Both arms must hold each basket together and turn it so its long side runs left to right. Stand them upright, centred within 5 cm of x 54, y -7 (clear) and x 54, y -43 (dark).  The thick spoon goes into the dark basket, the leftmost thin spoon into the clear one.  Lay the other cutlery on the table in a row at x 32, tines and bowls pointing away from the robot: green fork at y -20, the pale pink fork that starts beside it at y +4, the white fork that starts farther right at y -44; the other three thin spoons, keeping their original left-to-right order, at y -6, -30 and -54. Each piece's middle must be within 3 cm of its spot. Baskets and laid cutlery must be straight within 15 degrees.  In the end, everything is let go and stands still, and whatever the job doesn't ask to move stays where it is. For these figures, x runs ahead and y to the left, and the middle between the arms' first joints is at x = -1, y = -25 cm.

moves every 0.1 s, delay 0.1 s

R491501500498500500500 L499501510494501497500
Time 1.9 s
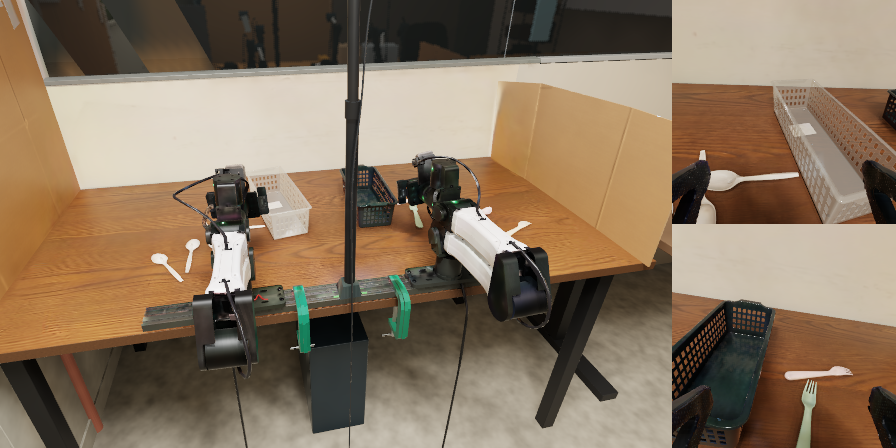C530 R555622524478513597596485523093 L439622496488509599599492512092

R482501499497500500500 L498503519488501494500
R462500498494501500494 L495505541473502487488
R452496498493504500494 L493496558466503482487
R445494499490509500491 L491491576459502478483
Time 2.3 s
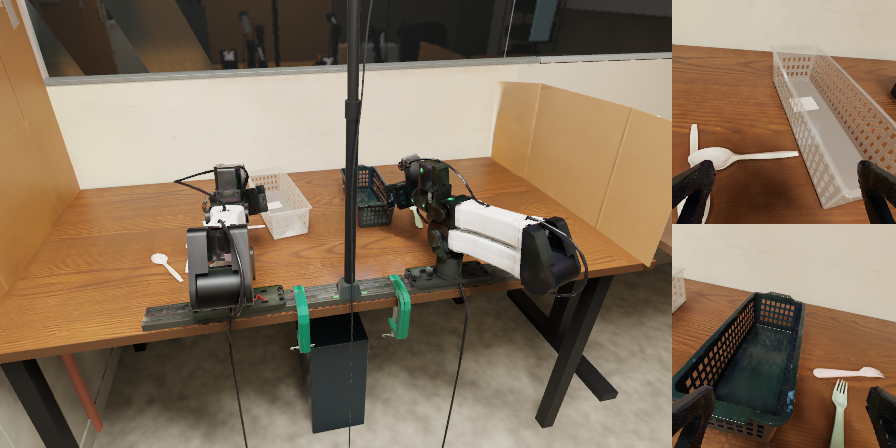C530 R542627522468521592592484536089 L438628503491535593598487515084

R445486503491514502494 L492492583456501475489
R440482505492514506492 L491488585459499477486
R435480505493513509494 L490486585463498478490
R429480504492511510492 L491485570475497484491
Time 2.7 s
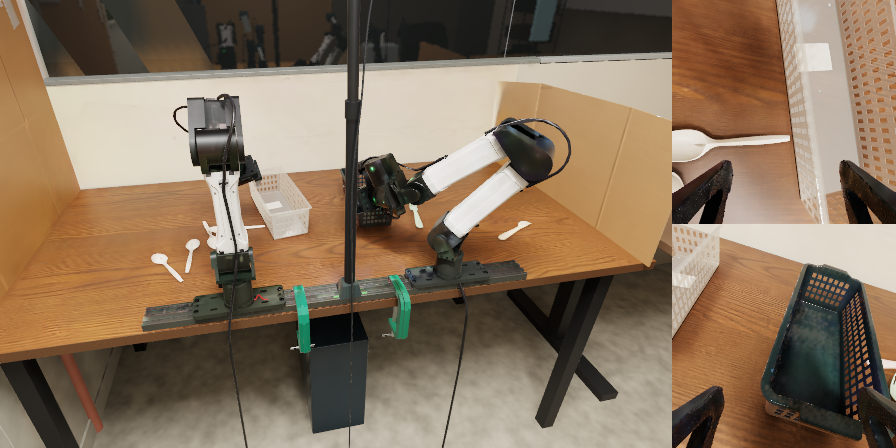C530 R516631519473541587590479538077 L436630527510589545592474531061

R423483502491508510494 L492488556485497489500
R419484500491507512492 L496489531495498493500
R417486499490505511494 L496490520502498496500
R415488498489504511492 L497493509503498498500
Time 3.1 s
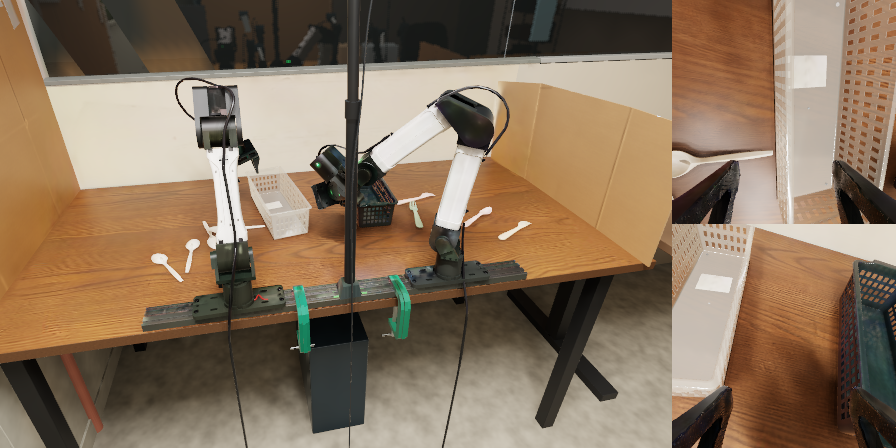C530 R494631518477552582591482537068 L435628539517593531589472536057

R413489497488503510494 L496494507
R414491495488502510493 L496494507
R416492494488501510495 L496494507
R434493495490501510500 L497497505
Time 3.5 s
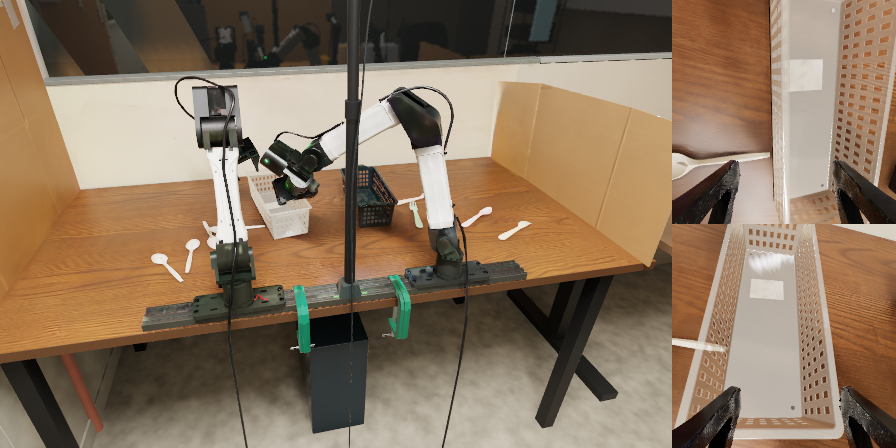C530 R467632518478562575592487537059 L435627540517593533588471537057

R450493495493501509500 L498499503
R472493496496501507500 L499501502
R483493497498501506500
R490493497499501504500
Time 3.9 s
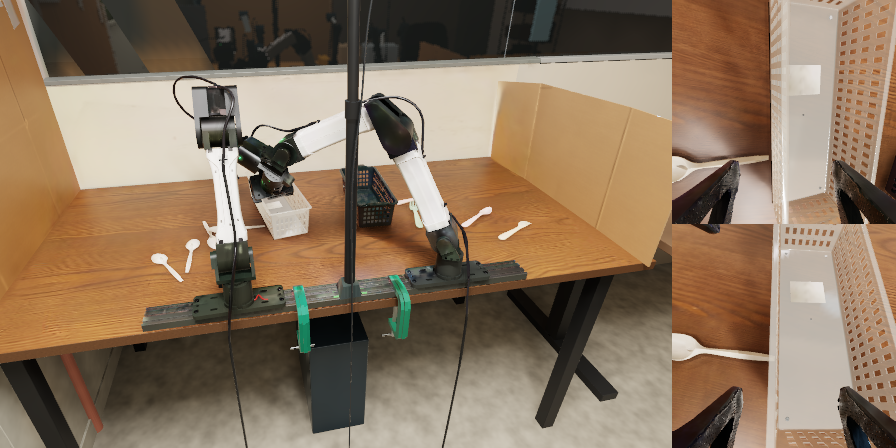C530 R454632517475567570592494538058 L434627541518593534588470537057

R491493498500501503500
R491493498500500503500
R491493498500500503500
R493495498
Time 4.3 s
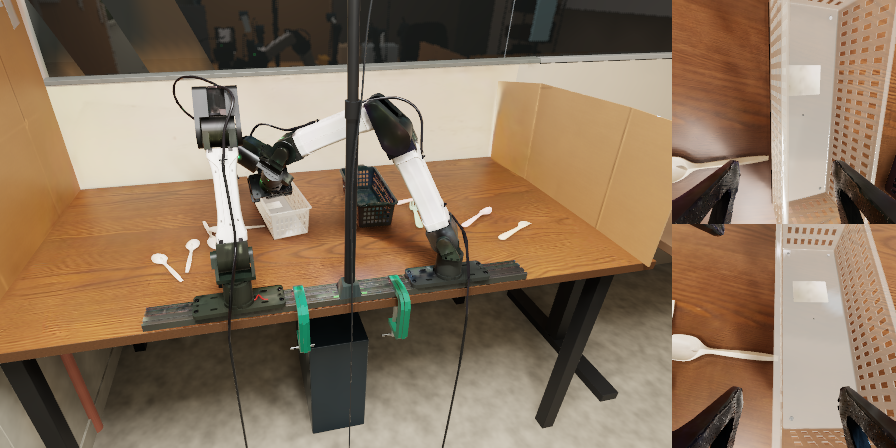C530 R453631516475567570593496538058 L434627541518592534588470537057

R496497499
hold
hold
hold
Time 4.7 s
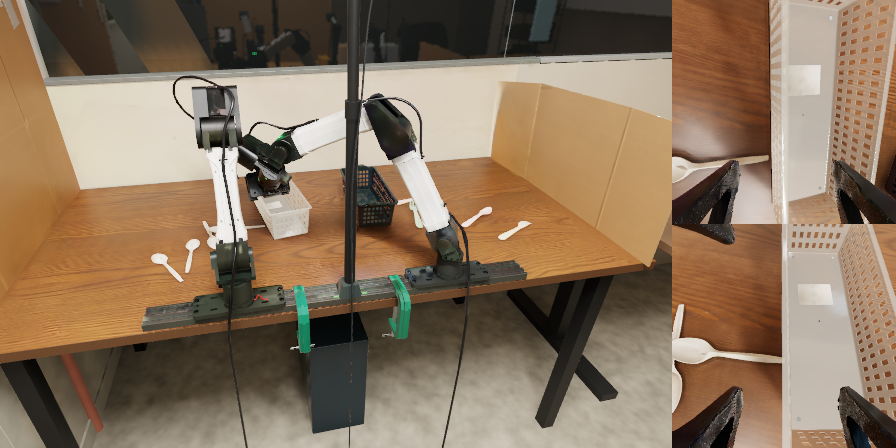C530 R451631516474567570593497537058 L434627541518592534588470537057

hold
R499500503 L500503503
R498501505501500501500 L499507507
R497506510 L499515513500499499500
R496510515501499501500 L500522516
R497519516 L503526514
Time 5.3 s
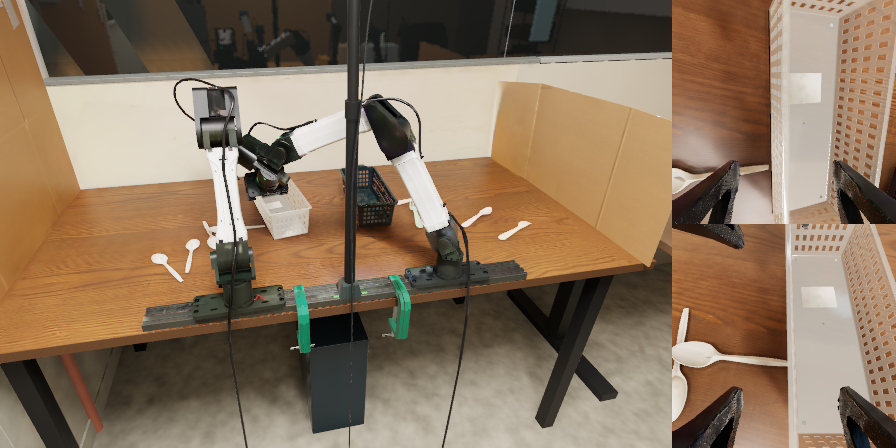C530 R449631516471565570593500538058 L433631545518592535587469538057

R500526518 L506526512
R503532517500499496500 L509526510
R505537516500499495500 L511529507
R506538514500499494500 L512532504
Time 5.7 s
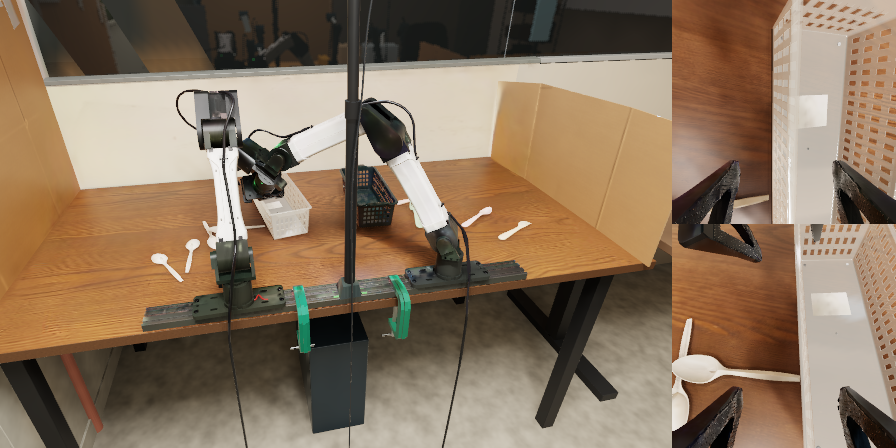C530 R446637521469564571592503538058 L432637551517591538587468538057

R507537513499499494500 L515533501496501499500
R508530511499499495500 L514529498496501500500
R508524510499499496500 L512524495495501500500
R508517507500499496500 L510518493496501500500
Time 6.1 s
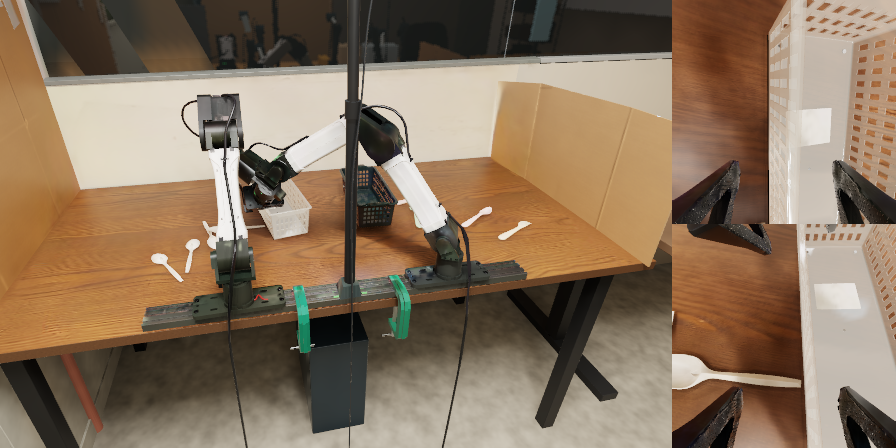C530 R445644524470565570592501539058 L434643554518591538586467538057

R509513505500499496500 L508514493496500500500
R510512504500499496500 L508512492496501500500
R510512504500500496500 L508512492496501500500
R509511504500500496500 L508512492496501501500
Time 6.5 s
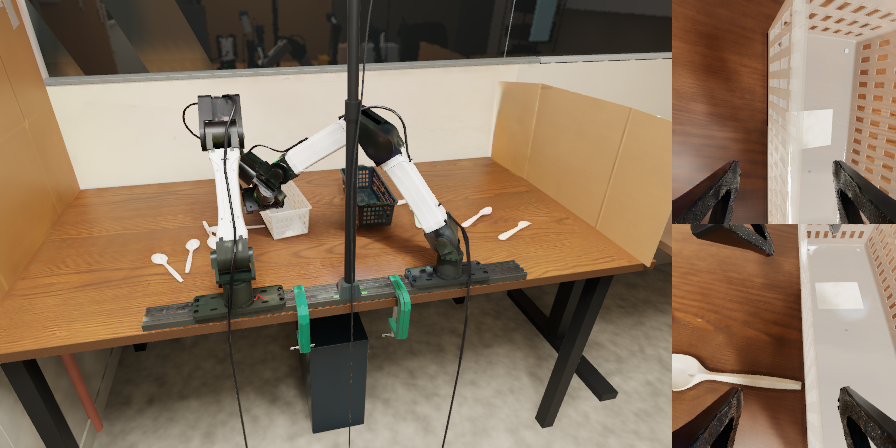C530 R445645524470565570592501539058 L434644554518591538586467539057

R509510504500500496500 L508512492496501501500
R508508504 L506509494497501501500
R505505504 L502505497
R502502502 L500503498
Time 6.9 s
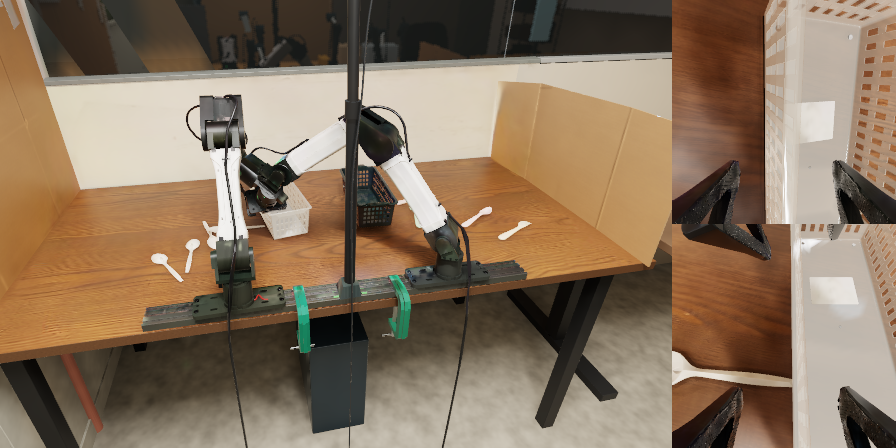C530 R447647525472566570592498539058 L436646553518592535587468539057

L499502499
hold
hold
hold
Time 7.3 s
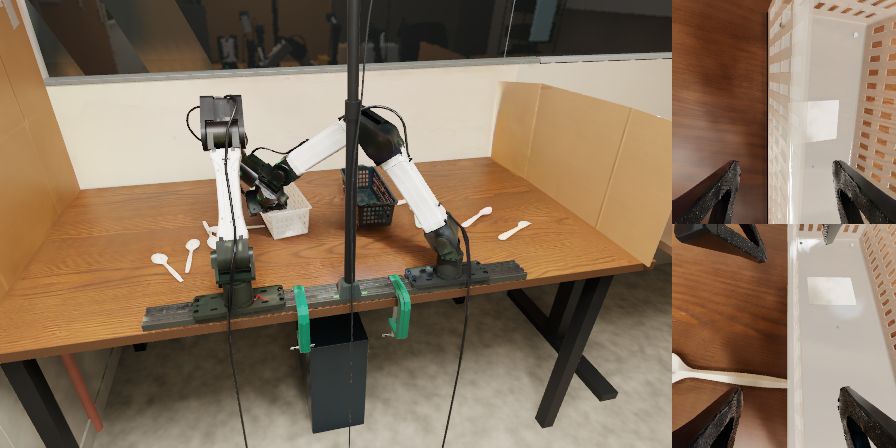C530 R447647525472566570592498539058 L436647552517592535587469539057

R500501500500500500494 L501500500500500500494
R500501499500500500494 L501500500500500500494
R500500499500500500489 L501500500500500500489
R500500500500500500489 L500500500500500500489
R500500500500500501489 L500500500500500500489
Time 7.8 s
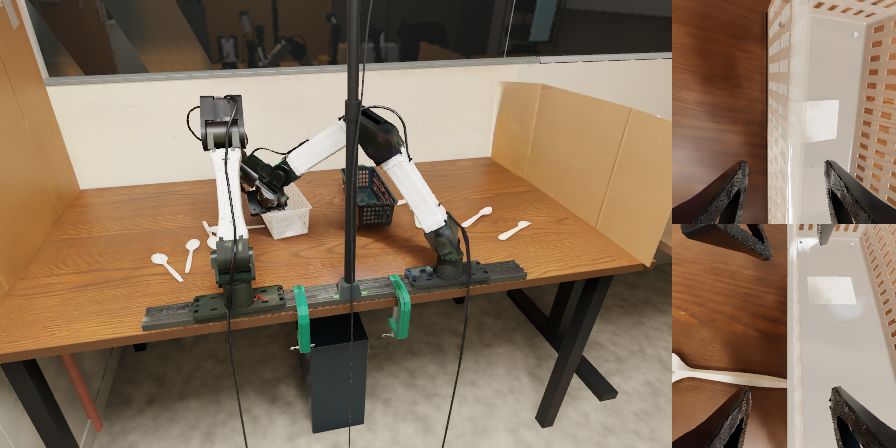C530 R448647525472566570592498539043 L436647552517592535587469539042

R500500499500500500489 L500500500500500500489
R500500499499500500489 L500500500500500500489
R499499500500500500489 L500500500500500500489
R499499500500500500489 L500500500500500500489
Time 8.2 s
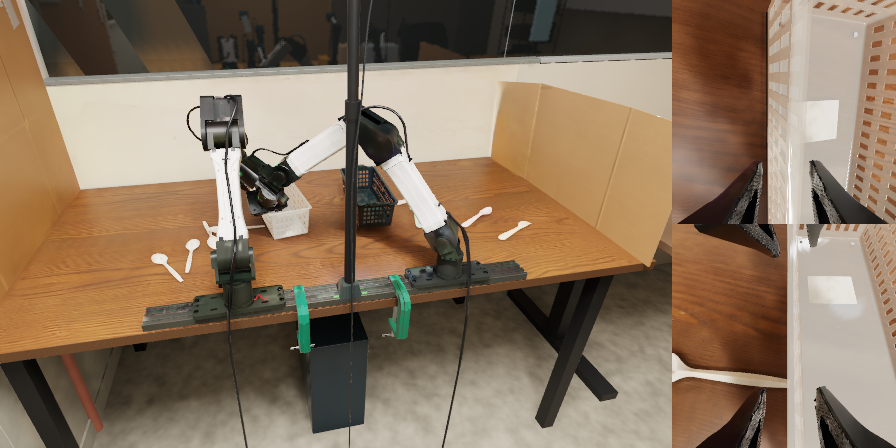C530 R448647525472565570592498539027 L436647552517592535587469539026

R500499500500500500489 L500500500500500500489
R499499500500500500489 L500500500500500500489
R500499500500500500490 L500500500500500500491
R500499500500500500492 L500500500500500500493
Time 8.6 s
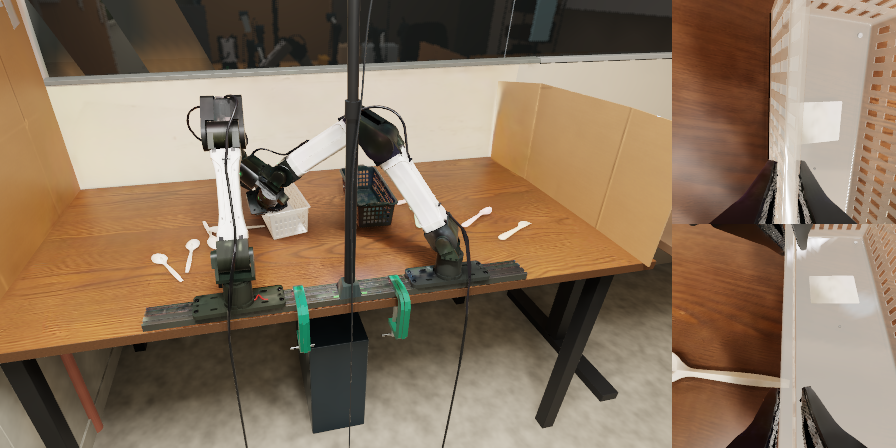C530 R447647525471566569591498540011 L437647552518592535587468538008

R501499501500501500494 L498500499500499500495
R501498501500501501495 L498500499500499499495
R500499501500502502495 L499500499499498499495
R500499500500502502504 L499500499499498498495
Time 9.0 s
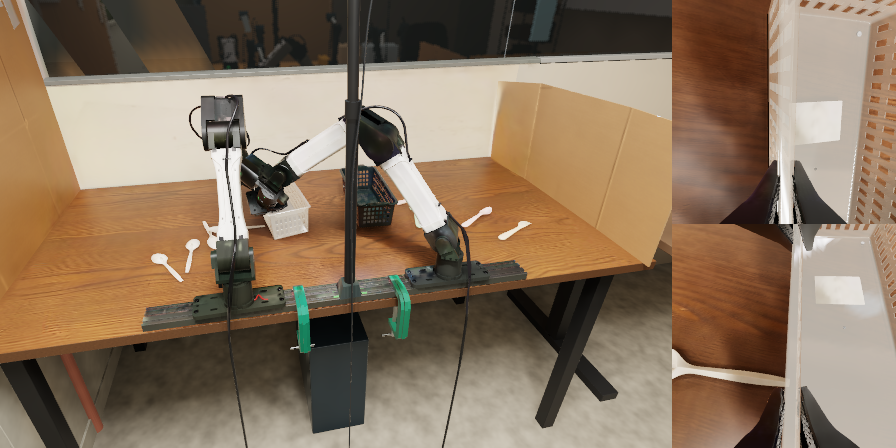C530 R447647525471566570591496541010 L437647552517592535588470536007

L499500499499498498495
R500494500 L499495499499498499504
R500489501 L499491499
R500476501 L499478501
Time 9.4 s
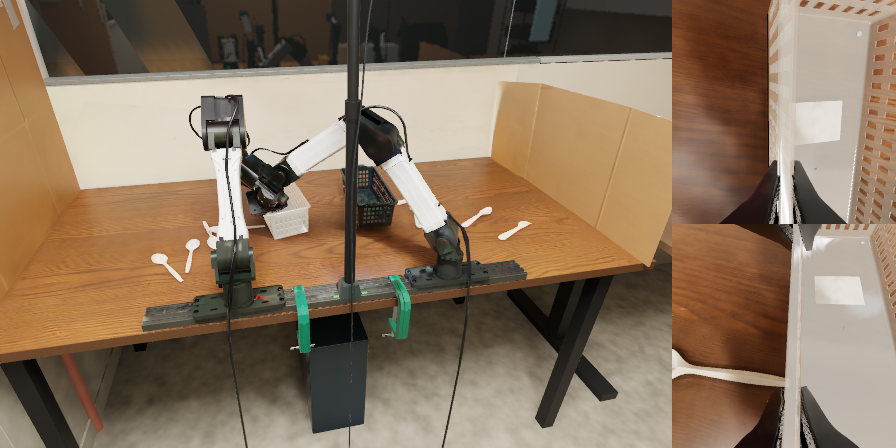C530 R448647525472566570591496541010 L437647552517592535588470536007

R499464501500501503500 L498465502
R496455503500497505500 L494456504503495499500
R494449506500494506500 L490449507506493499500
R494454509500485504500 L482454506506485500500
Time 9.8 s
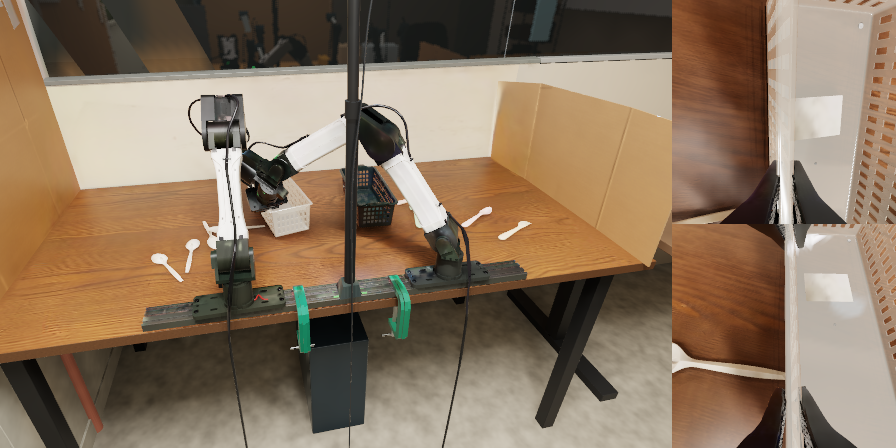C530 R448643523473568568590494542009 L436643550515595529587473542007

R493457512501477504500 L473457505507477502500
R498464516501470503500 L472463502506471504500
R503468519502466502500 L474465501505467505500
R509472522502464500500 L479470499504465505500
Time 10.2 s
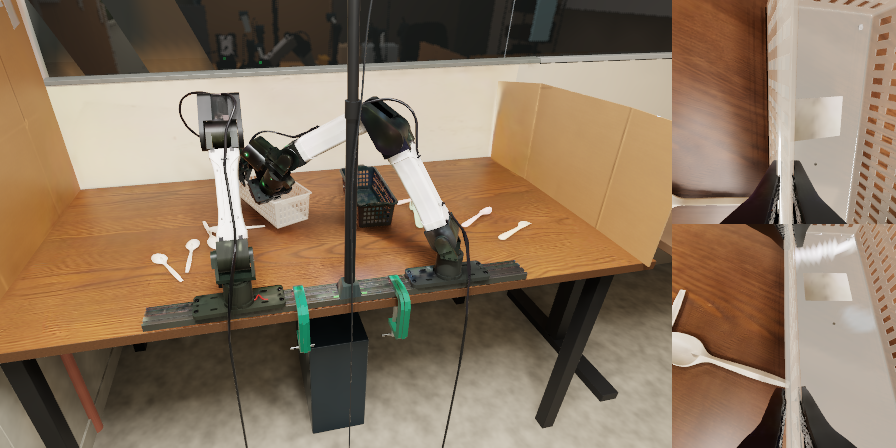C530 R447639526460570559580496560009 L429639550506595530576476560007

R512476524502462500500 L482474497503464505500
R515478527503461500500 L488475497502464506500
R517478529505461500500 L492474497501464507500
R519478532506462501500 L496473500501464508500
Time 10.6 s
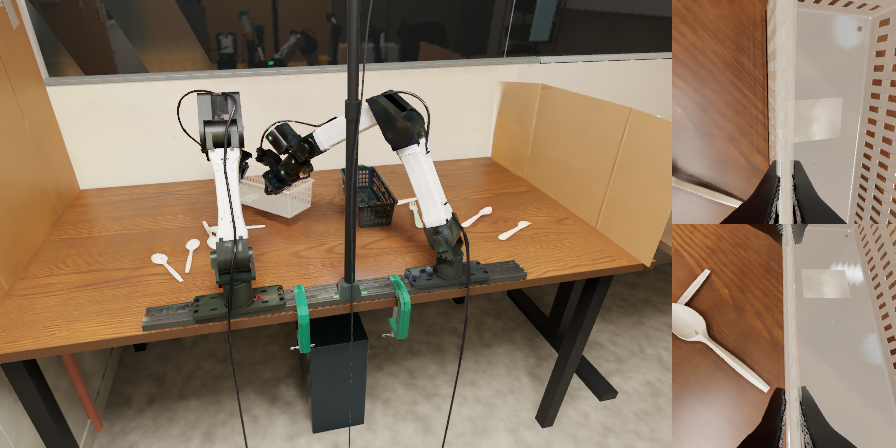C530 R451638535441573534550499587009 L425639549491596525545482587007

R520477536507462501500 L500473502501465507500
R518480541509462501500 L503477506501465506500
R514487543510461501500 L501483506500465507500
R510494541511462502500 L501490504498466507500
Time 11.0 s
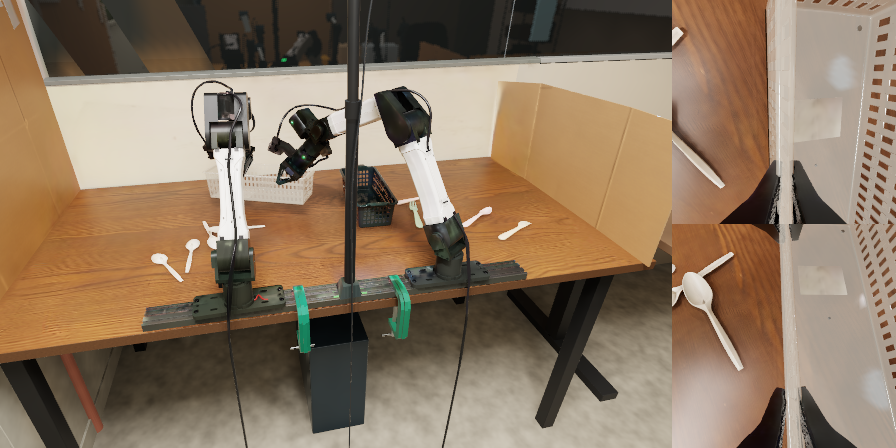C530 R458635546433574509517503599009 L428635550481597515511487599007

R507496540512463503500 L501493504499467507500
R503505534514469504500 L499501505501474507500
R500514529515475505500 L497510505502480507500
R499520518513483505500 L496517503502488506500
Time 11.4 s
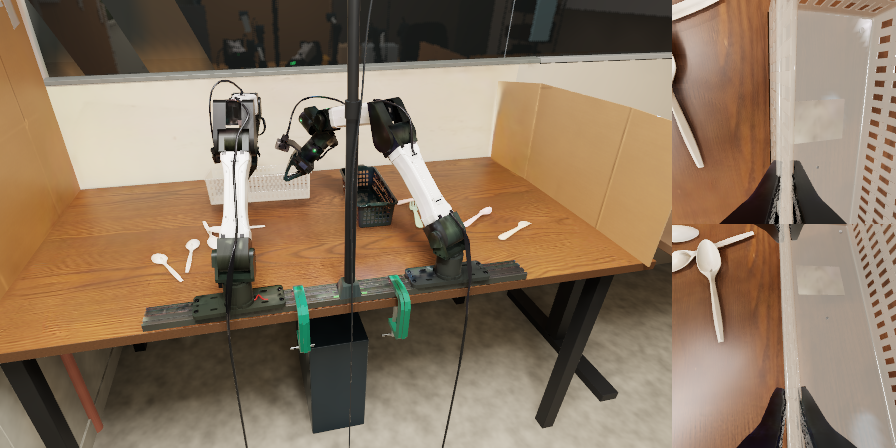C530 R460639556432573490488502599009 L430639551476597503483492598007

R499525512511489504500 L496523502502494505500
R500522507509492503500 L497520500501497504500
R500518502506494502500 L497515496499499504500
R501511500503495501500 L499510496
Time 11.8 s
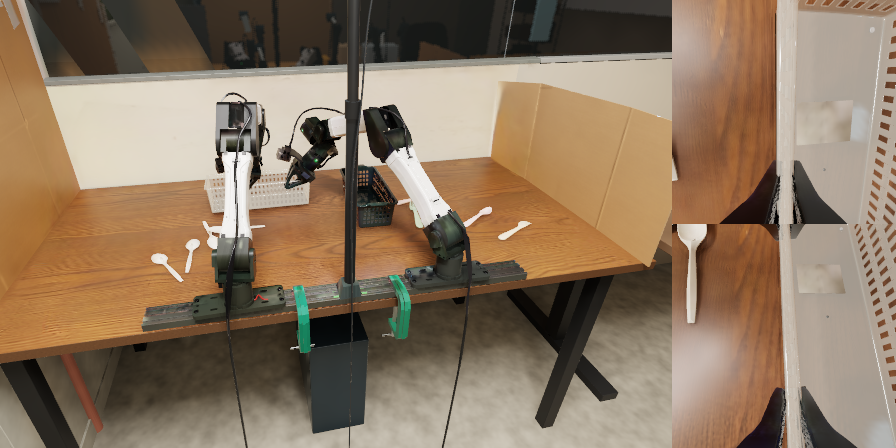C530 R459647559432573492481494598009 L430646552472596504477490597007

R501509499502496501500 L499508497
R501507499500497501500 L499506497498502501500
R501507498 L499506497498502501500
R501506498500497502500 L499506497498502501500
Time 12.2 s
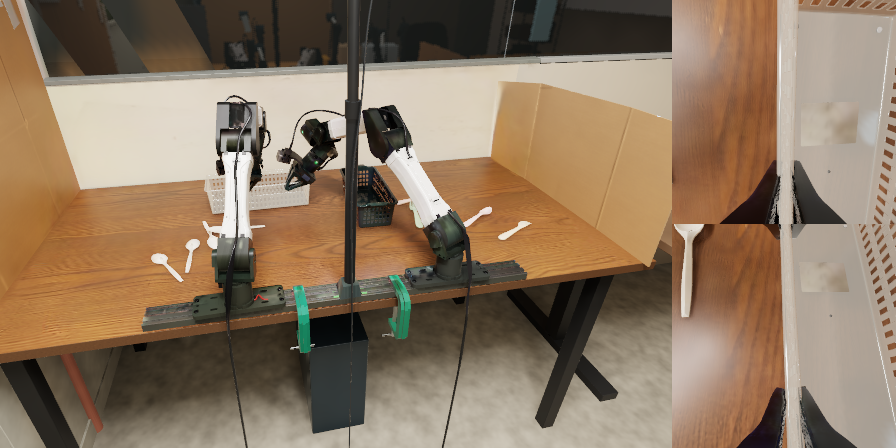C530 R459647559432573492481492598009 L430647552472596504476489596007

R501507498 L499506497498503501500
R501507498500497501540 L499506497498502501540
R501507498500497501540 L499506496497502501540
R501504498500497501528 L499502498498503501531
R500501498501497502508 L499499500499503501511
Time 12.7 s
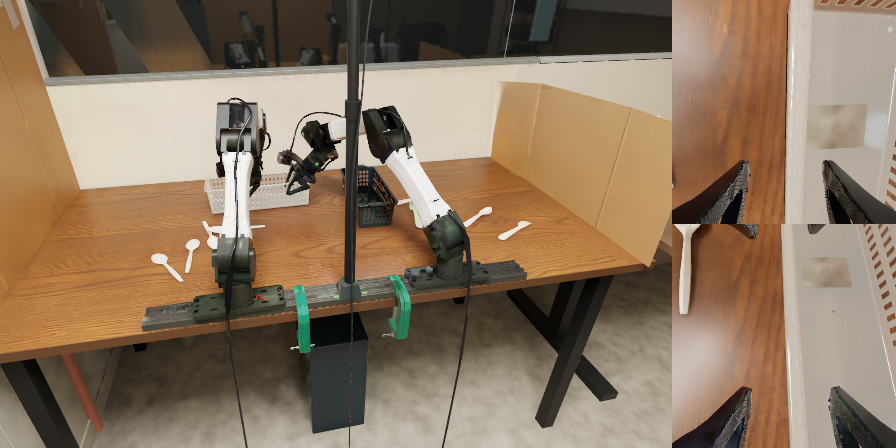C530 R460649559432573491481494598051 L430649551472596503475490596051

R498498498501498502500 L499499500499503501505
R499498498 L499499500499503501500
R499499498
R499498498
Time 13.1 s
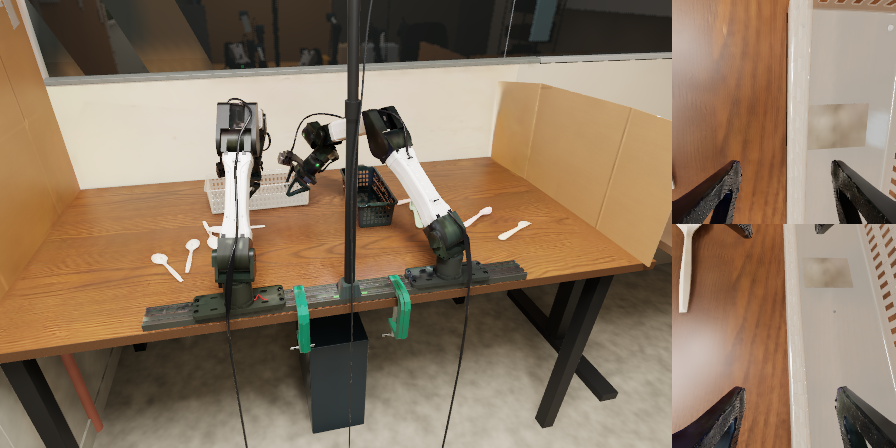C530 R460649559431572491479492598055 L430649551472596503477490597055

R500499498
R500499498 L499499501
R500499498
hold
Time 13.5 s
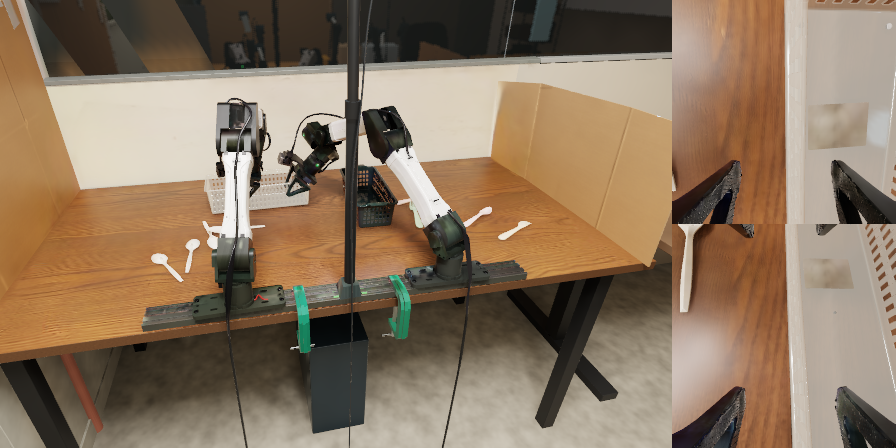C530 R460649559431572491479492597055 L430649551471596503478491597055

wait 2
L500498501
L500498501
L500498502
L500498502
L500498502
L500498502
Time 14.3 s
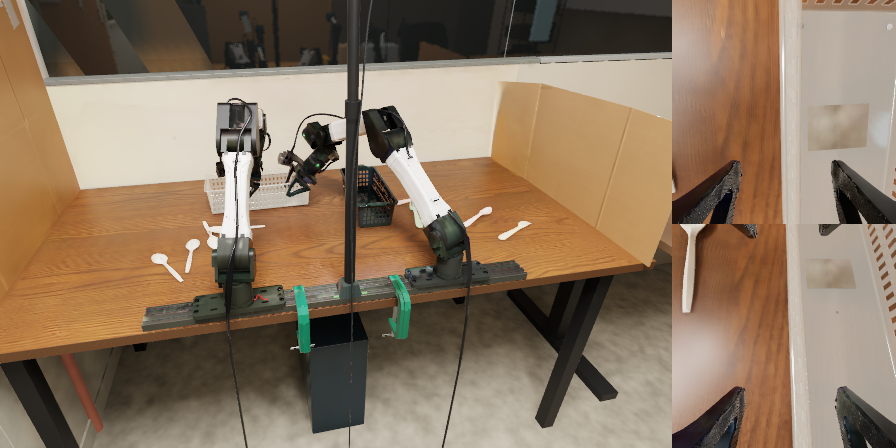C530 R460649559431572490479493597055 L430649551471596503478490597055

hold
hold
hold
hold
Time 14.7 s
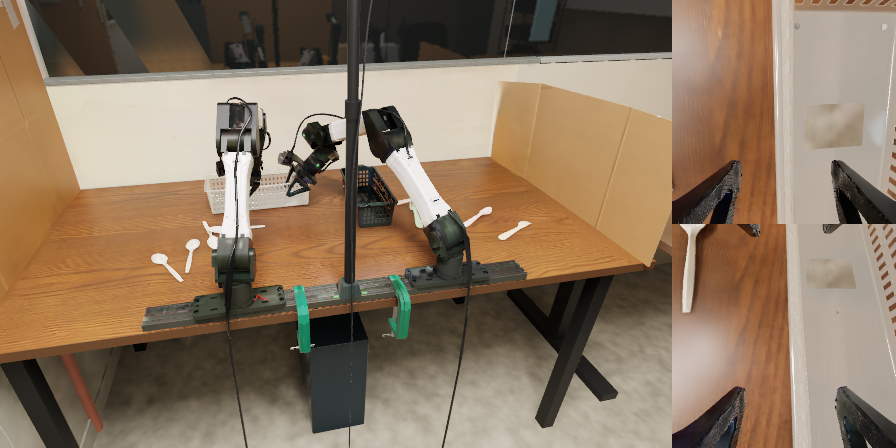C530 R460649559431572490479493597055 L430648552471596503478490597055

hold
R499492503502500501500
R498484504503500502500
R495466508506500504500
R492446512509500507500
R491429514510502509500
R490414515511503511500
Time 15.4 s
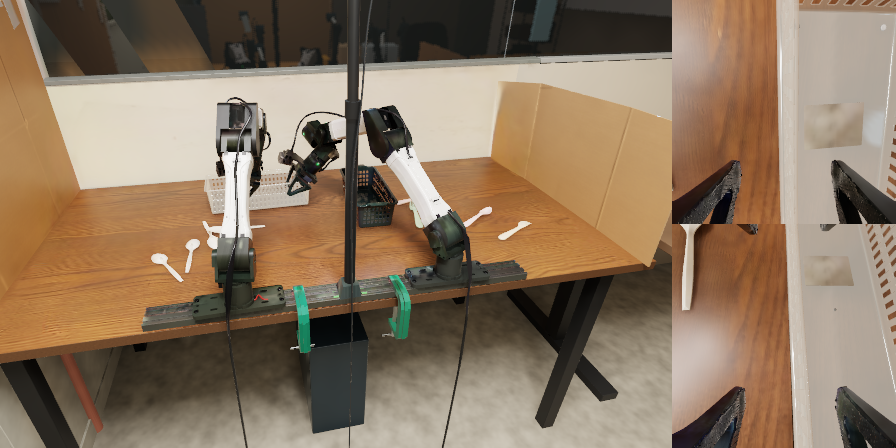C530 R460645560431572493480490597055 L430648552471596503478490597055

R503423506500513506500 L500493501502500500500
R514436499490521501500 L500485503503500500500
R528457490478532496500 L500465507507500500500
R537477485471540492500 L500446512511500500500
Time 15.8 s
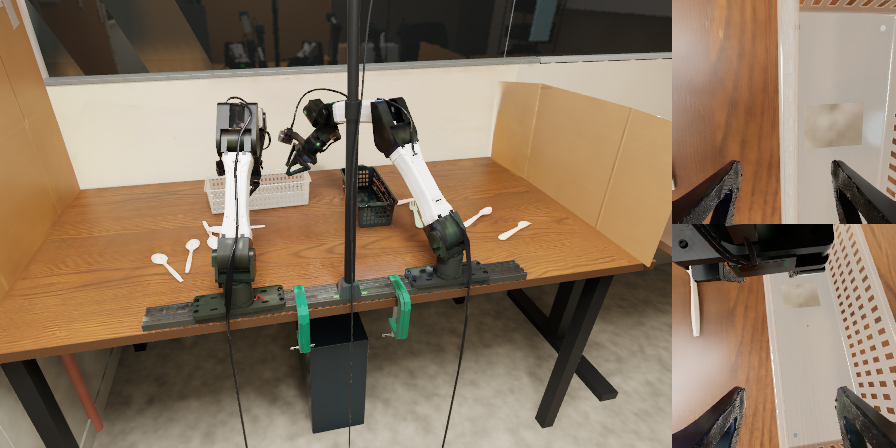C530 R464629559432573499496497600055 L430646552471596504478490597055

R543489482467547490500 L507435515513504499500
R544491483467552489500 L514428516514508498500
R544490484469555490500 L537434515513522495500
R544488485472557491500 L557443515512535493500
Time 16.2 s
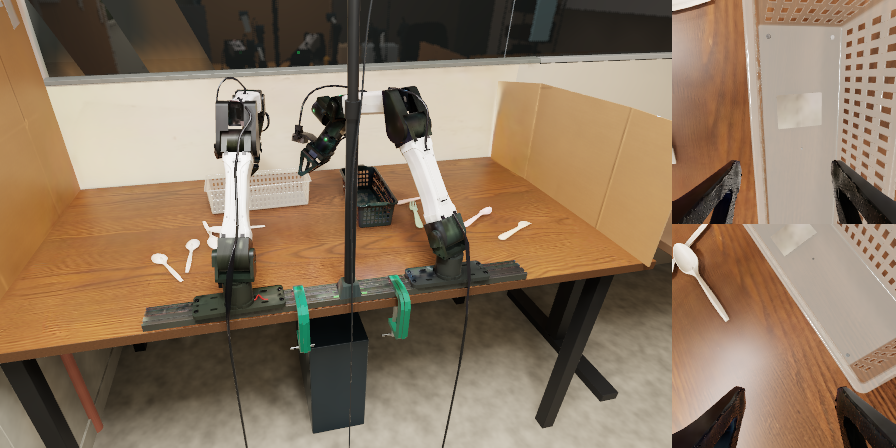C530 R477631551445583501537524590055 L430632556471595512481482596055

R544489485475559492500 L580459512509548492500
R545490485477561492500 L592468510507556492500
R545491484480563492500 L596478509508559493500
R545492485483564492500 L596484509509561494500
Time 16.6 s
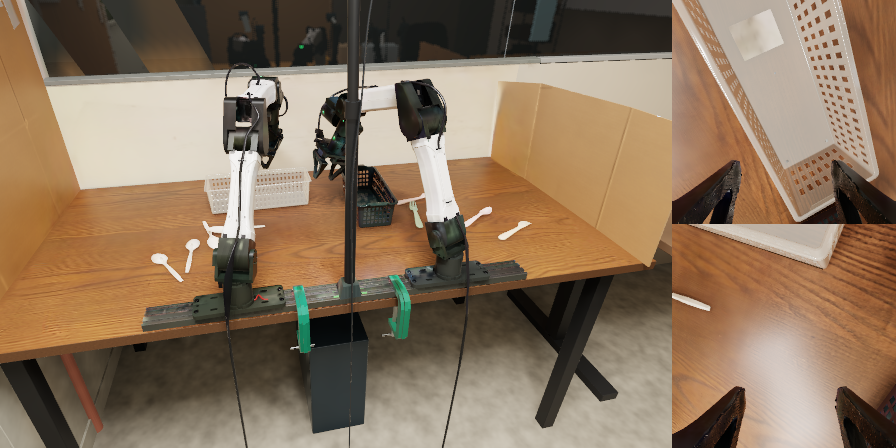C530 R494632541462592505586533539055 L456624561490595529528475593055

R545492485486565492500 L594494506511560496500
R545493485489566493500 L593504504511560497500
R545494485493567493500 L586516500512556499500
R545494485496567494500 L582522499514553500500
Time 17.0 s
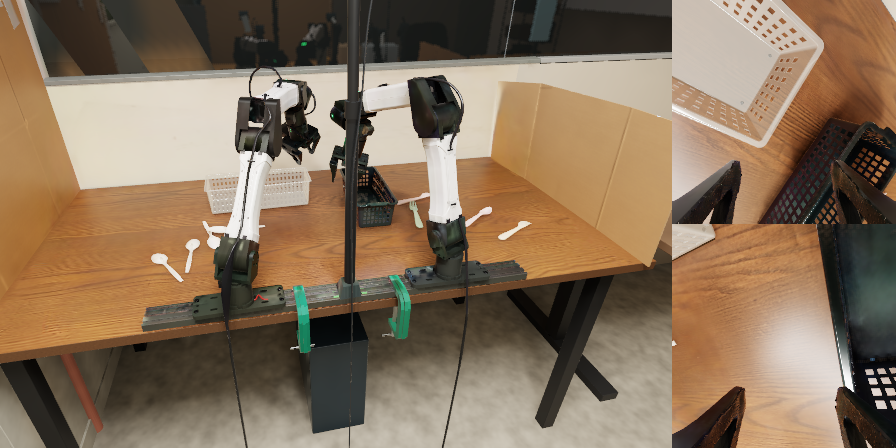C530 R509633532479597509594522475055 L484623566514589543572461557055

R545495485499567494500 L562526494510541501500
R545495485502568495500 L546521492507532501500
R543496486505566495500 L527515492503520501500
R542495487508563496500 L515511492501513500500
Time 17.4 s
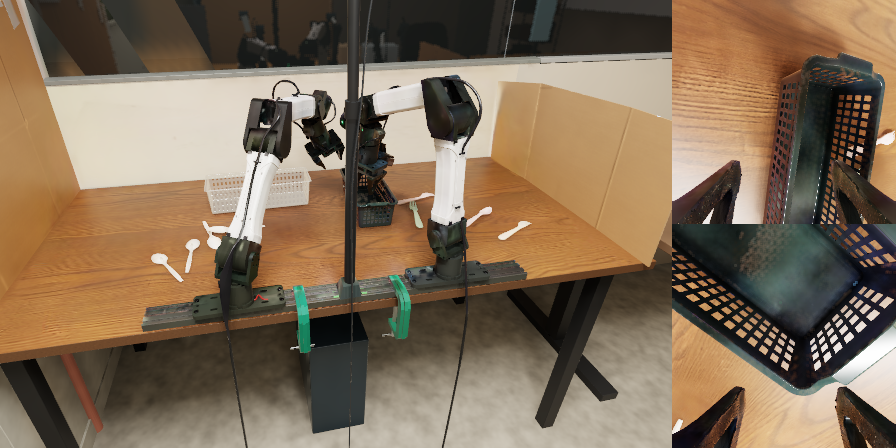C530 R523634525497599514561513422055 L500629565528585545587458525055

R532494491508551497500 L509508493499508500500
R523493495508539498500 L507506494499506499500
R512493501507525500500 L507505494499504499500
R506493502506514500500 L507505494499504499500
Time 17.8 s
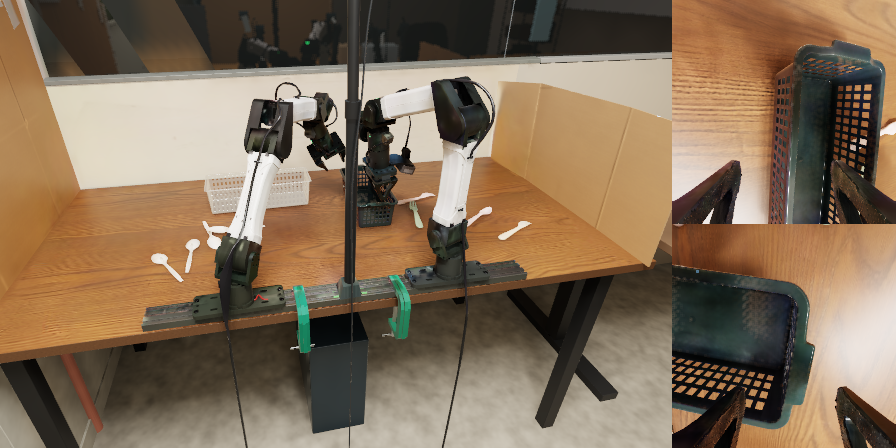C530 R531635522509598518524515404055 L500630565529585544588459522055

R501492503504507500500 L505504495499503499500
R500492503504504501500 L503501497
R498492503503502501500 L502499499
R498492503503501501500 L501499499
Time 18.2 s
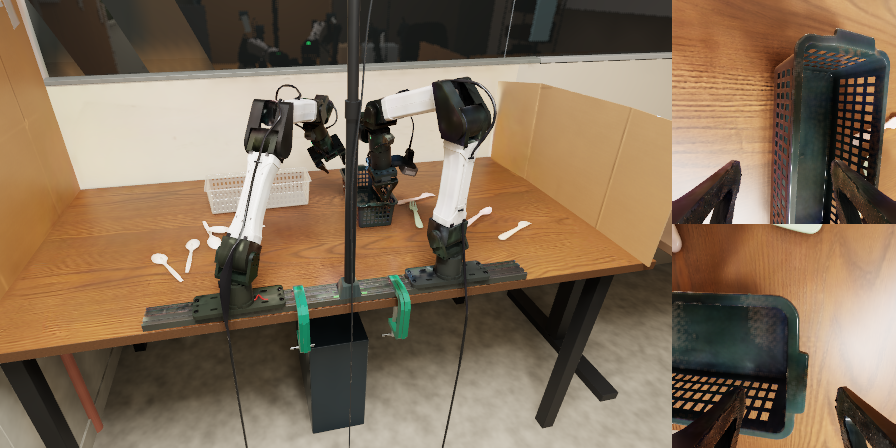C530 R532635522510598519518517403055 L501632564530585542589458520055

R498493503 L501498500
R498494503 L500498500
R498495503 L500497500
R497496502 L500497500
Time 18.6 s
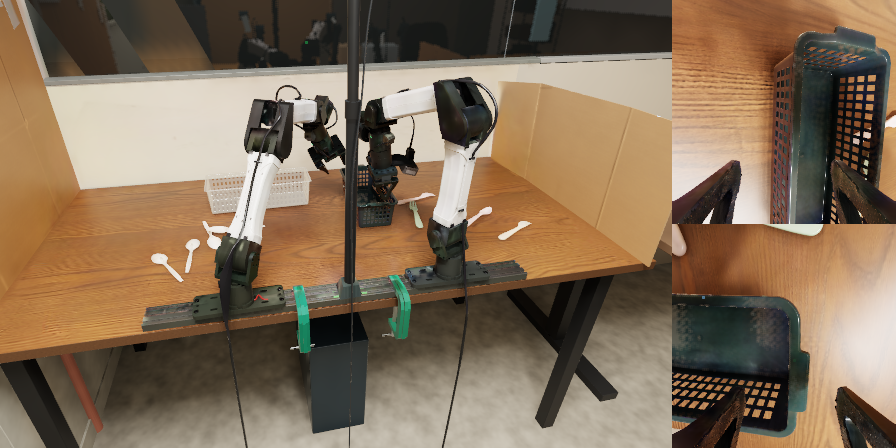C530 R532634522510597520518518403055 L501632564530585542589458520055

R497496502 L500497500
R498496502 L500497500
R499498502 L500497500
L500497500
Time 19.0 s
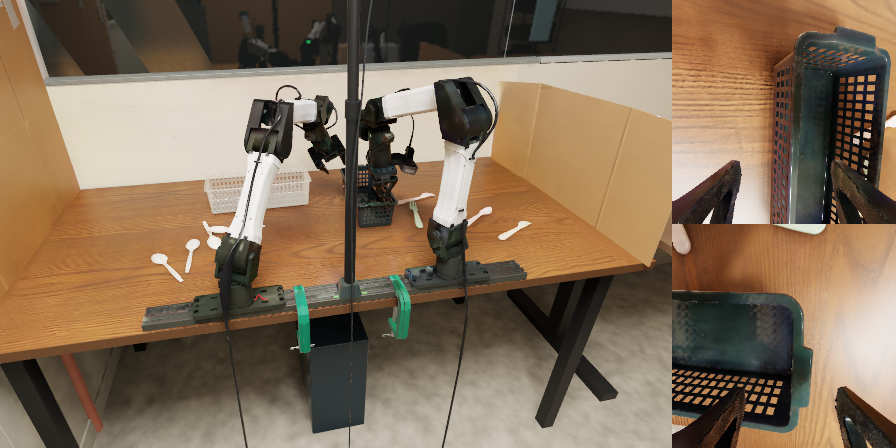C530 R532633522509597521518519403055 L501632564530585542589458520055

L500498500
L500497500
R501501498 L504501500
R502503496499501501500 L507505501501501501500
R504508494498502502500 L512513502
R506515491496502503500 L514521503500501503500
R506525490495502502500 L513530504498501503500
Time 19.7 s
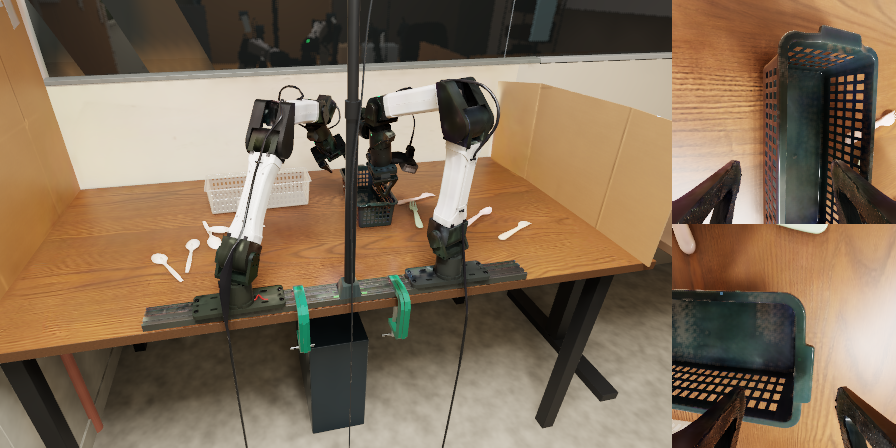C530 R532633522508597522517520404055 L505631564532583545589457516056

R504531493495501502500 L510537505497500504500
R503535496495501501500 L507537508498499503500
R504537496495501500500 L506531510499498502500
R504538496494501499500 L505528509
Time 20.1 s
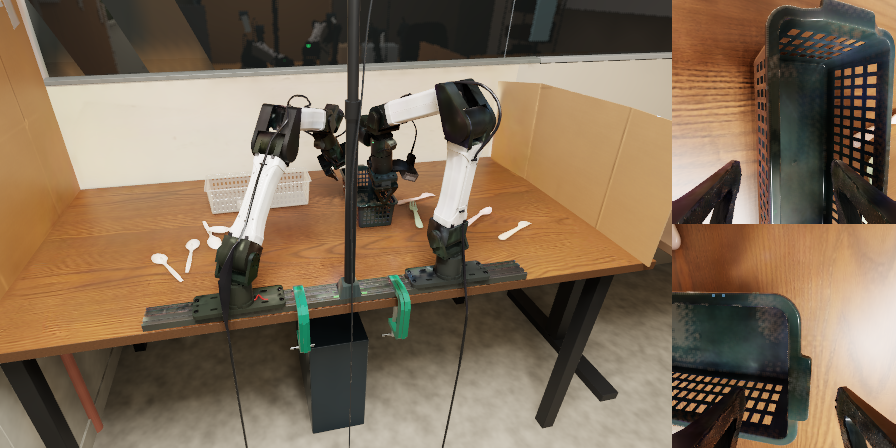C530 R531639523505597523516522404055 L509640566532584543590458515056

R505540495493501498500 L505529508498498502500
R505535494493500498500 L504524507499497502500
R506530493494500498500 L504518508
R506523493494500499500 L502511507
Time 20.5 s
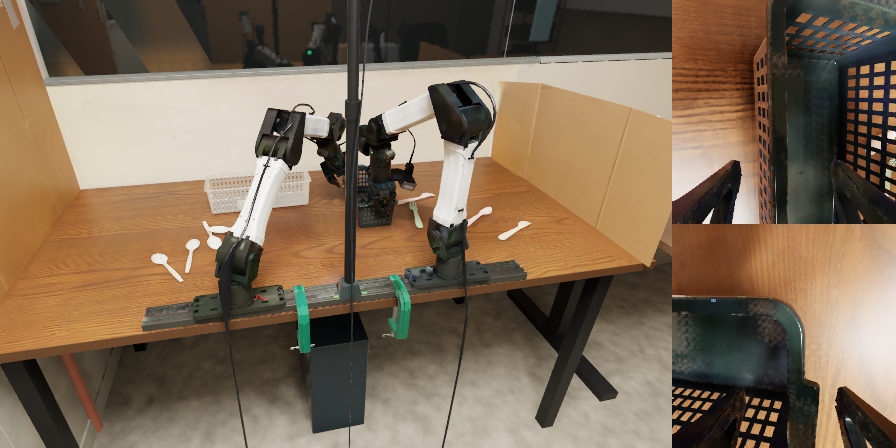C530 R531645523506597523515522404055 L510646566531585542590460515056

R506520493494500499500 L500510506
R506518493494500499500 L499509506
R505518492494499498500 L499509506
R505518492494499498500 L499509506
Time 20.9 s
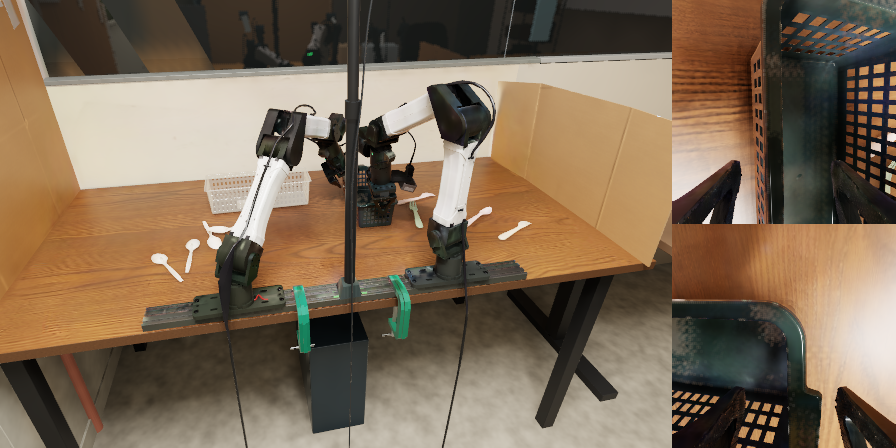C530 R531646524505597523515522404055 L511646566531585542590460515056

R505518492494499498500 L499509506
R504514493495500499500 L499507504
R502507496 L499502503
R500503498 L500498502
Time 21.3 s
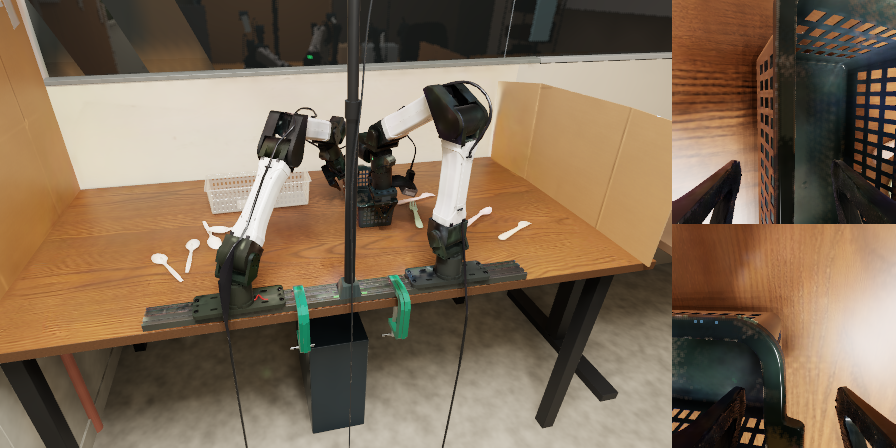C530 R533650522507598518515517403055 L510649567529586542590461518056

L500498502
hold
hold
hold
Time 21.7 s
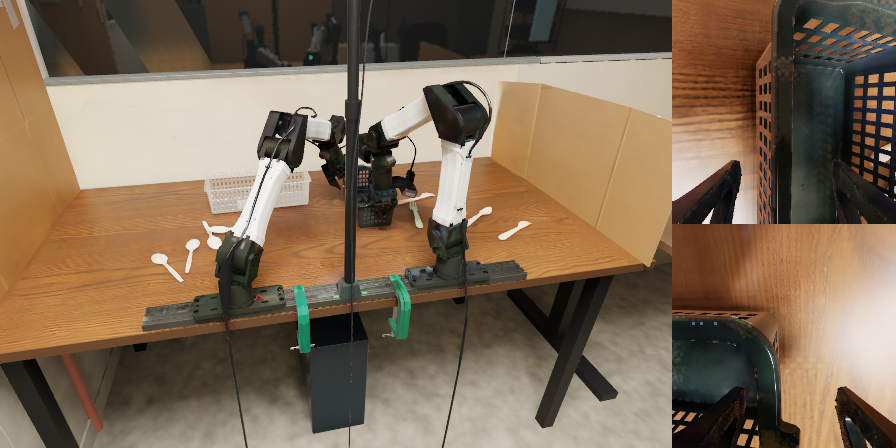C530 R533650521507598518515516403055 L510648568529586543590460518056

hold
R500500500500500500494 L500500500500501500494
R500500501500500500494 L500500500500501500494
R500500500500500500489 L500500500500501500489
R500500500500500500489 L500501500500500500489
R500500501500500500489 L500501499500500500489
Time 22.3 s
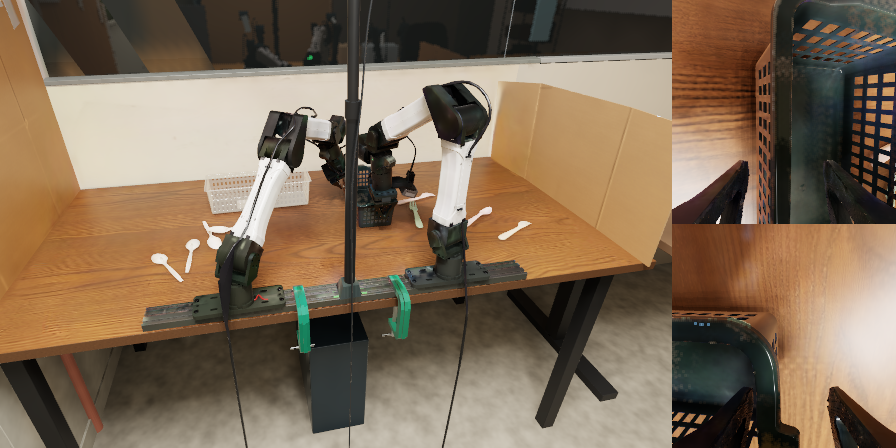C530 R533650521507598517515516403041 L510648568529585543590460518041

R500500501500500500489 L499500499500500500489
R500500500500500500489 L499501499499501500489
R500499500500500500489 L499501499499500500489
R500499500500500500489 L500501499499501500489
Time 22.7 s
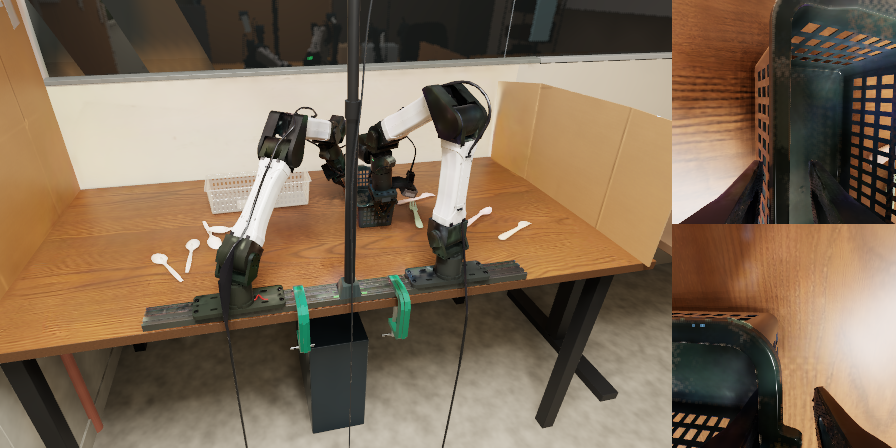C530 R533650521507598517515516403024 L511648568529585543590460518025

R500499500500500500489 L500501499499500500489
R500499500500500500490 L500501499500500500490
R500499500500500500492 L500500499500500500492
R500499500500500500492 L500500499500500500494
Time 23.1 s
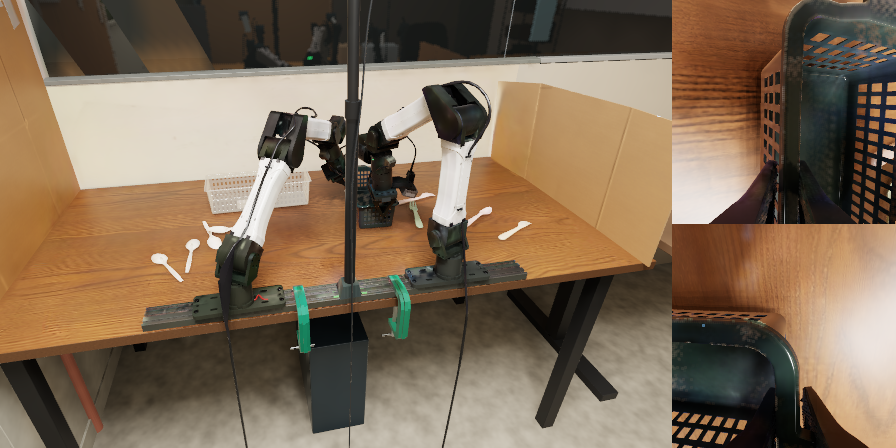C530 R533650521507598517515516402015 L510648568529586543590461517012

R500499500500500500495 L500500499500500500495
R500499500500500500504 L500500499499499499494
L500500499499499499504
hold
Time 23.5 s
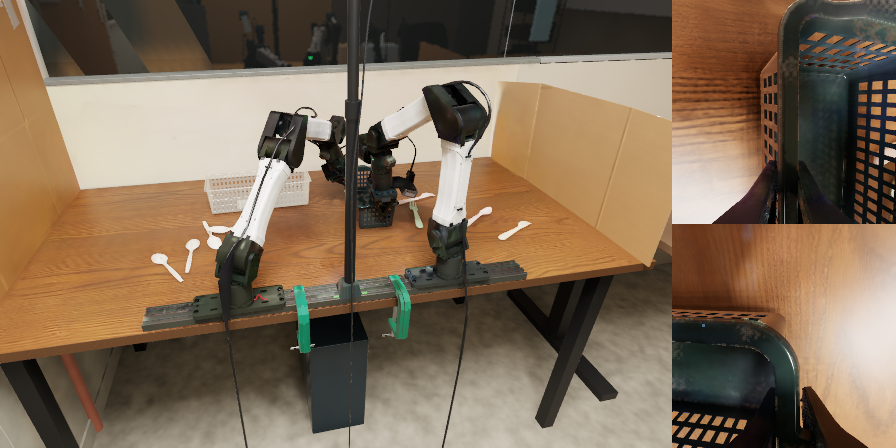C530 R533650521507598517515516403015 L510648568529586543591462516011

R499495501 L501495499
R499490501 L501490499
R499477501 L501477499
R498466502 L502465501
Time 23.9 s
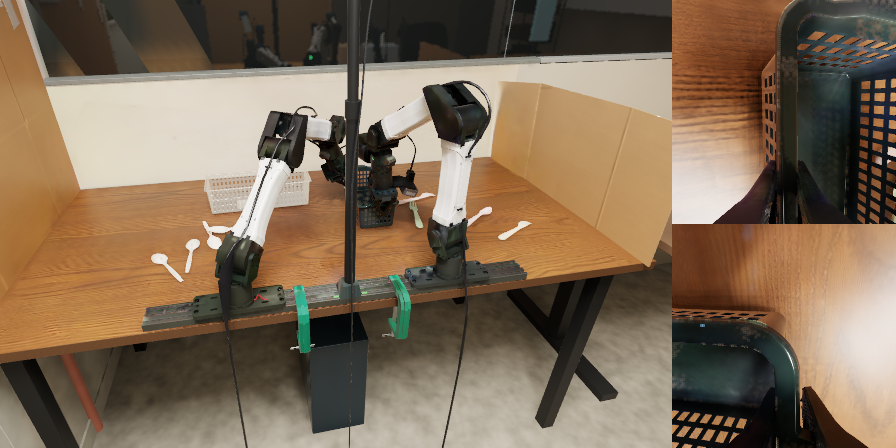C530 R533649521508598516518514403015 L510648567527587541591464518010

R498461507503498502500 L498456503500496496500
R498461513505494502500 L494453504500494496500
R503470521505485501500 L487463501497487494500
R509478528505478500500 L482471499493481492500
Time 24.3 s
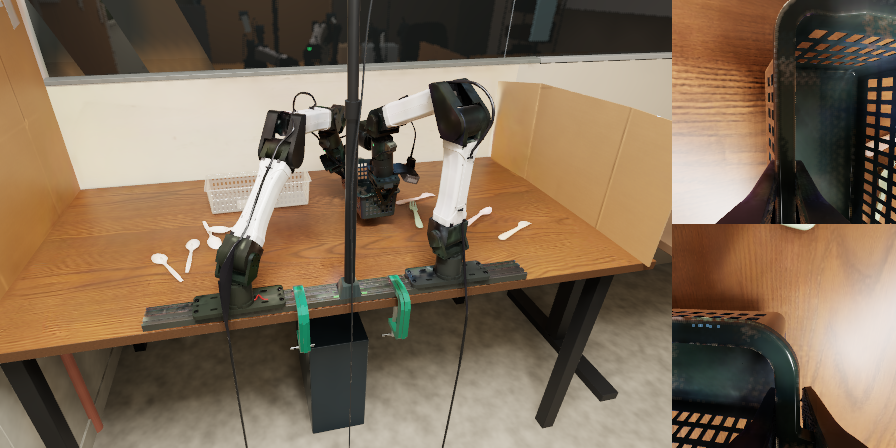C530 R534639522508598516525513404015 L507639566523589540591466524009

R517485534505470499500 L483480493489475489500
R521487540506466499500 L485480493489472487504
R526490547507464498500 L494483491489470485500
R527490552507462498500 L498482490489469484500
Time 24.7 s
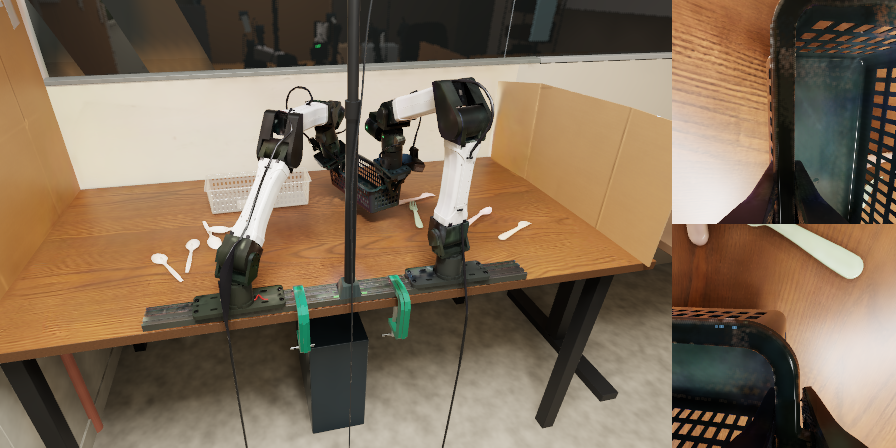C530 R541638529505598518550513414015 L504638564518592535581466548008

R527490558508460499500 L503480490489469483500
R525489562508459499500 L508479490490469482500
R522487568510459500500 L513478493492469482500
R519486572510459500500 L517479495492468481500
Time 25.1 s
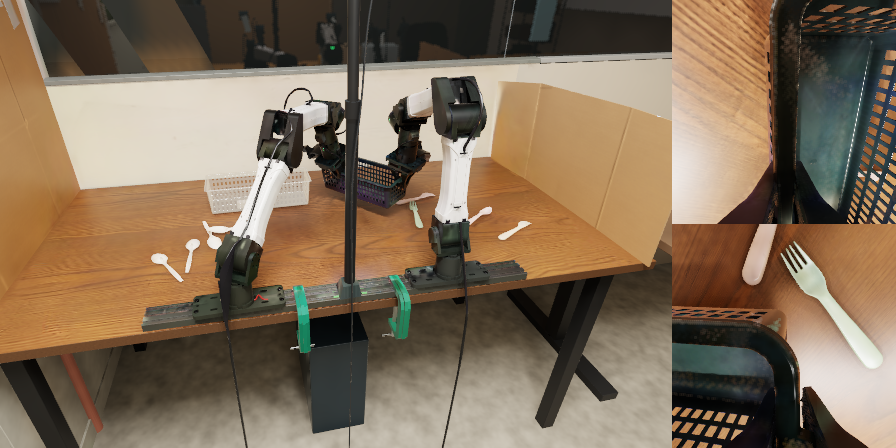C530 R553639547497598520581514443015 L505638563520593530553464577008

R511486578511459501500 L518479499493468480500
R506486581511459502500 L520479503495469479500
R498490579510462502500 L517482508496470479500
R492494577510465503500 L516487510497472479500
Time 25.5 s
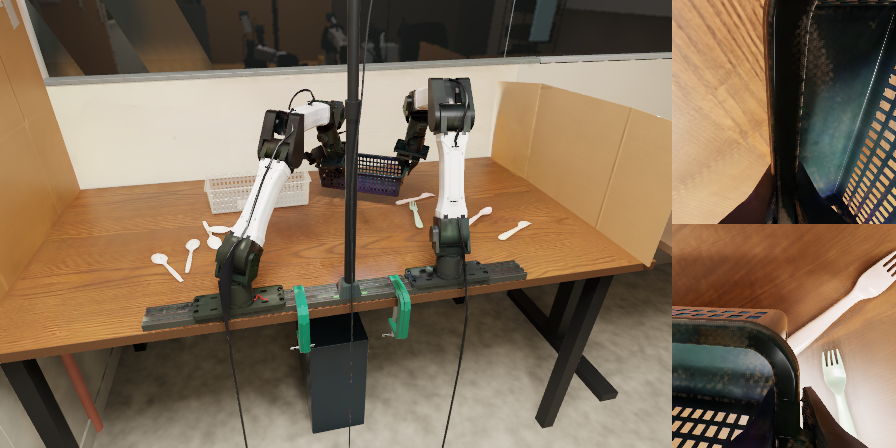C530 R557637573486596523597518482015 L509636566524591534518461590008

R488508562508472503500 L513501509497478482500
R487520547506479503500 L510512506497483485500
R489528526503487502500 L507520500497490490500
R492531513502493502500 L506521497498494493500
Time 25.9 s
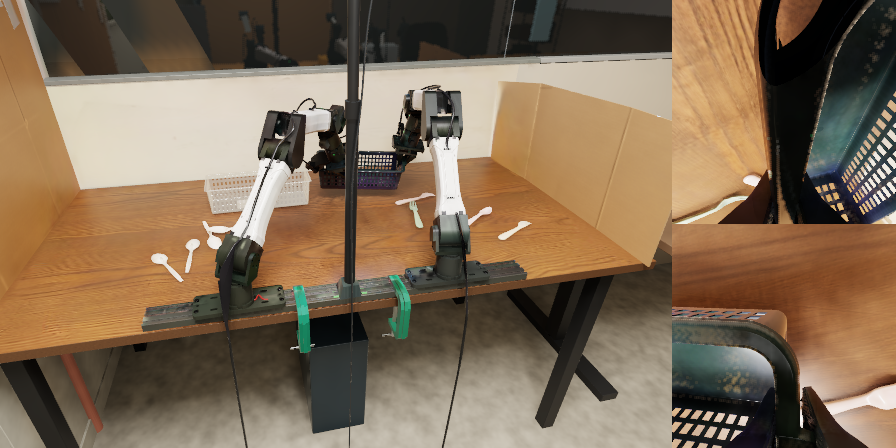C530 R555643589480595524598519508015 L511642571527588539495461592008

R494525507502497503500 L505515496499497494500
R494523501500499503500 L503510495498499496500
R494517500499500503500 L503503495499500497500
R494516498498501503500 L502501495
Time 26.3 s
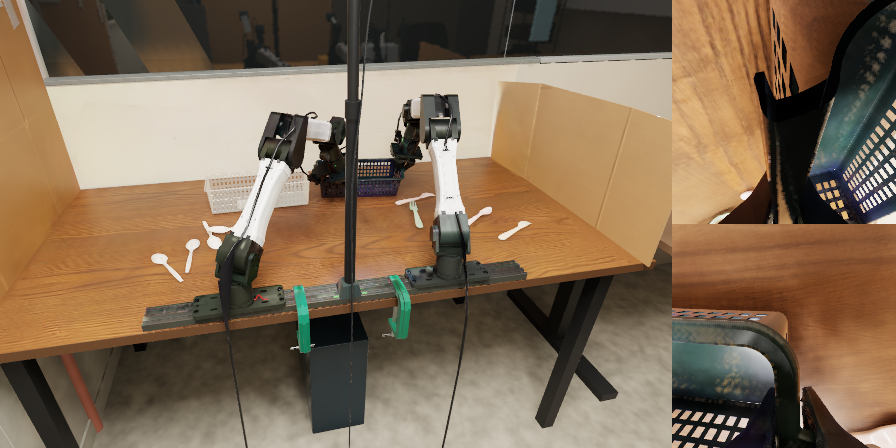C530 R555648592479594527598518512015 L511647571529587540490461592008

R495515496497501503500 L502501495
R495515494496501503500 L501500494
R495515494496501503500 L501500494
R495515494496501503500 L501500493
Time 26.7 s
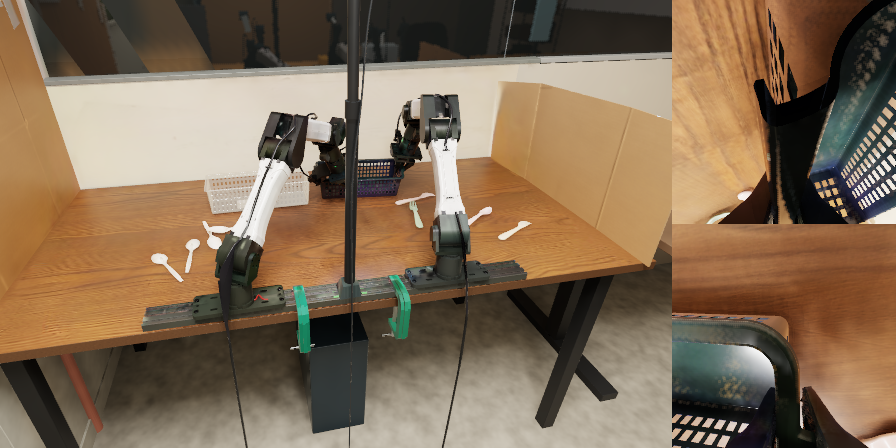C530 R555648593479594528597518513015 L512648572529586541489460591008

R495515494496501503540 L501500493498502499540
R495514493496501503540 L501500493498502499540
R496509496497501503522 L501498496499502500529
R497501501 L500495499501501501510
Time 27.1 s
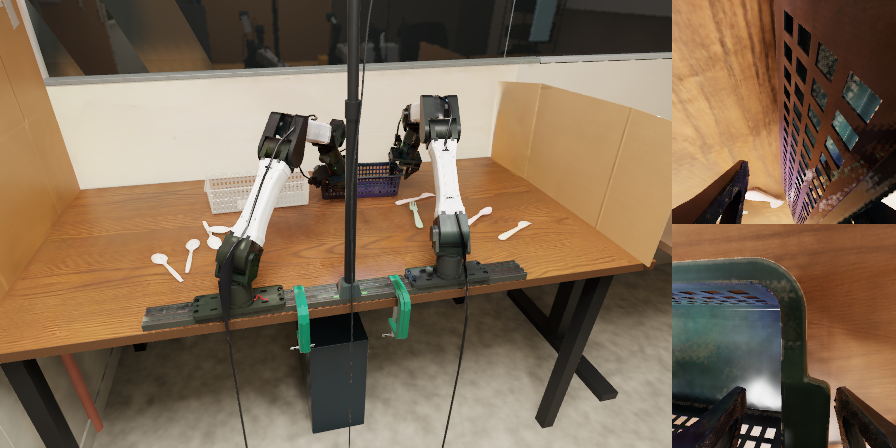C530 R554652590477594524597521511054 L512649570531587538489463592051

R498497503 L499494501502501501505
R499497503 L499494501
R500497503 L499493501
R500498503 L500493502
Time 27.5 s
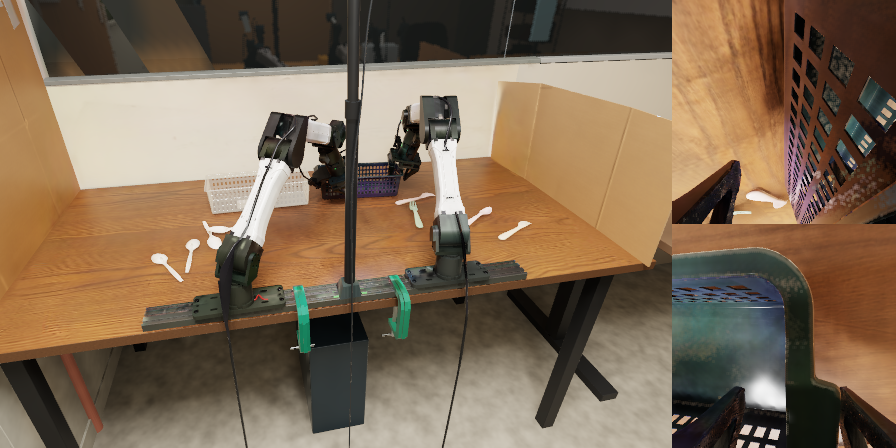C530 R554652590476594524597522510055 L512650570531587538489464593056

R500498503 L500493502
R500498503 L500494502
R500498502 L500496501
R500497502 L500498501
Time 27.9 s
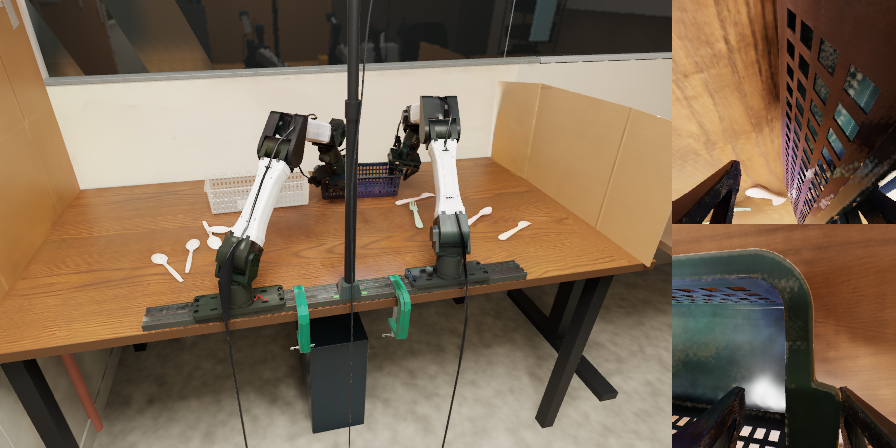C530 R554653590476594524597522510055 L512648570531587538490463592056

R500497502
R500497502
R500497502
R501497502
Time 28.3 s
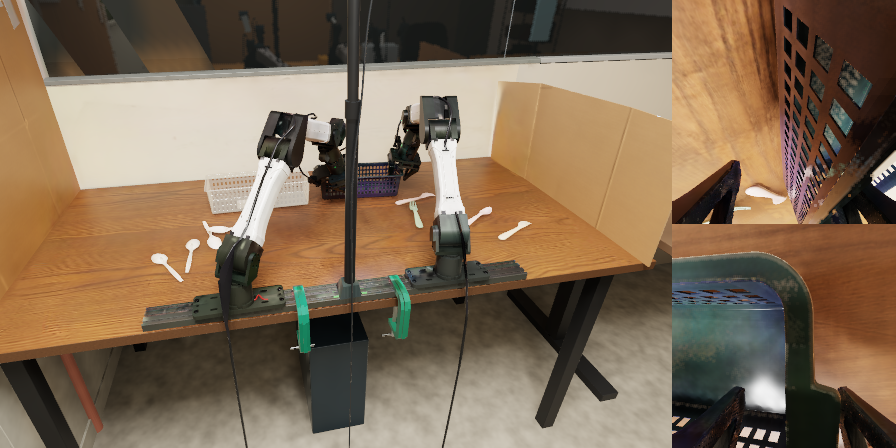C530 R553652591476594525597522511055 L512648570531587539490462592056

hold
hold
hold
hold
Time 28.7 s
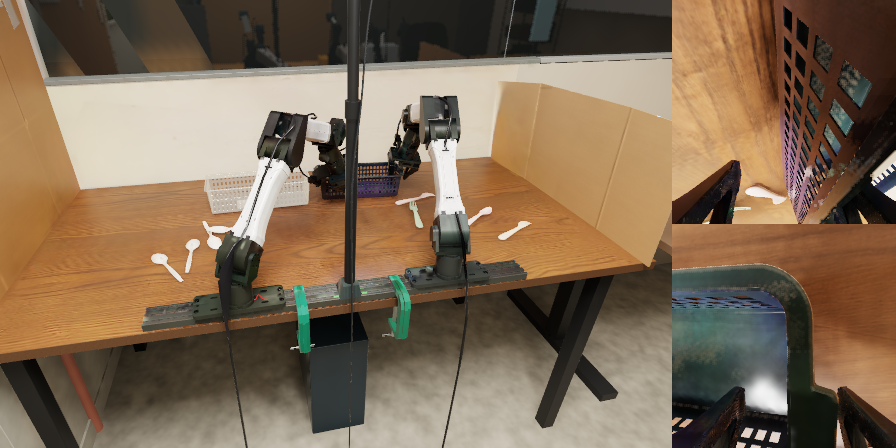C530 R553652591476594525597522511055 L512648570531587539490462592056

R501493501501500499500 L501492502501499499500
R501486502502500499500 L502485503502499499500
R503468506506500500500 L503465506505499498500
R504453508508500500500 L505446510508499496500
R507442508508503501500 L502434509510500496500
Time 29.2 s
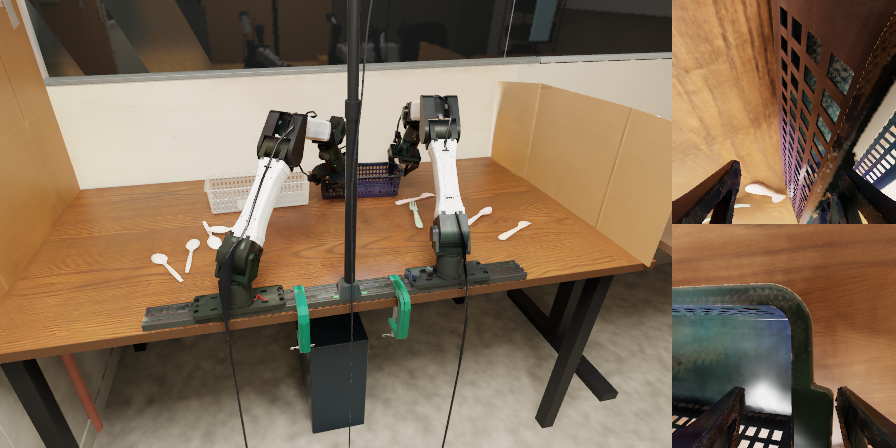C530 R553647593476593527597522511055 L512643570531586540490461592056

R509435508509505503500 L498432505510501497500
R514453497499516509500 L481452488507503502500
R518472485489526515500 L465472475504506506500
R521496474477537519495 L449495459500508511500
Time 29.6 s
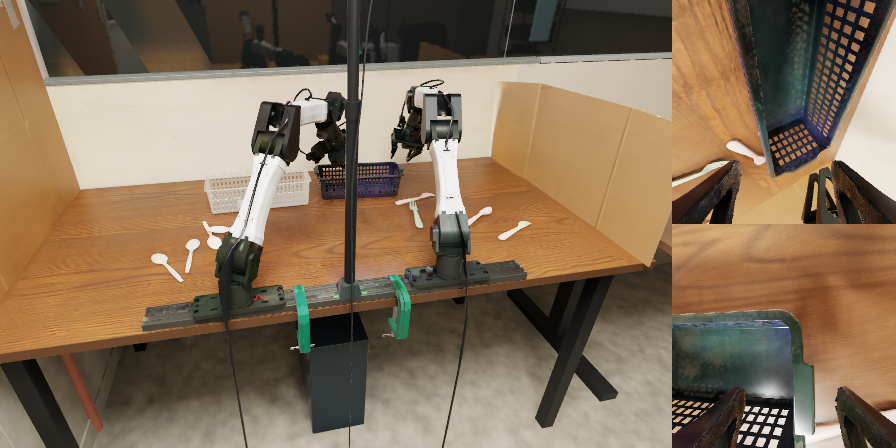C530 R557635593474592528596527500055 L510624566533582546493453588056

R521514469469545522495 L437509456498509513500
R520530467464549520493 L431516453497510515500
R519542465460552519500 L433516451497511515500
R516546468461547514500 L436514449497513515500
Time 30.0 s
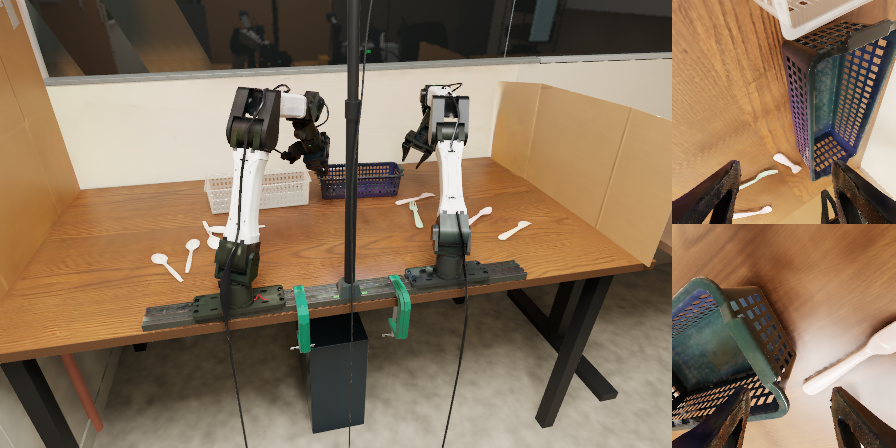C530 R564641581466594509578533447047 L489625549525588541507456590056

R513547471464542511500 L436514448496513515500
R507548479471530507500 L435515448495514515495
R502547485478520505500 L435516448495514514495
R499537489485511503500 L436517447495515514500
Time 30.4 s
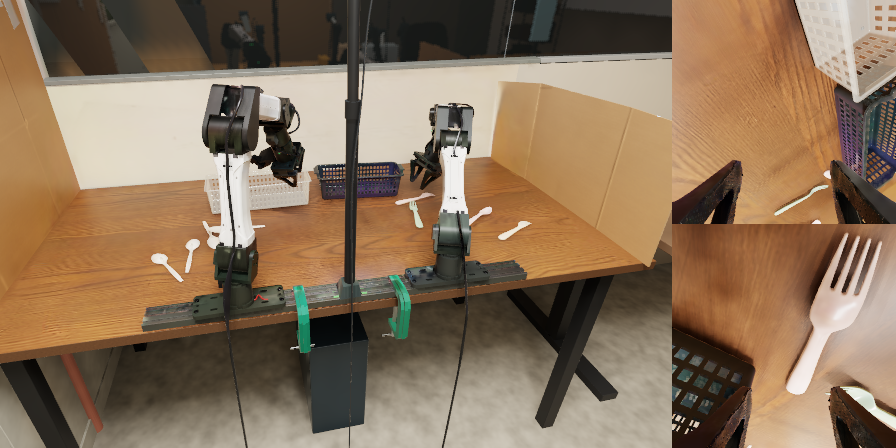C530 R567656575459591493552517416047 L468627530516592535522462590052

R499528492490506502500 L437517446494515514500
R500516495494504501500 L438517446493516514500
R500510497497503501500 L437516447493516514500
R501506498498502501500 L436517446493517513500
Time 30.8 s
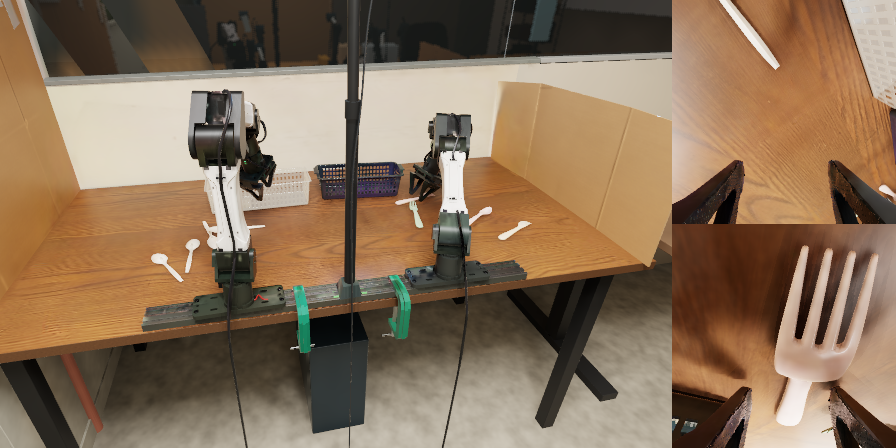C530 R567662573458590488549511413047 L449630513509595530535469589052

R501506496497501501500 L436517445492518513500
R500506496497501501500 L438517444491518513495
R501506497 L439517444491519513495
R501506497 L439516444490520512500
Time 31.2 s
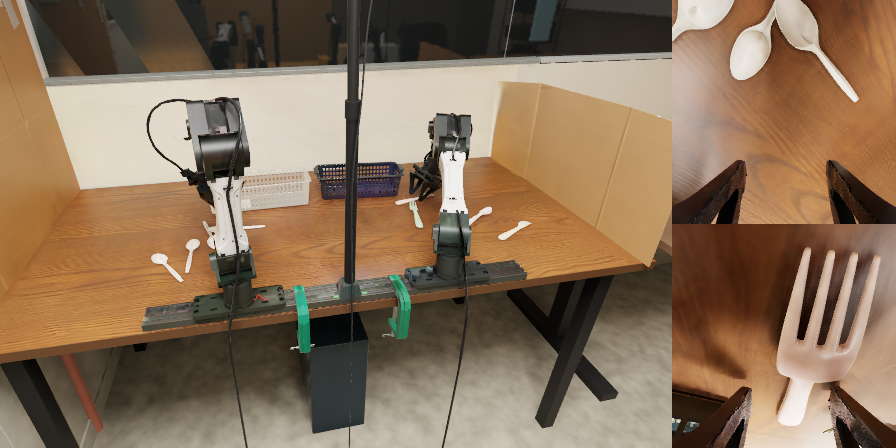C530 R566662573458590488548511413047 L425633493498597523549481585047

R501506497 L439516443489521512500
R501506497 L442516444488521511500
R501506497 L446516446488520509500
R501506497 L460514458490518506500
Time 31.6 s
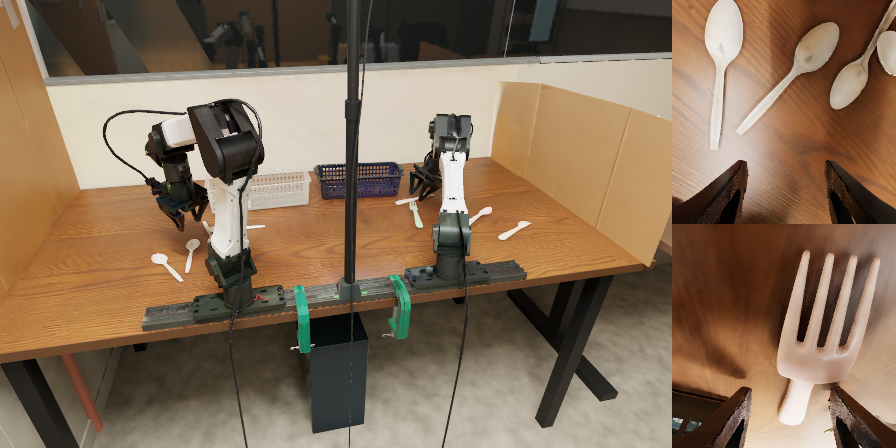C530 R566662574457589488547511413047 L407636477489598516559493580047

R501506496 L472514469491515504500
R500506496 L486513483494511500500
R500506497 L494513490495507498500
R500506496 L499512494496504497500
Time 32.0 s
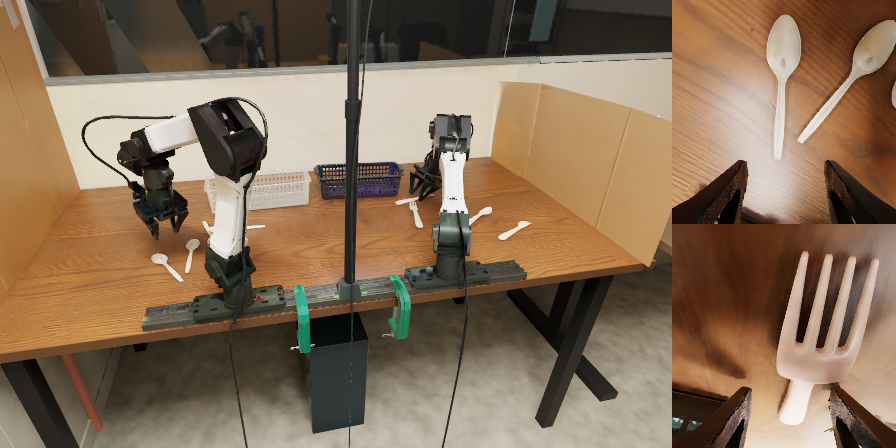C530 R567662574457589488547511413047 L397636468483598513570503572047

R500506497 L500512496497501496500
R500505497 L500511496497500496500
R500505497 L500511496498499496500
R500505497 L500509497498499497500
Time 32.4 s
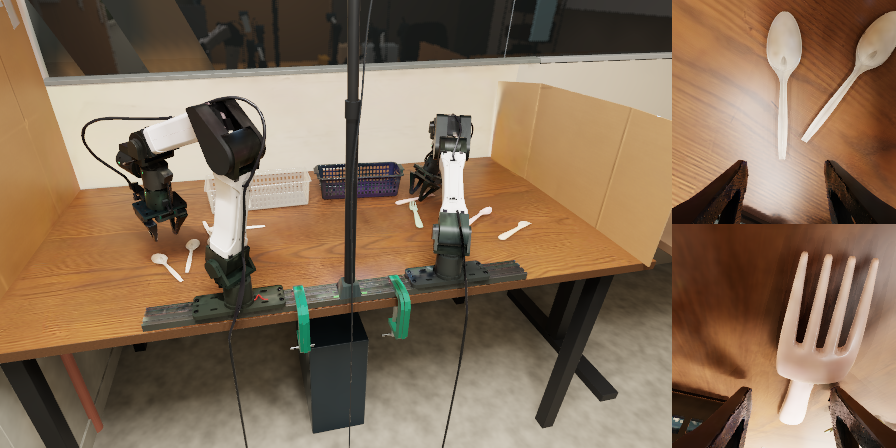C530 R567662574456589488547511412047 L397638467485598511571503570047

R500505497 L501505498
R499505497 L500503499
R500505497
R499505497
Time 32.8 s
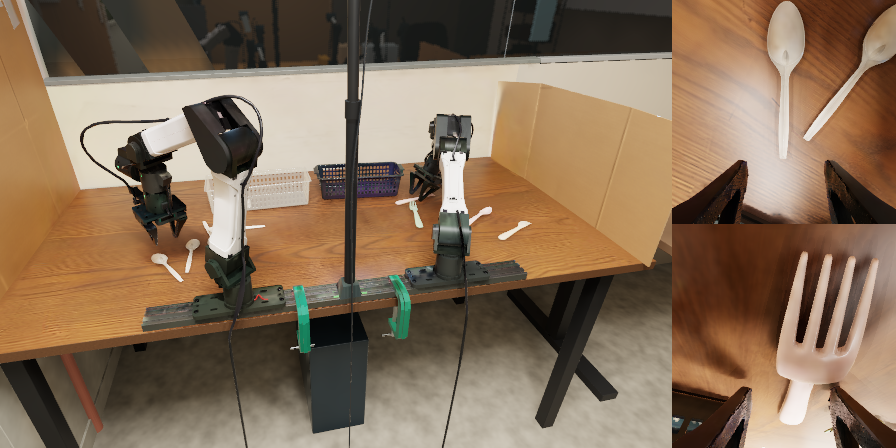C530 R567662574456589488547511412047 L397639467486599510571503571047

R500505497
R500505497
R499505497
R500504497499500500460
R499503497499500500460
R499502498499500500477
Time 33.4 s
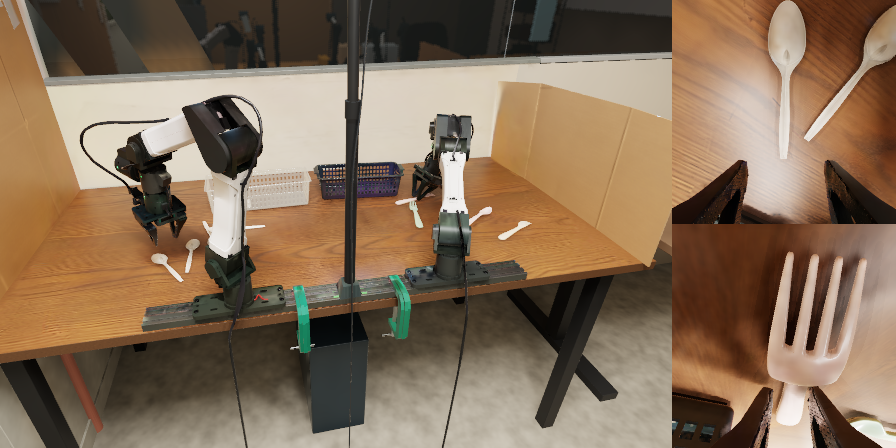C530 R567662573456589487546510412013 L397639467487599510571503571047

R499501499500500500488
R499494500501499499488 L498507502
R498486499502499499488 L496515504
R496469498505499499490 L494532507500501499504
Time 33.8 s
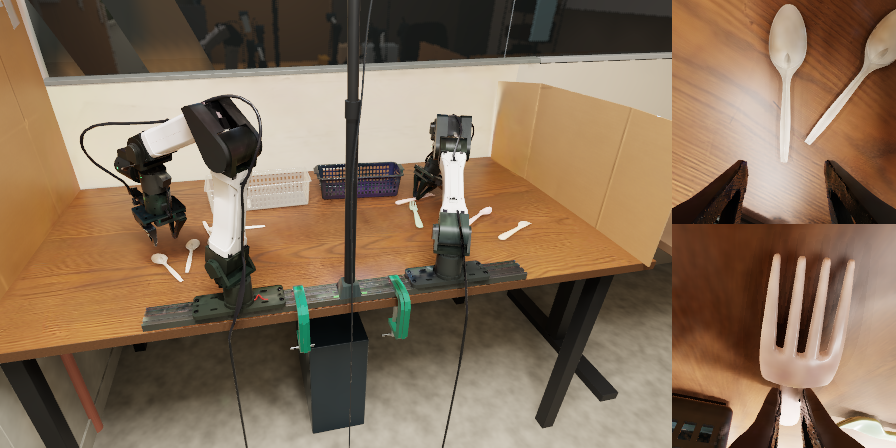C530 R567662573456589487546510412013 L396641467486598511571503571047

R493451496507498498490 L493544508500502499500
R479439487509494497490 L497547506499502498500
R466427481512490495490 L501543503498502497500
R447425473513485495490 L503531502499502498500
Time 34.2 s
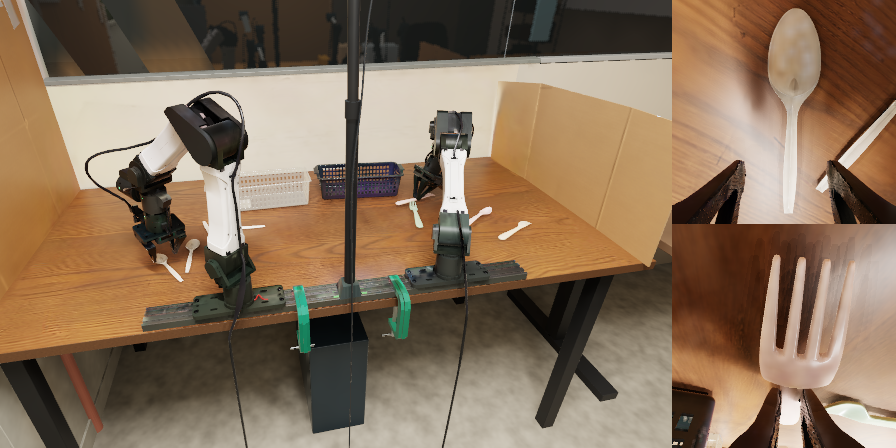C530 R564657566459589482550506414013 L393657470485598511571503570050

R437431468513482495490 L504522501
R435444461510482496490 L504512502
R436452458508483496490 L503507502
R437458457507483496490 L502504503
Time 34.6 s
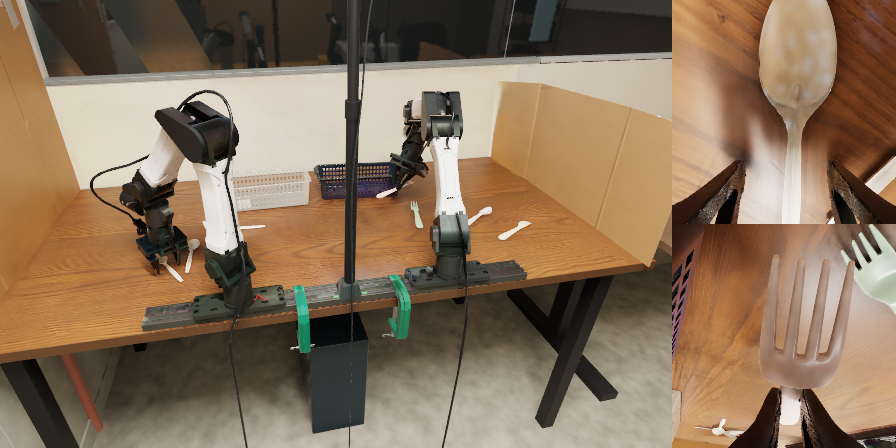C530 R542644552466591477568506427013 L393663469486599510571503570050

R437460457507483497490 L502502503
R436464455507483498490 L502501503
R436467454507483499490 L502501503
R436472453506484500490 L502501503
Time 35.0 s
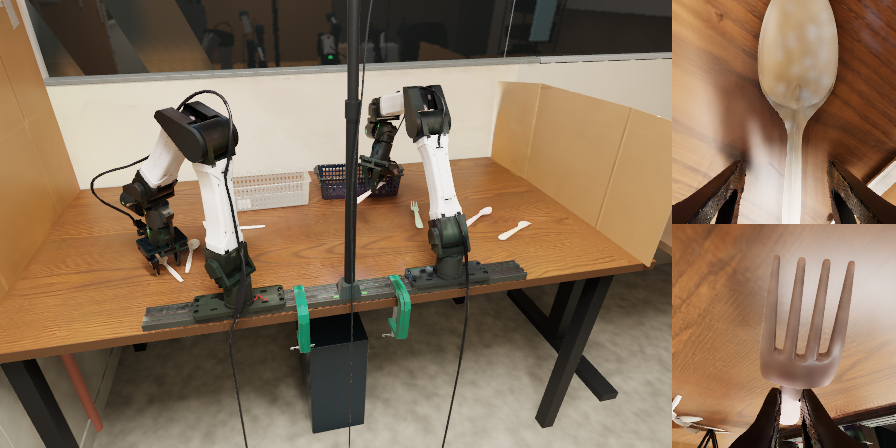C530 R520641536477592470583503445013 L393663469486599510571503570050

R437476453505484501490 L502502503
R437480453504485501490 L502501503
R437483454503485502490 L502501503
R435489456502485503490 L502501503
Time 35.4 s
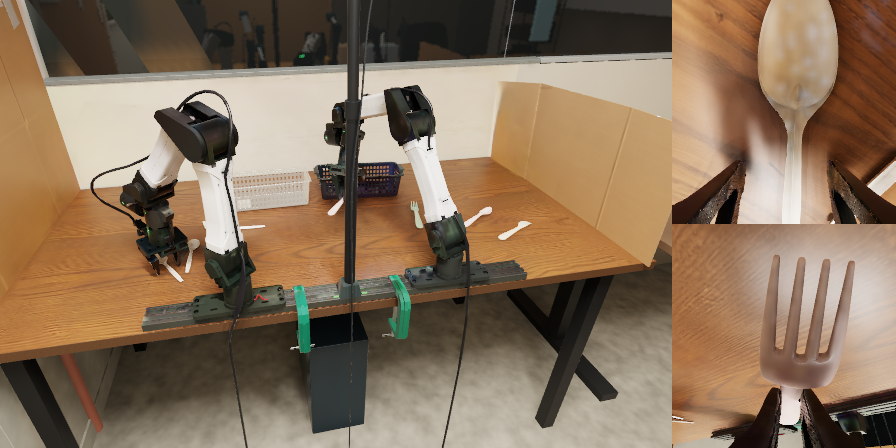C530 R500640519486593465593500464013 L393663469486599510571503570050

R434496457500485503490 L502501503
R435503455498485503490 L502501503
R434504454498485504490 L502501503
R440507459497487505490 L502501503
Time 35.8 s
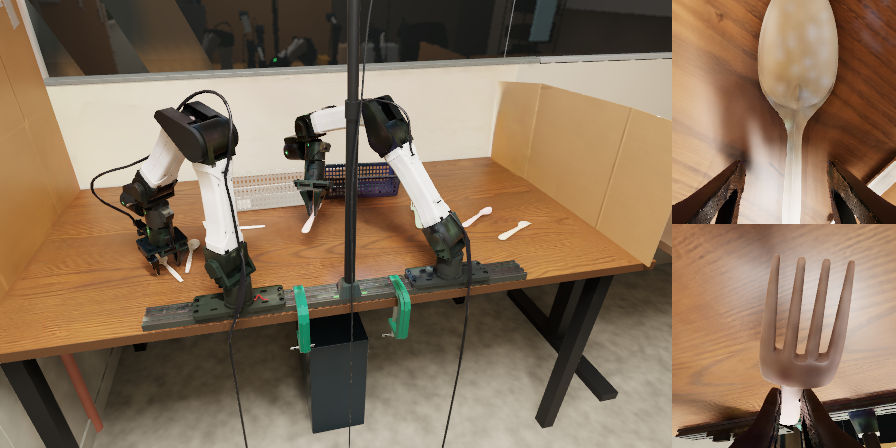C530 R479647504496592461599497484013 L393663469486599510571503570050

R446510464497489505490 L502501503
R463515476497494505490 L502501503
R476518485498497504490 L502501503
R484511494499499505490 L502501503
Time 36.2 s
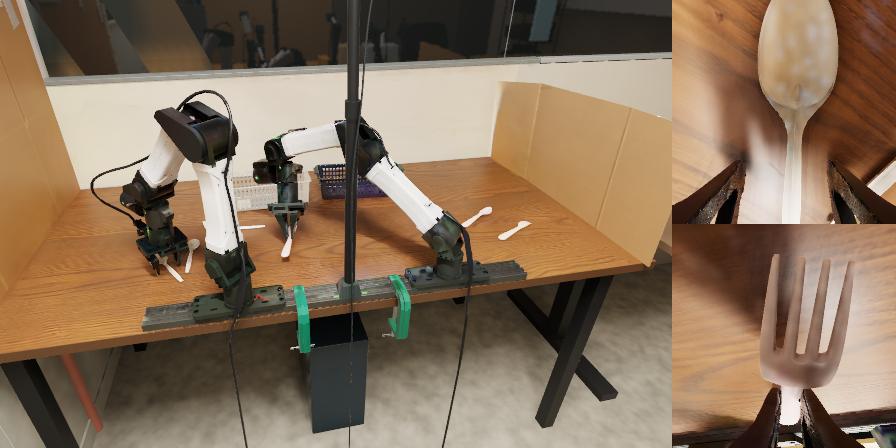C530 R468659495502590457600495495013 L393663469486599510571503570050

R489506496499500505490 L502501503
R492499495499500504490 L502501503
R494497496500500503490 L502501503
R495497497 L502501503
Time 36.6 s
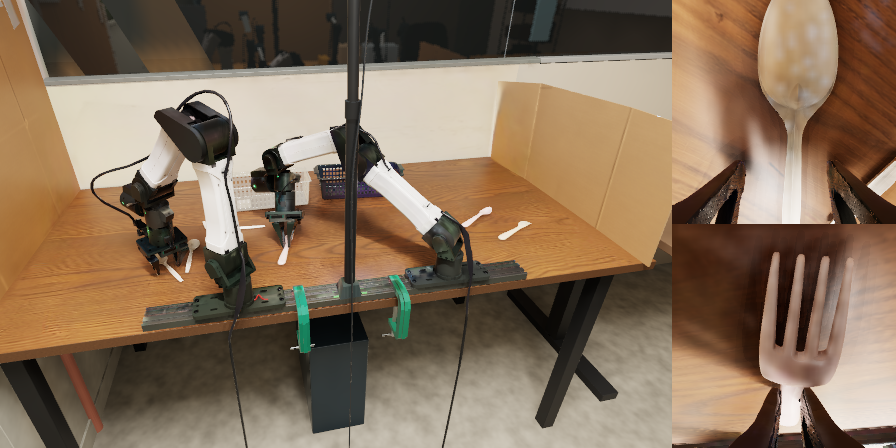C530 R467662495501589455600496495013 L393663469486599510571503570050

R495497497 L502501503
R496497497 L502501503
R496497497 L502501503
R496497497 L502502503
R496497497 L502501503
R496497497 L502501503
R497497497 L502501503
R497497497 L502501503
R497497497 L502501503
R497497497 L502501503
R497497497 L502501503
R497497498 L502501503
R497497498 L502501503
R497497498 L502501503
R497497498501499502527 L502501503500502500460
R497497498501499502527 L502501503500501500460
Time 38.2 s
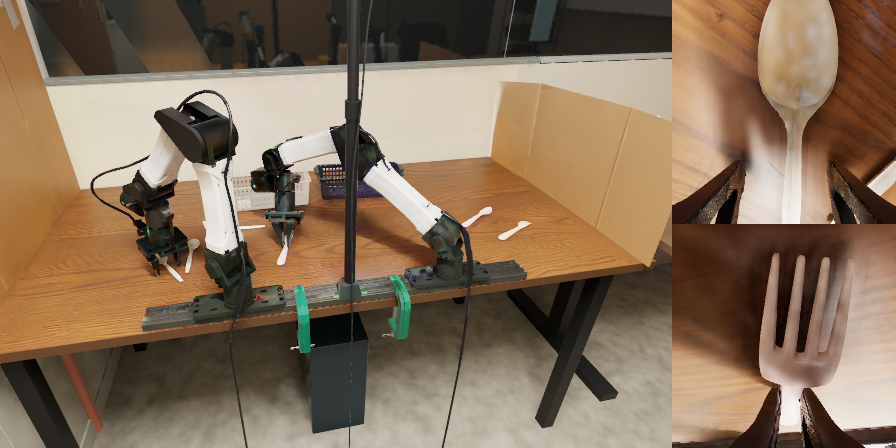C530 R466662495499589455600498494020 L393663469486598510571503570029

R499496497501499501518 L503502503500501499472
R498496498 L503501502500501499489
R498496498 L503501502500501499492
R499496498 L503501502500501499492
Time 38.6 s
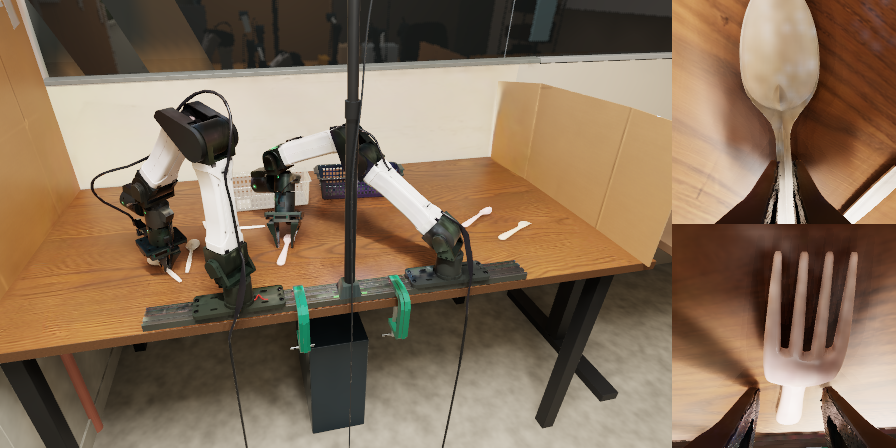C530 R466662494499589455600498494038 L392663469485598510571504570009

R498496498 L503501502500501499492
R499496498 L503501502
R498496498 L503501502
R498488498 L503494501
R498480498 L502486501
R503464501503499503500 L502467507501503500492
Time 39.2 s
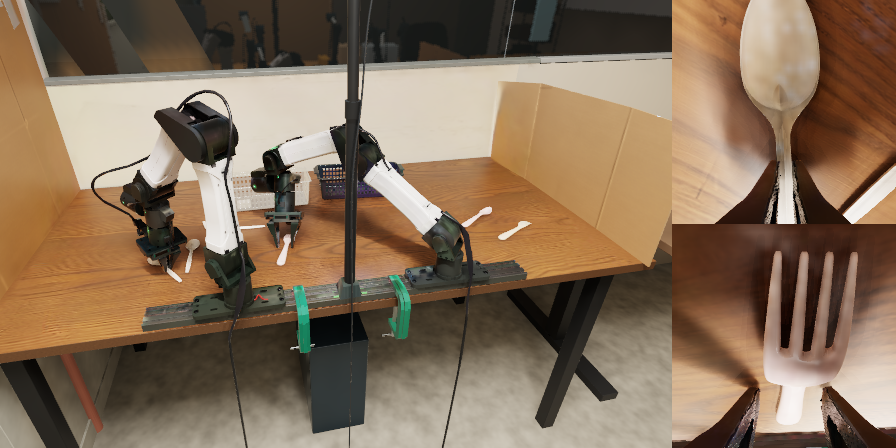C530 R466662494499589454600498494038 L394663469488599509572503569009

R506449504504499504500 L498450512502505502492
R523442516508500506500 L495440534506516508492
R538438527512499508500 L495439551508525511492
R556445536516499508500 L506447565507536512492
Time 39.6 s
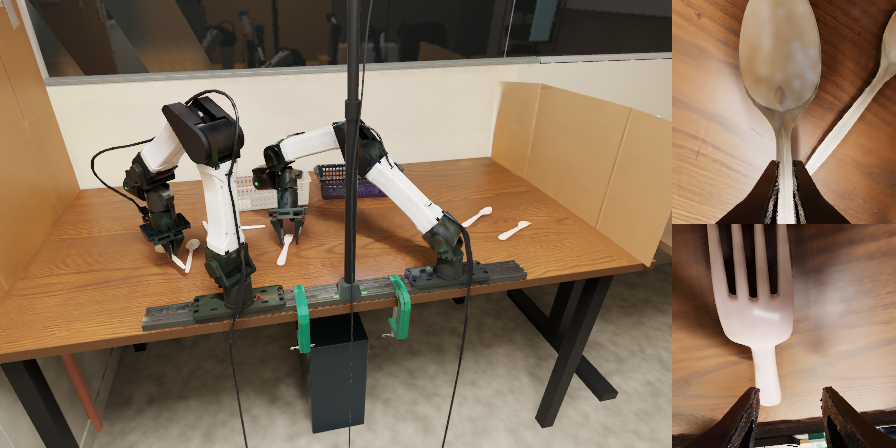C530 R473654493503590456600495495038 L397650475491599509581502558009

R568458545518498507500 L512453572506543512492
R576469545518497504506 L516460576505547512492
R578474543518495503506 L516465577504548513492
R578477542518494502505 L517468576504549514492
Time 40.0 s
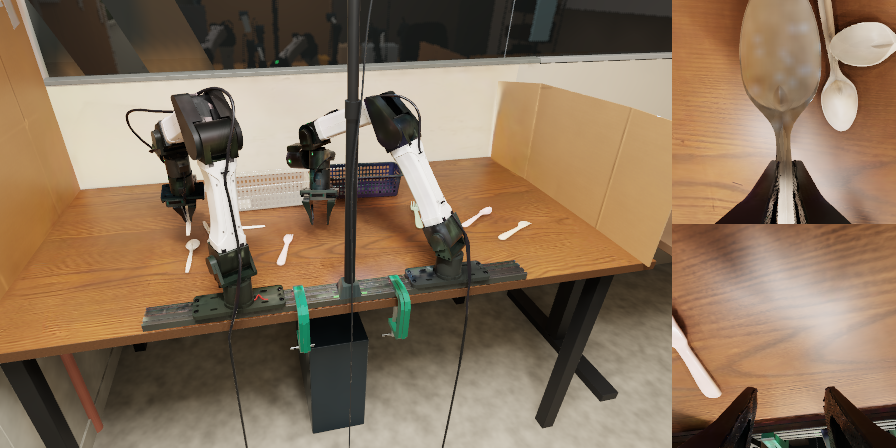C530 R497649506499595469600498493043 L404639500490598519599507512009

R578478542519494502500 L517468577505550515492
R578481542519493502500 L517471577504551517492
R579484540519493501500 L517473577504551518492
R579487539518492500500 L518476577504552519492
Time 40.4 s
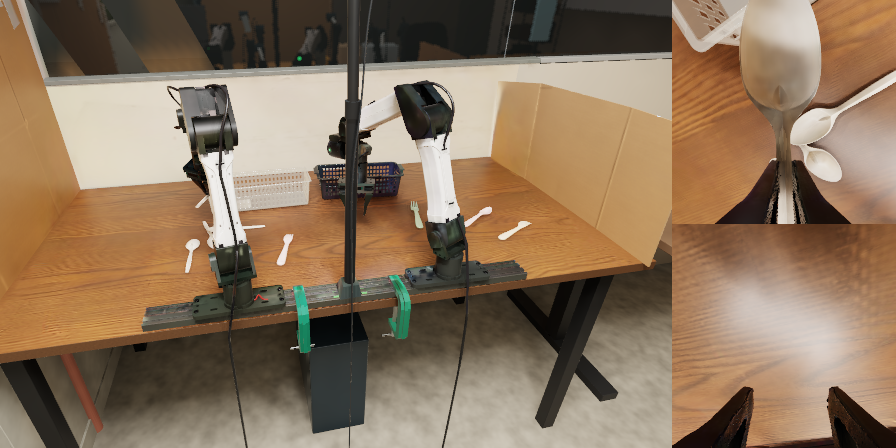C530 R519648517498598483600500493045 L410634523492596527592517466009

R579489538518492499500 L517477578505552520492
R579492538518492499505 L517481576505551521492
R579493536518491498505 L516485574505550522492
R571499531515491498500 L511499558502541518492
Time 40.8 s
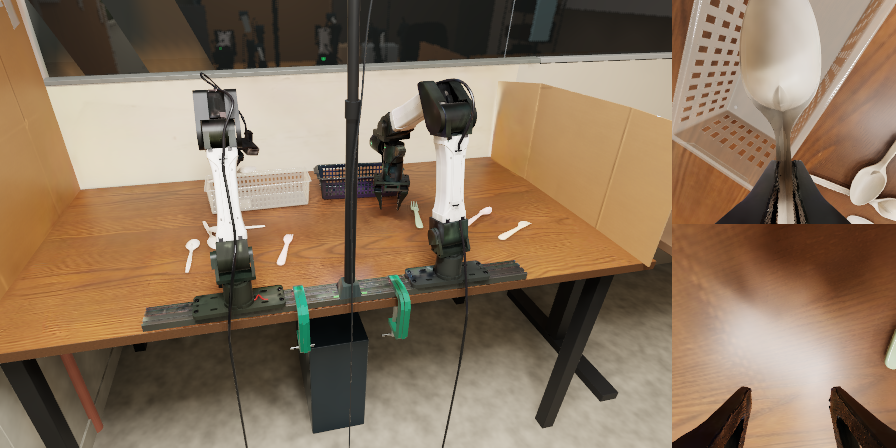C530 R548651532498600501600502493049 L418630554494594534552532421009

R562505526514491498500 L506511544500533515492
R542514517510491498500 L499528524495520509492
R526521508506492498500 L494538512493511506492
R512520503503494499500 L493540505492505503492
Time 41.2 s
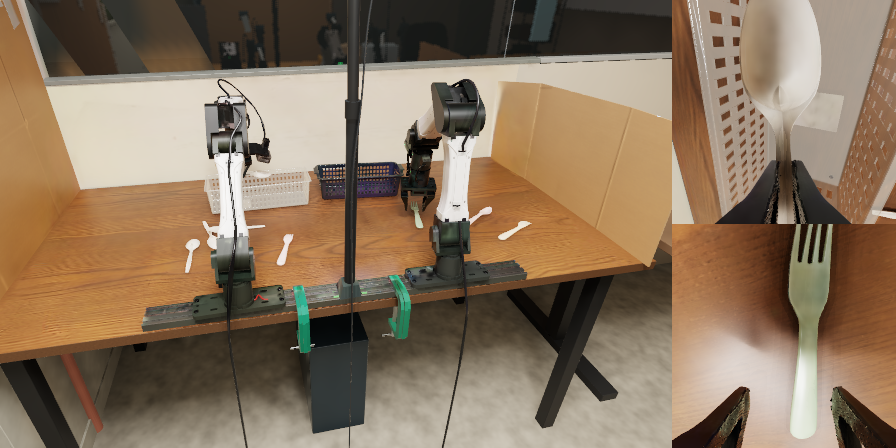C530 R563659540499599514600502498049 L421642564497596529526529408009

R507519499500496499500 L493538504493502502492
R505509500 L494525505496501502492
R505502503 L494516505498500502492
R505502502 L493503506
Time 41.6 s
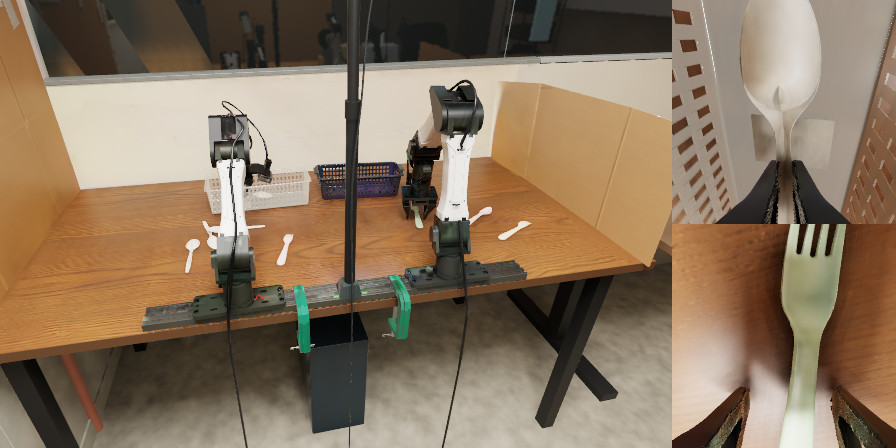C530 R564664539499599513600501501049 L421656563498598520524520405009

R505502502 L493497507502500503492
R505502501 L494498506501500503492
R505502501 L494498505501500503492
R505502501 L494497504501499503492
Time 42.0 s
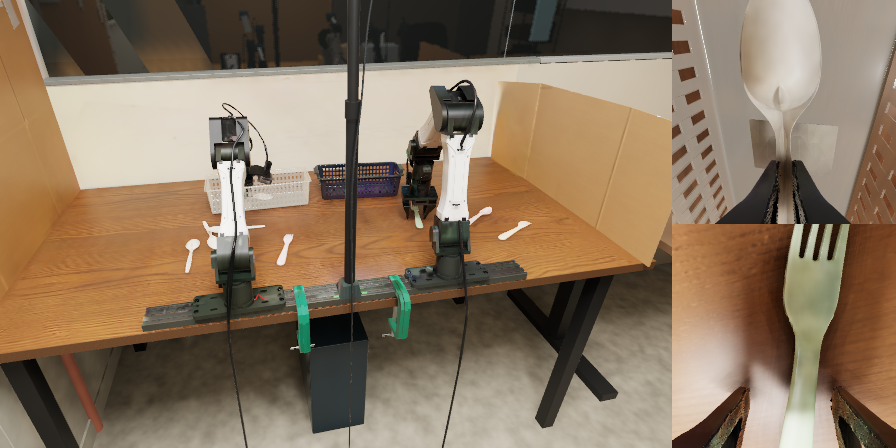C530 R564664539498599514600501502049 L421657564498598520524519405009

R505502500 L494498504501499503492
R505502500 L494498504501499503492
R505502500 L494497504501499503492
R505502500 L495496503
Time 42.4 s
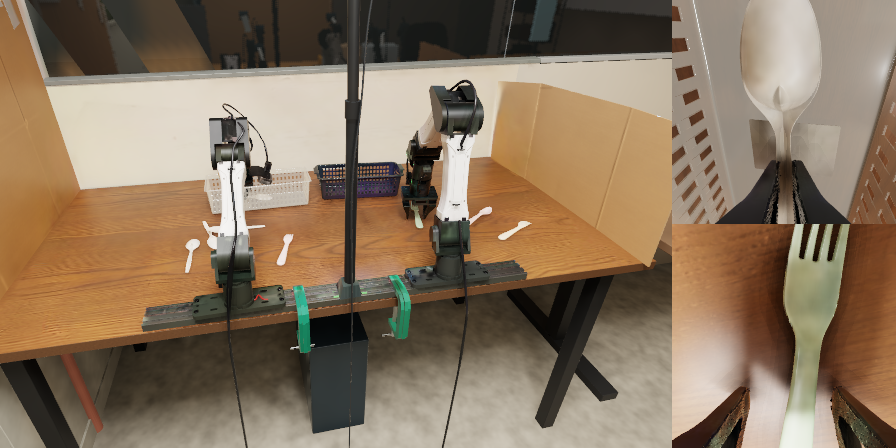C530 R564664539498599514600501502049 L420658564497598519524519405009

R505502500 L497492504
R505502500 L498494502
R505502500 L499495501
R505502500 L499497500
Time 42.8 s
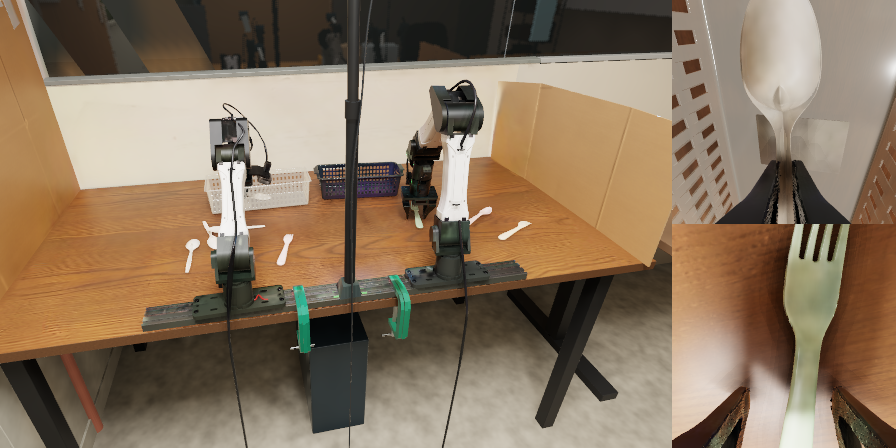C530 R564664539498599514600501502049 L419657565495598520524520405009

R505502500 L500498500
R505502500 L500497500
R505502500 L500498500
R505502500 L500498500
R505502500 L500498500
R505502500 L500498500
R505502500 L500498500
R505502500 L500498500
R505502500 L500498500
R505502500500500500460 L500498500501500499517
R505502500500500500460 L500498500501500499517
R505501497499501500472 L500498500500500499513
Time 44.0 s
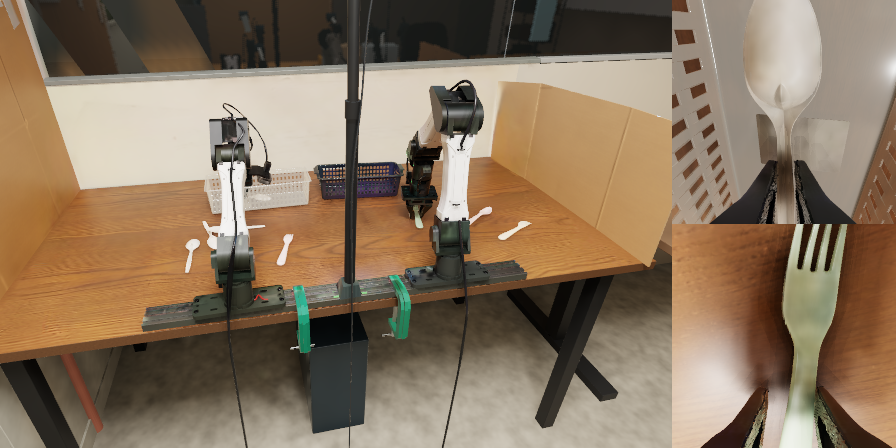C530 R564664540499599516600501502016 L419657565495598520524520405024

R505501496498500500485 L501499500
R505501496498501500485 L501498501
R505501496498501500485 L501498501
R505501496 L501498501
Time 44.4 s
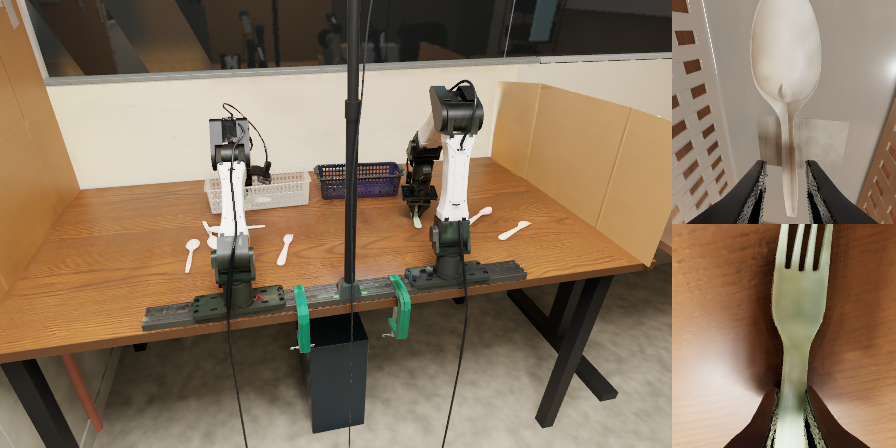C530 R564664540499599516600501502016 L419657565496598520524520405025

R505501496 L501498501
R504494497 L500490501503501500500
R504486497 L500483502504500501500
R501469498 L500464500507500502500
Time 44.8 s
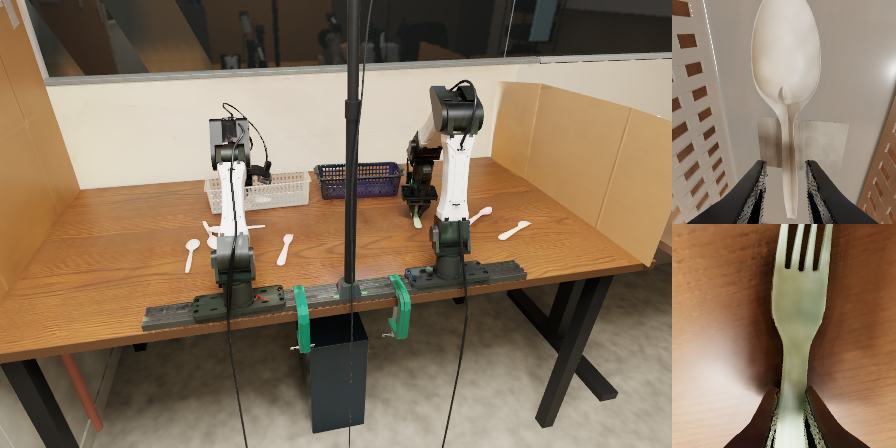C530 R564664540498599514600501502016 L420656565496598521524521405025

R496452502502499500490 L500447500510500502500
R477443508507498500490 L499435498513499502500
R460438513512497501490 L498431496513498502500
R439447507512497502490 L494443480509491498500
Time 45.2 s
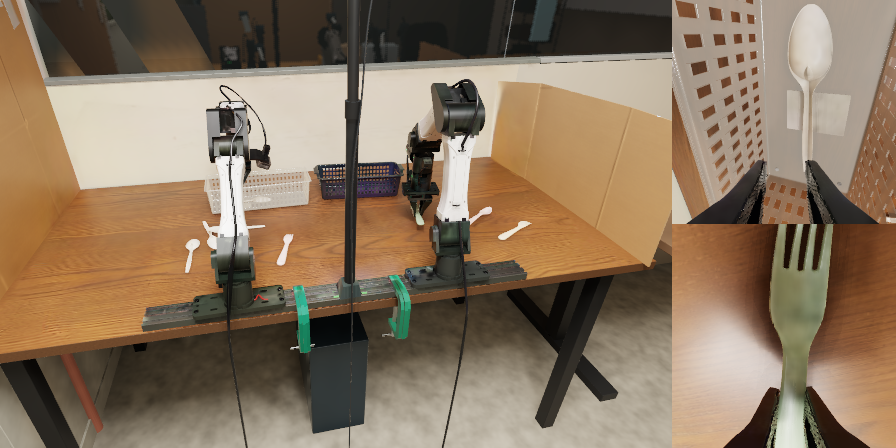C530 R560655534500600506600500505016 L420636566494594534523535409025

R429457500510498502490 L491456465505483494500
R424464496509499502490 L483474444500471489508
R422467495509501502490 L475485430498462485508
R422472495509502503490 L471498422497456483508
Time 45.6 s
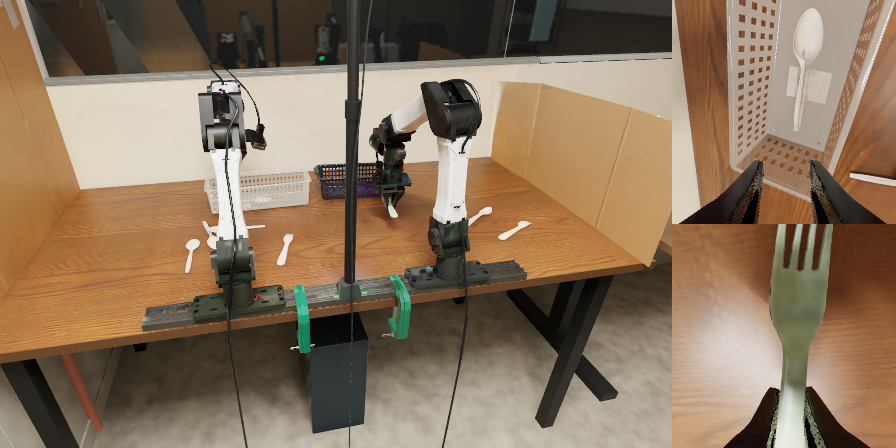C530 R535648529499600509599499515016 L417623550493593536544535417032

R422479493507502503490 L472504422497453483505
R423486491505502502490 L475515423496453483507
R421488491505502503490 L477523424496453484505
R420490491505502503490 L478532426496454485506
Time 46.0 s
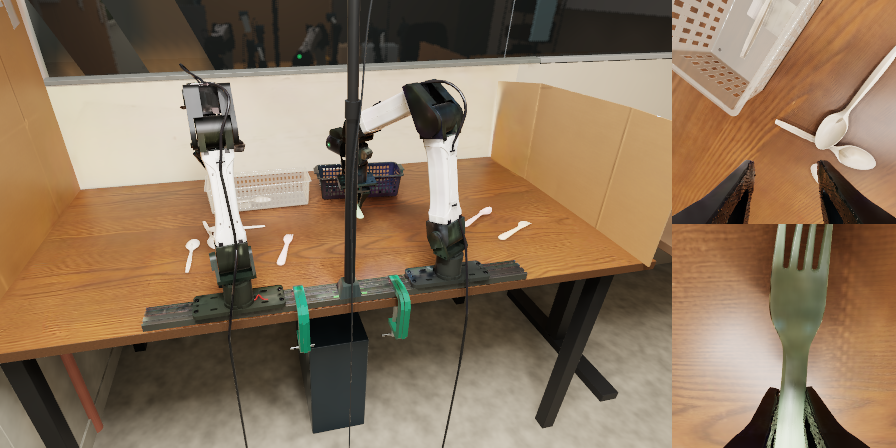C530 R510648524500599510598498520016 L409625522493596529581522446041

R420491490505501504490 L479538427496455486500
R430499491505501504490 L480544430496457487506
R439506493505501504490 L482549431495458488505
R459514498504502503490 L485553439495463489505
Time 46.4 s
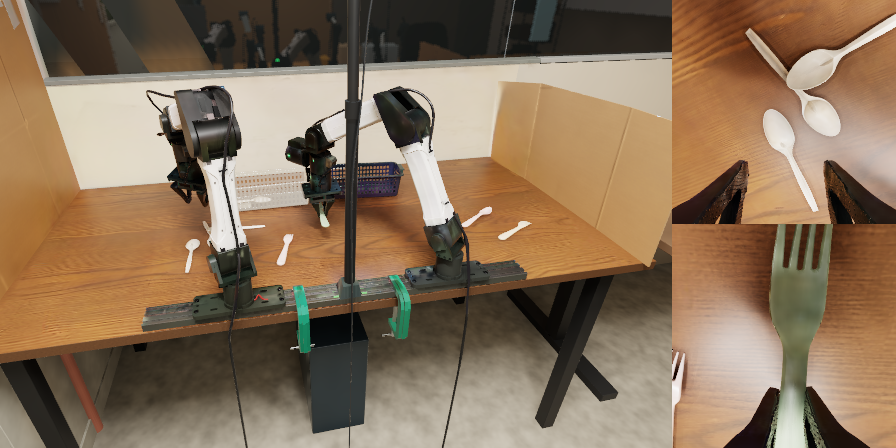C530 R488654518501599510597497524016 L403637498493597522599510488049

R472518503504503504490 L488555446495468491500
R483513506505503504490 L494554463496478493500
R489508505504502503490 L499552474497485495500
R495504501503501502490 L503544485497492496500
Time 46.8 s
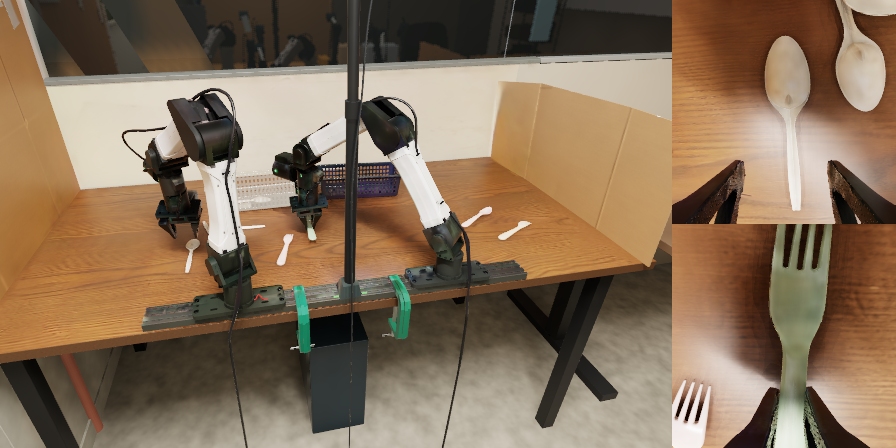C530 R482663518499599512598499522016 L399652486492598520599506514051

R495501500 L506541486496494495500
R495496500 L505530488496496496500
R495495500 L505523489496497496500
R495495500 L504517490496497497500
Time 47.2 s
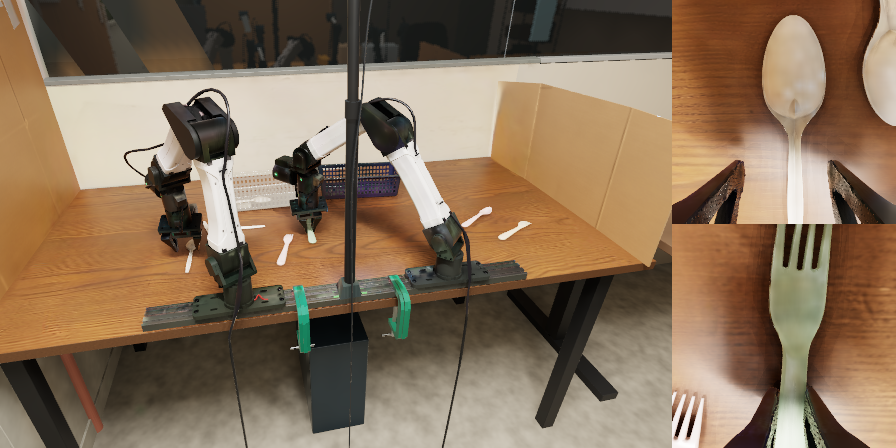C530 R482664518499599512598498522016 L400659485493598519599504517051

R495495500 L504514490497497497500
R495496500 L504513490497497497500
R495495500 L504513490497498497500
R495496500 L504512490497498497500
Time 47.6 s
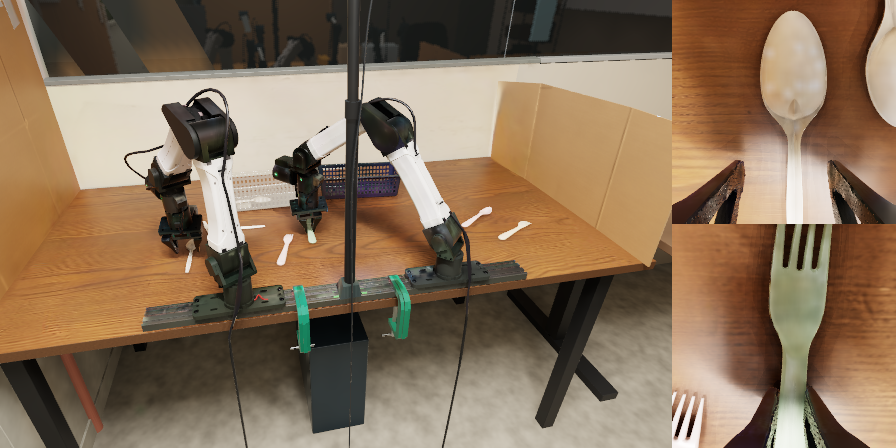C530 R482664518499599512598498522016 L400660485493598519598504517051

R495495500 L504513490496498497500
R495495500 L503510492497498498500
R495496500 L501506495
R495495500 L500502497
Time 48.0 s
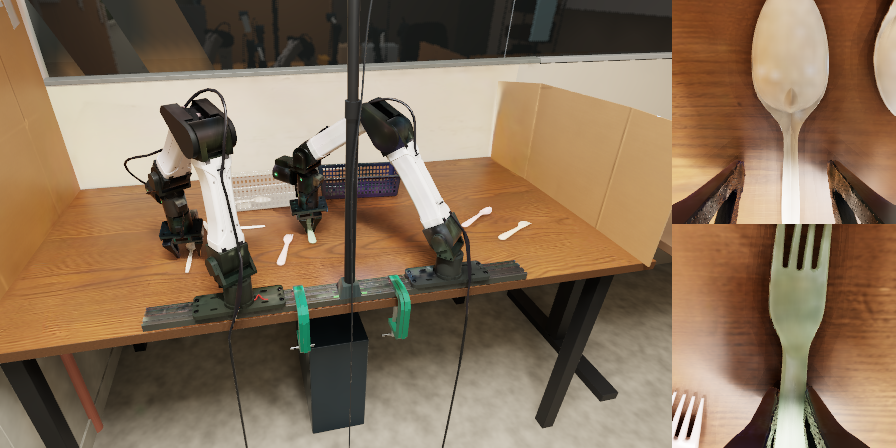C530 R482664518499599512598498522016 L401663483495598517598502519051

R495496500
R495495500
R495496500
R495496500
R495495500
R495495500502500502524
R495495500502500502524
R495496500502500502518
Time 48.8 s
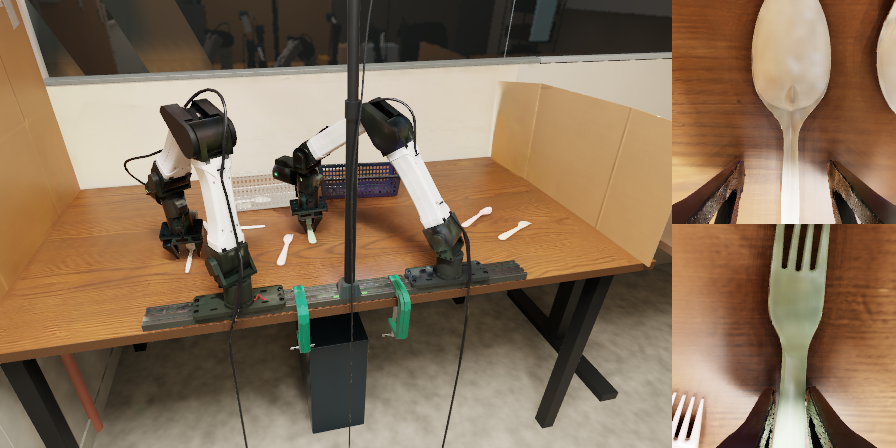C530 R482664519499599514598498521038 L401663483495598517598502519051

R496496498
R496496498
R496496498
R496489498
R496482498
R493466498500497502500
R489450501500494503500
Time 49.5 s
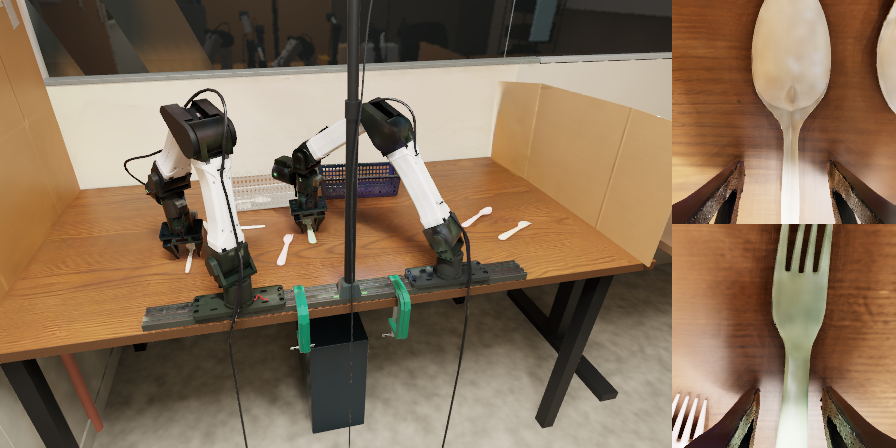C530 R483663517502599512598496522038 L401663483495598517598502519051

R471443506500482510500
R456444510499471515500
R447455507498457518506
R442467506498447519506
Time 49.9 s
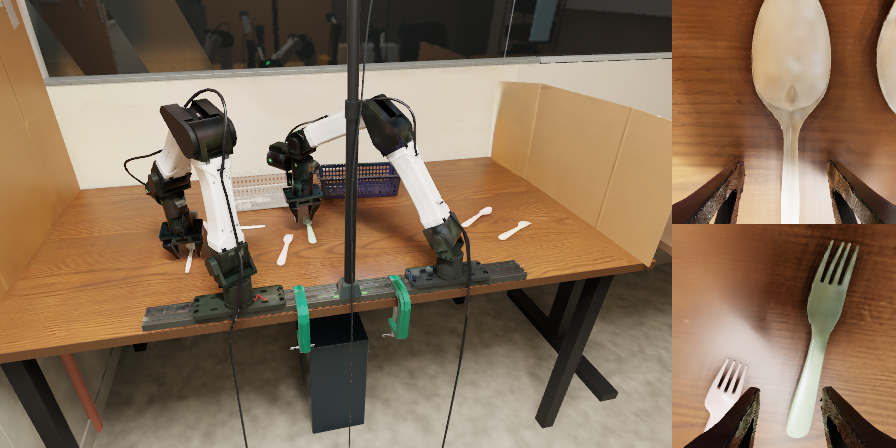C530 R473650519490599510591505541041 L401663483495598517598502519051

R443483504500441518505
R442491502502438520500
R442490504506438523500
R441487506509439526500
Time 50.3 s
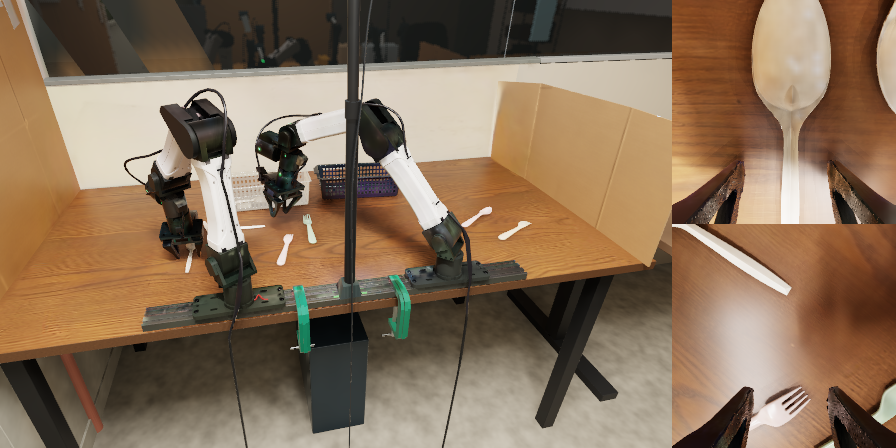C530 R455651521470596498552518583045 L401663483495598517598502519051

R441487506513441528505
R441489505516442530505
R450498503516450528500
R458505502515457525500
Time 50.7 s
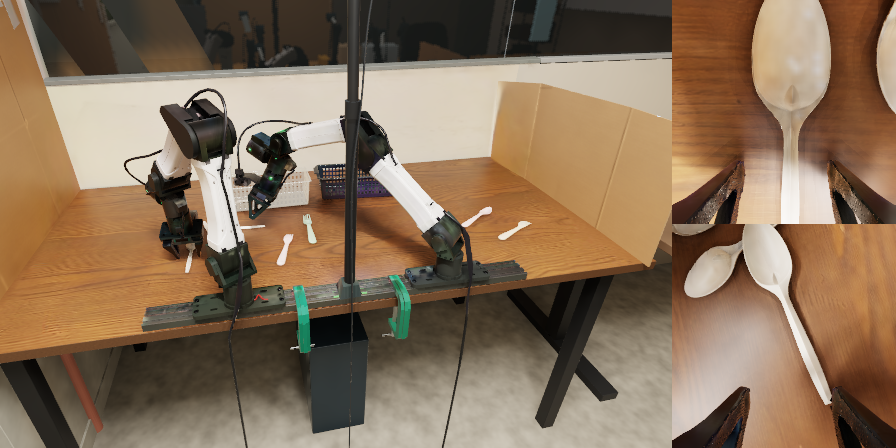C530 R436654523450585488496512599049 L401663483495598517598502519051

R474513501509470518500
R484517502506480512500
R492512504503488508500
R496508504501493505500
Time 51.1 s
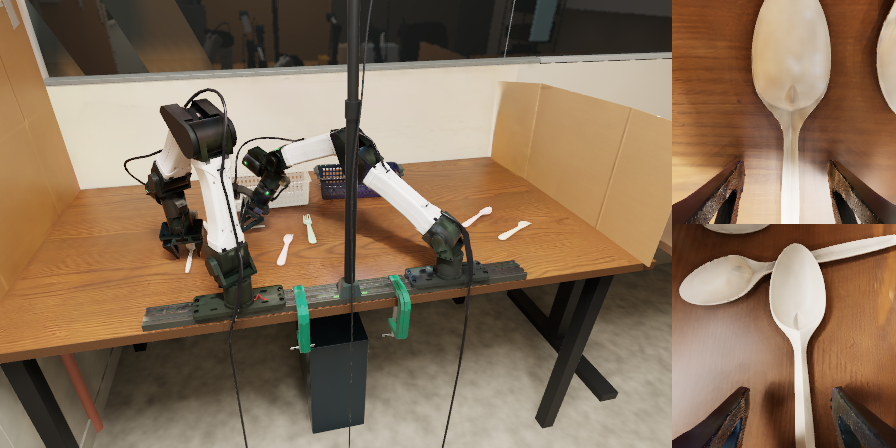C530 R429662522444581481473504596049 L401663483495598517598502519051

R498503505500496504500
R499502505499497503500
R500502504499498502500
R501502504499498502500
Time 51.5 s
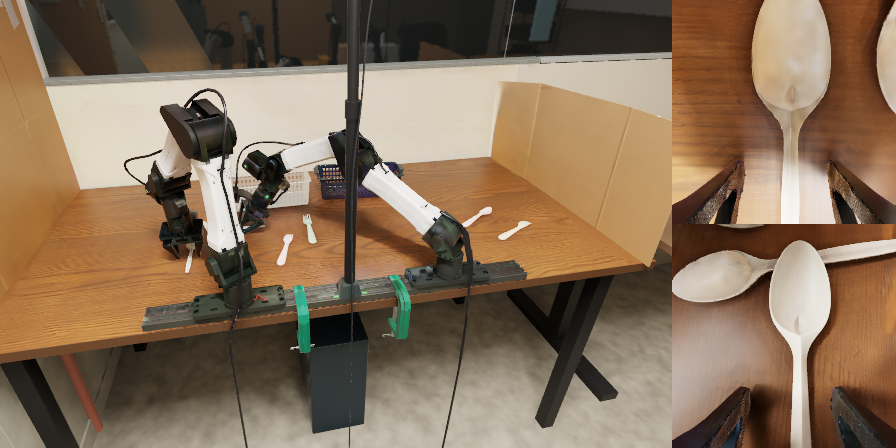C530 R428664523442579480470502595049 L401663483495598517598502519051

R501502504
R502502504
R502502503
R502502503
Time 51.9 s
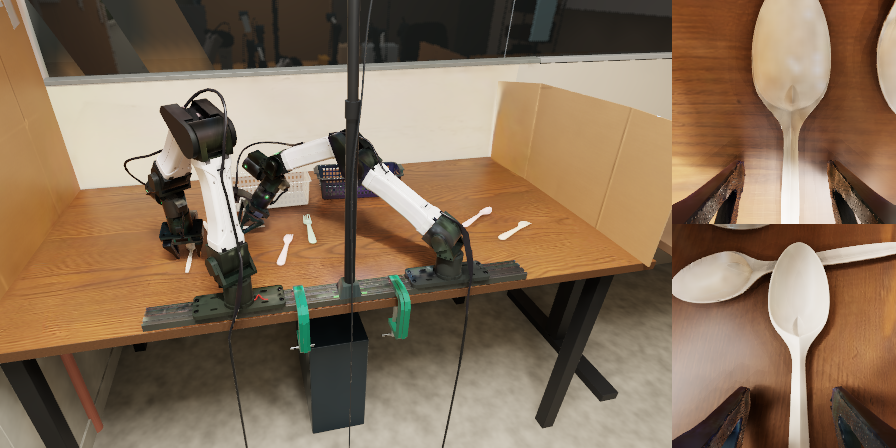C530 R428664523442579480469501595049 L401663483495598517598502519051

R502502503
R502502503
R501502503
R501502503
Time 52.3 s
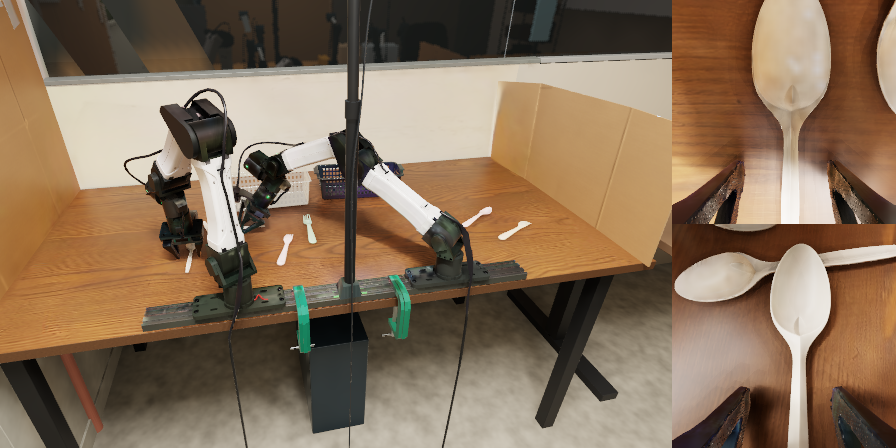C530 R428664523441578478467502594049 L401663483495598517598502519051

R501502503
R501501502
R501501502
R501502502
R501501502
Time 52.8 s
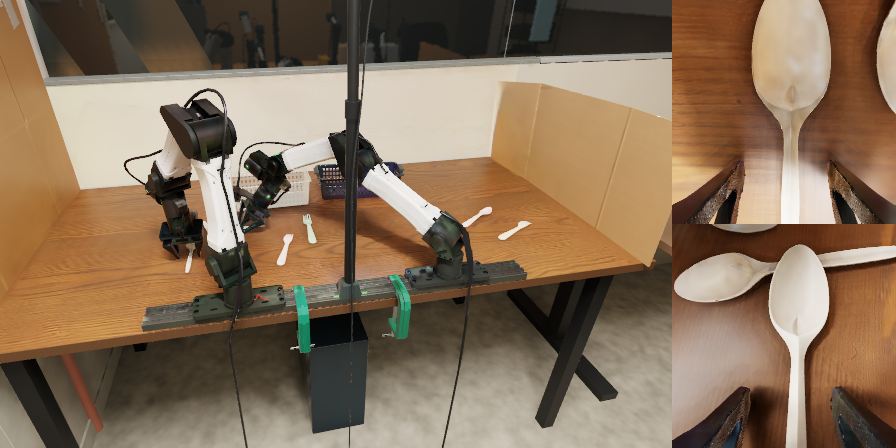C530 R428664523441577478467502594049 L401663483495598517598502519051

R501501502
R501501501
hold
hold
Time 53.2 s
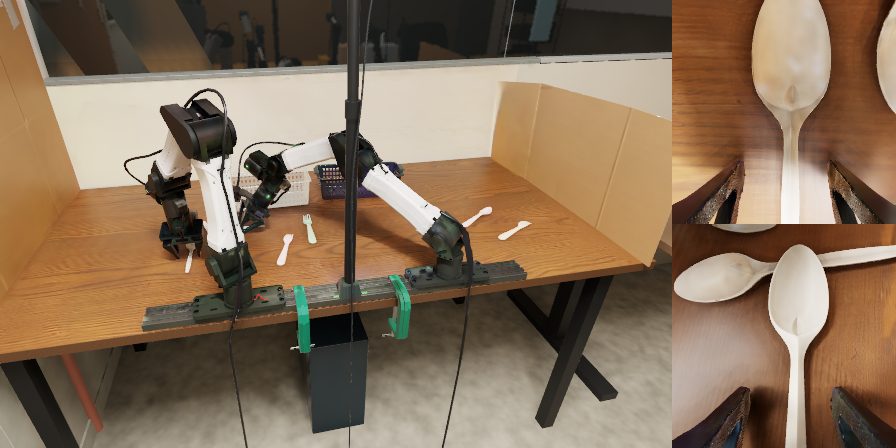C530 R428664523441578478467502594049 L401663483495598517598502519051

hold
R501501501500500500460 L500501500500500500460
R501501501500500500460 L500501500500500500460
R501501498499500500480 L503501500500501498471
R500501497 L505501501500501497488
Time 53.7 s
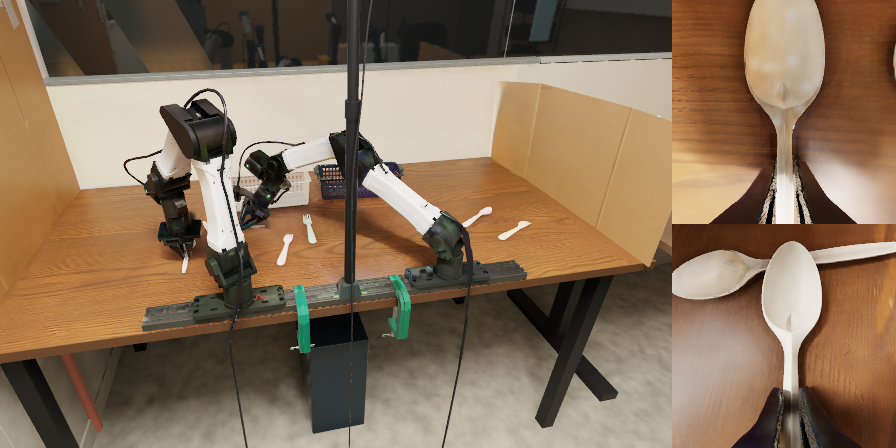C530 R428664524441578479468501595011 L400663483492598516598505520011

R500501497 L505501501500501497491
R500501497 L504500502501501498491
R500501497499500499504 L504500502501501498491
R500501498499500499490 L504500502
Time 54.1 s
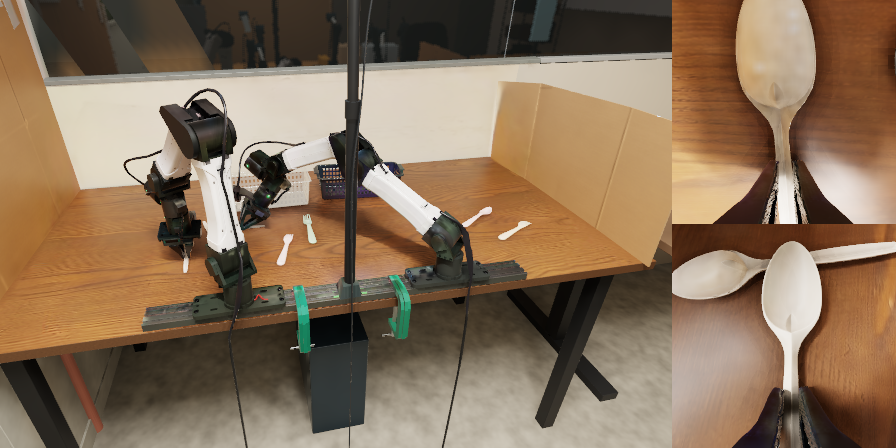C530 R428664524441578479468501595011 L400663483492598516598504520011

R500501498 L504500502
L504500502
L503500502
L503500502
R500493500 L503492502
R500485500500500501490 L503485502
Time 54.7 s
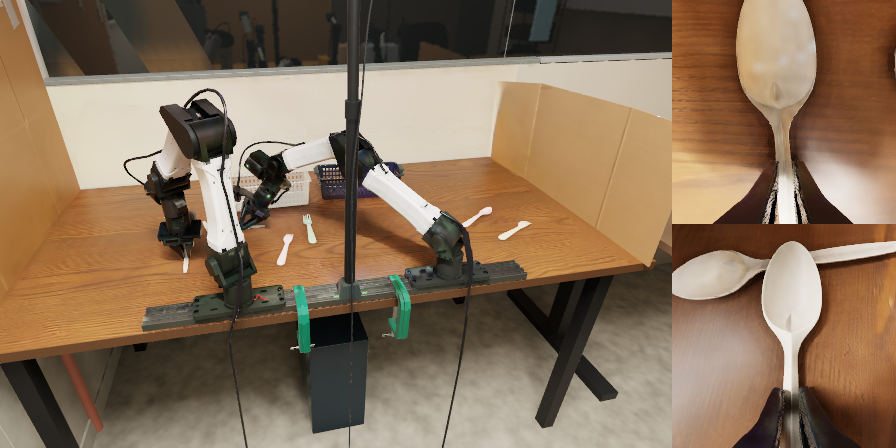C530 R428664524441578479468502595011 L401663482494599516598503520011

R503469501501501501490 L503468506
R506452502502502502490 L500451512502501504491
R523444505502508500490 L508444527505500508491
R535436509503514500490 L519447539508500510491
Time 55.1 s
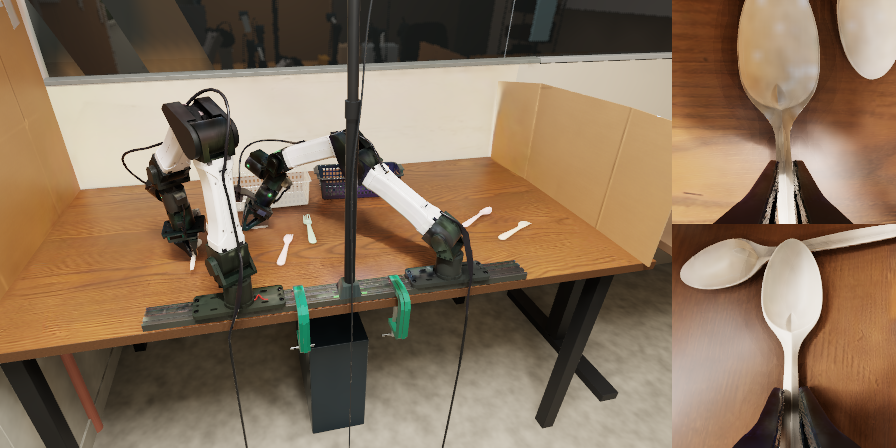C530 R434663522447582477471508595011 L407654482503599511598495518010

R553435514504522498490 L538461544506498509491
R562436520505527499490 L548472546505496508491
R569443521505530499490 L553480548505494508491
R571451520505531499490 L554485548505492508491
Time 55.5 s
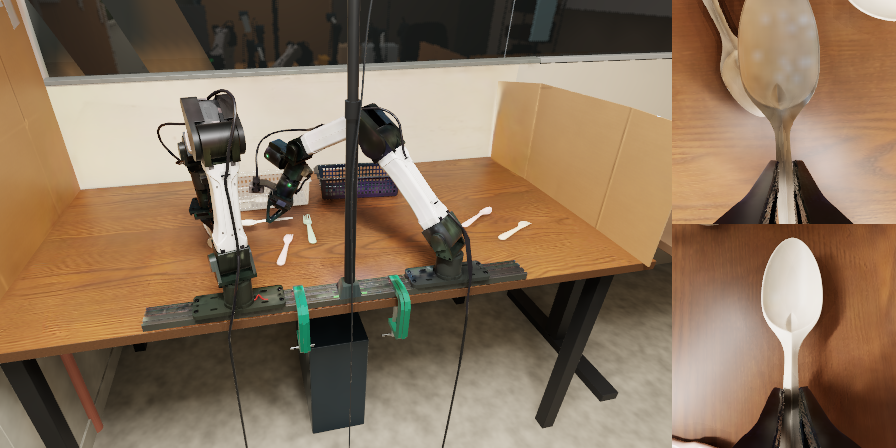C530 R457655524454588490496509599011 L427648494502599513599496511010

R572459518505532499490 L546497544504490507491
R572463517506533500490 L539508541504490507491
R573465518508534501490 L522517532505490507491
R573466519509534502490 L509522525506492507491
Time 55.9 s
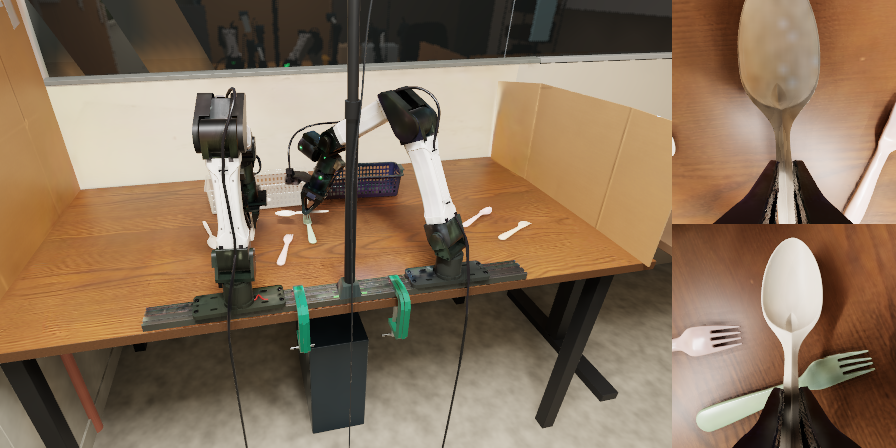C530 R485651527463593506531506595011 L445654505500599511599498512010

R573469519510534504490 L498520516505493506491
R573472518511534505490 L493520506502495506491
R575476517511533506490 L493512504502497506491
R575478517512532506490 L493505506504498506491
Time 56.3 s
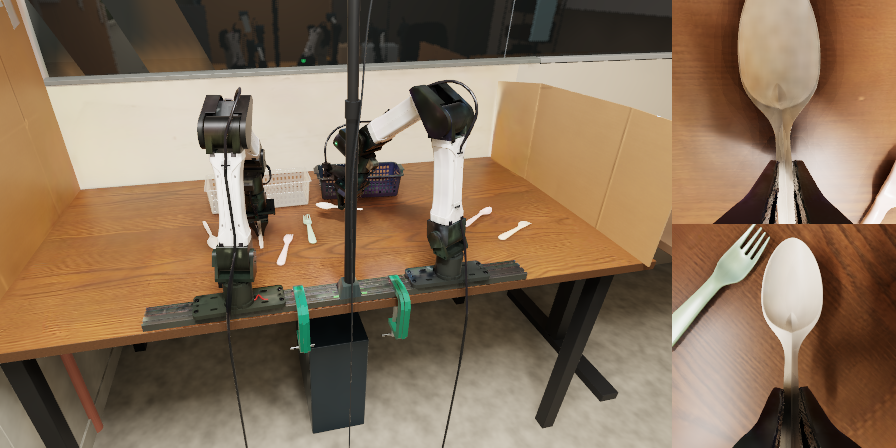C530 R512649530471593523563500578011 L446662507499599512598499518010

R575481517513532507490 L494499507504499506491
R574484516515531508490 L494496507504499506491
R574487515516530509490 L494496507503499506491
R574489514516529510490 L493496507503499506491
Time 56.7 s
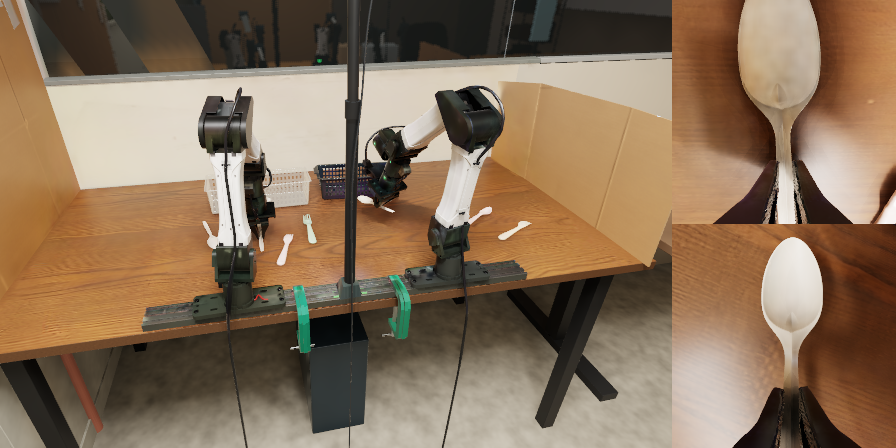C530 R536650534479589539585497553011 L446662507499599513598499518010

R564496512515524510490 L493496507503499506491
R553502510514519509490 L494496507503500505491
R530511507511510508490 L496496505503500503491
R513517505508504506490 L498496504
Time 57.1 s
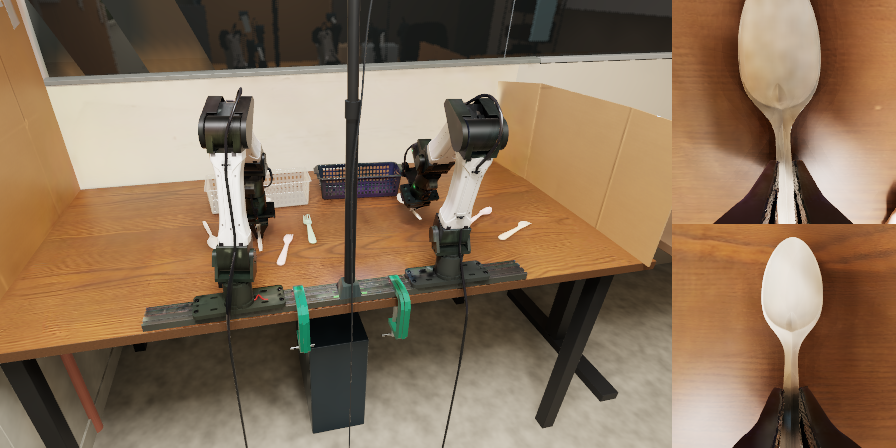C530 R562655537490582556598497521011 L444662508495599514598503519010

R499518503505499505490 L499497503
R496516501504498504490 L500497502
R495504505505498504490 L501497502
R495497506505498503490 L501497502
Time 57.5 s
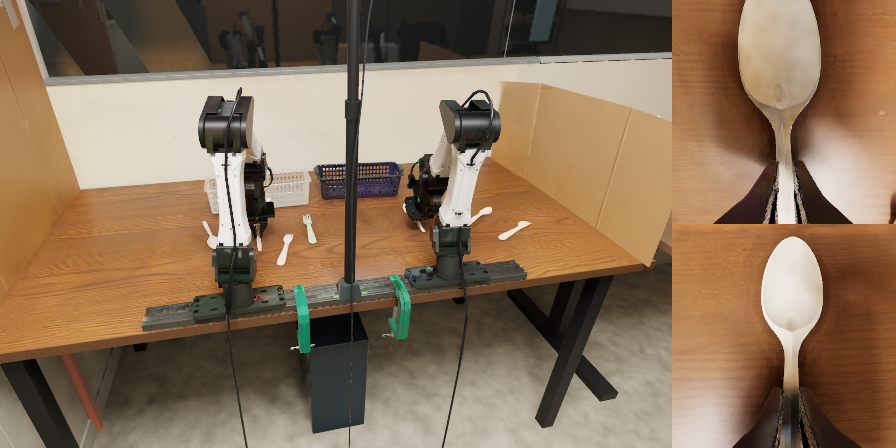C530 R563664537489581558598499520011 L444662508494599515598504519010

R495495503504498503490 L501497502
R495496501503498503490 L501497502
R496496500503498503490 L501497502
R496496500503498503490 L501497501
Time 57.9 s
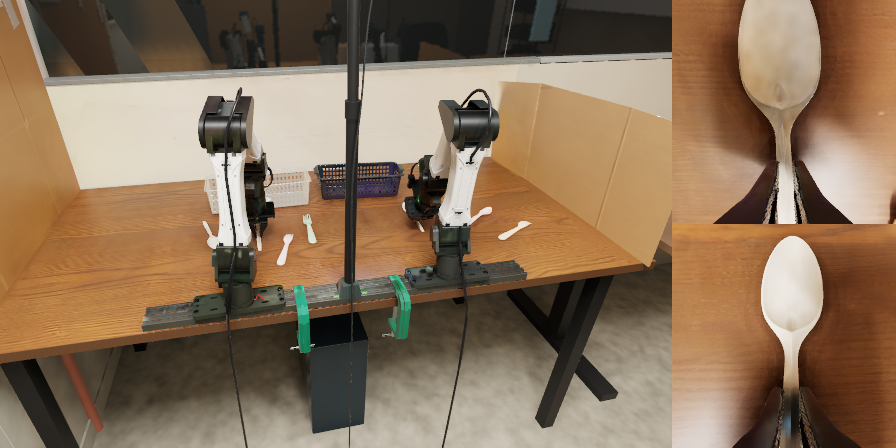C530 R563664538489580559598499520011 L444662508494599515598503519010

R496496500502498503490 L501498501
R496496500502498502490
R496496500502498502490
R496496500502498502490
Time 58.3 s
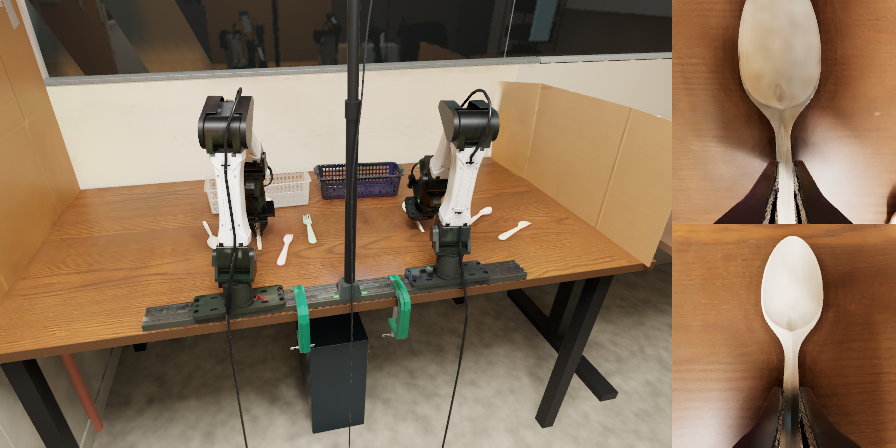C530 R563664538488580559598499520011 L444662509494599516598503519010

R496496500
R496496500
R498496501
R499496502
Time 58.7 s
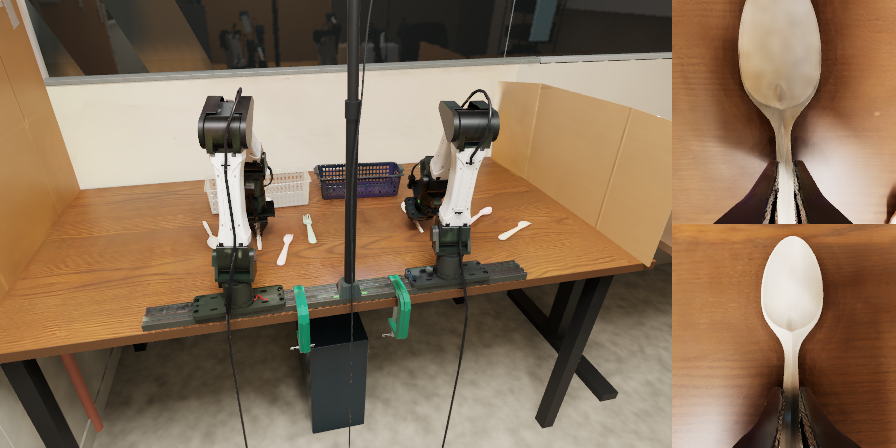C530 R562664538486579559598501522011 L444662509494599516598503519010

R500496503
R501496503
R501496503
R501496503501500499524 L499500500500500500525
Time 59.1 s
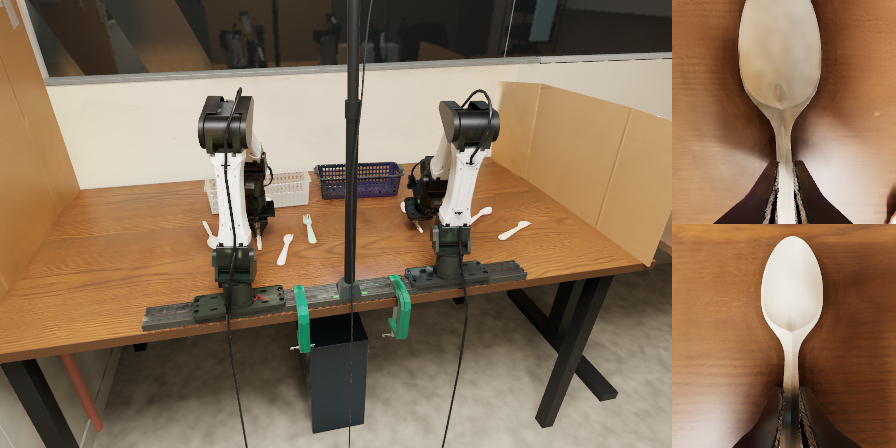C530 R562664537485579559598502522011 L444662509494599516598503519010

R501497503501500499524 L500500500500500500525
R501497503501500499517 L500500500500500500517
R501497504
R501497503
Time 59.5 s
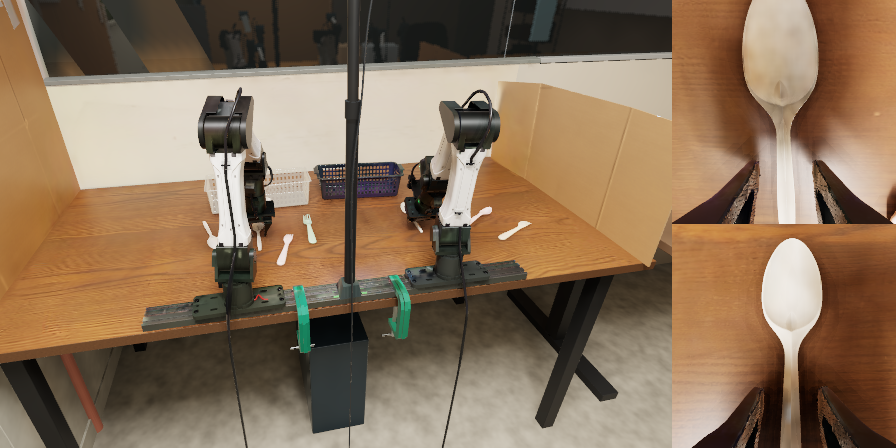C530 R562663537485579559598502522033 L444662509494599516598503519033

R501497503
R501490503 L500492500
R501484503 L499485500
R504468506501502500500 L494469503499499499500
R506456509501503501500 L489455508500497498500
R521455511497512504500 L471455516498494495500
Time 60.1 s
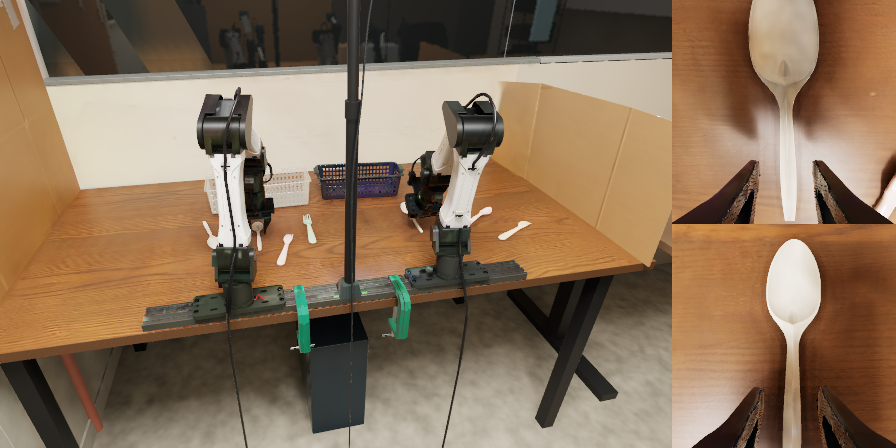C530 R562657535486582555598502522033 L444654507494599511598504519033

R535460512492520507500 L453461519495490492500
R551473511485531510509 L436475522490487489507
R559481511481538512509 L430489521485487487507
R565489510479543511508 L430495521484487486506
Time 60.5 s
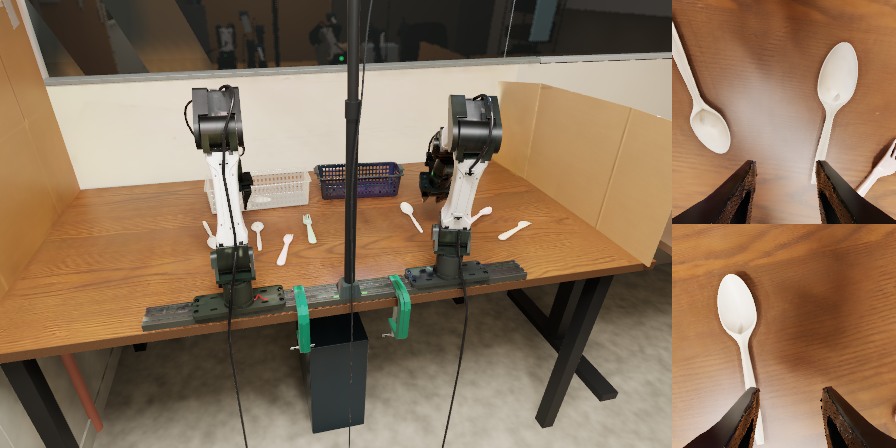C530 R577646536495590543599509493042 L425641513502600500593498537040

R568492508479546508505 L432495521486488487500
R567492509482547503507 L448497518491491491500
R567493508483547500505 L461501514494494493500
R553496505487539498500 L481503507496498495500
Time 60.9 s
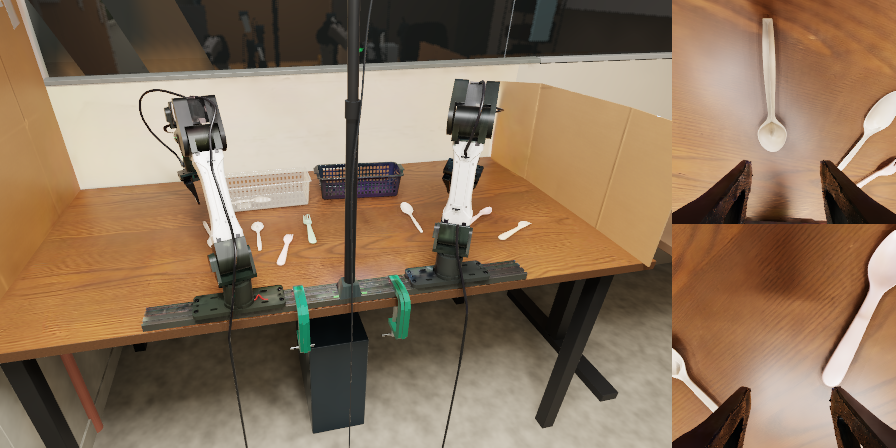C530 R597642537503598520585508447050 L406637518513598487587495550042

R542500504491531496500 L491506505498500497500
R524502501494519497500 L497507500498500497500
R514504500496512498500 L498508499498500497500
R508505499498507499500 L498509498498500497500
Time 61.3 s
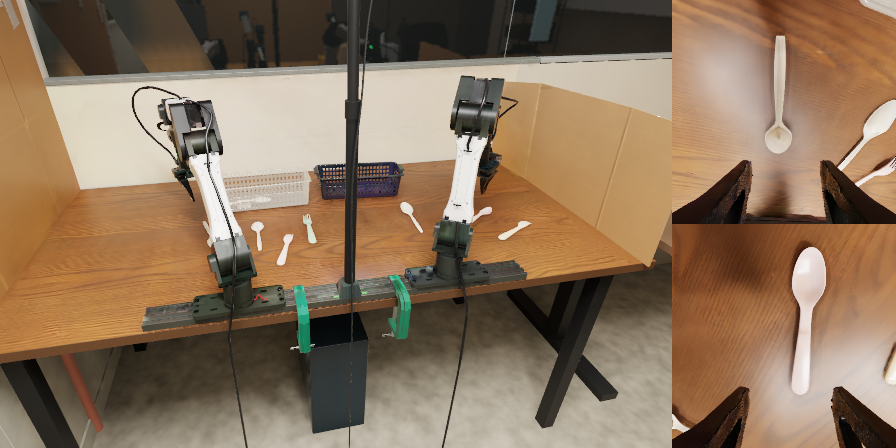C530 R606640539509599512571502429050 L404636520514598487586495550042

R507506500498505499500 L498509498498500497500
R506506499498504499500 L498507498498500497500
R505506499497504500500 L498504498
R504505500498503500500 L498501500
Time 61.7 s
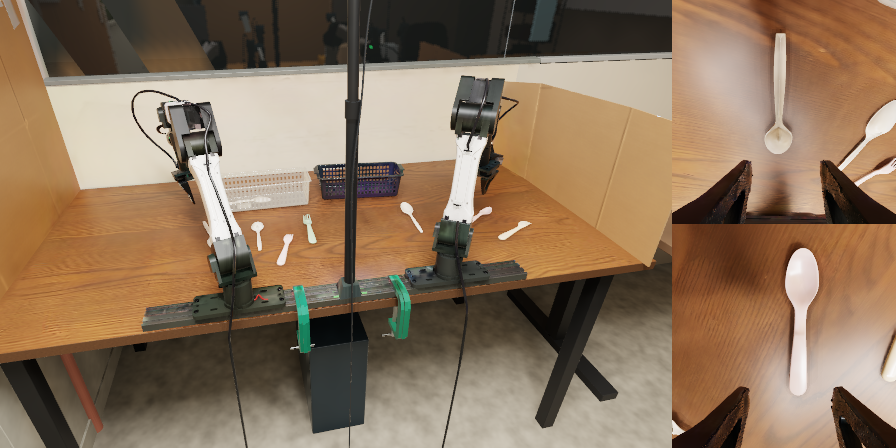C530 R606641538510599511569501427050 L404639519516597485586493550042

R503503501
hold
hold
hold
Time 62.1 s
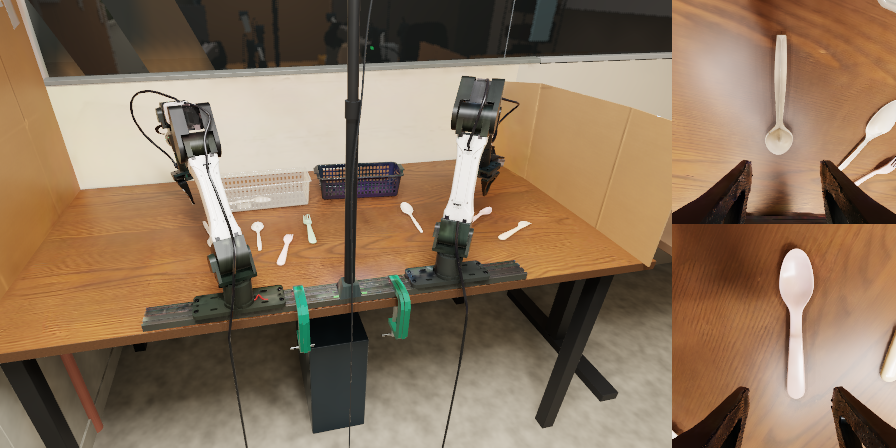C530 R607641538510599510567500426050 L404638520517598485586493550043

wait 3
R500508498500499500500 L500506502502501496500
R500515496 L500511504504502491500
R499534491499497500500 L501526505506503486491
R497551483497495501500 L502538508508504483491
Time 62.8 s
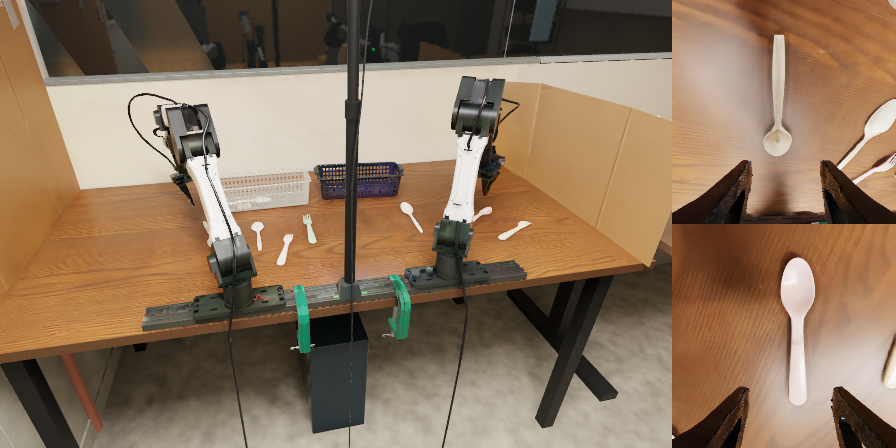C530 R608644540512598513567502426050 L403641520523596487586486549039

R495555481496495502500 L505545505506504486495
R494551483496495502500 L508548500503503490500
R494539488497496502500 L510538497501502494500
R494529490497496502500 L509528496499502496500
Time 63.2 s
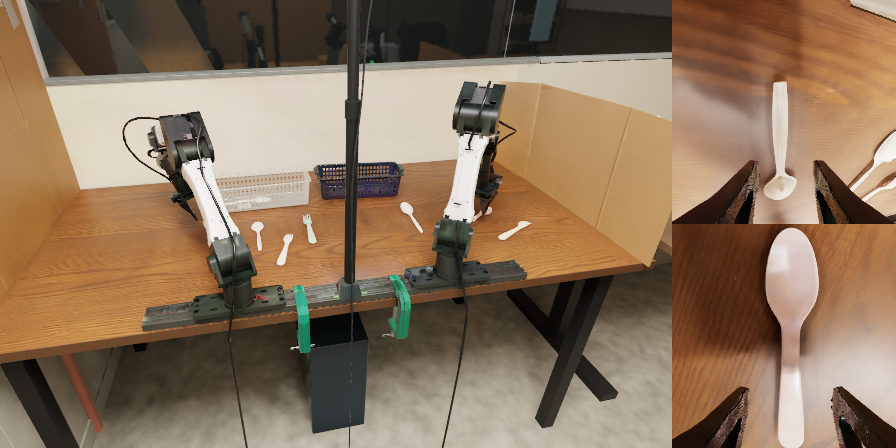C530 R608659537511599512569501427050 L402656522532594493585474546034

R494520492498497502500 L507518496499501497500
R494515492498497502500 L505514497
R494512492498498502500 L505510496
R494510493498498502500 L505507496
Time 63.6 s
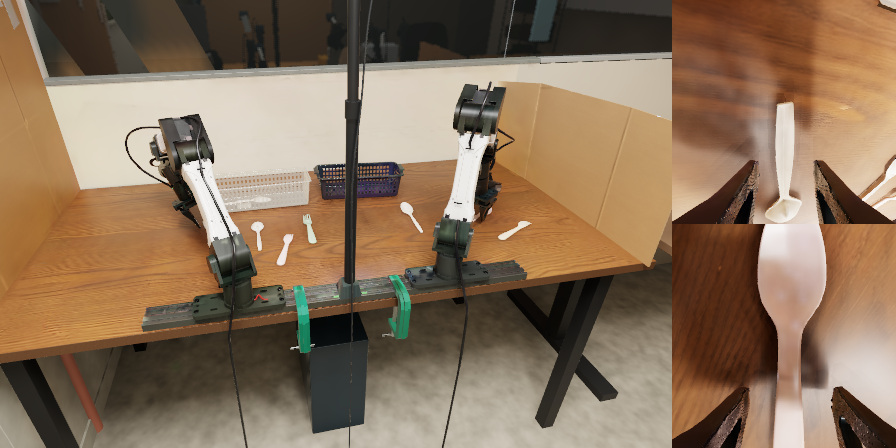C530 R608662536511599511569500428050 L403659522533594493585473546034

R494509493498498502500 L505506496
R494508493498498502500 L505506496
R494508493 L505506496
R494508493 L505506496
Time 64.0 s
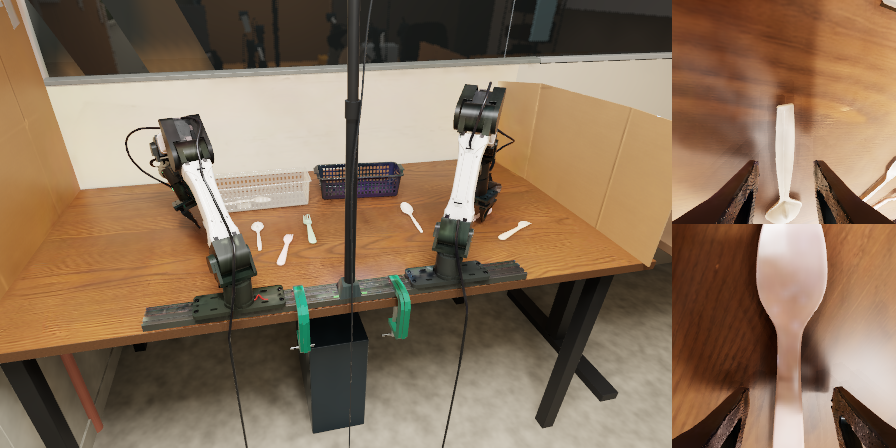C530 R608663536511599511569500428050 L403660522534594493585473546034

R495507495 L503503497
R496504497 L503502499
R497503499 L503502499
R497502498 L502502498
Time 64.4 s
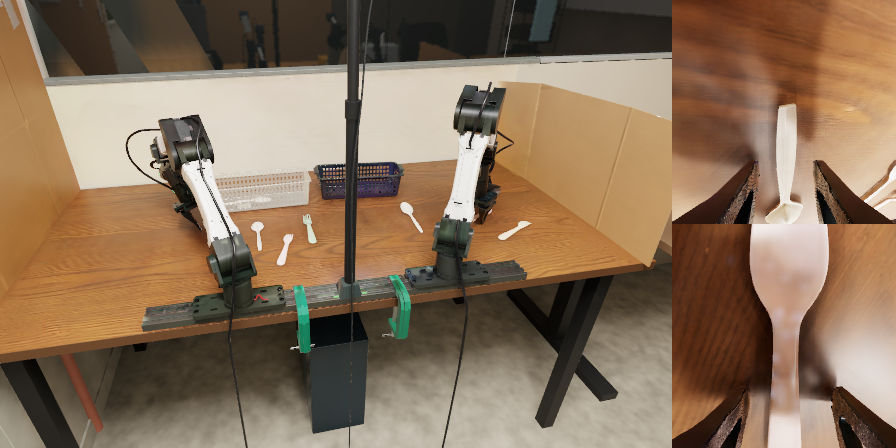C530 R608664535511599510570500429050 L403660521534594492585473546034

R498503498 L502502498
R498503498 L502502499
R498503498 L502502499
R498502498 L503502499
R498502498 L502502498
R498503498 L502502498
R498503498 L502502499
R498502498 L502502499
R498502498 L502504499496496507500
R498502498 L502505499492491515500
R498503498 L500506497490488519500
R498503498 L500506497489488519500
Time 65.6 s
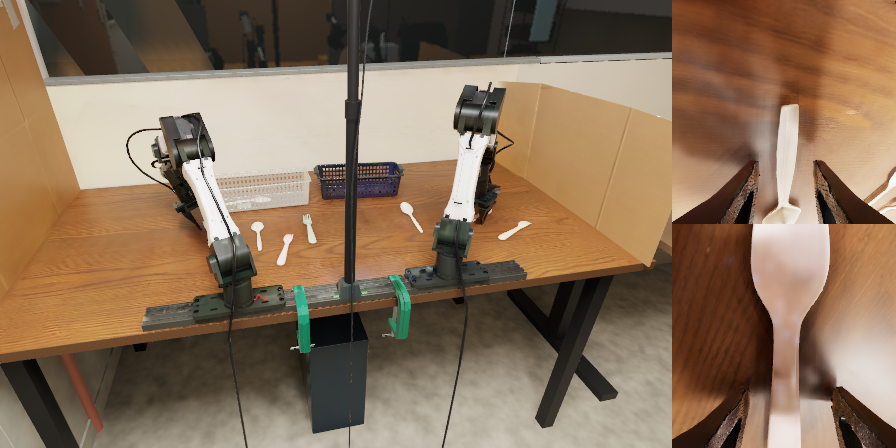C530 R608664535511599510570500429050 L404661522527596492584481551034

R498502498 L499506496491491514467
R498503498 L499504495494494508467
R498503498 L502502497496496504490
R498502498 L503502498497498503491
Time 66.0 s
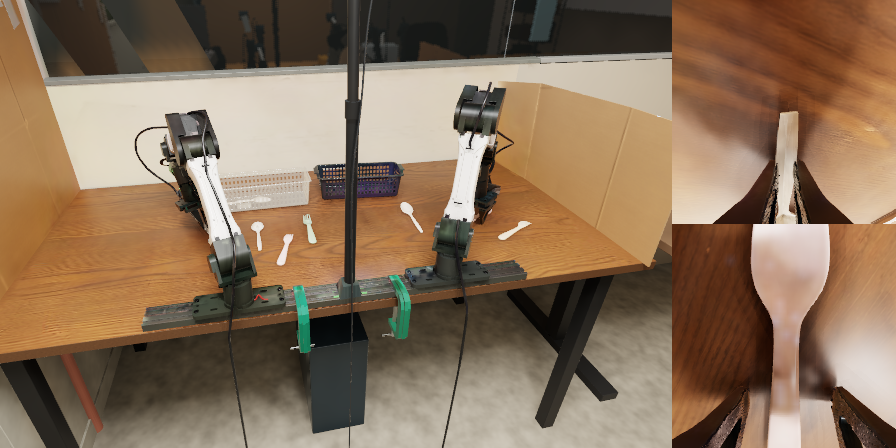C530 R608664535511599510570500429050 L403662521518598489582491557011

R498502498 L503502498497498503491
R498503498 L503502498497499503491
R498503498 L503502498497499503491
R498503498 L503502498497499502491
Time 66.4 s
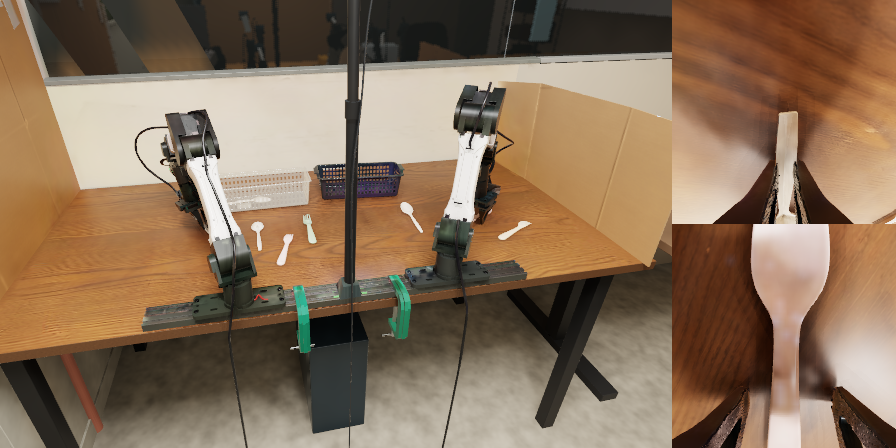C530 R608664535511599510570500429050 L403662521518598489582492557011

R498503498 L503494497497499502491
R498502498 L503487496497499502491
R498502498 L503467496
R498503498 L501448496
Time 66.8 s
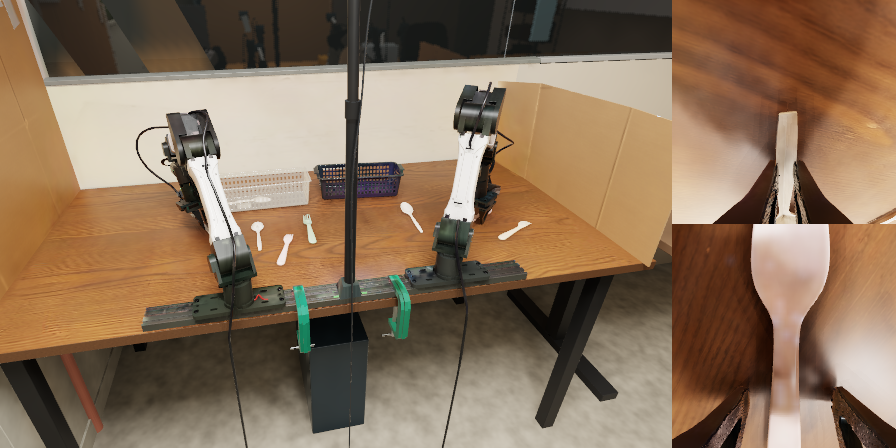C530 R608664535511599510570500429050 L405661518520597484581493558011

R498502498 L502435502506506505491
R498502498 L505427509512513508491
R498502498 L521437510516529509491
R498502498 L535452510518544509491
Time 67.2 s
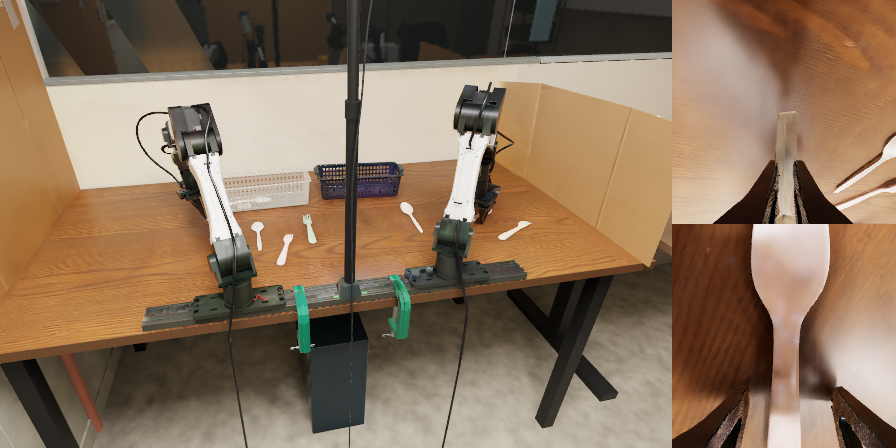C530 R608664535511599510570500429050 L409646517517597484587493549011

R498503498 L548467504515556508491
R498502498 L553476500513562508491
R498503498 L553480499511565509491
R498503498 L552481500510566510491
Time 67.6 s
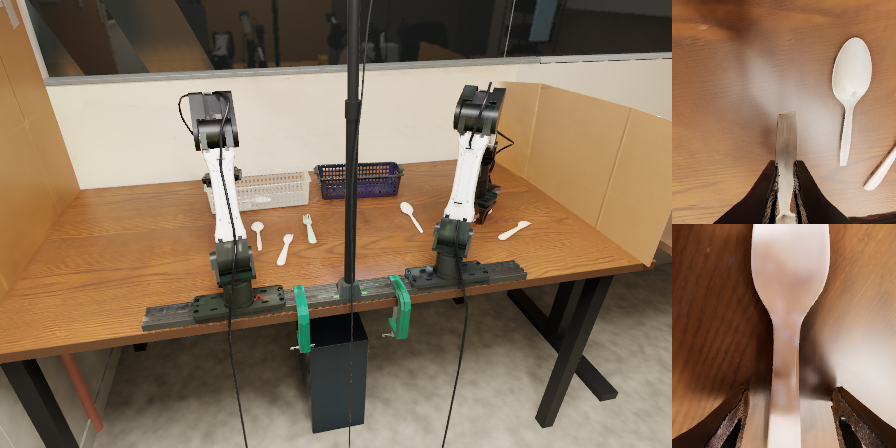C530 R608664535511599510570500429050 L428641516505599490599494490011

R498502498 L551482501508566511491
R498502498 L550483501506566512491
R498503498 L550485501504566512491
R498502498 L550485503503566512491
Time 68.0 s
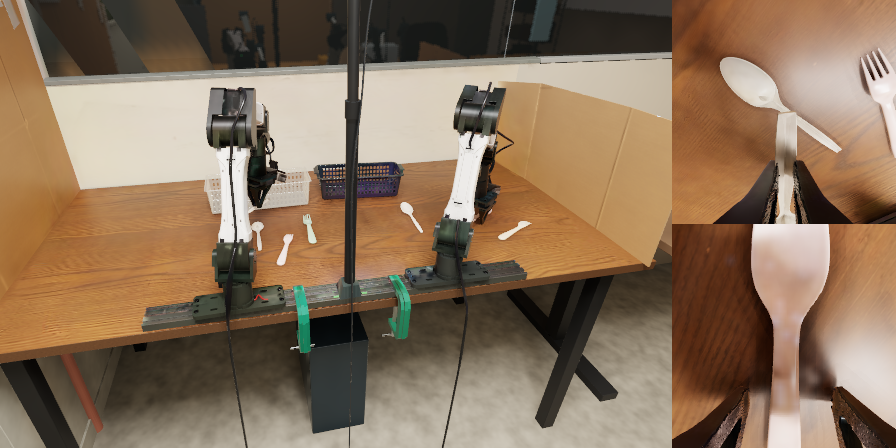C530 R608664535511599510570500429050 L444641516494600494576501435011

R498502498 L550487503501566513491
R498503498 L551488504499566513491
R498502498 L551491506496565514491
R498502498 L552494509494565514491
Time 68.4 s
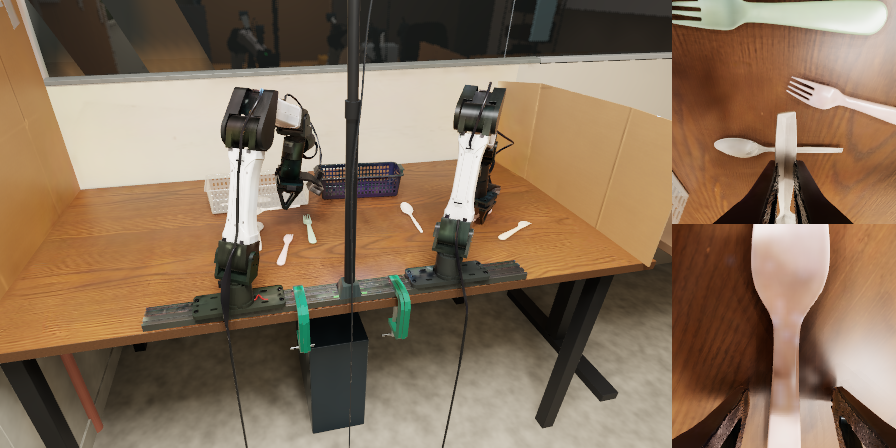C530 R608664535511599510570500429050 L465641516480598500507502400011

R498502498 L553497510491564515491
R498502498 L555497509490564516491
R498503498 L557499510488563515491
R498503498 L557500510486563516491
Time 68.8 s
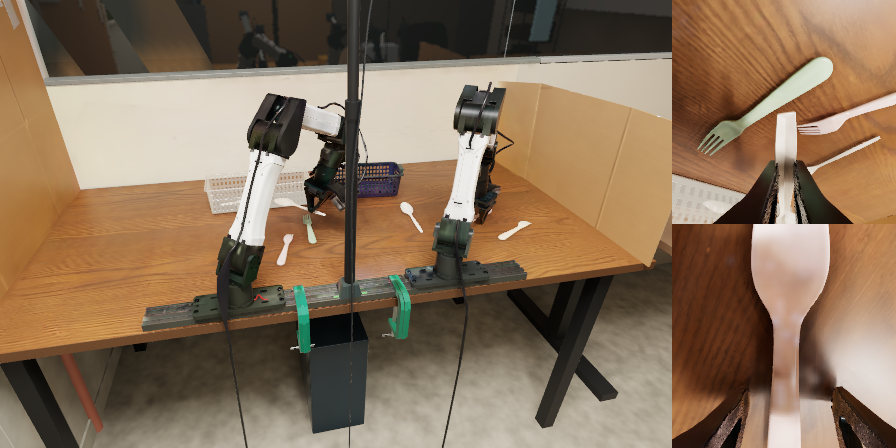C530 R608664535511599510570500429050 L485643518467594503444483419011

R498502498 L551506511485556515491
R498502498 L546511511484551514491
R498502498 L531520510487536512491
R498503498 L519526510490525510491
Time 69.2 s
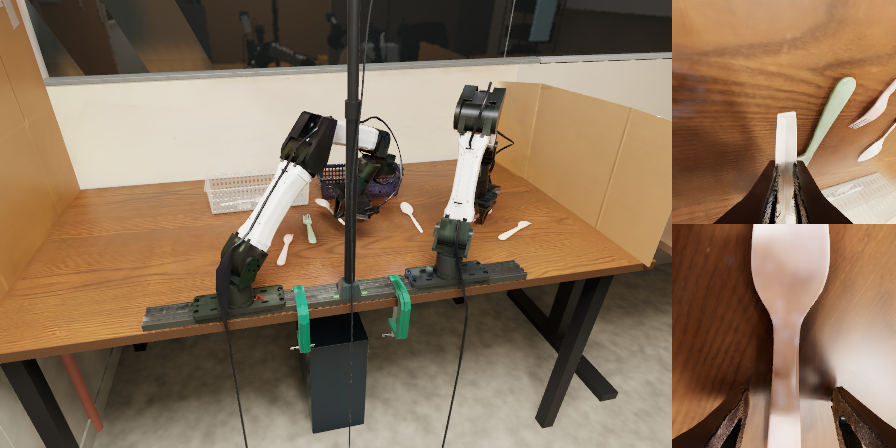C530 R608664535511599510570500429050 L502651519455589504416460463010

R498503498 L508522508493514507491
R498503498 L504516508496508505491
R498502498 L503505508499505502491
R498502498 L503500508501504501491
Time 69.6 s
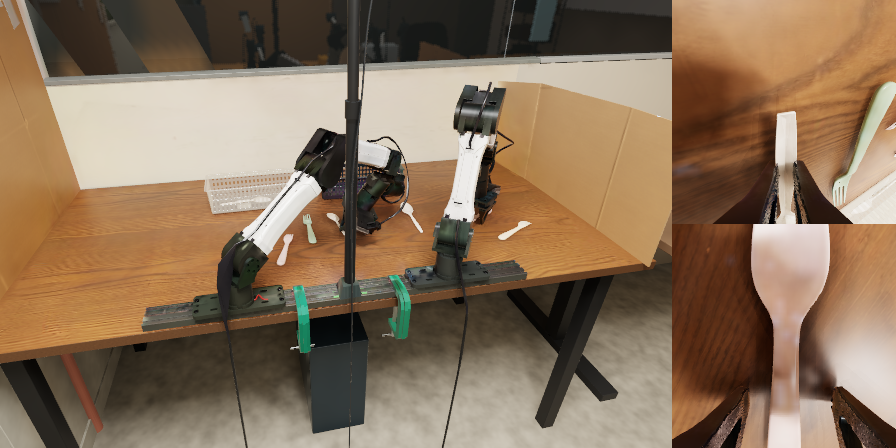C530 R608664535511599510570500429050 L504661519449586501416451475010

R498502498 L504495507502503500491
R498503498 L504495507502502500491
R498503498 L504495507
R498502498 L503495507
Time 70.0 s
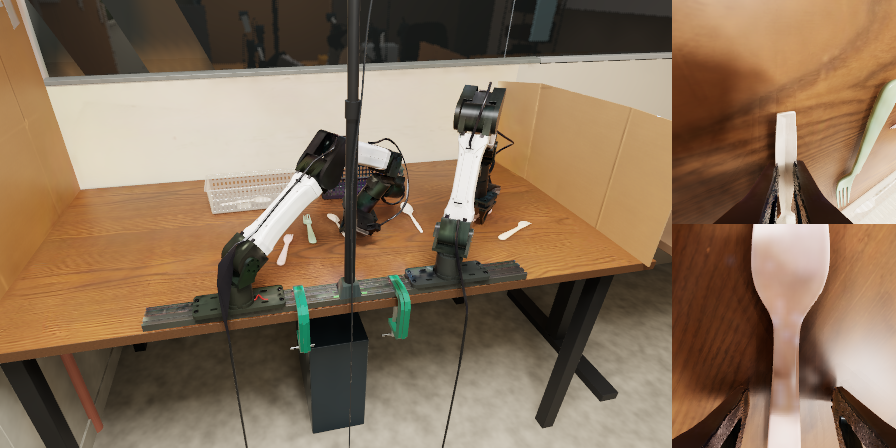C530 R608664535511599510570500429050 L504661520449586501416451475010

R498503498 L503495506
R498502498 L503495506
R498502498 L502495504
R498502498 L501496503
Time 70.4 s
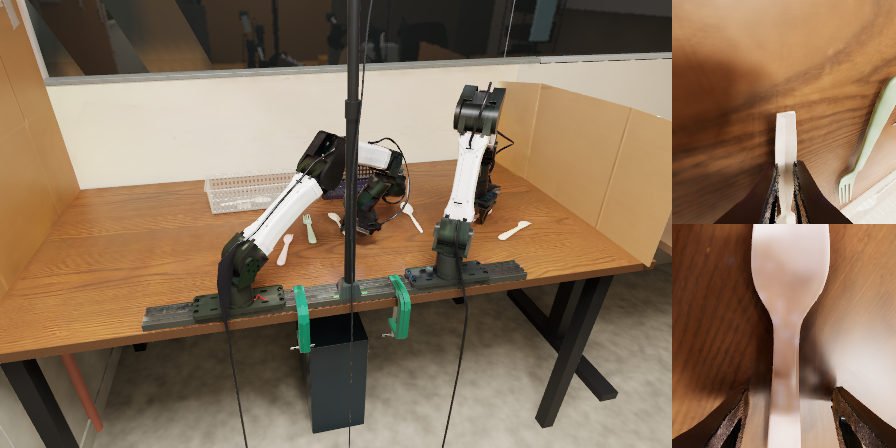C530 R608664535511599510570500429050 L505660521449586502416451476010

R498503498 L500497502
R498502498 L500498502
R498502498
R498503498
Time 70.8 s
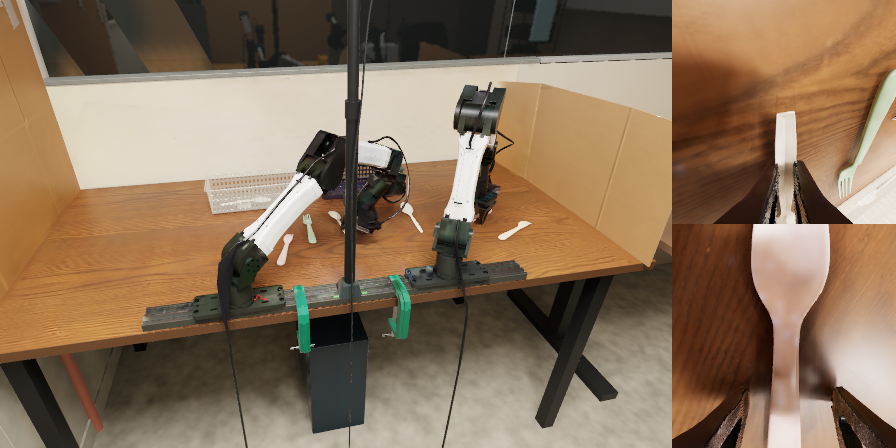C530 R608664535511599510570500429050 L505659521449586503416451476010

R498503498
R498502498500500500460 L500500500500500500525
R498502498500500500460 L500500500500500500525
R499502496499500500471 L500500500500500500517
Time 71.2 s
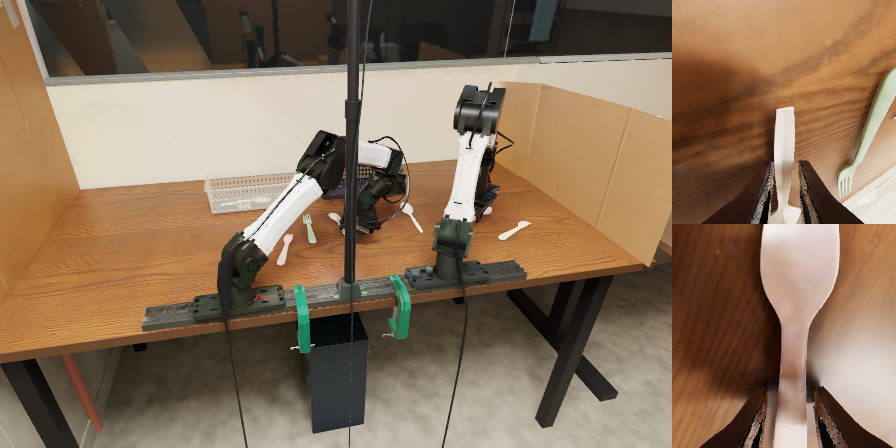C530 R607664536509599511571501429017 L505659521449586503416451476033

R499502496499500500484
R499502496499500500484
R499502496499500500484
R499502496
R499502496
R499494496 L500492500501500498500
R499487496 L501484500502500497500
R496468500499497499490 L499469498506497494500
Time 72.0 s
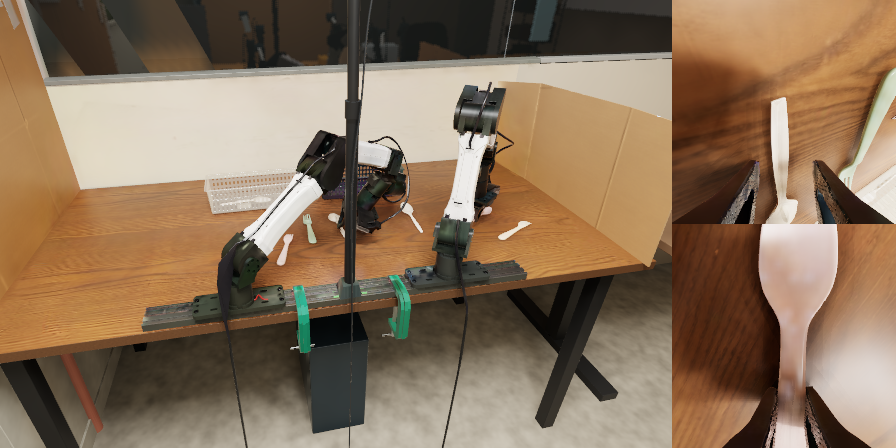C530 R607664535509599510571501429017 L505659521449586503416451476034

R494450505500494499490 L497454497511493491500
R485438527506480496490 L491450493519480486500
R476432546511468494490 L485456489525467483500
R457438555511452494490 L476471481526453482505
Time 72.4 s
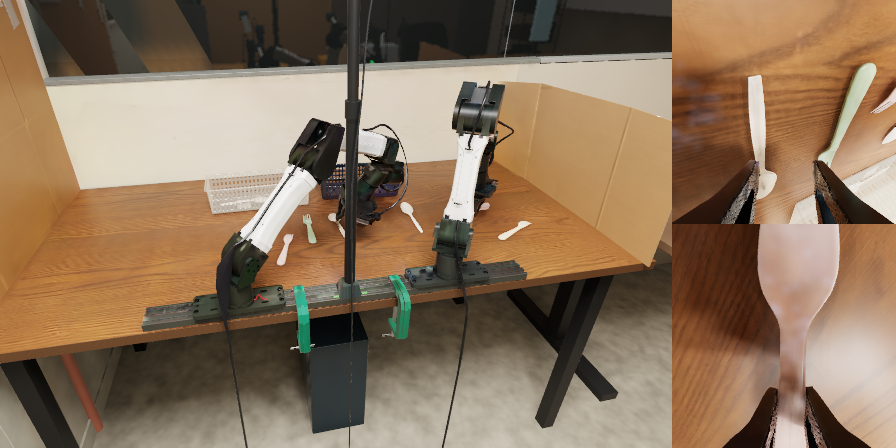C530 R603655533506600504577498436017 L503649520455589510415461465034

R447446557510444494490 L470484477526443480505
R441452557510438493490 L467490476525437479505
R439457556509436493490 L467490475524434477500
R438465554507435492490 L469489476523432476500
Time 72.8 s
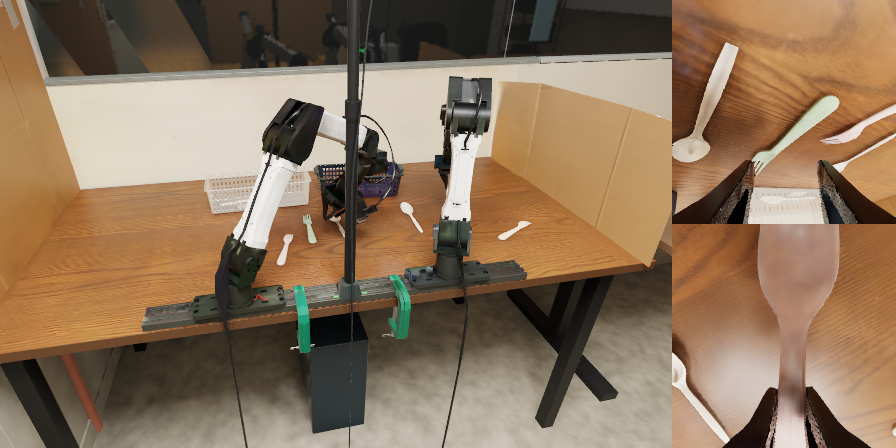C530 R585639553506598517600495496017 L491645511466593515446493416040

R437471553506434491490 L469489475521430476500
R436473553508434489490 L470491475519429476505
R434474552509434488490 L471493474518429475505
R434476551510434487490 L471493474516429475505
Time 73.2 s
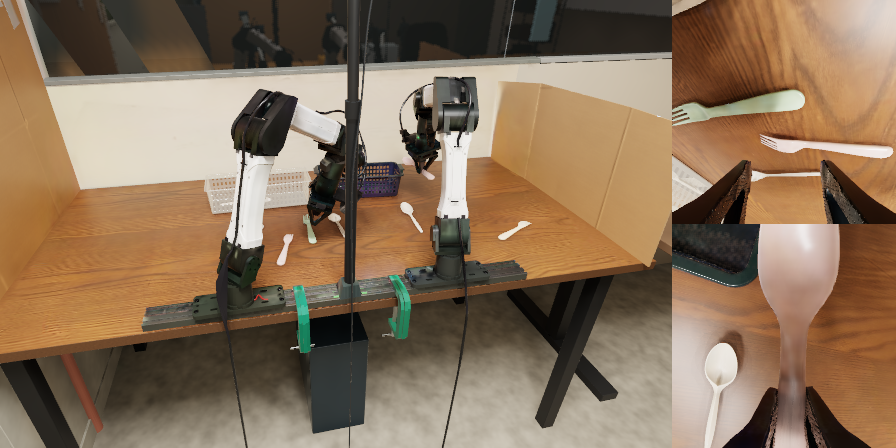C530 R565634570502597524580484558017 L480643502475595517509520402045

R434478550510434485490 L471493474514429475500
R436483548510436484490 L472494475512429475500
R438487546511438484490 L473495475510429474500
R451501536507450486490 L475496476507431475500
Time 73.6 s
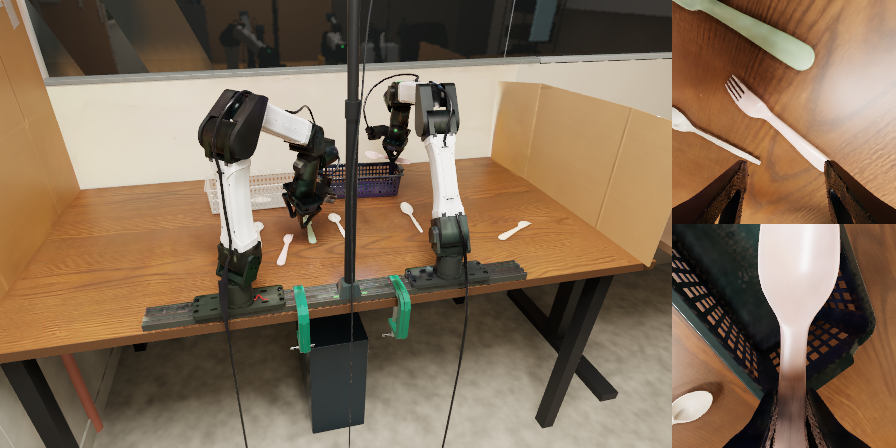C530 R544631588497595531525470592017 L470641493484597518572524435047

R464514526503461488490 L477497478505434475500
R479530514498475491490 L484499482504447479505
R489541507495485494490 L490500486502459484505
R493541504494492496490 L497500491501474489500
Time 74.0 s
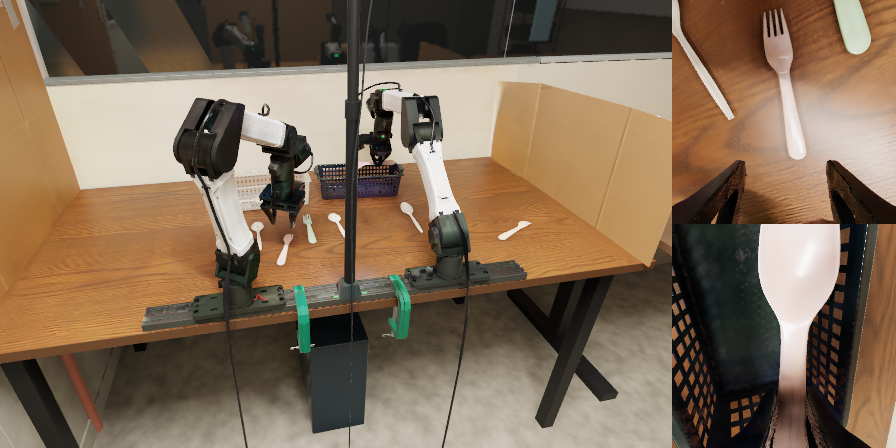C530 R536643593497597526492474596017 L464640487492598517598510485052

R493538505494496497490 L499501494501484492500
R493528506496498498490 L500502495501490495500
R493517505498498499490 L499501496501493496500
R493504505 L499501497501495496500
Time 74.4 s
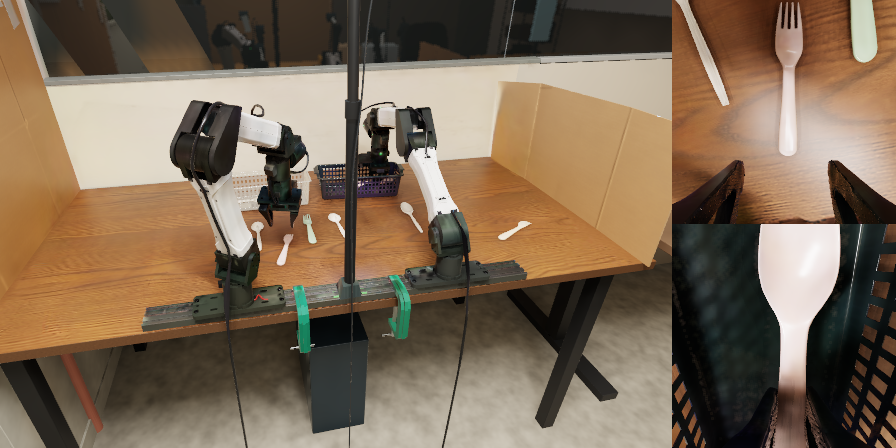C530 R537659593500599517489483598017 L464640486494598516600507495052

R493496506 L499501497501496497500
R493492506503499501490 L500501498501497497500
R493492505
R493492505
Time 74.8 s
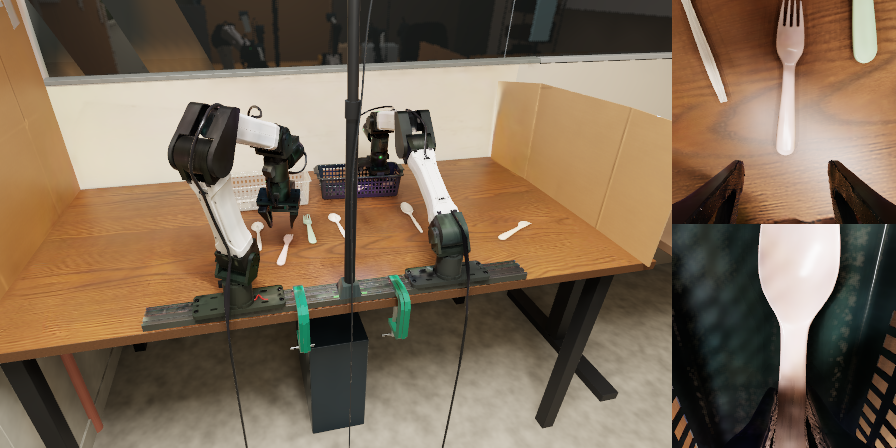C530 R537660592500599516489484598017 L464641486496599517600504498052

R493492505
R493492505
R493492505
R494494504
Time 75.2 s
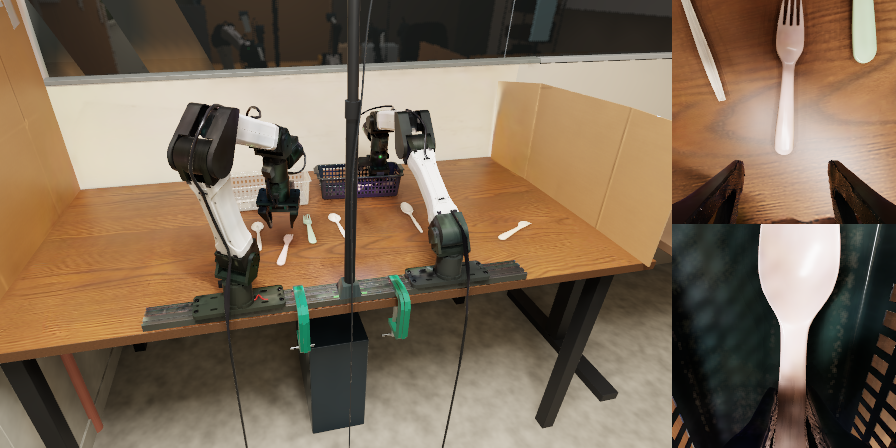C530 R536659594499598518489482598017 L464641485497599517600503499052

R495497501
R497499500
hold
hold
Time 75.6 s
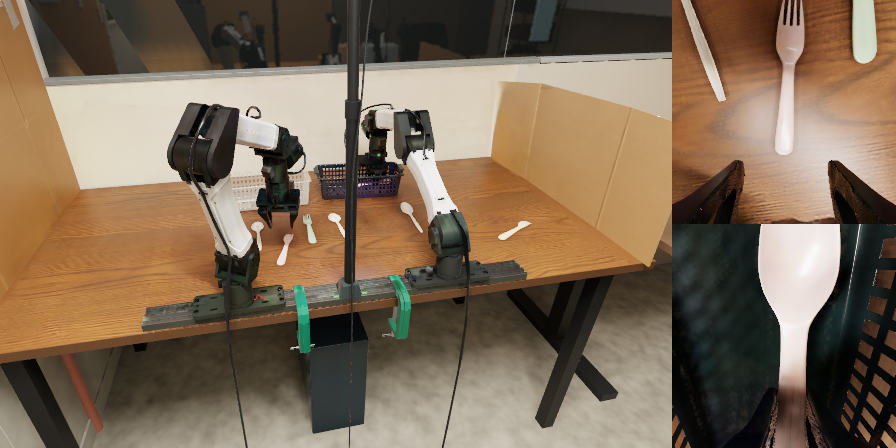C530 R535658594499598519488481598017 L464641485497599517600503499052

hold
hold
R500500499500500500515
R500500500500500500515
R500500499499500500511
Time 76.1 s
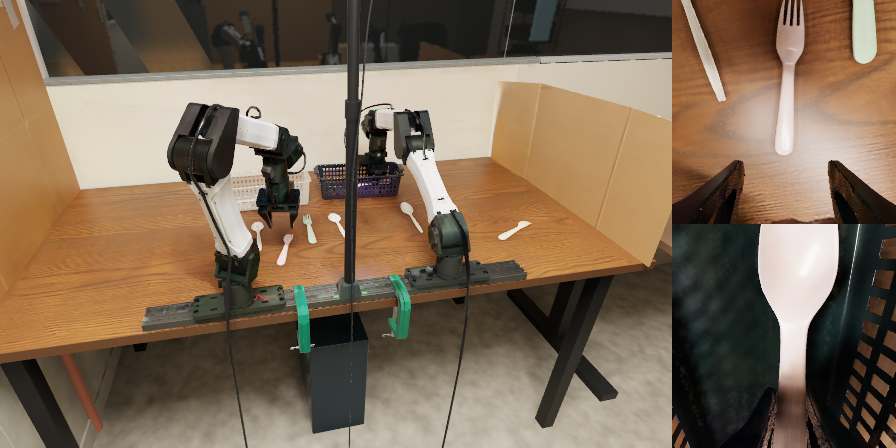C530 R535658594499598519488481598029 L464641485497599517600503499052

hold
hold
hold
R500493500502500500500 L501507503
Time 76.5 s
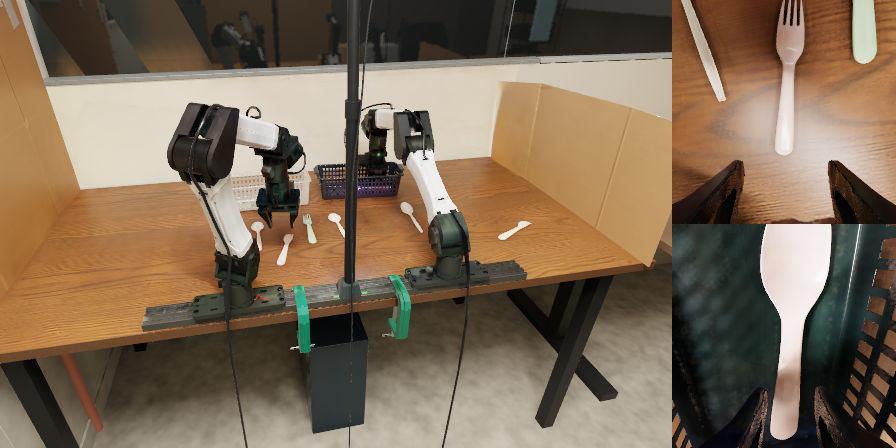C530 R535657594499598518488482598030 L464641485497599517600503499052

R500486500503500501500 L501514507500501500500
R501467499507500502500 L500531511499503501500
R500447500511500503500 L500546513497505502500
R501424501516500504500 L499550506495505502500
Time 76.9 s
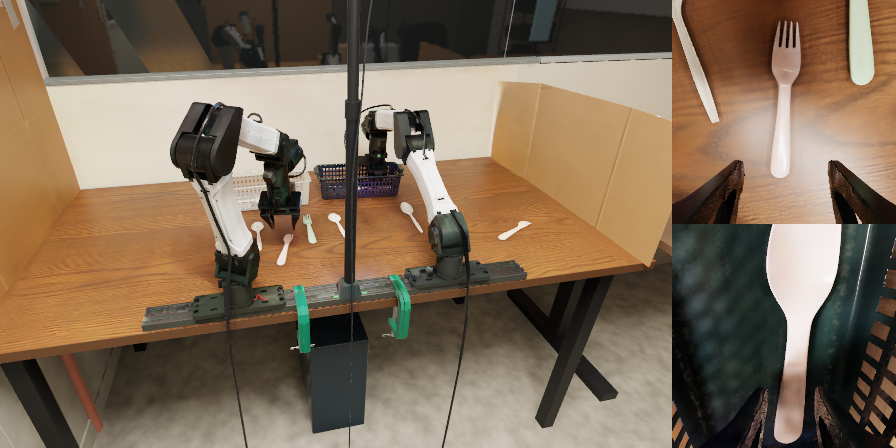C530 R535658593499598518488482598030 L465646490498598521600502499052

R501409503519501506500 L498546501495505502500
R513420493515509507500 L499534498496504502500
R524438483510517508500 L499526496496503502500
R542465469502530511500 L499517496496502501500
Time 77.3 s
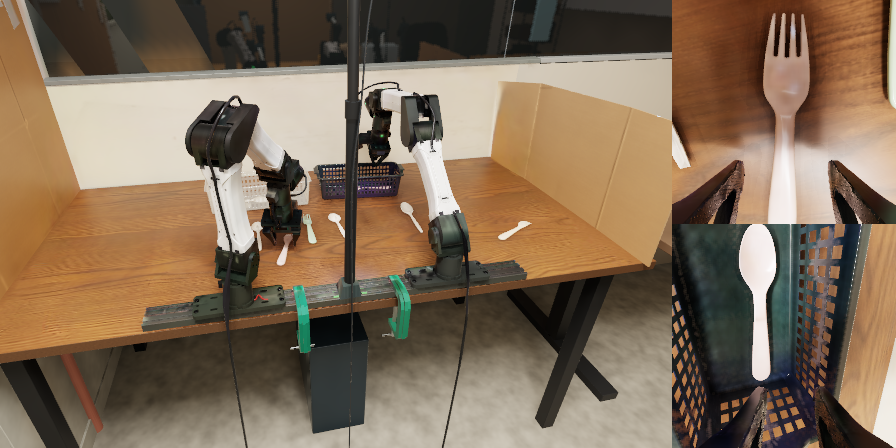C530 R536634592495594534493466594030 L465660492498598519600503496052

R559480461498541514500 L500512496497502501500
R570488455496549516507 L500509497497502501500
R570489453496552517507 L500507497498502501500
R566491453497553517506 L500506497
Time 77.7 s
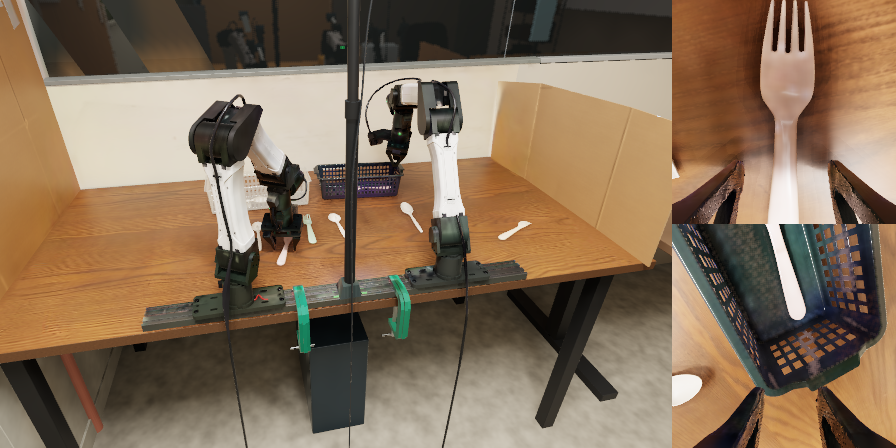C530 R557633577499596528538474589036 L464662492497598519600503496052

R563494453498554516500 L500505497
R562498453499554514500 L500504497
R562500452499554513500 L500504498
R562502453500554512505 L500504498
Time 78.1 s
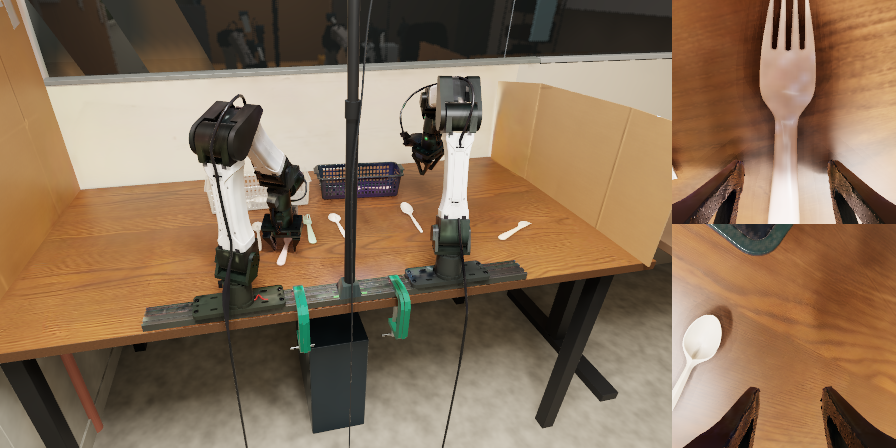C530 R579635561502598521581486557038 L464663492497598518600504496052

R562504453500554511505 L500503499
R561507453501554509505 L501503498
R561508452501554508500 L501502498
R560510452502553507500 L500502498
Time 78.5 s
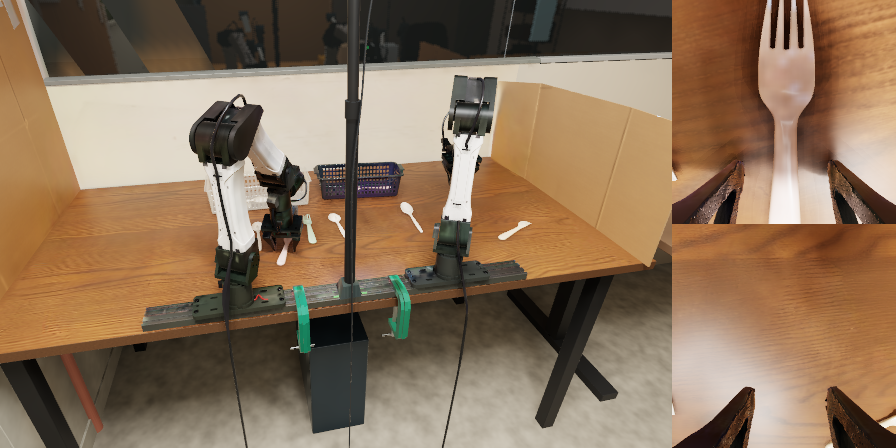C530 R601640544505599515600495504045 L464663492497598518600504495052

R560512452502553505500 L500502498
R558514453503552504506 L500502498
R558515452503552503506 L500502498
R551522457502546502500 L500502498
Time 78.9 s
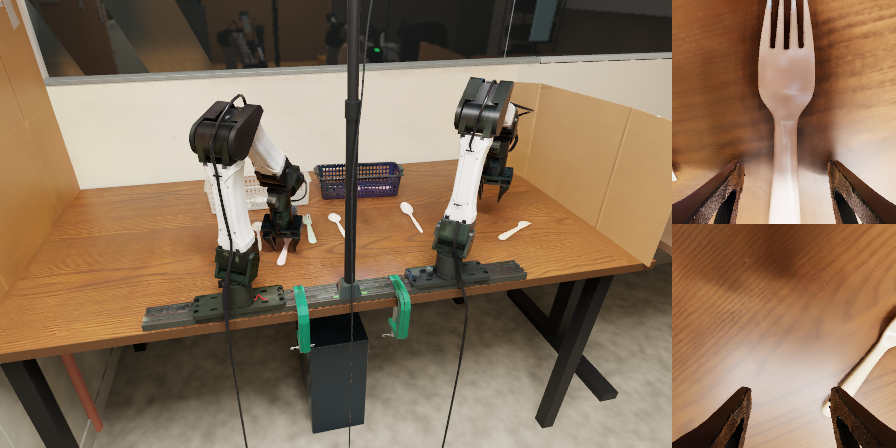C530 R621646529508599512587499451050 L464663492497598518600504495052

R543530462501540502500 L500502498
R525540472499528502500 L500502498
R512545478498519503500 L500502498
R502537485498510502500 L500502499
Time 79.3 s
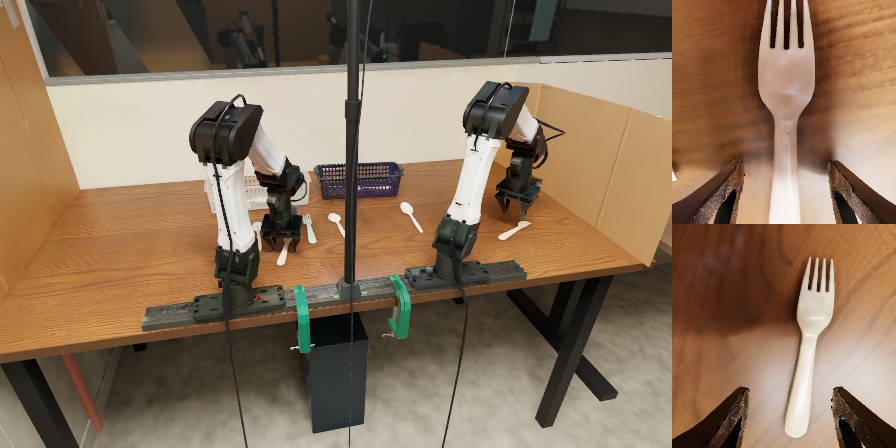C530 R632656522510599512567502426050 L464663492497598518600504495052

R499529488498506501500 L500502498
R499519489499505500500 L500502498
R500513490499504500500 L500502498
R500508490498504500500 L500502499
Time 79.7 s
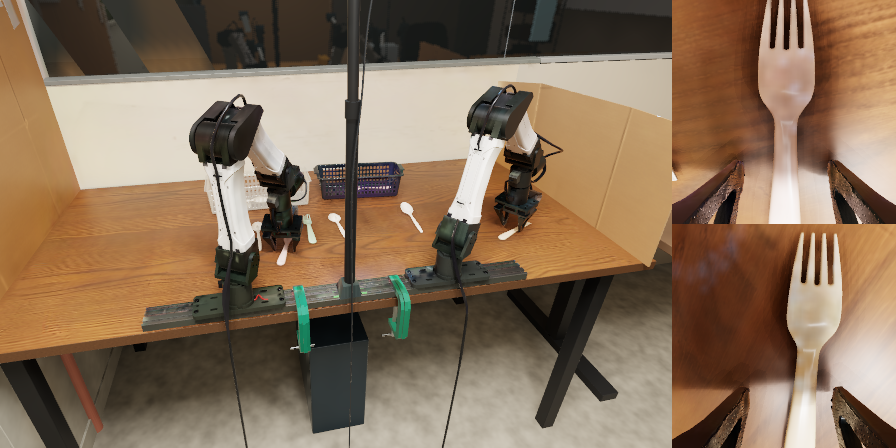C530 R632663521510599511565502424050 L464663492497598518600504495052

R500506491498503500500 L500502498
R500504491499503500500 L500502498
R501504491499503500500 L500502498
R500504491499503500500 L500502498
R500504491499503500500 L500502498
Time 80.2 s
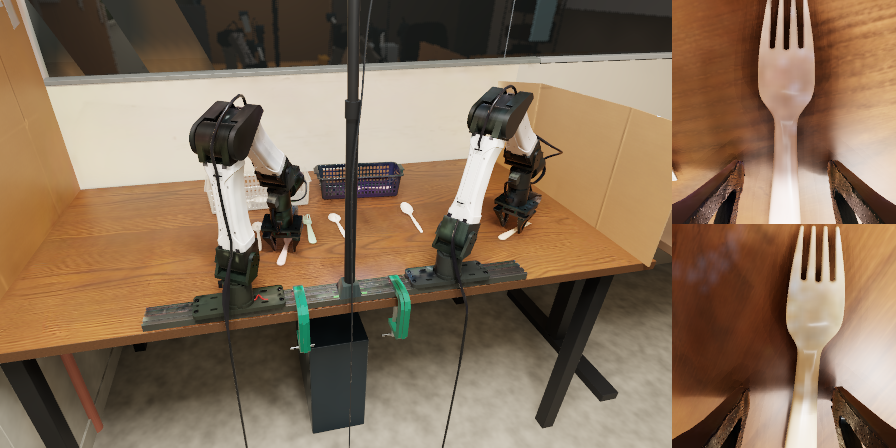C530 R632664521510599511565502424050 L464663492497598518600504495052

R501503493 L500502498
R501502493 L500502498
R500502493 L500502499
R500502493 L500502498
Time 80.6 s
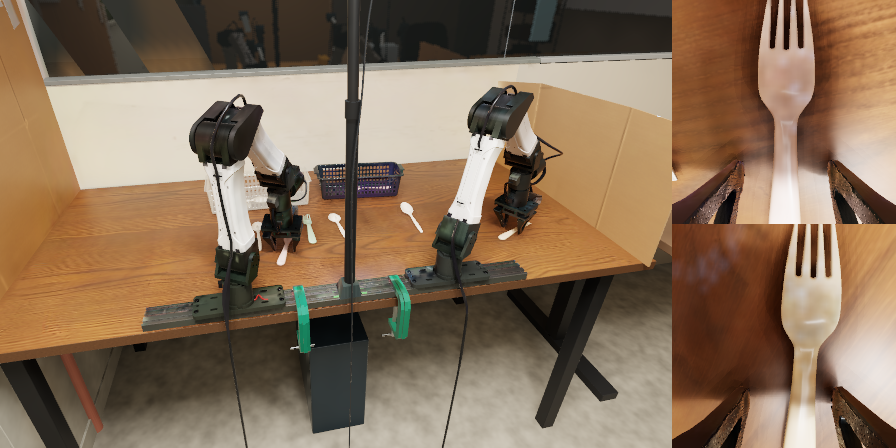C530 R632664521510599511564502423050 L464663492497598518600504495052

R500502493 L500502498
R500502493 L500502498
R500502493 L500502498
R500502494 L500502498
R500502494 L500502499
R500502494 L500502498
R499502495 L500502498
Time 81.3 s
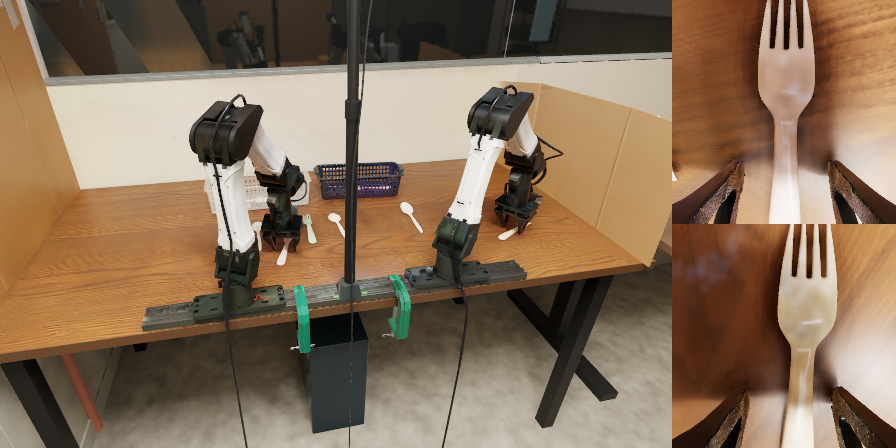C530 R632664520510599511563502423050 L464663492497598518600504495052

R499502495 L500502498
R499502495 L500502498
R499502496 L500502498
R499502496 L500502498
R499502496 L500502498
R499502497 L500502498
R499502497 L500502499
R499502497 L500502498
R498502498 L500502498
R499502498 L500502498
R498502497 L500502498
R499502498 L500502498
R499502498 L500502498
R498502498 L500502499
R499502498 L500502499
R499502498 L500502498
R499502498499500500460 L500502498498500500460
R498502498499500500460 L500502498498500500460
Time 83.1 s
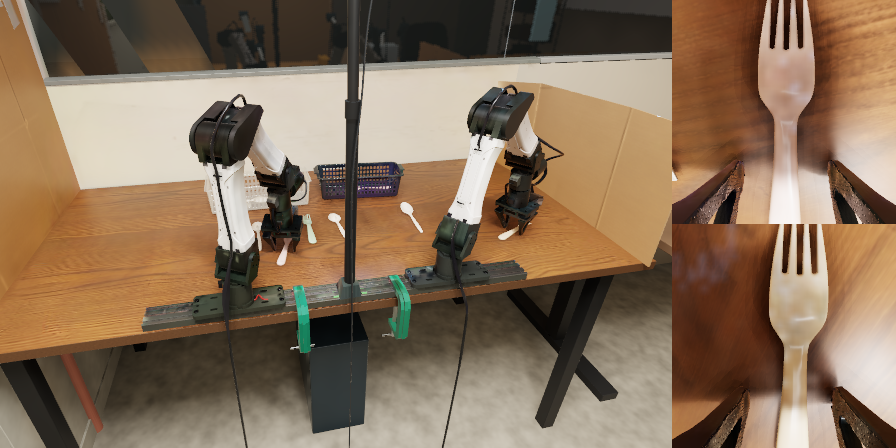C530 R632664519511599511563502422039 L464663492497598518600504494041

R498502500499500500471 L501502498499500500470
R499502501499499500485 L502499499499500499486
R499502501499499500486 L501499498498500499487
R499502501499499500486 L502499498499500499487
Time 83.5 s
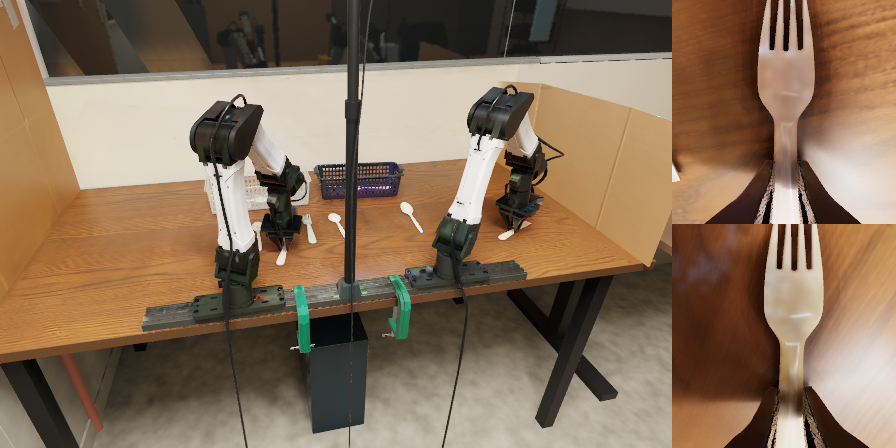C530 R632664519511599510563501422016 L464663492496598518600505494015

R499502501 L502499499499500499487
R499502501 L502499498
R499502501 L502499498
R499494500 L502492498
R500487500 L502485500
R498470502 L499468504
R497454505502498499490 L497451510504498498490
R487444517506492497490 L482447522508495498490
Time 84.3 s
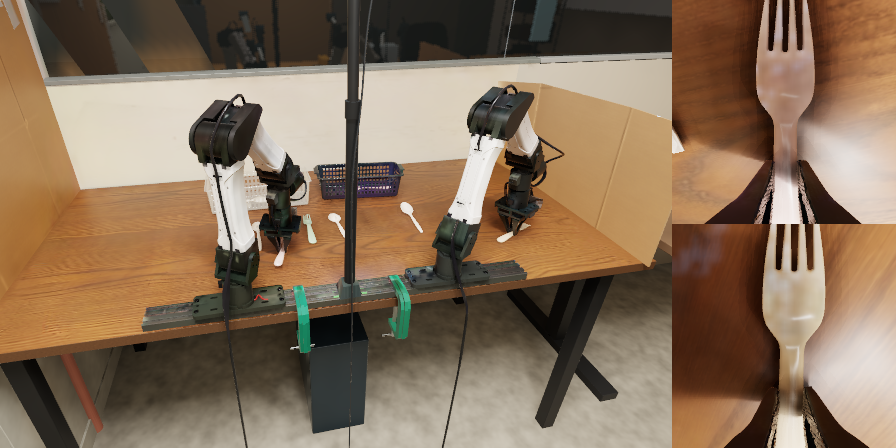C530 R628663513504600500562497422016 L462657487495599509600506494015

R478437529511487494490 L467451529509493498490
R460443535512480494490 L447466529507491499490
R446452534512476495490 L435476529506491499490
R434464529510473497490 L429485529505491500490
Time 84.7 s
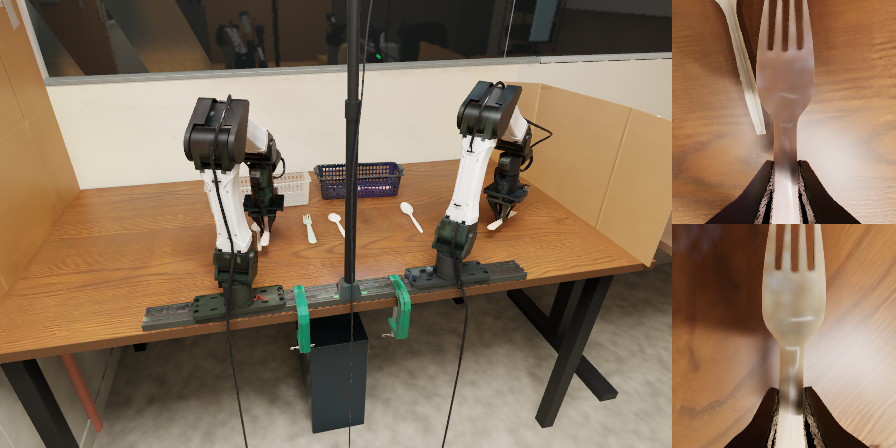C530 R615651518506600503575497434016 L447647495495599513599503510015

R427472523508472500490 L429493529504492501490
R426476522508473500490 L439505525503494501490
R426478522509473501490 L447512524504496501490
R424481521509474502490 L466521517504499501490
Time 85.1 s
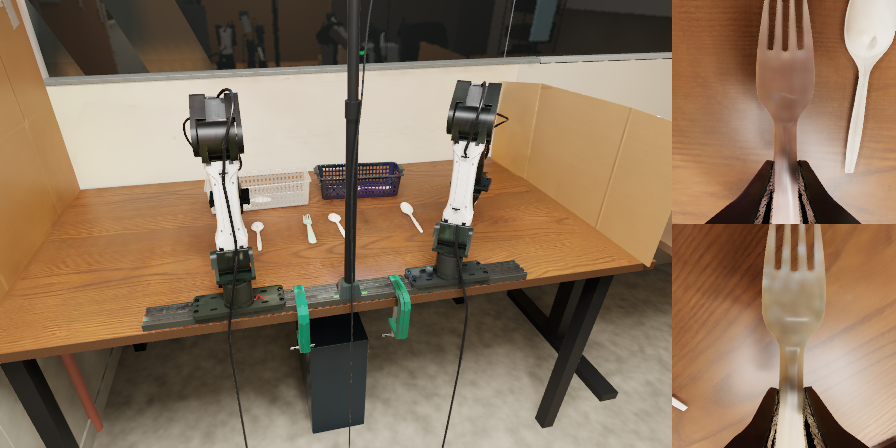C530 R594648522505600504591497458016 L428649500494599512598503522015

R424483520508476502490 L479526513503500501490
R422486519508477503490 L492524506
R422488518508477504490 L498524498
R423492518508478504490 L499515497
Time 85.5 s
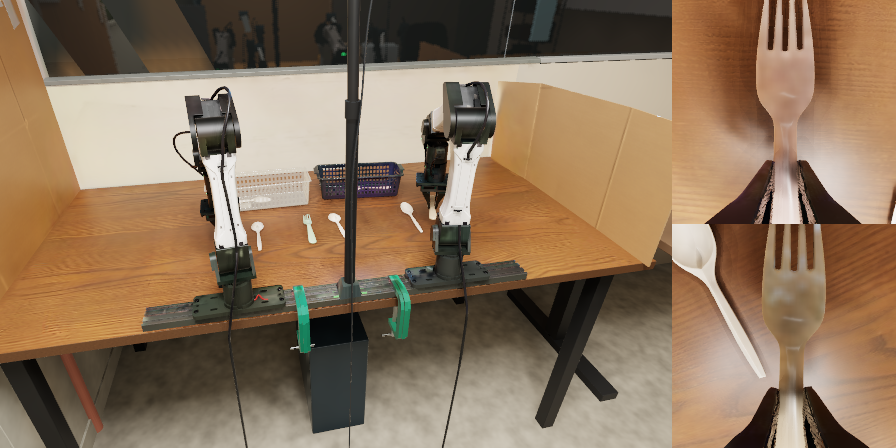C530 R566648525503600506600497492016 L421659504494599515597503522015

R422496521508478504490 L498508499
R431503522508481505490 L498503500
R439506524509484506490 L498501500
R458511521508491506490 L498500500
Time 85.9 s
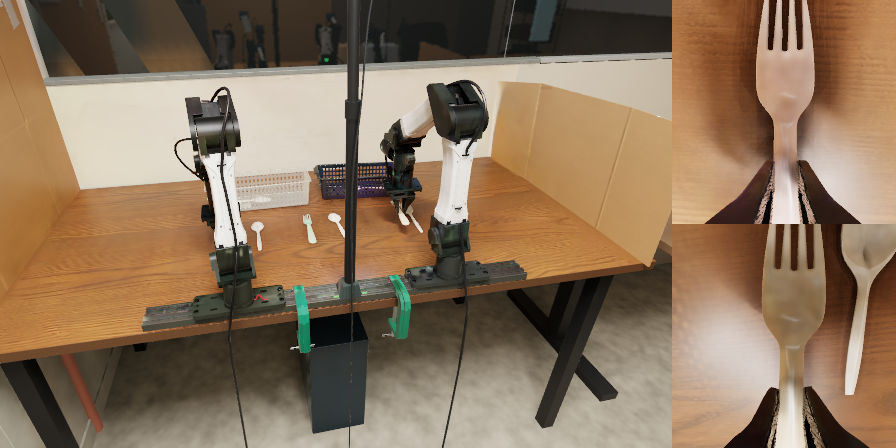C530 R546655528501600508599497517016 L421661504494599514598503522015

R472515517507495505490 L498500500
R484514512505498505490 L498500500
R489512506503499504490
R489503507503499505490
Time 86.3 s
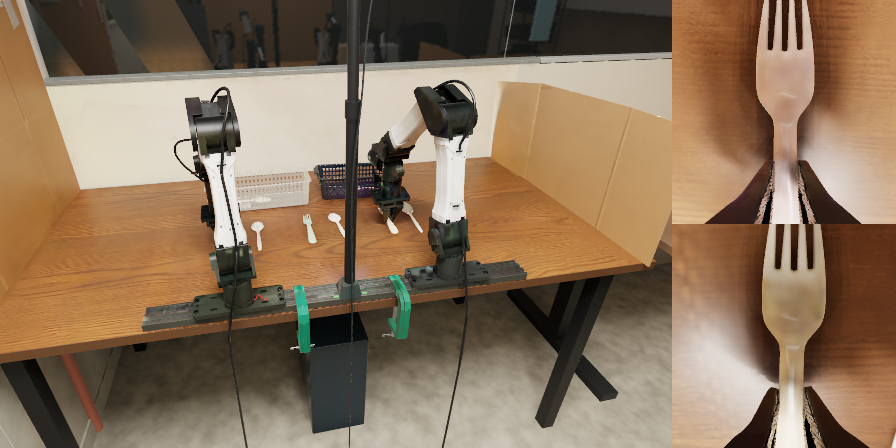C530 R542664530501599510598497520016 L421661504494599515597503522015

R488497508504499505490
R488496508504499505490
R488496508503499505490
R488496508503499505490
R488496508503499505490
R488496508503499505490
R488496508503499505490
R488496508503499505490
R488496508503499505490
R488496508503499505490
R488496508503499505490
R488496508503499505490
R488496508503499505490
R488496508503499505490
R488496508503499505525 L500499500501500500526
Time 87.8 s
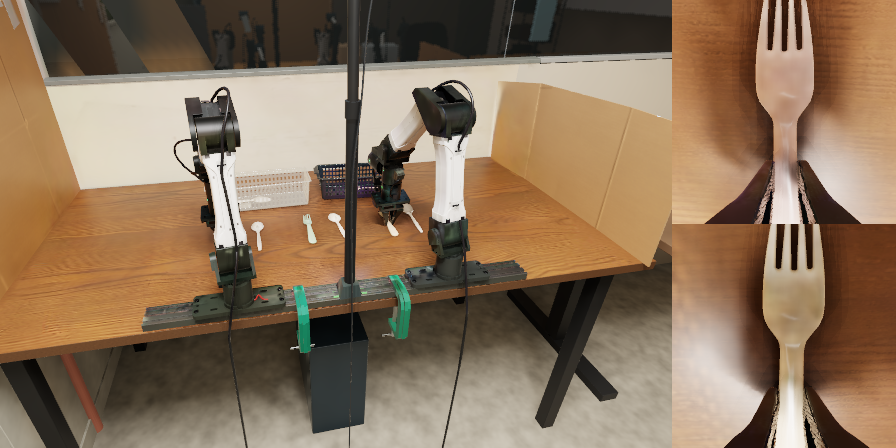C530 R542664530501599511598497520016 L421661504494599515597503522015

R488496508503499505525 L499499500501500500526
R487496507503499505518 L500499500500500500518
R484497504501498507500 L500498501
R485497504501498507500 L500498501
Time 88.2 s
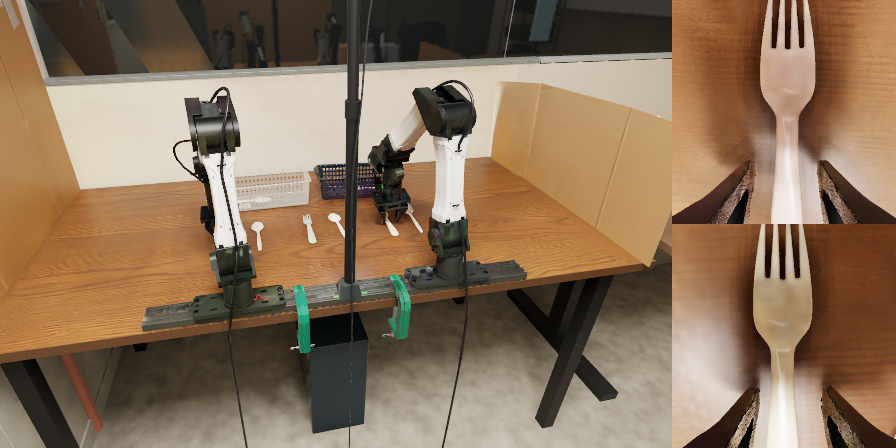C530 R543664531503599513598494520038 L421662504494599515597503523039

R485497504501498507500 L500498501
R485491504501498507500 L500491501
R485485504501498507500 L500483501
R485469504501498507500 L499462504
R484452505502498507500 L497444509503500501500
R480432514506499508500 L496430514506500502500
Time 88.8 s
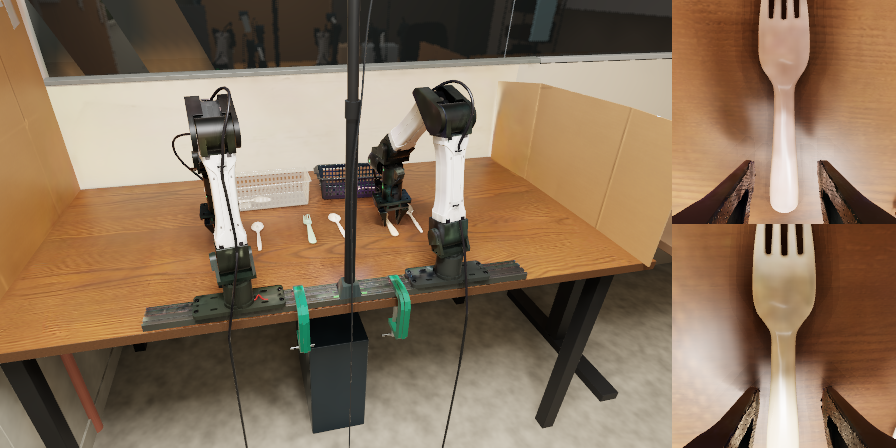C530 R544662527505600505598494521038 L422653501495599510597502522039

R477417521511499509500 L496427514506500502500
R476414520512499509500 L496441512505500502500
R477417515511499509500 L497457510504500501500
R480431513510500508500 L498477507
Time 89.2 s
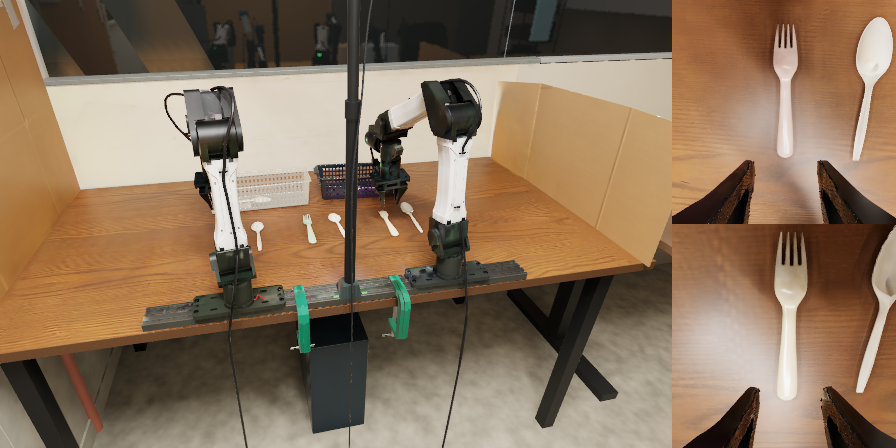C530 R540642529504600506598495521038 L421633503494599514597503523039

R483443512509500508500 L498488506
R487458509508500508500 L498493505
R488468508508500508500 L498494505
R489473506507500507500 L498494504
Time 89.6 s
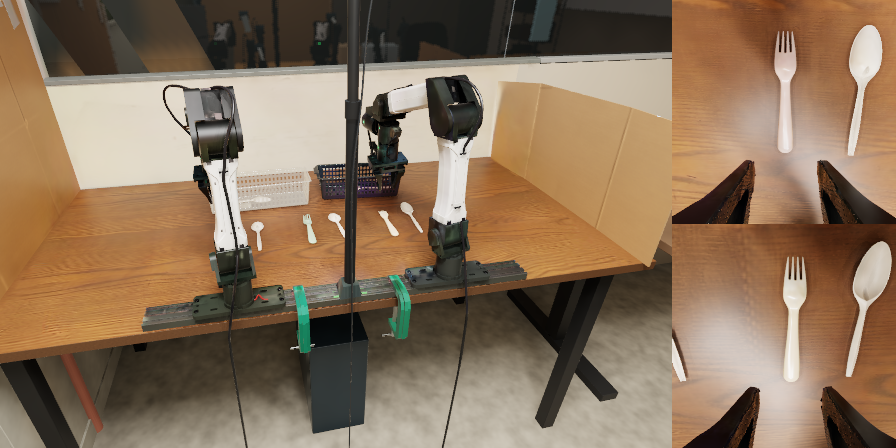C530 R539635531503600508598496521038 L421632504494599514597503522039

R490473505507500507500 L498495504
R490474506507499507500 L498496503
R490474506507499507500 L499498502
R491477504506499506500
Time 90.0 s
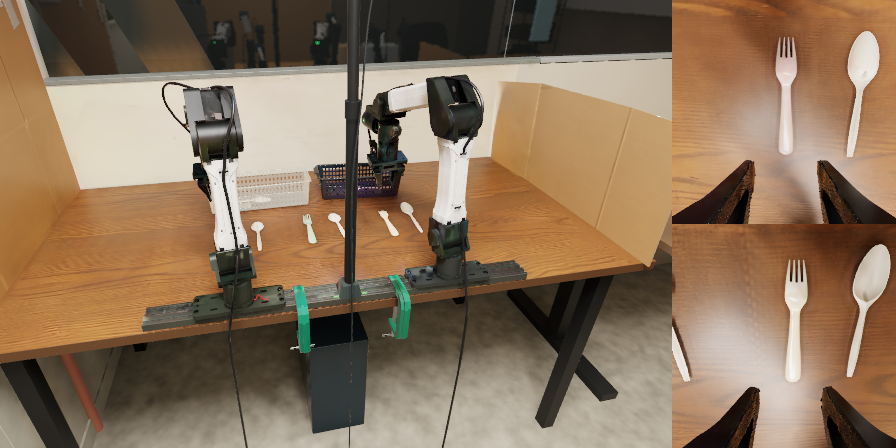C530 R537632532500599511598498520038 L420630504494599515597503523039

R494485502504499504500
R497494500
hold
hold
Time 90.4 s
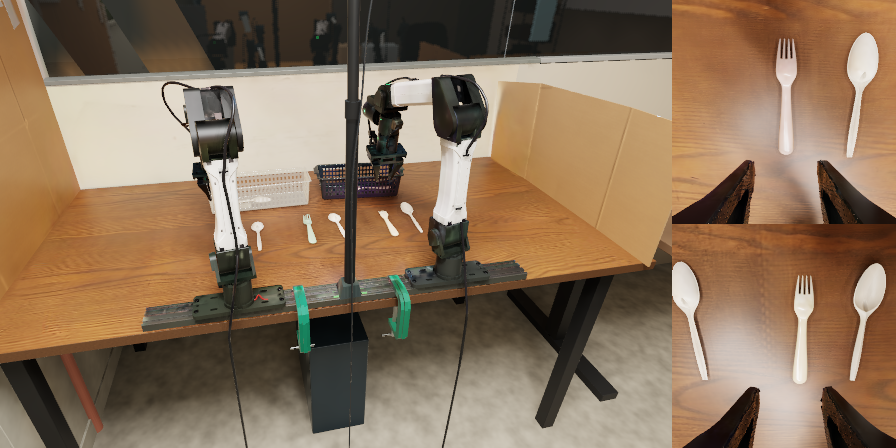C530 R536628532496599514598500521038 L420630505494599516597503523039

hold
hold
hold
hold
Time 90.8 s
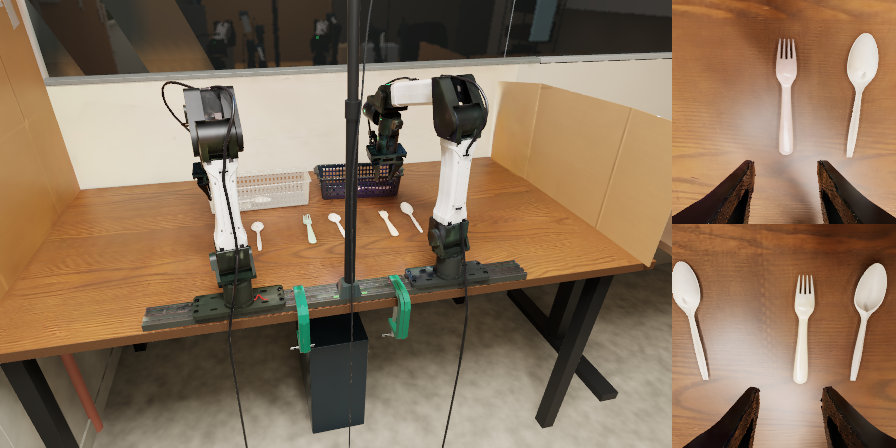C530 R536628532496599514598501521038 L420630505494599516597503523039

hold
hold
hold
hold
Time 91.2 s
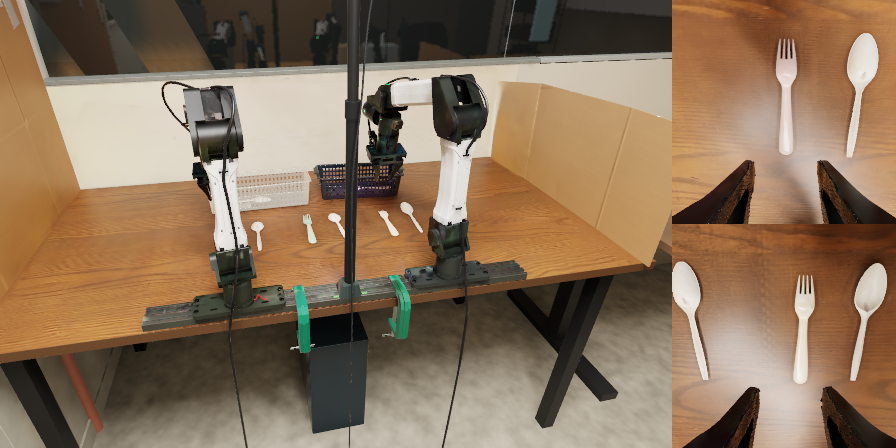C530 R536628532496599514598501521038 L420630505494599516597503523039

hold
hold
hold
hold
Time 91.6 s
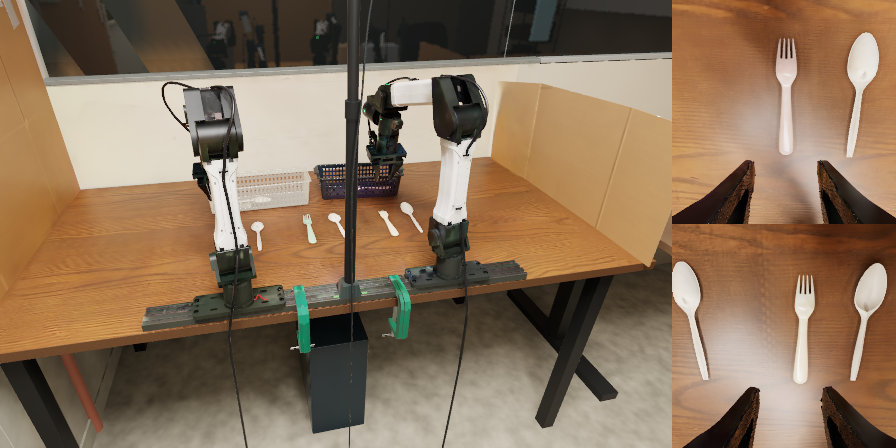C530 R536628532496599514598501521038 L420630505494599515597503523039

done
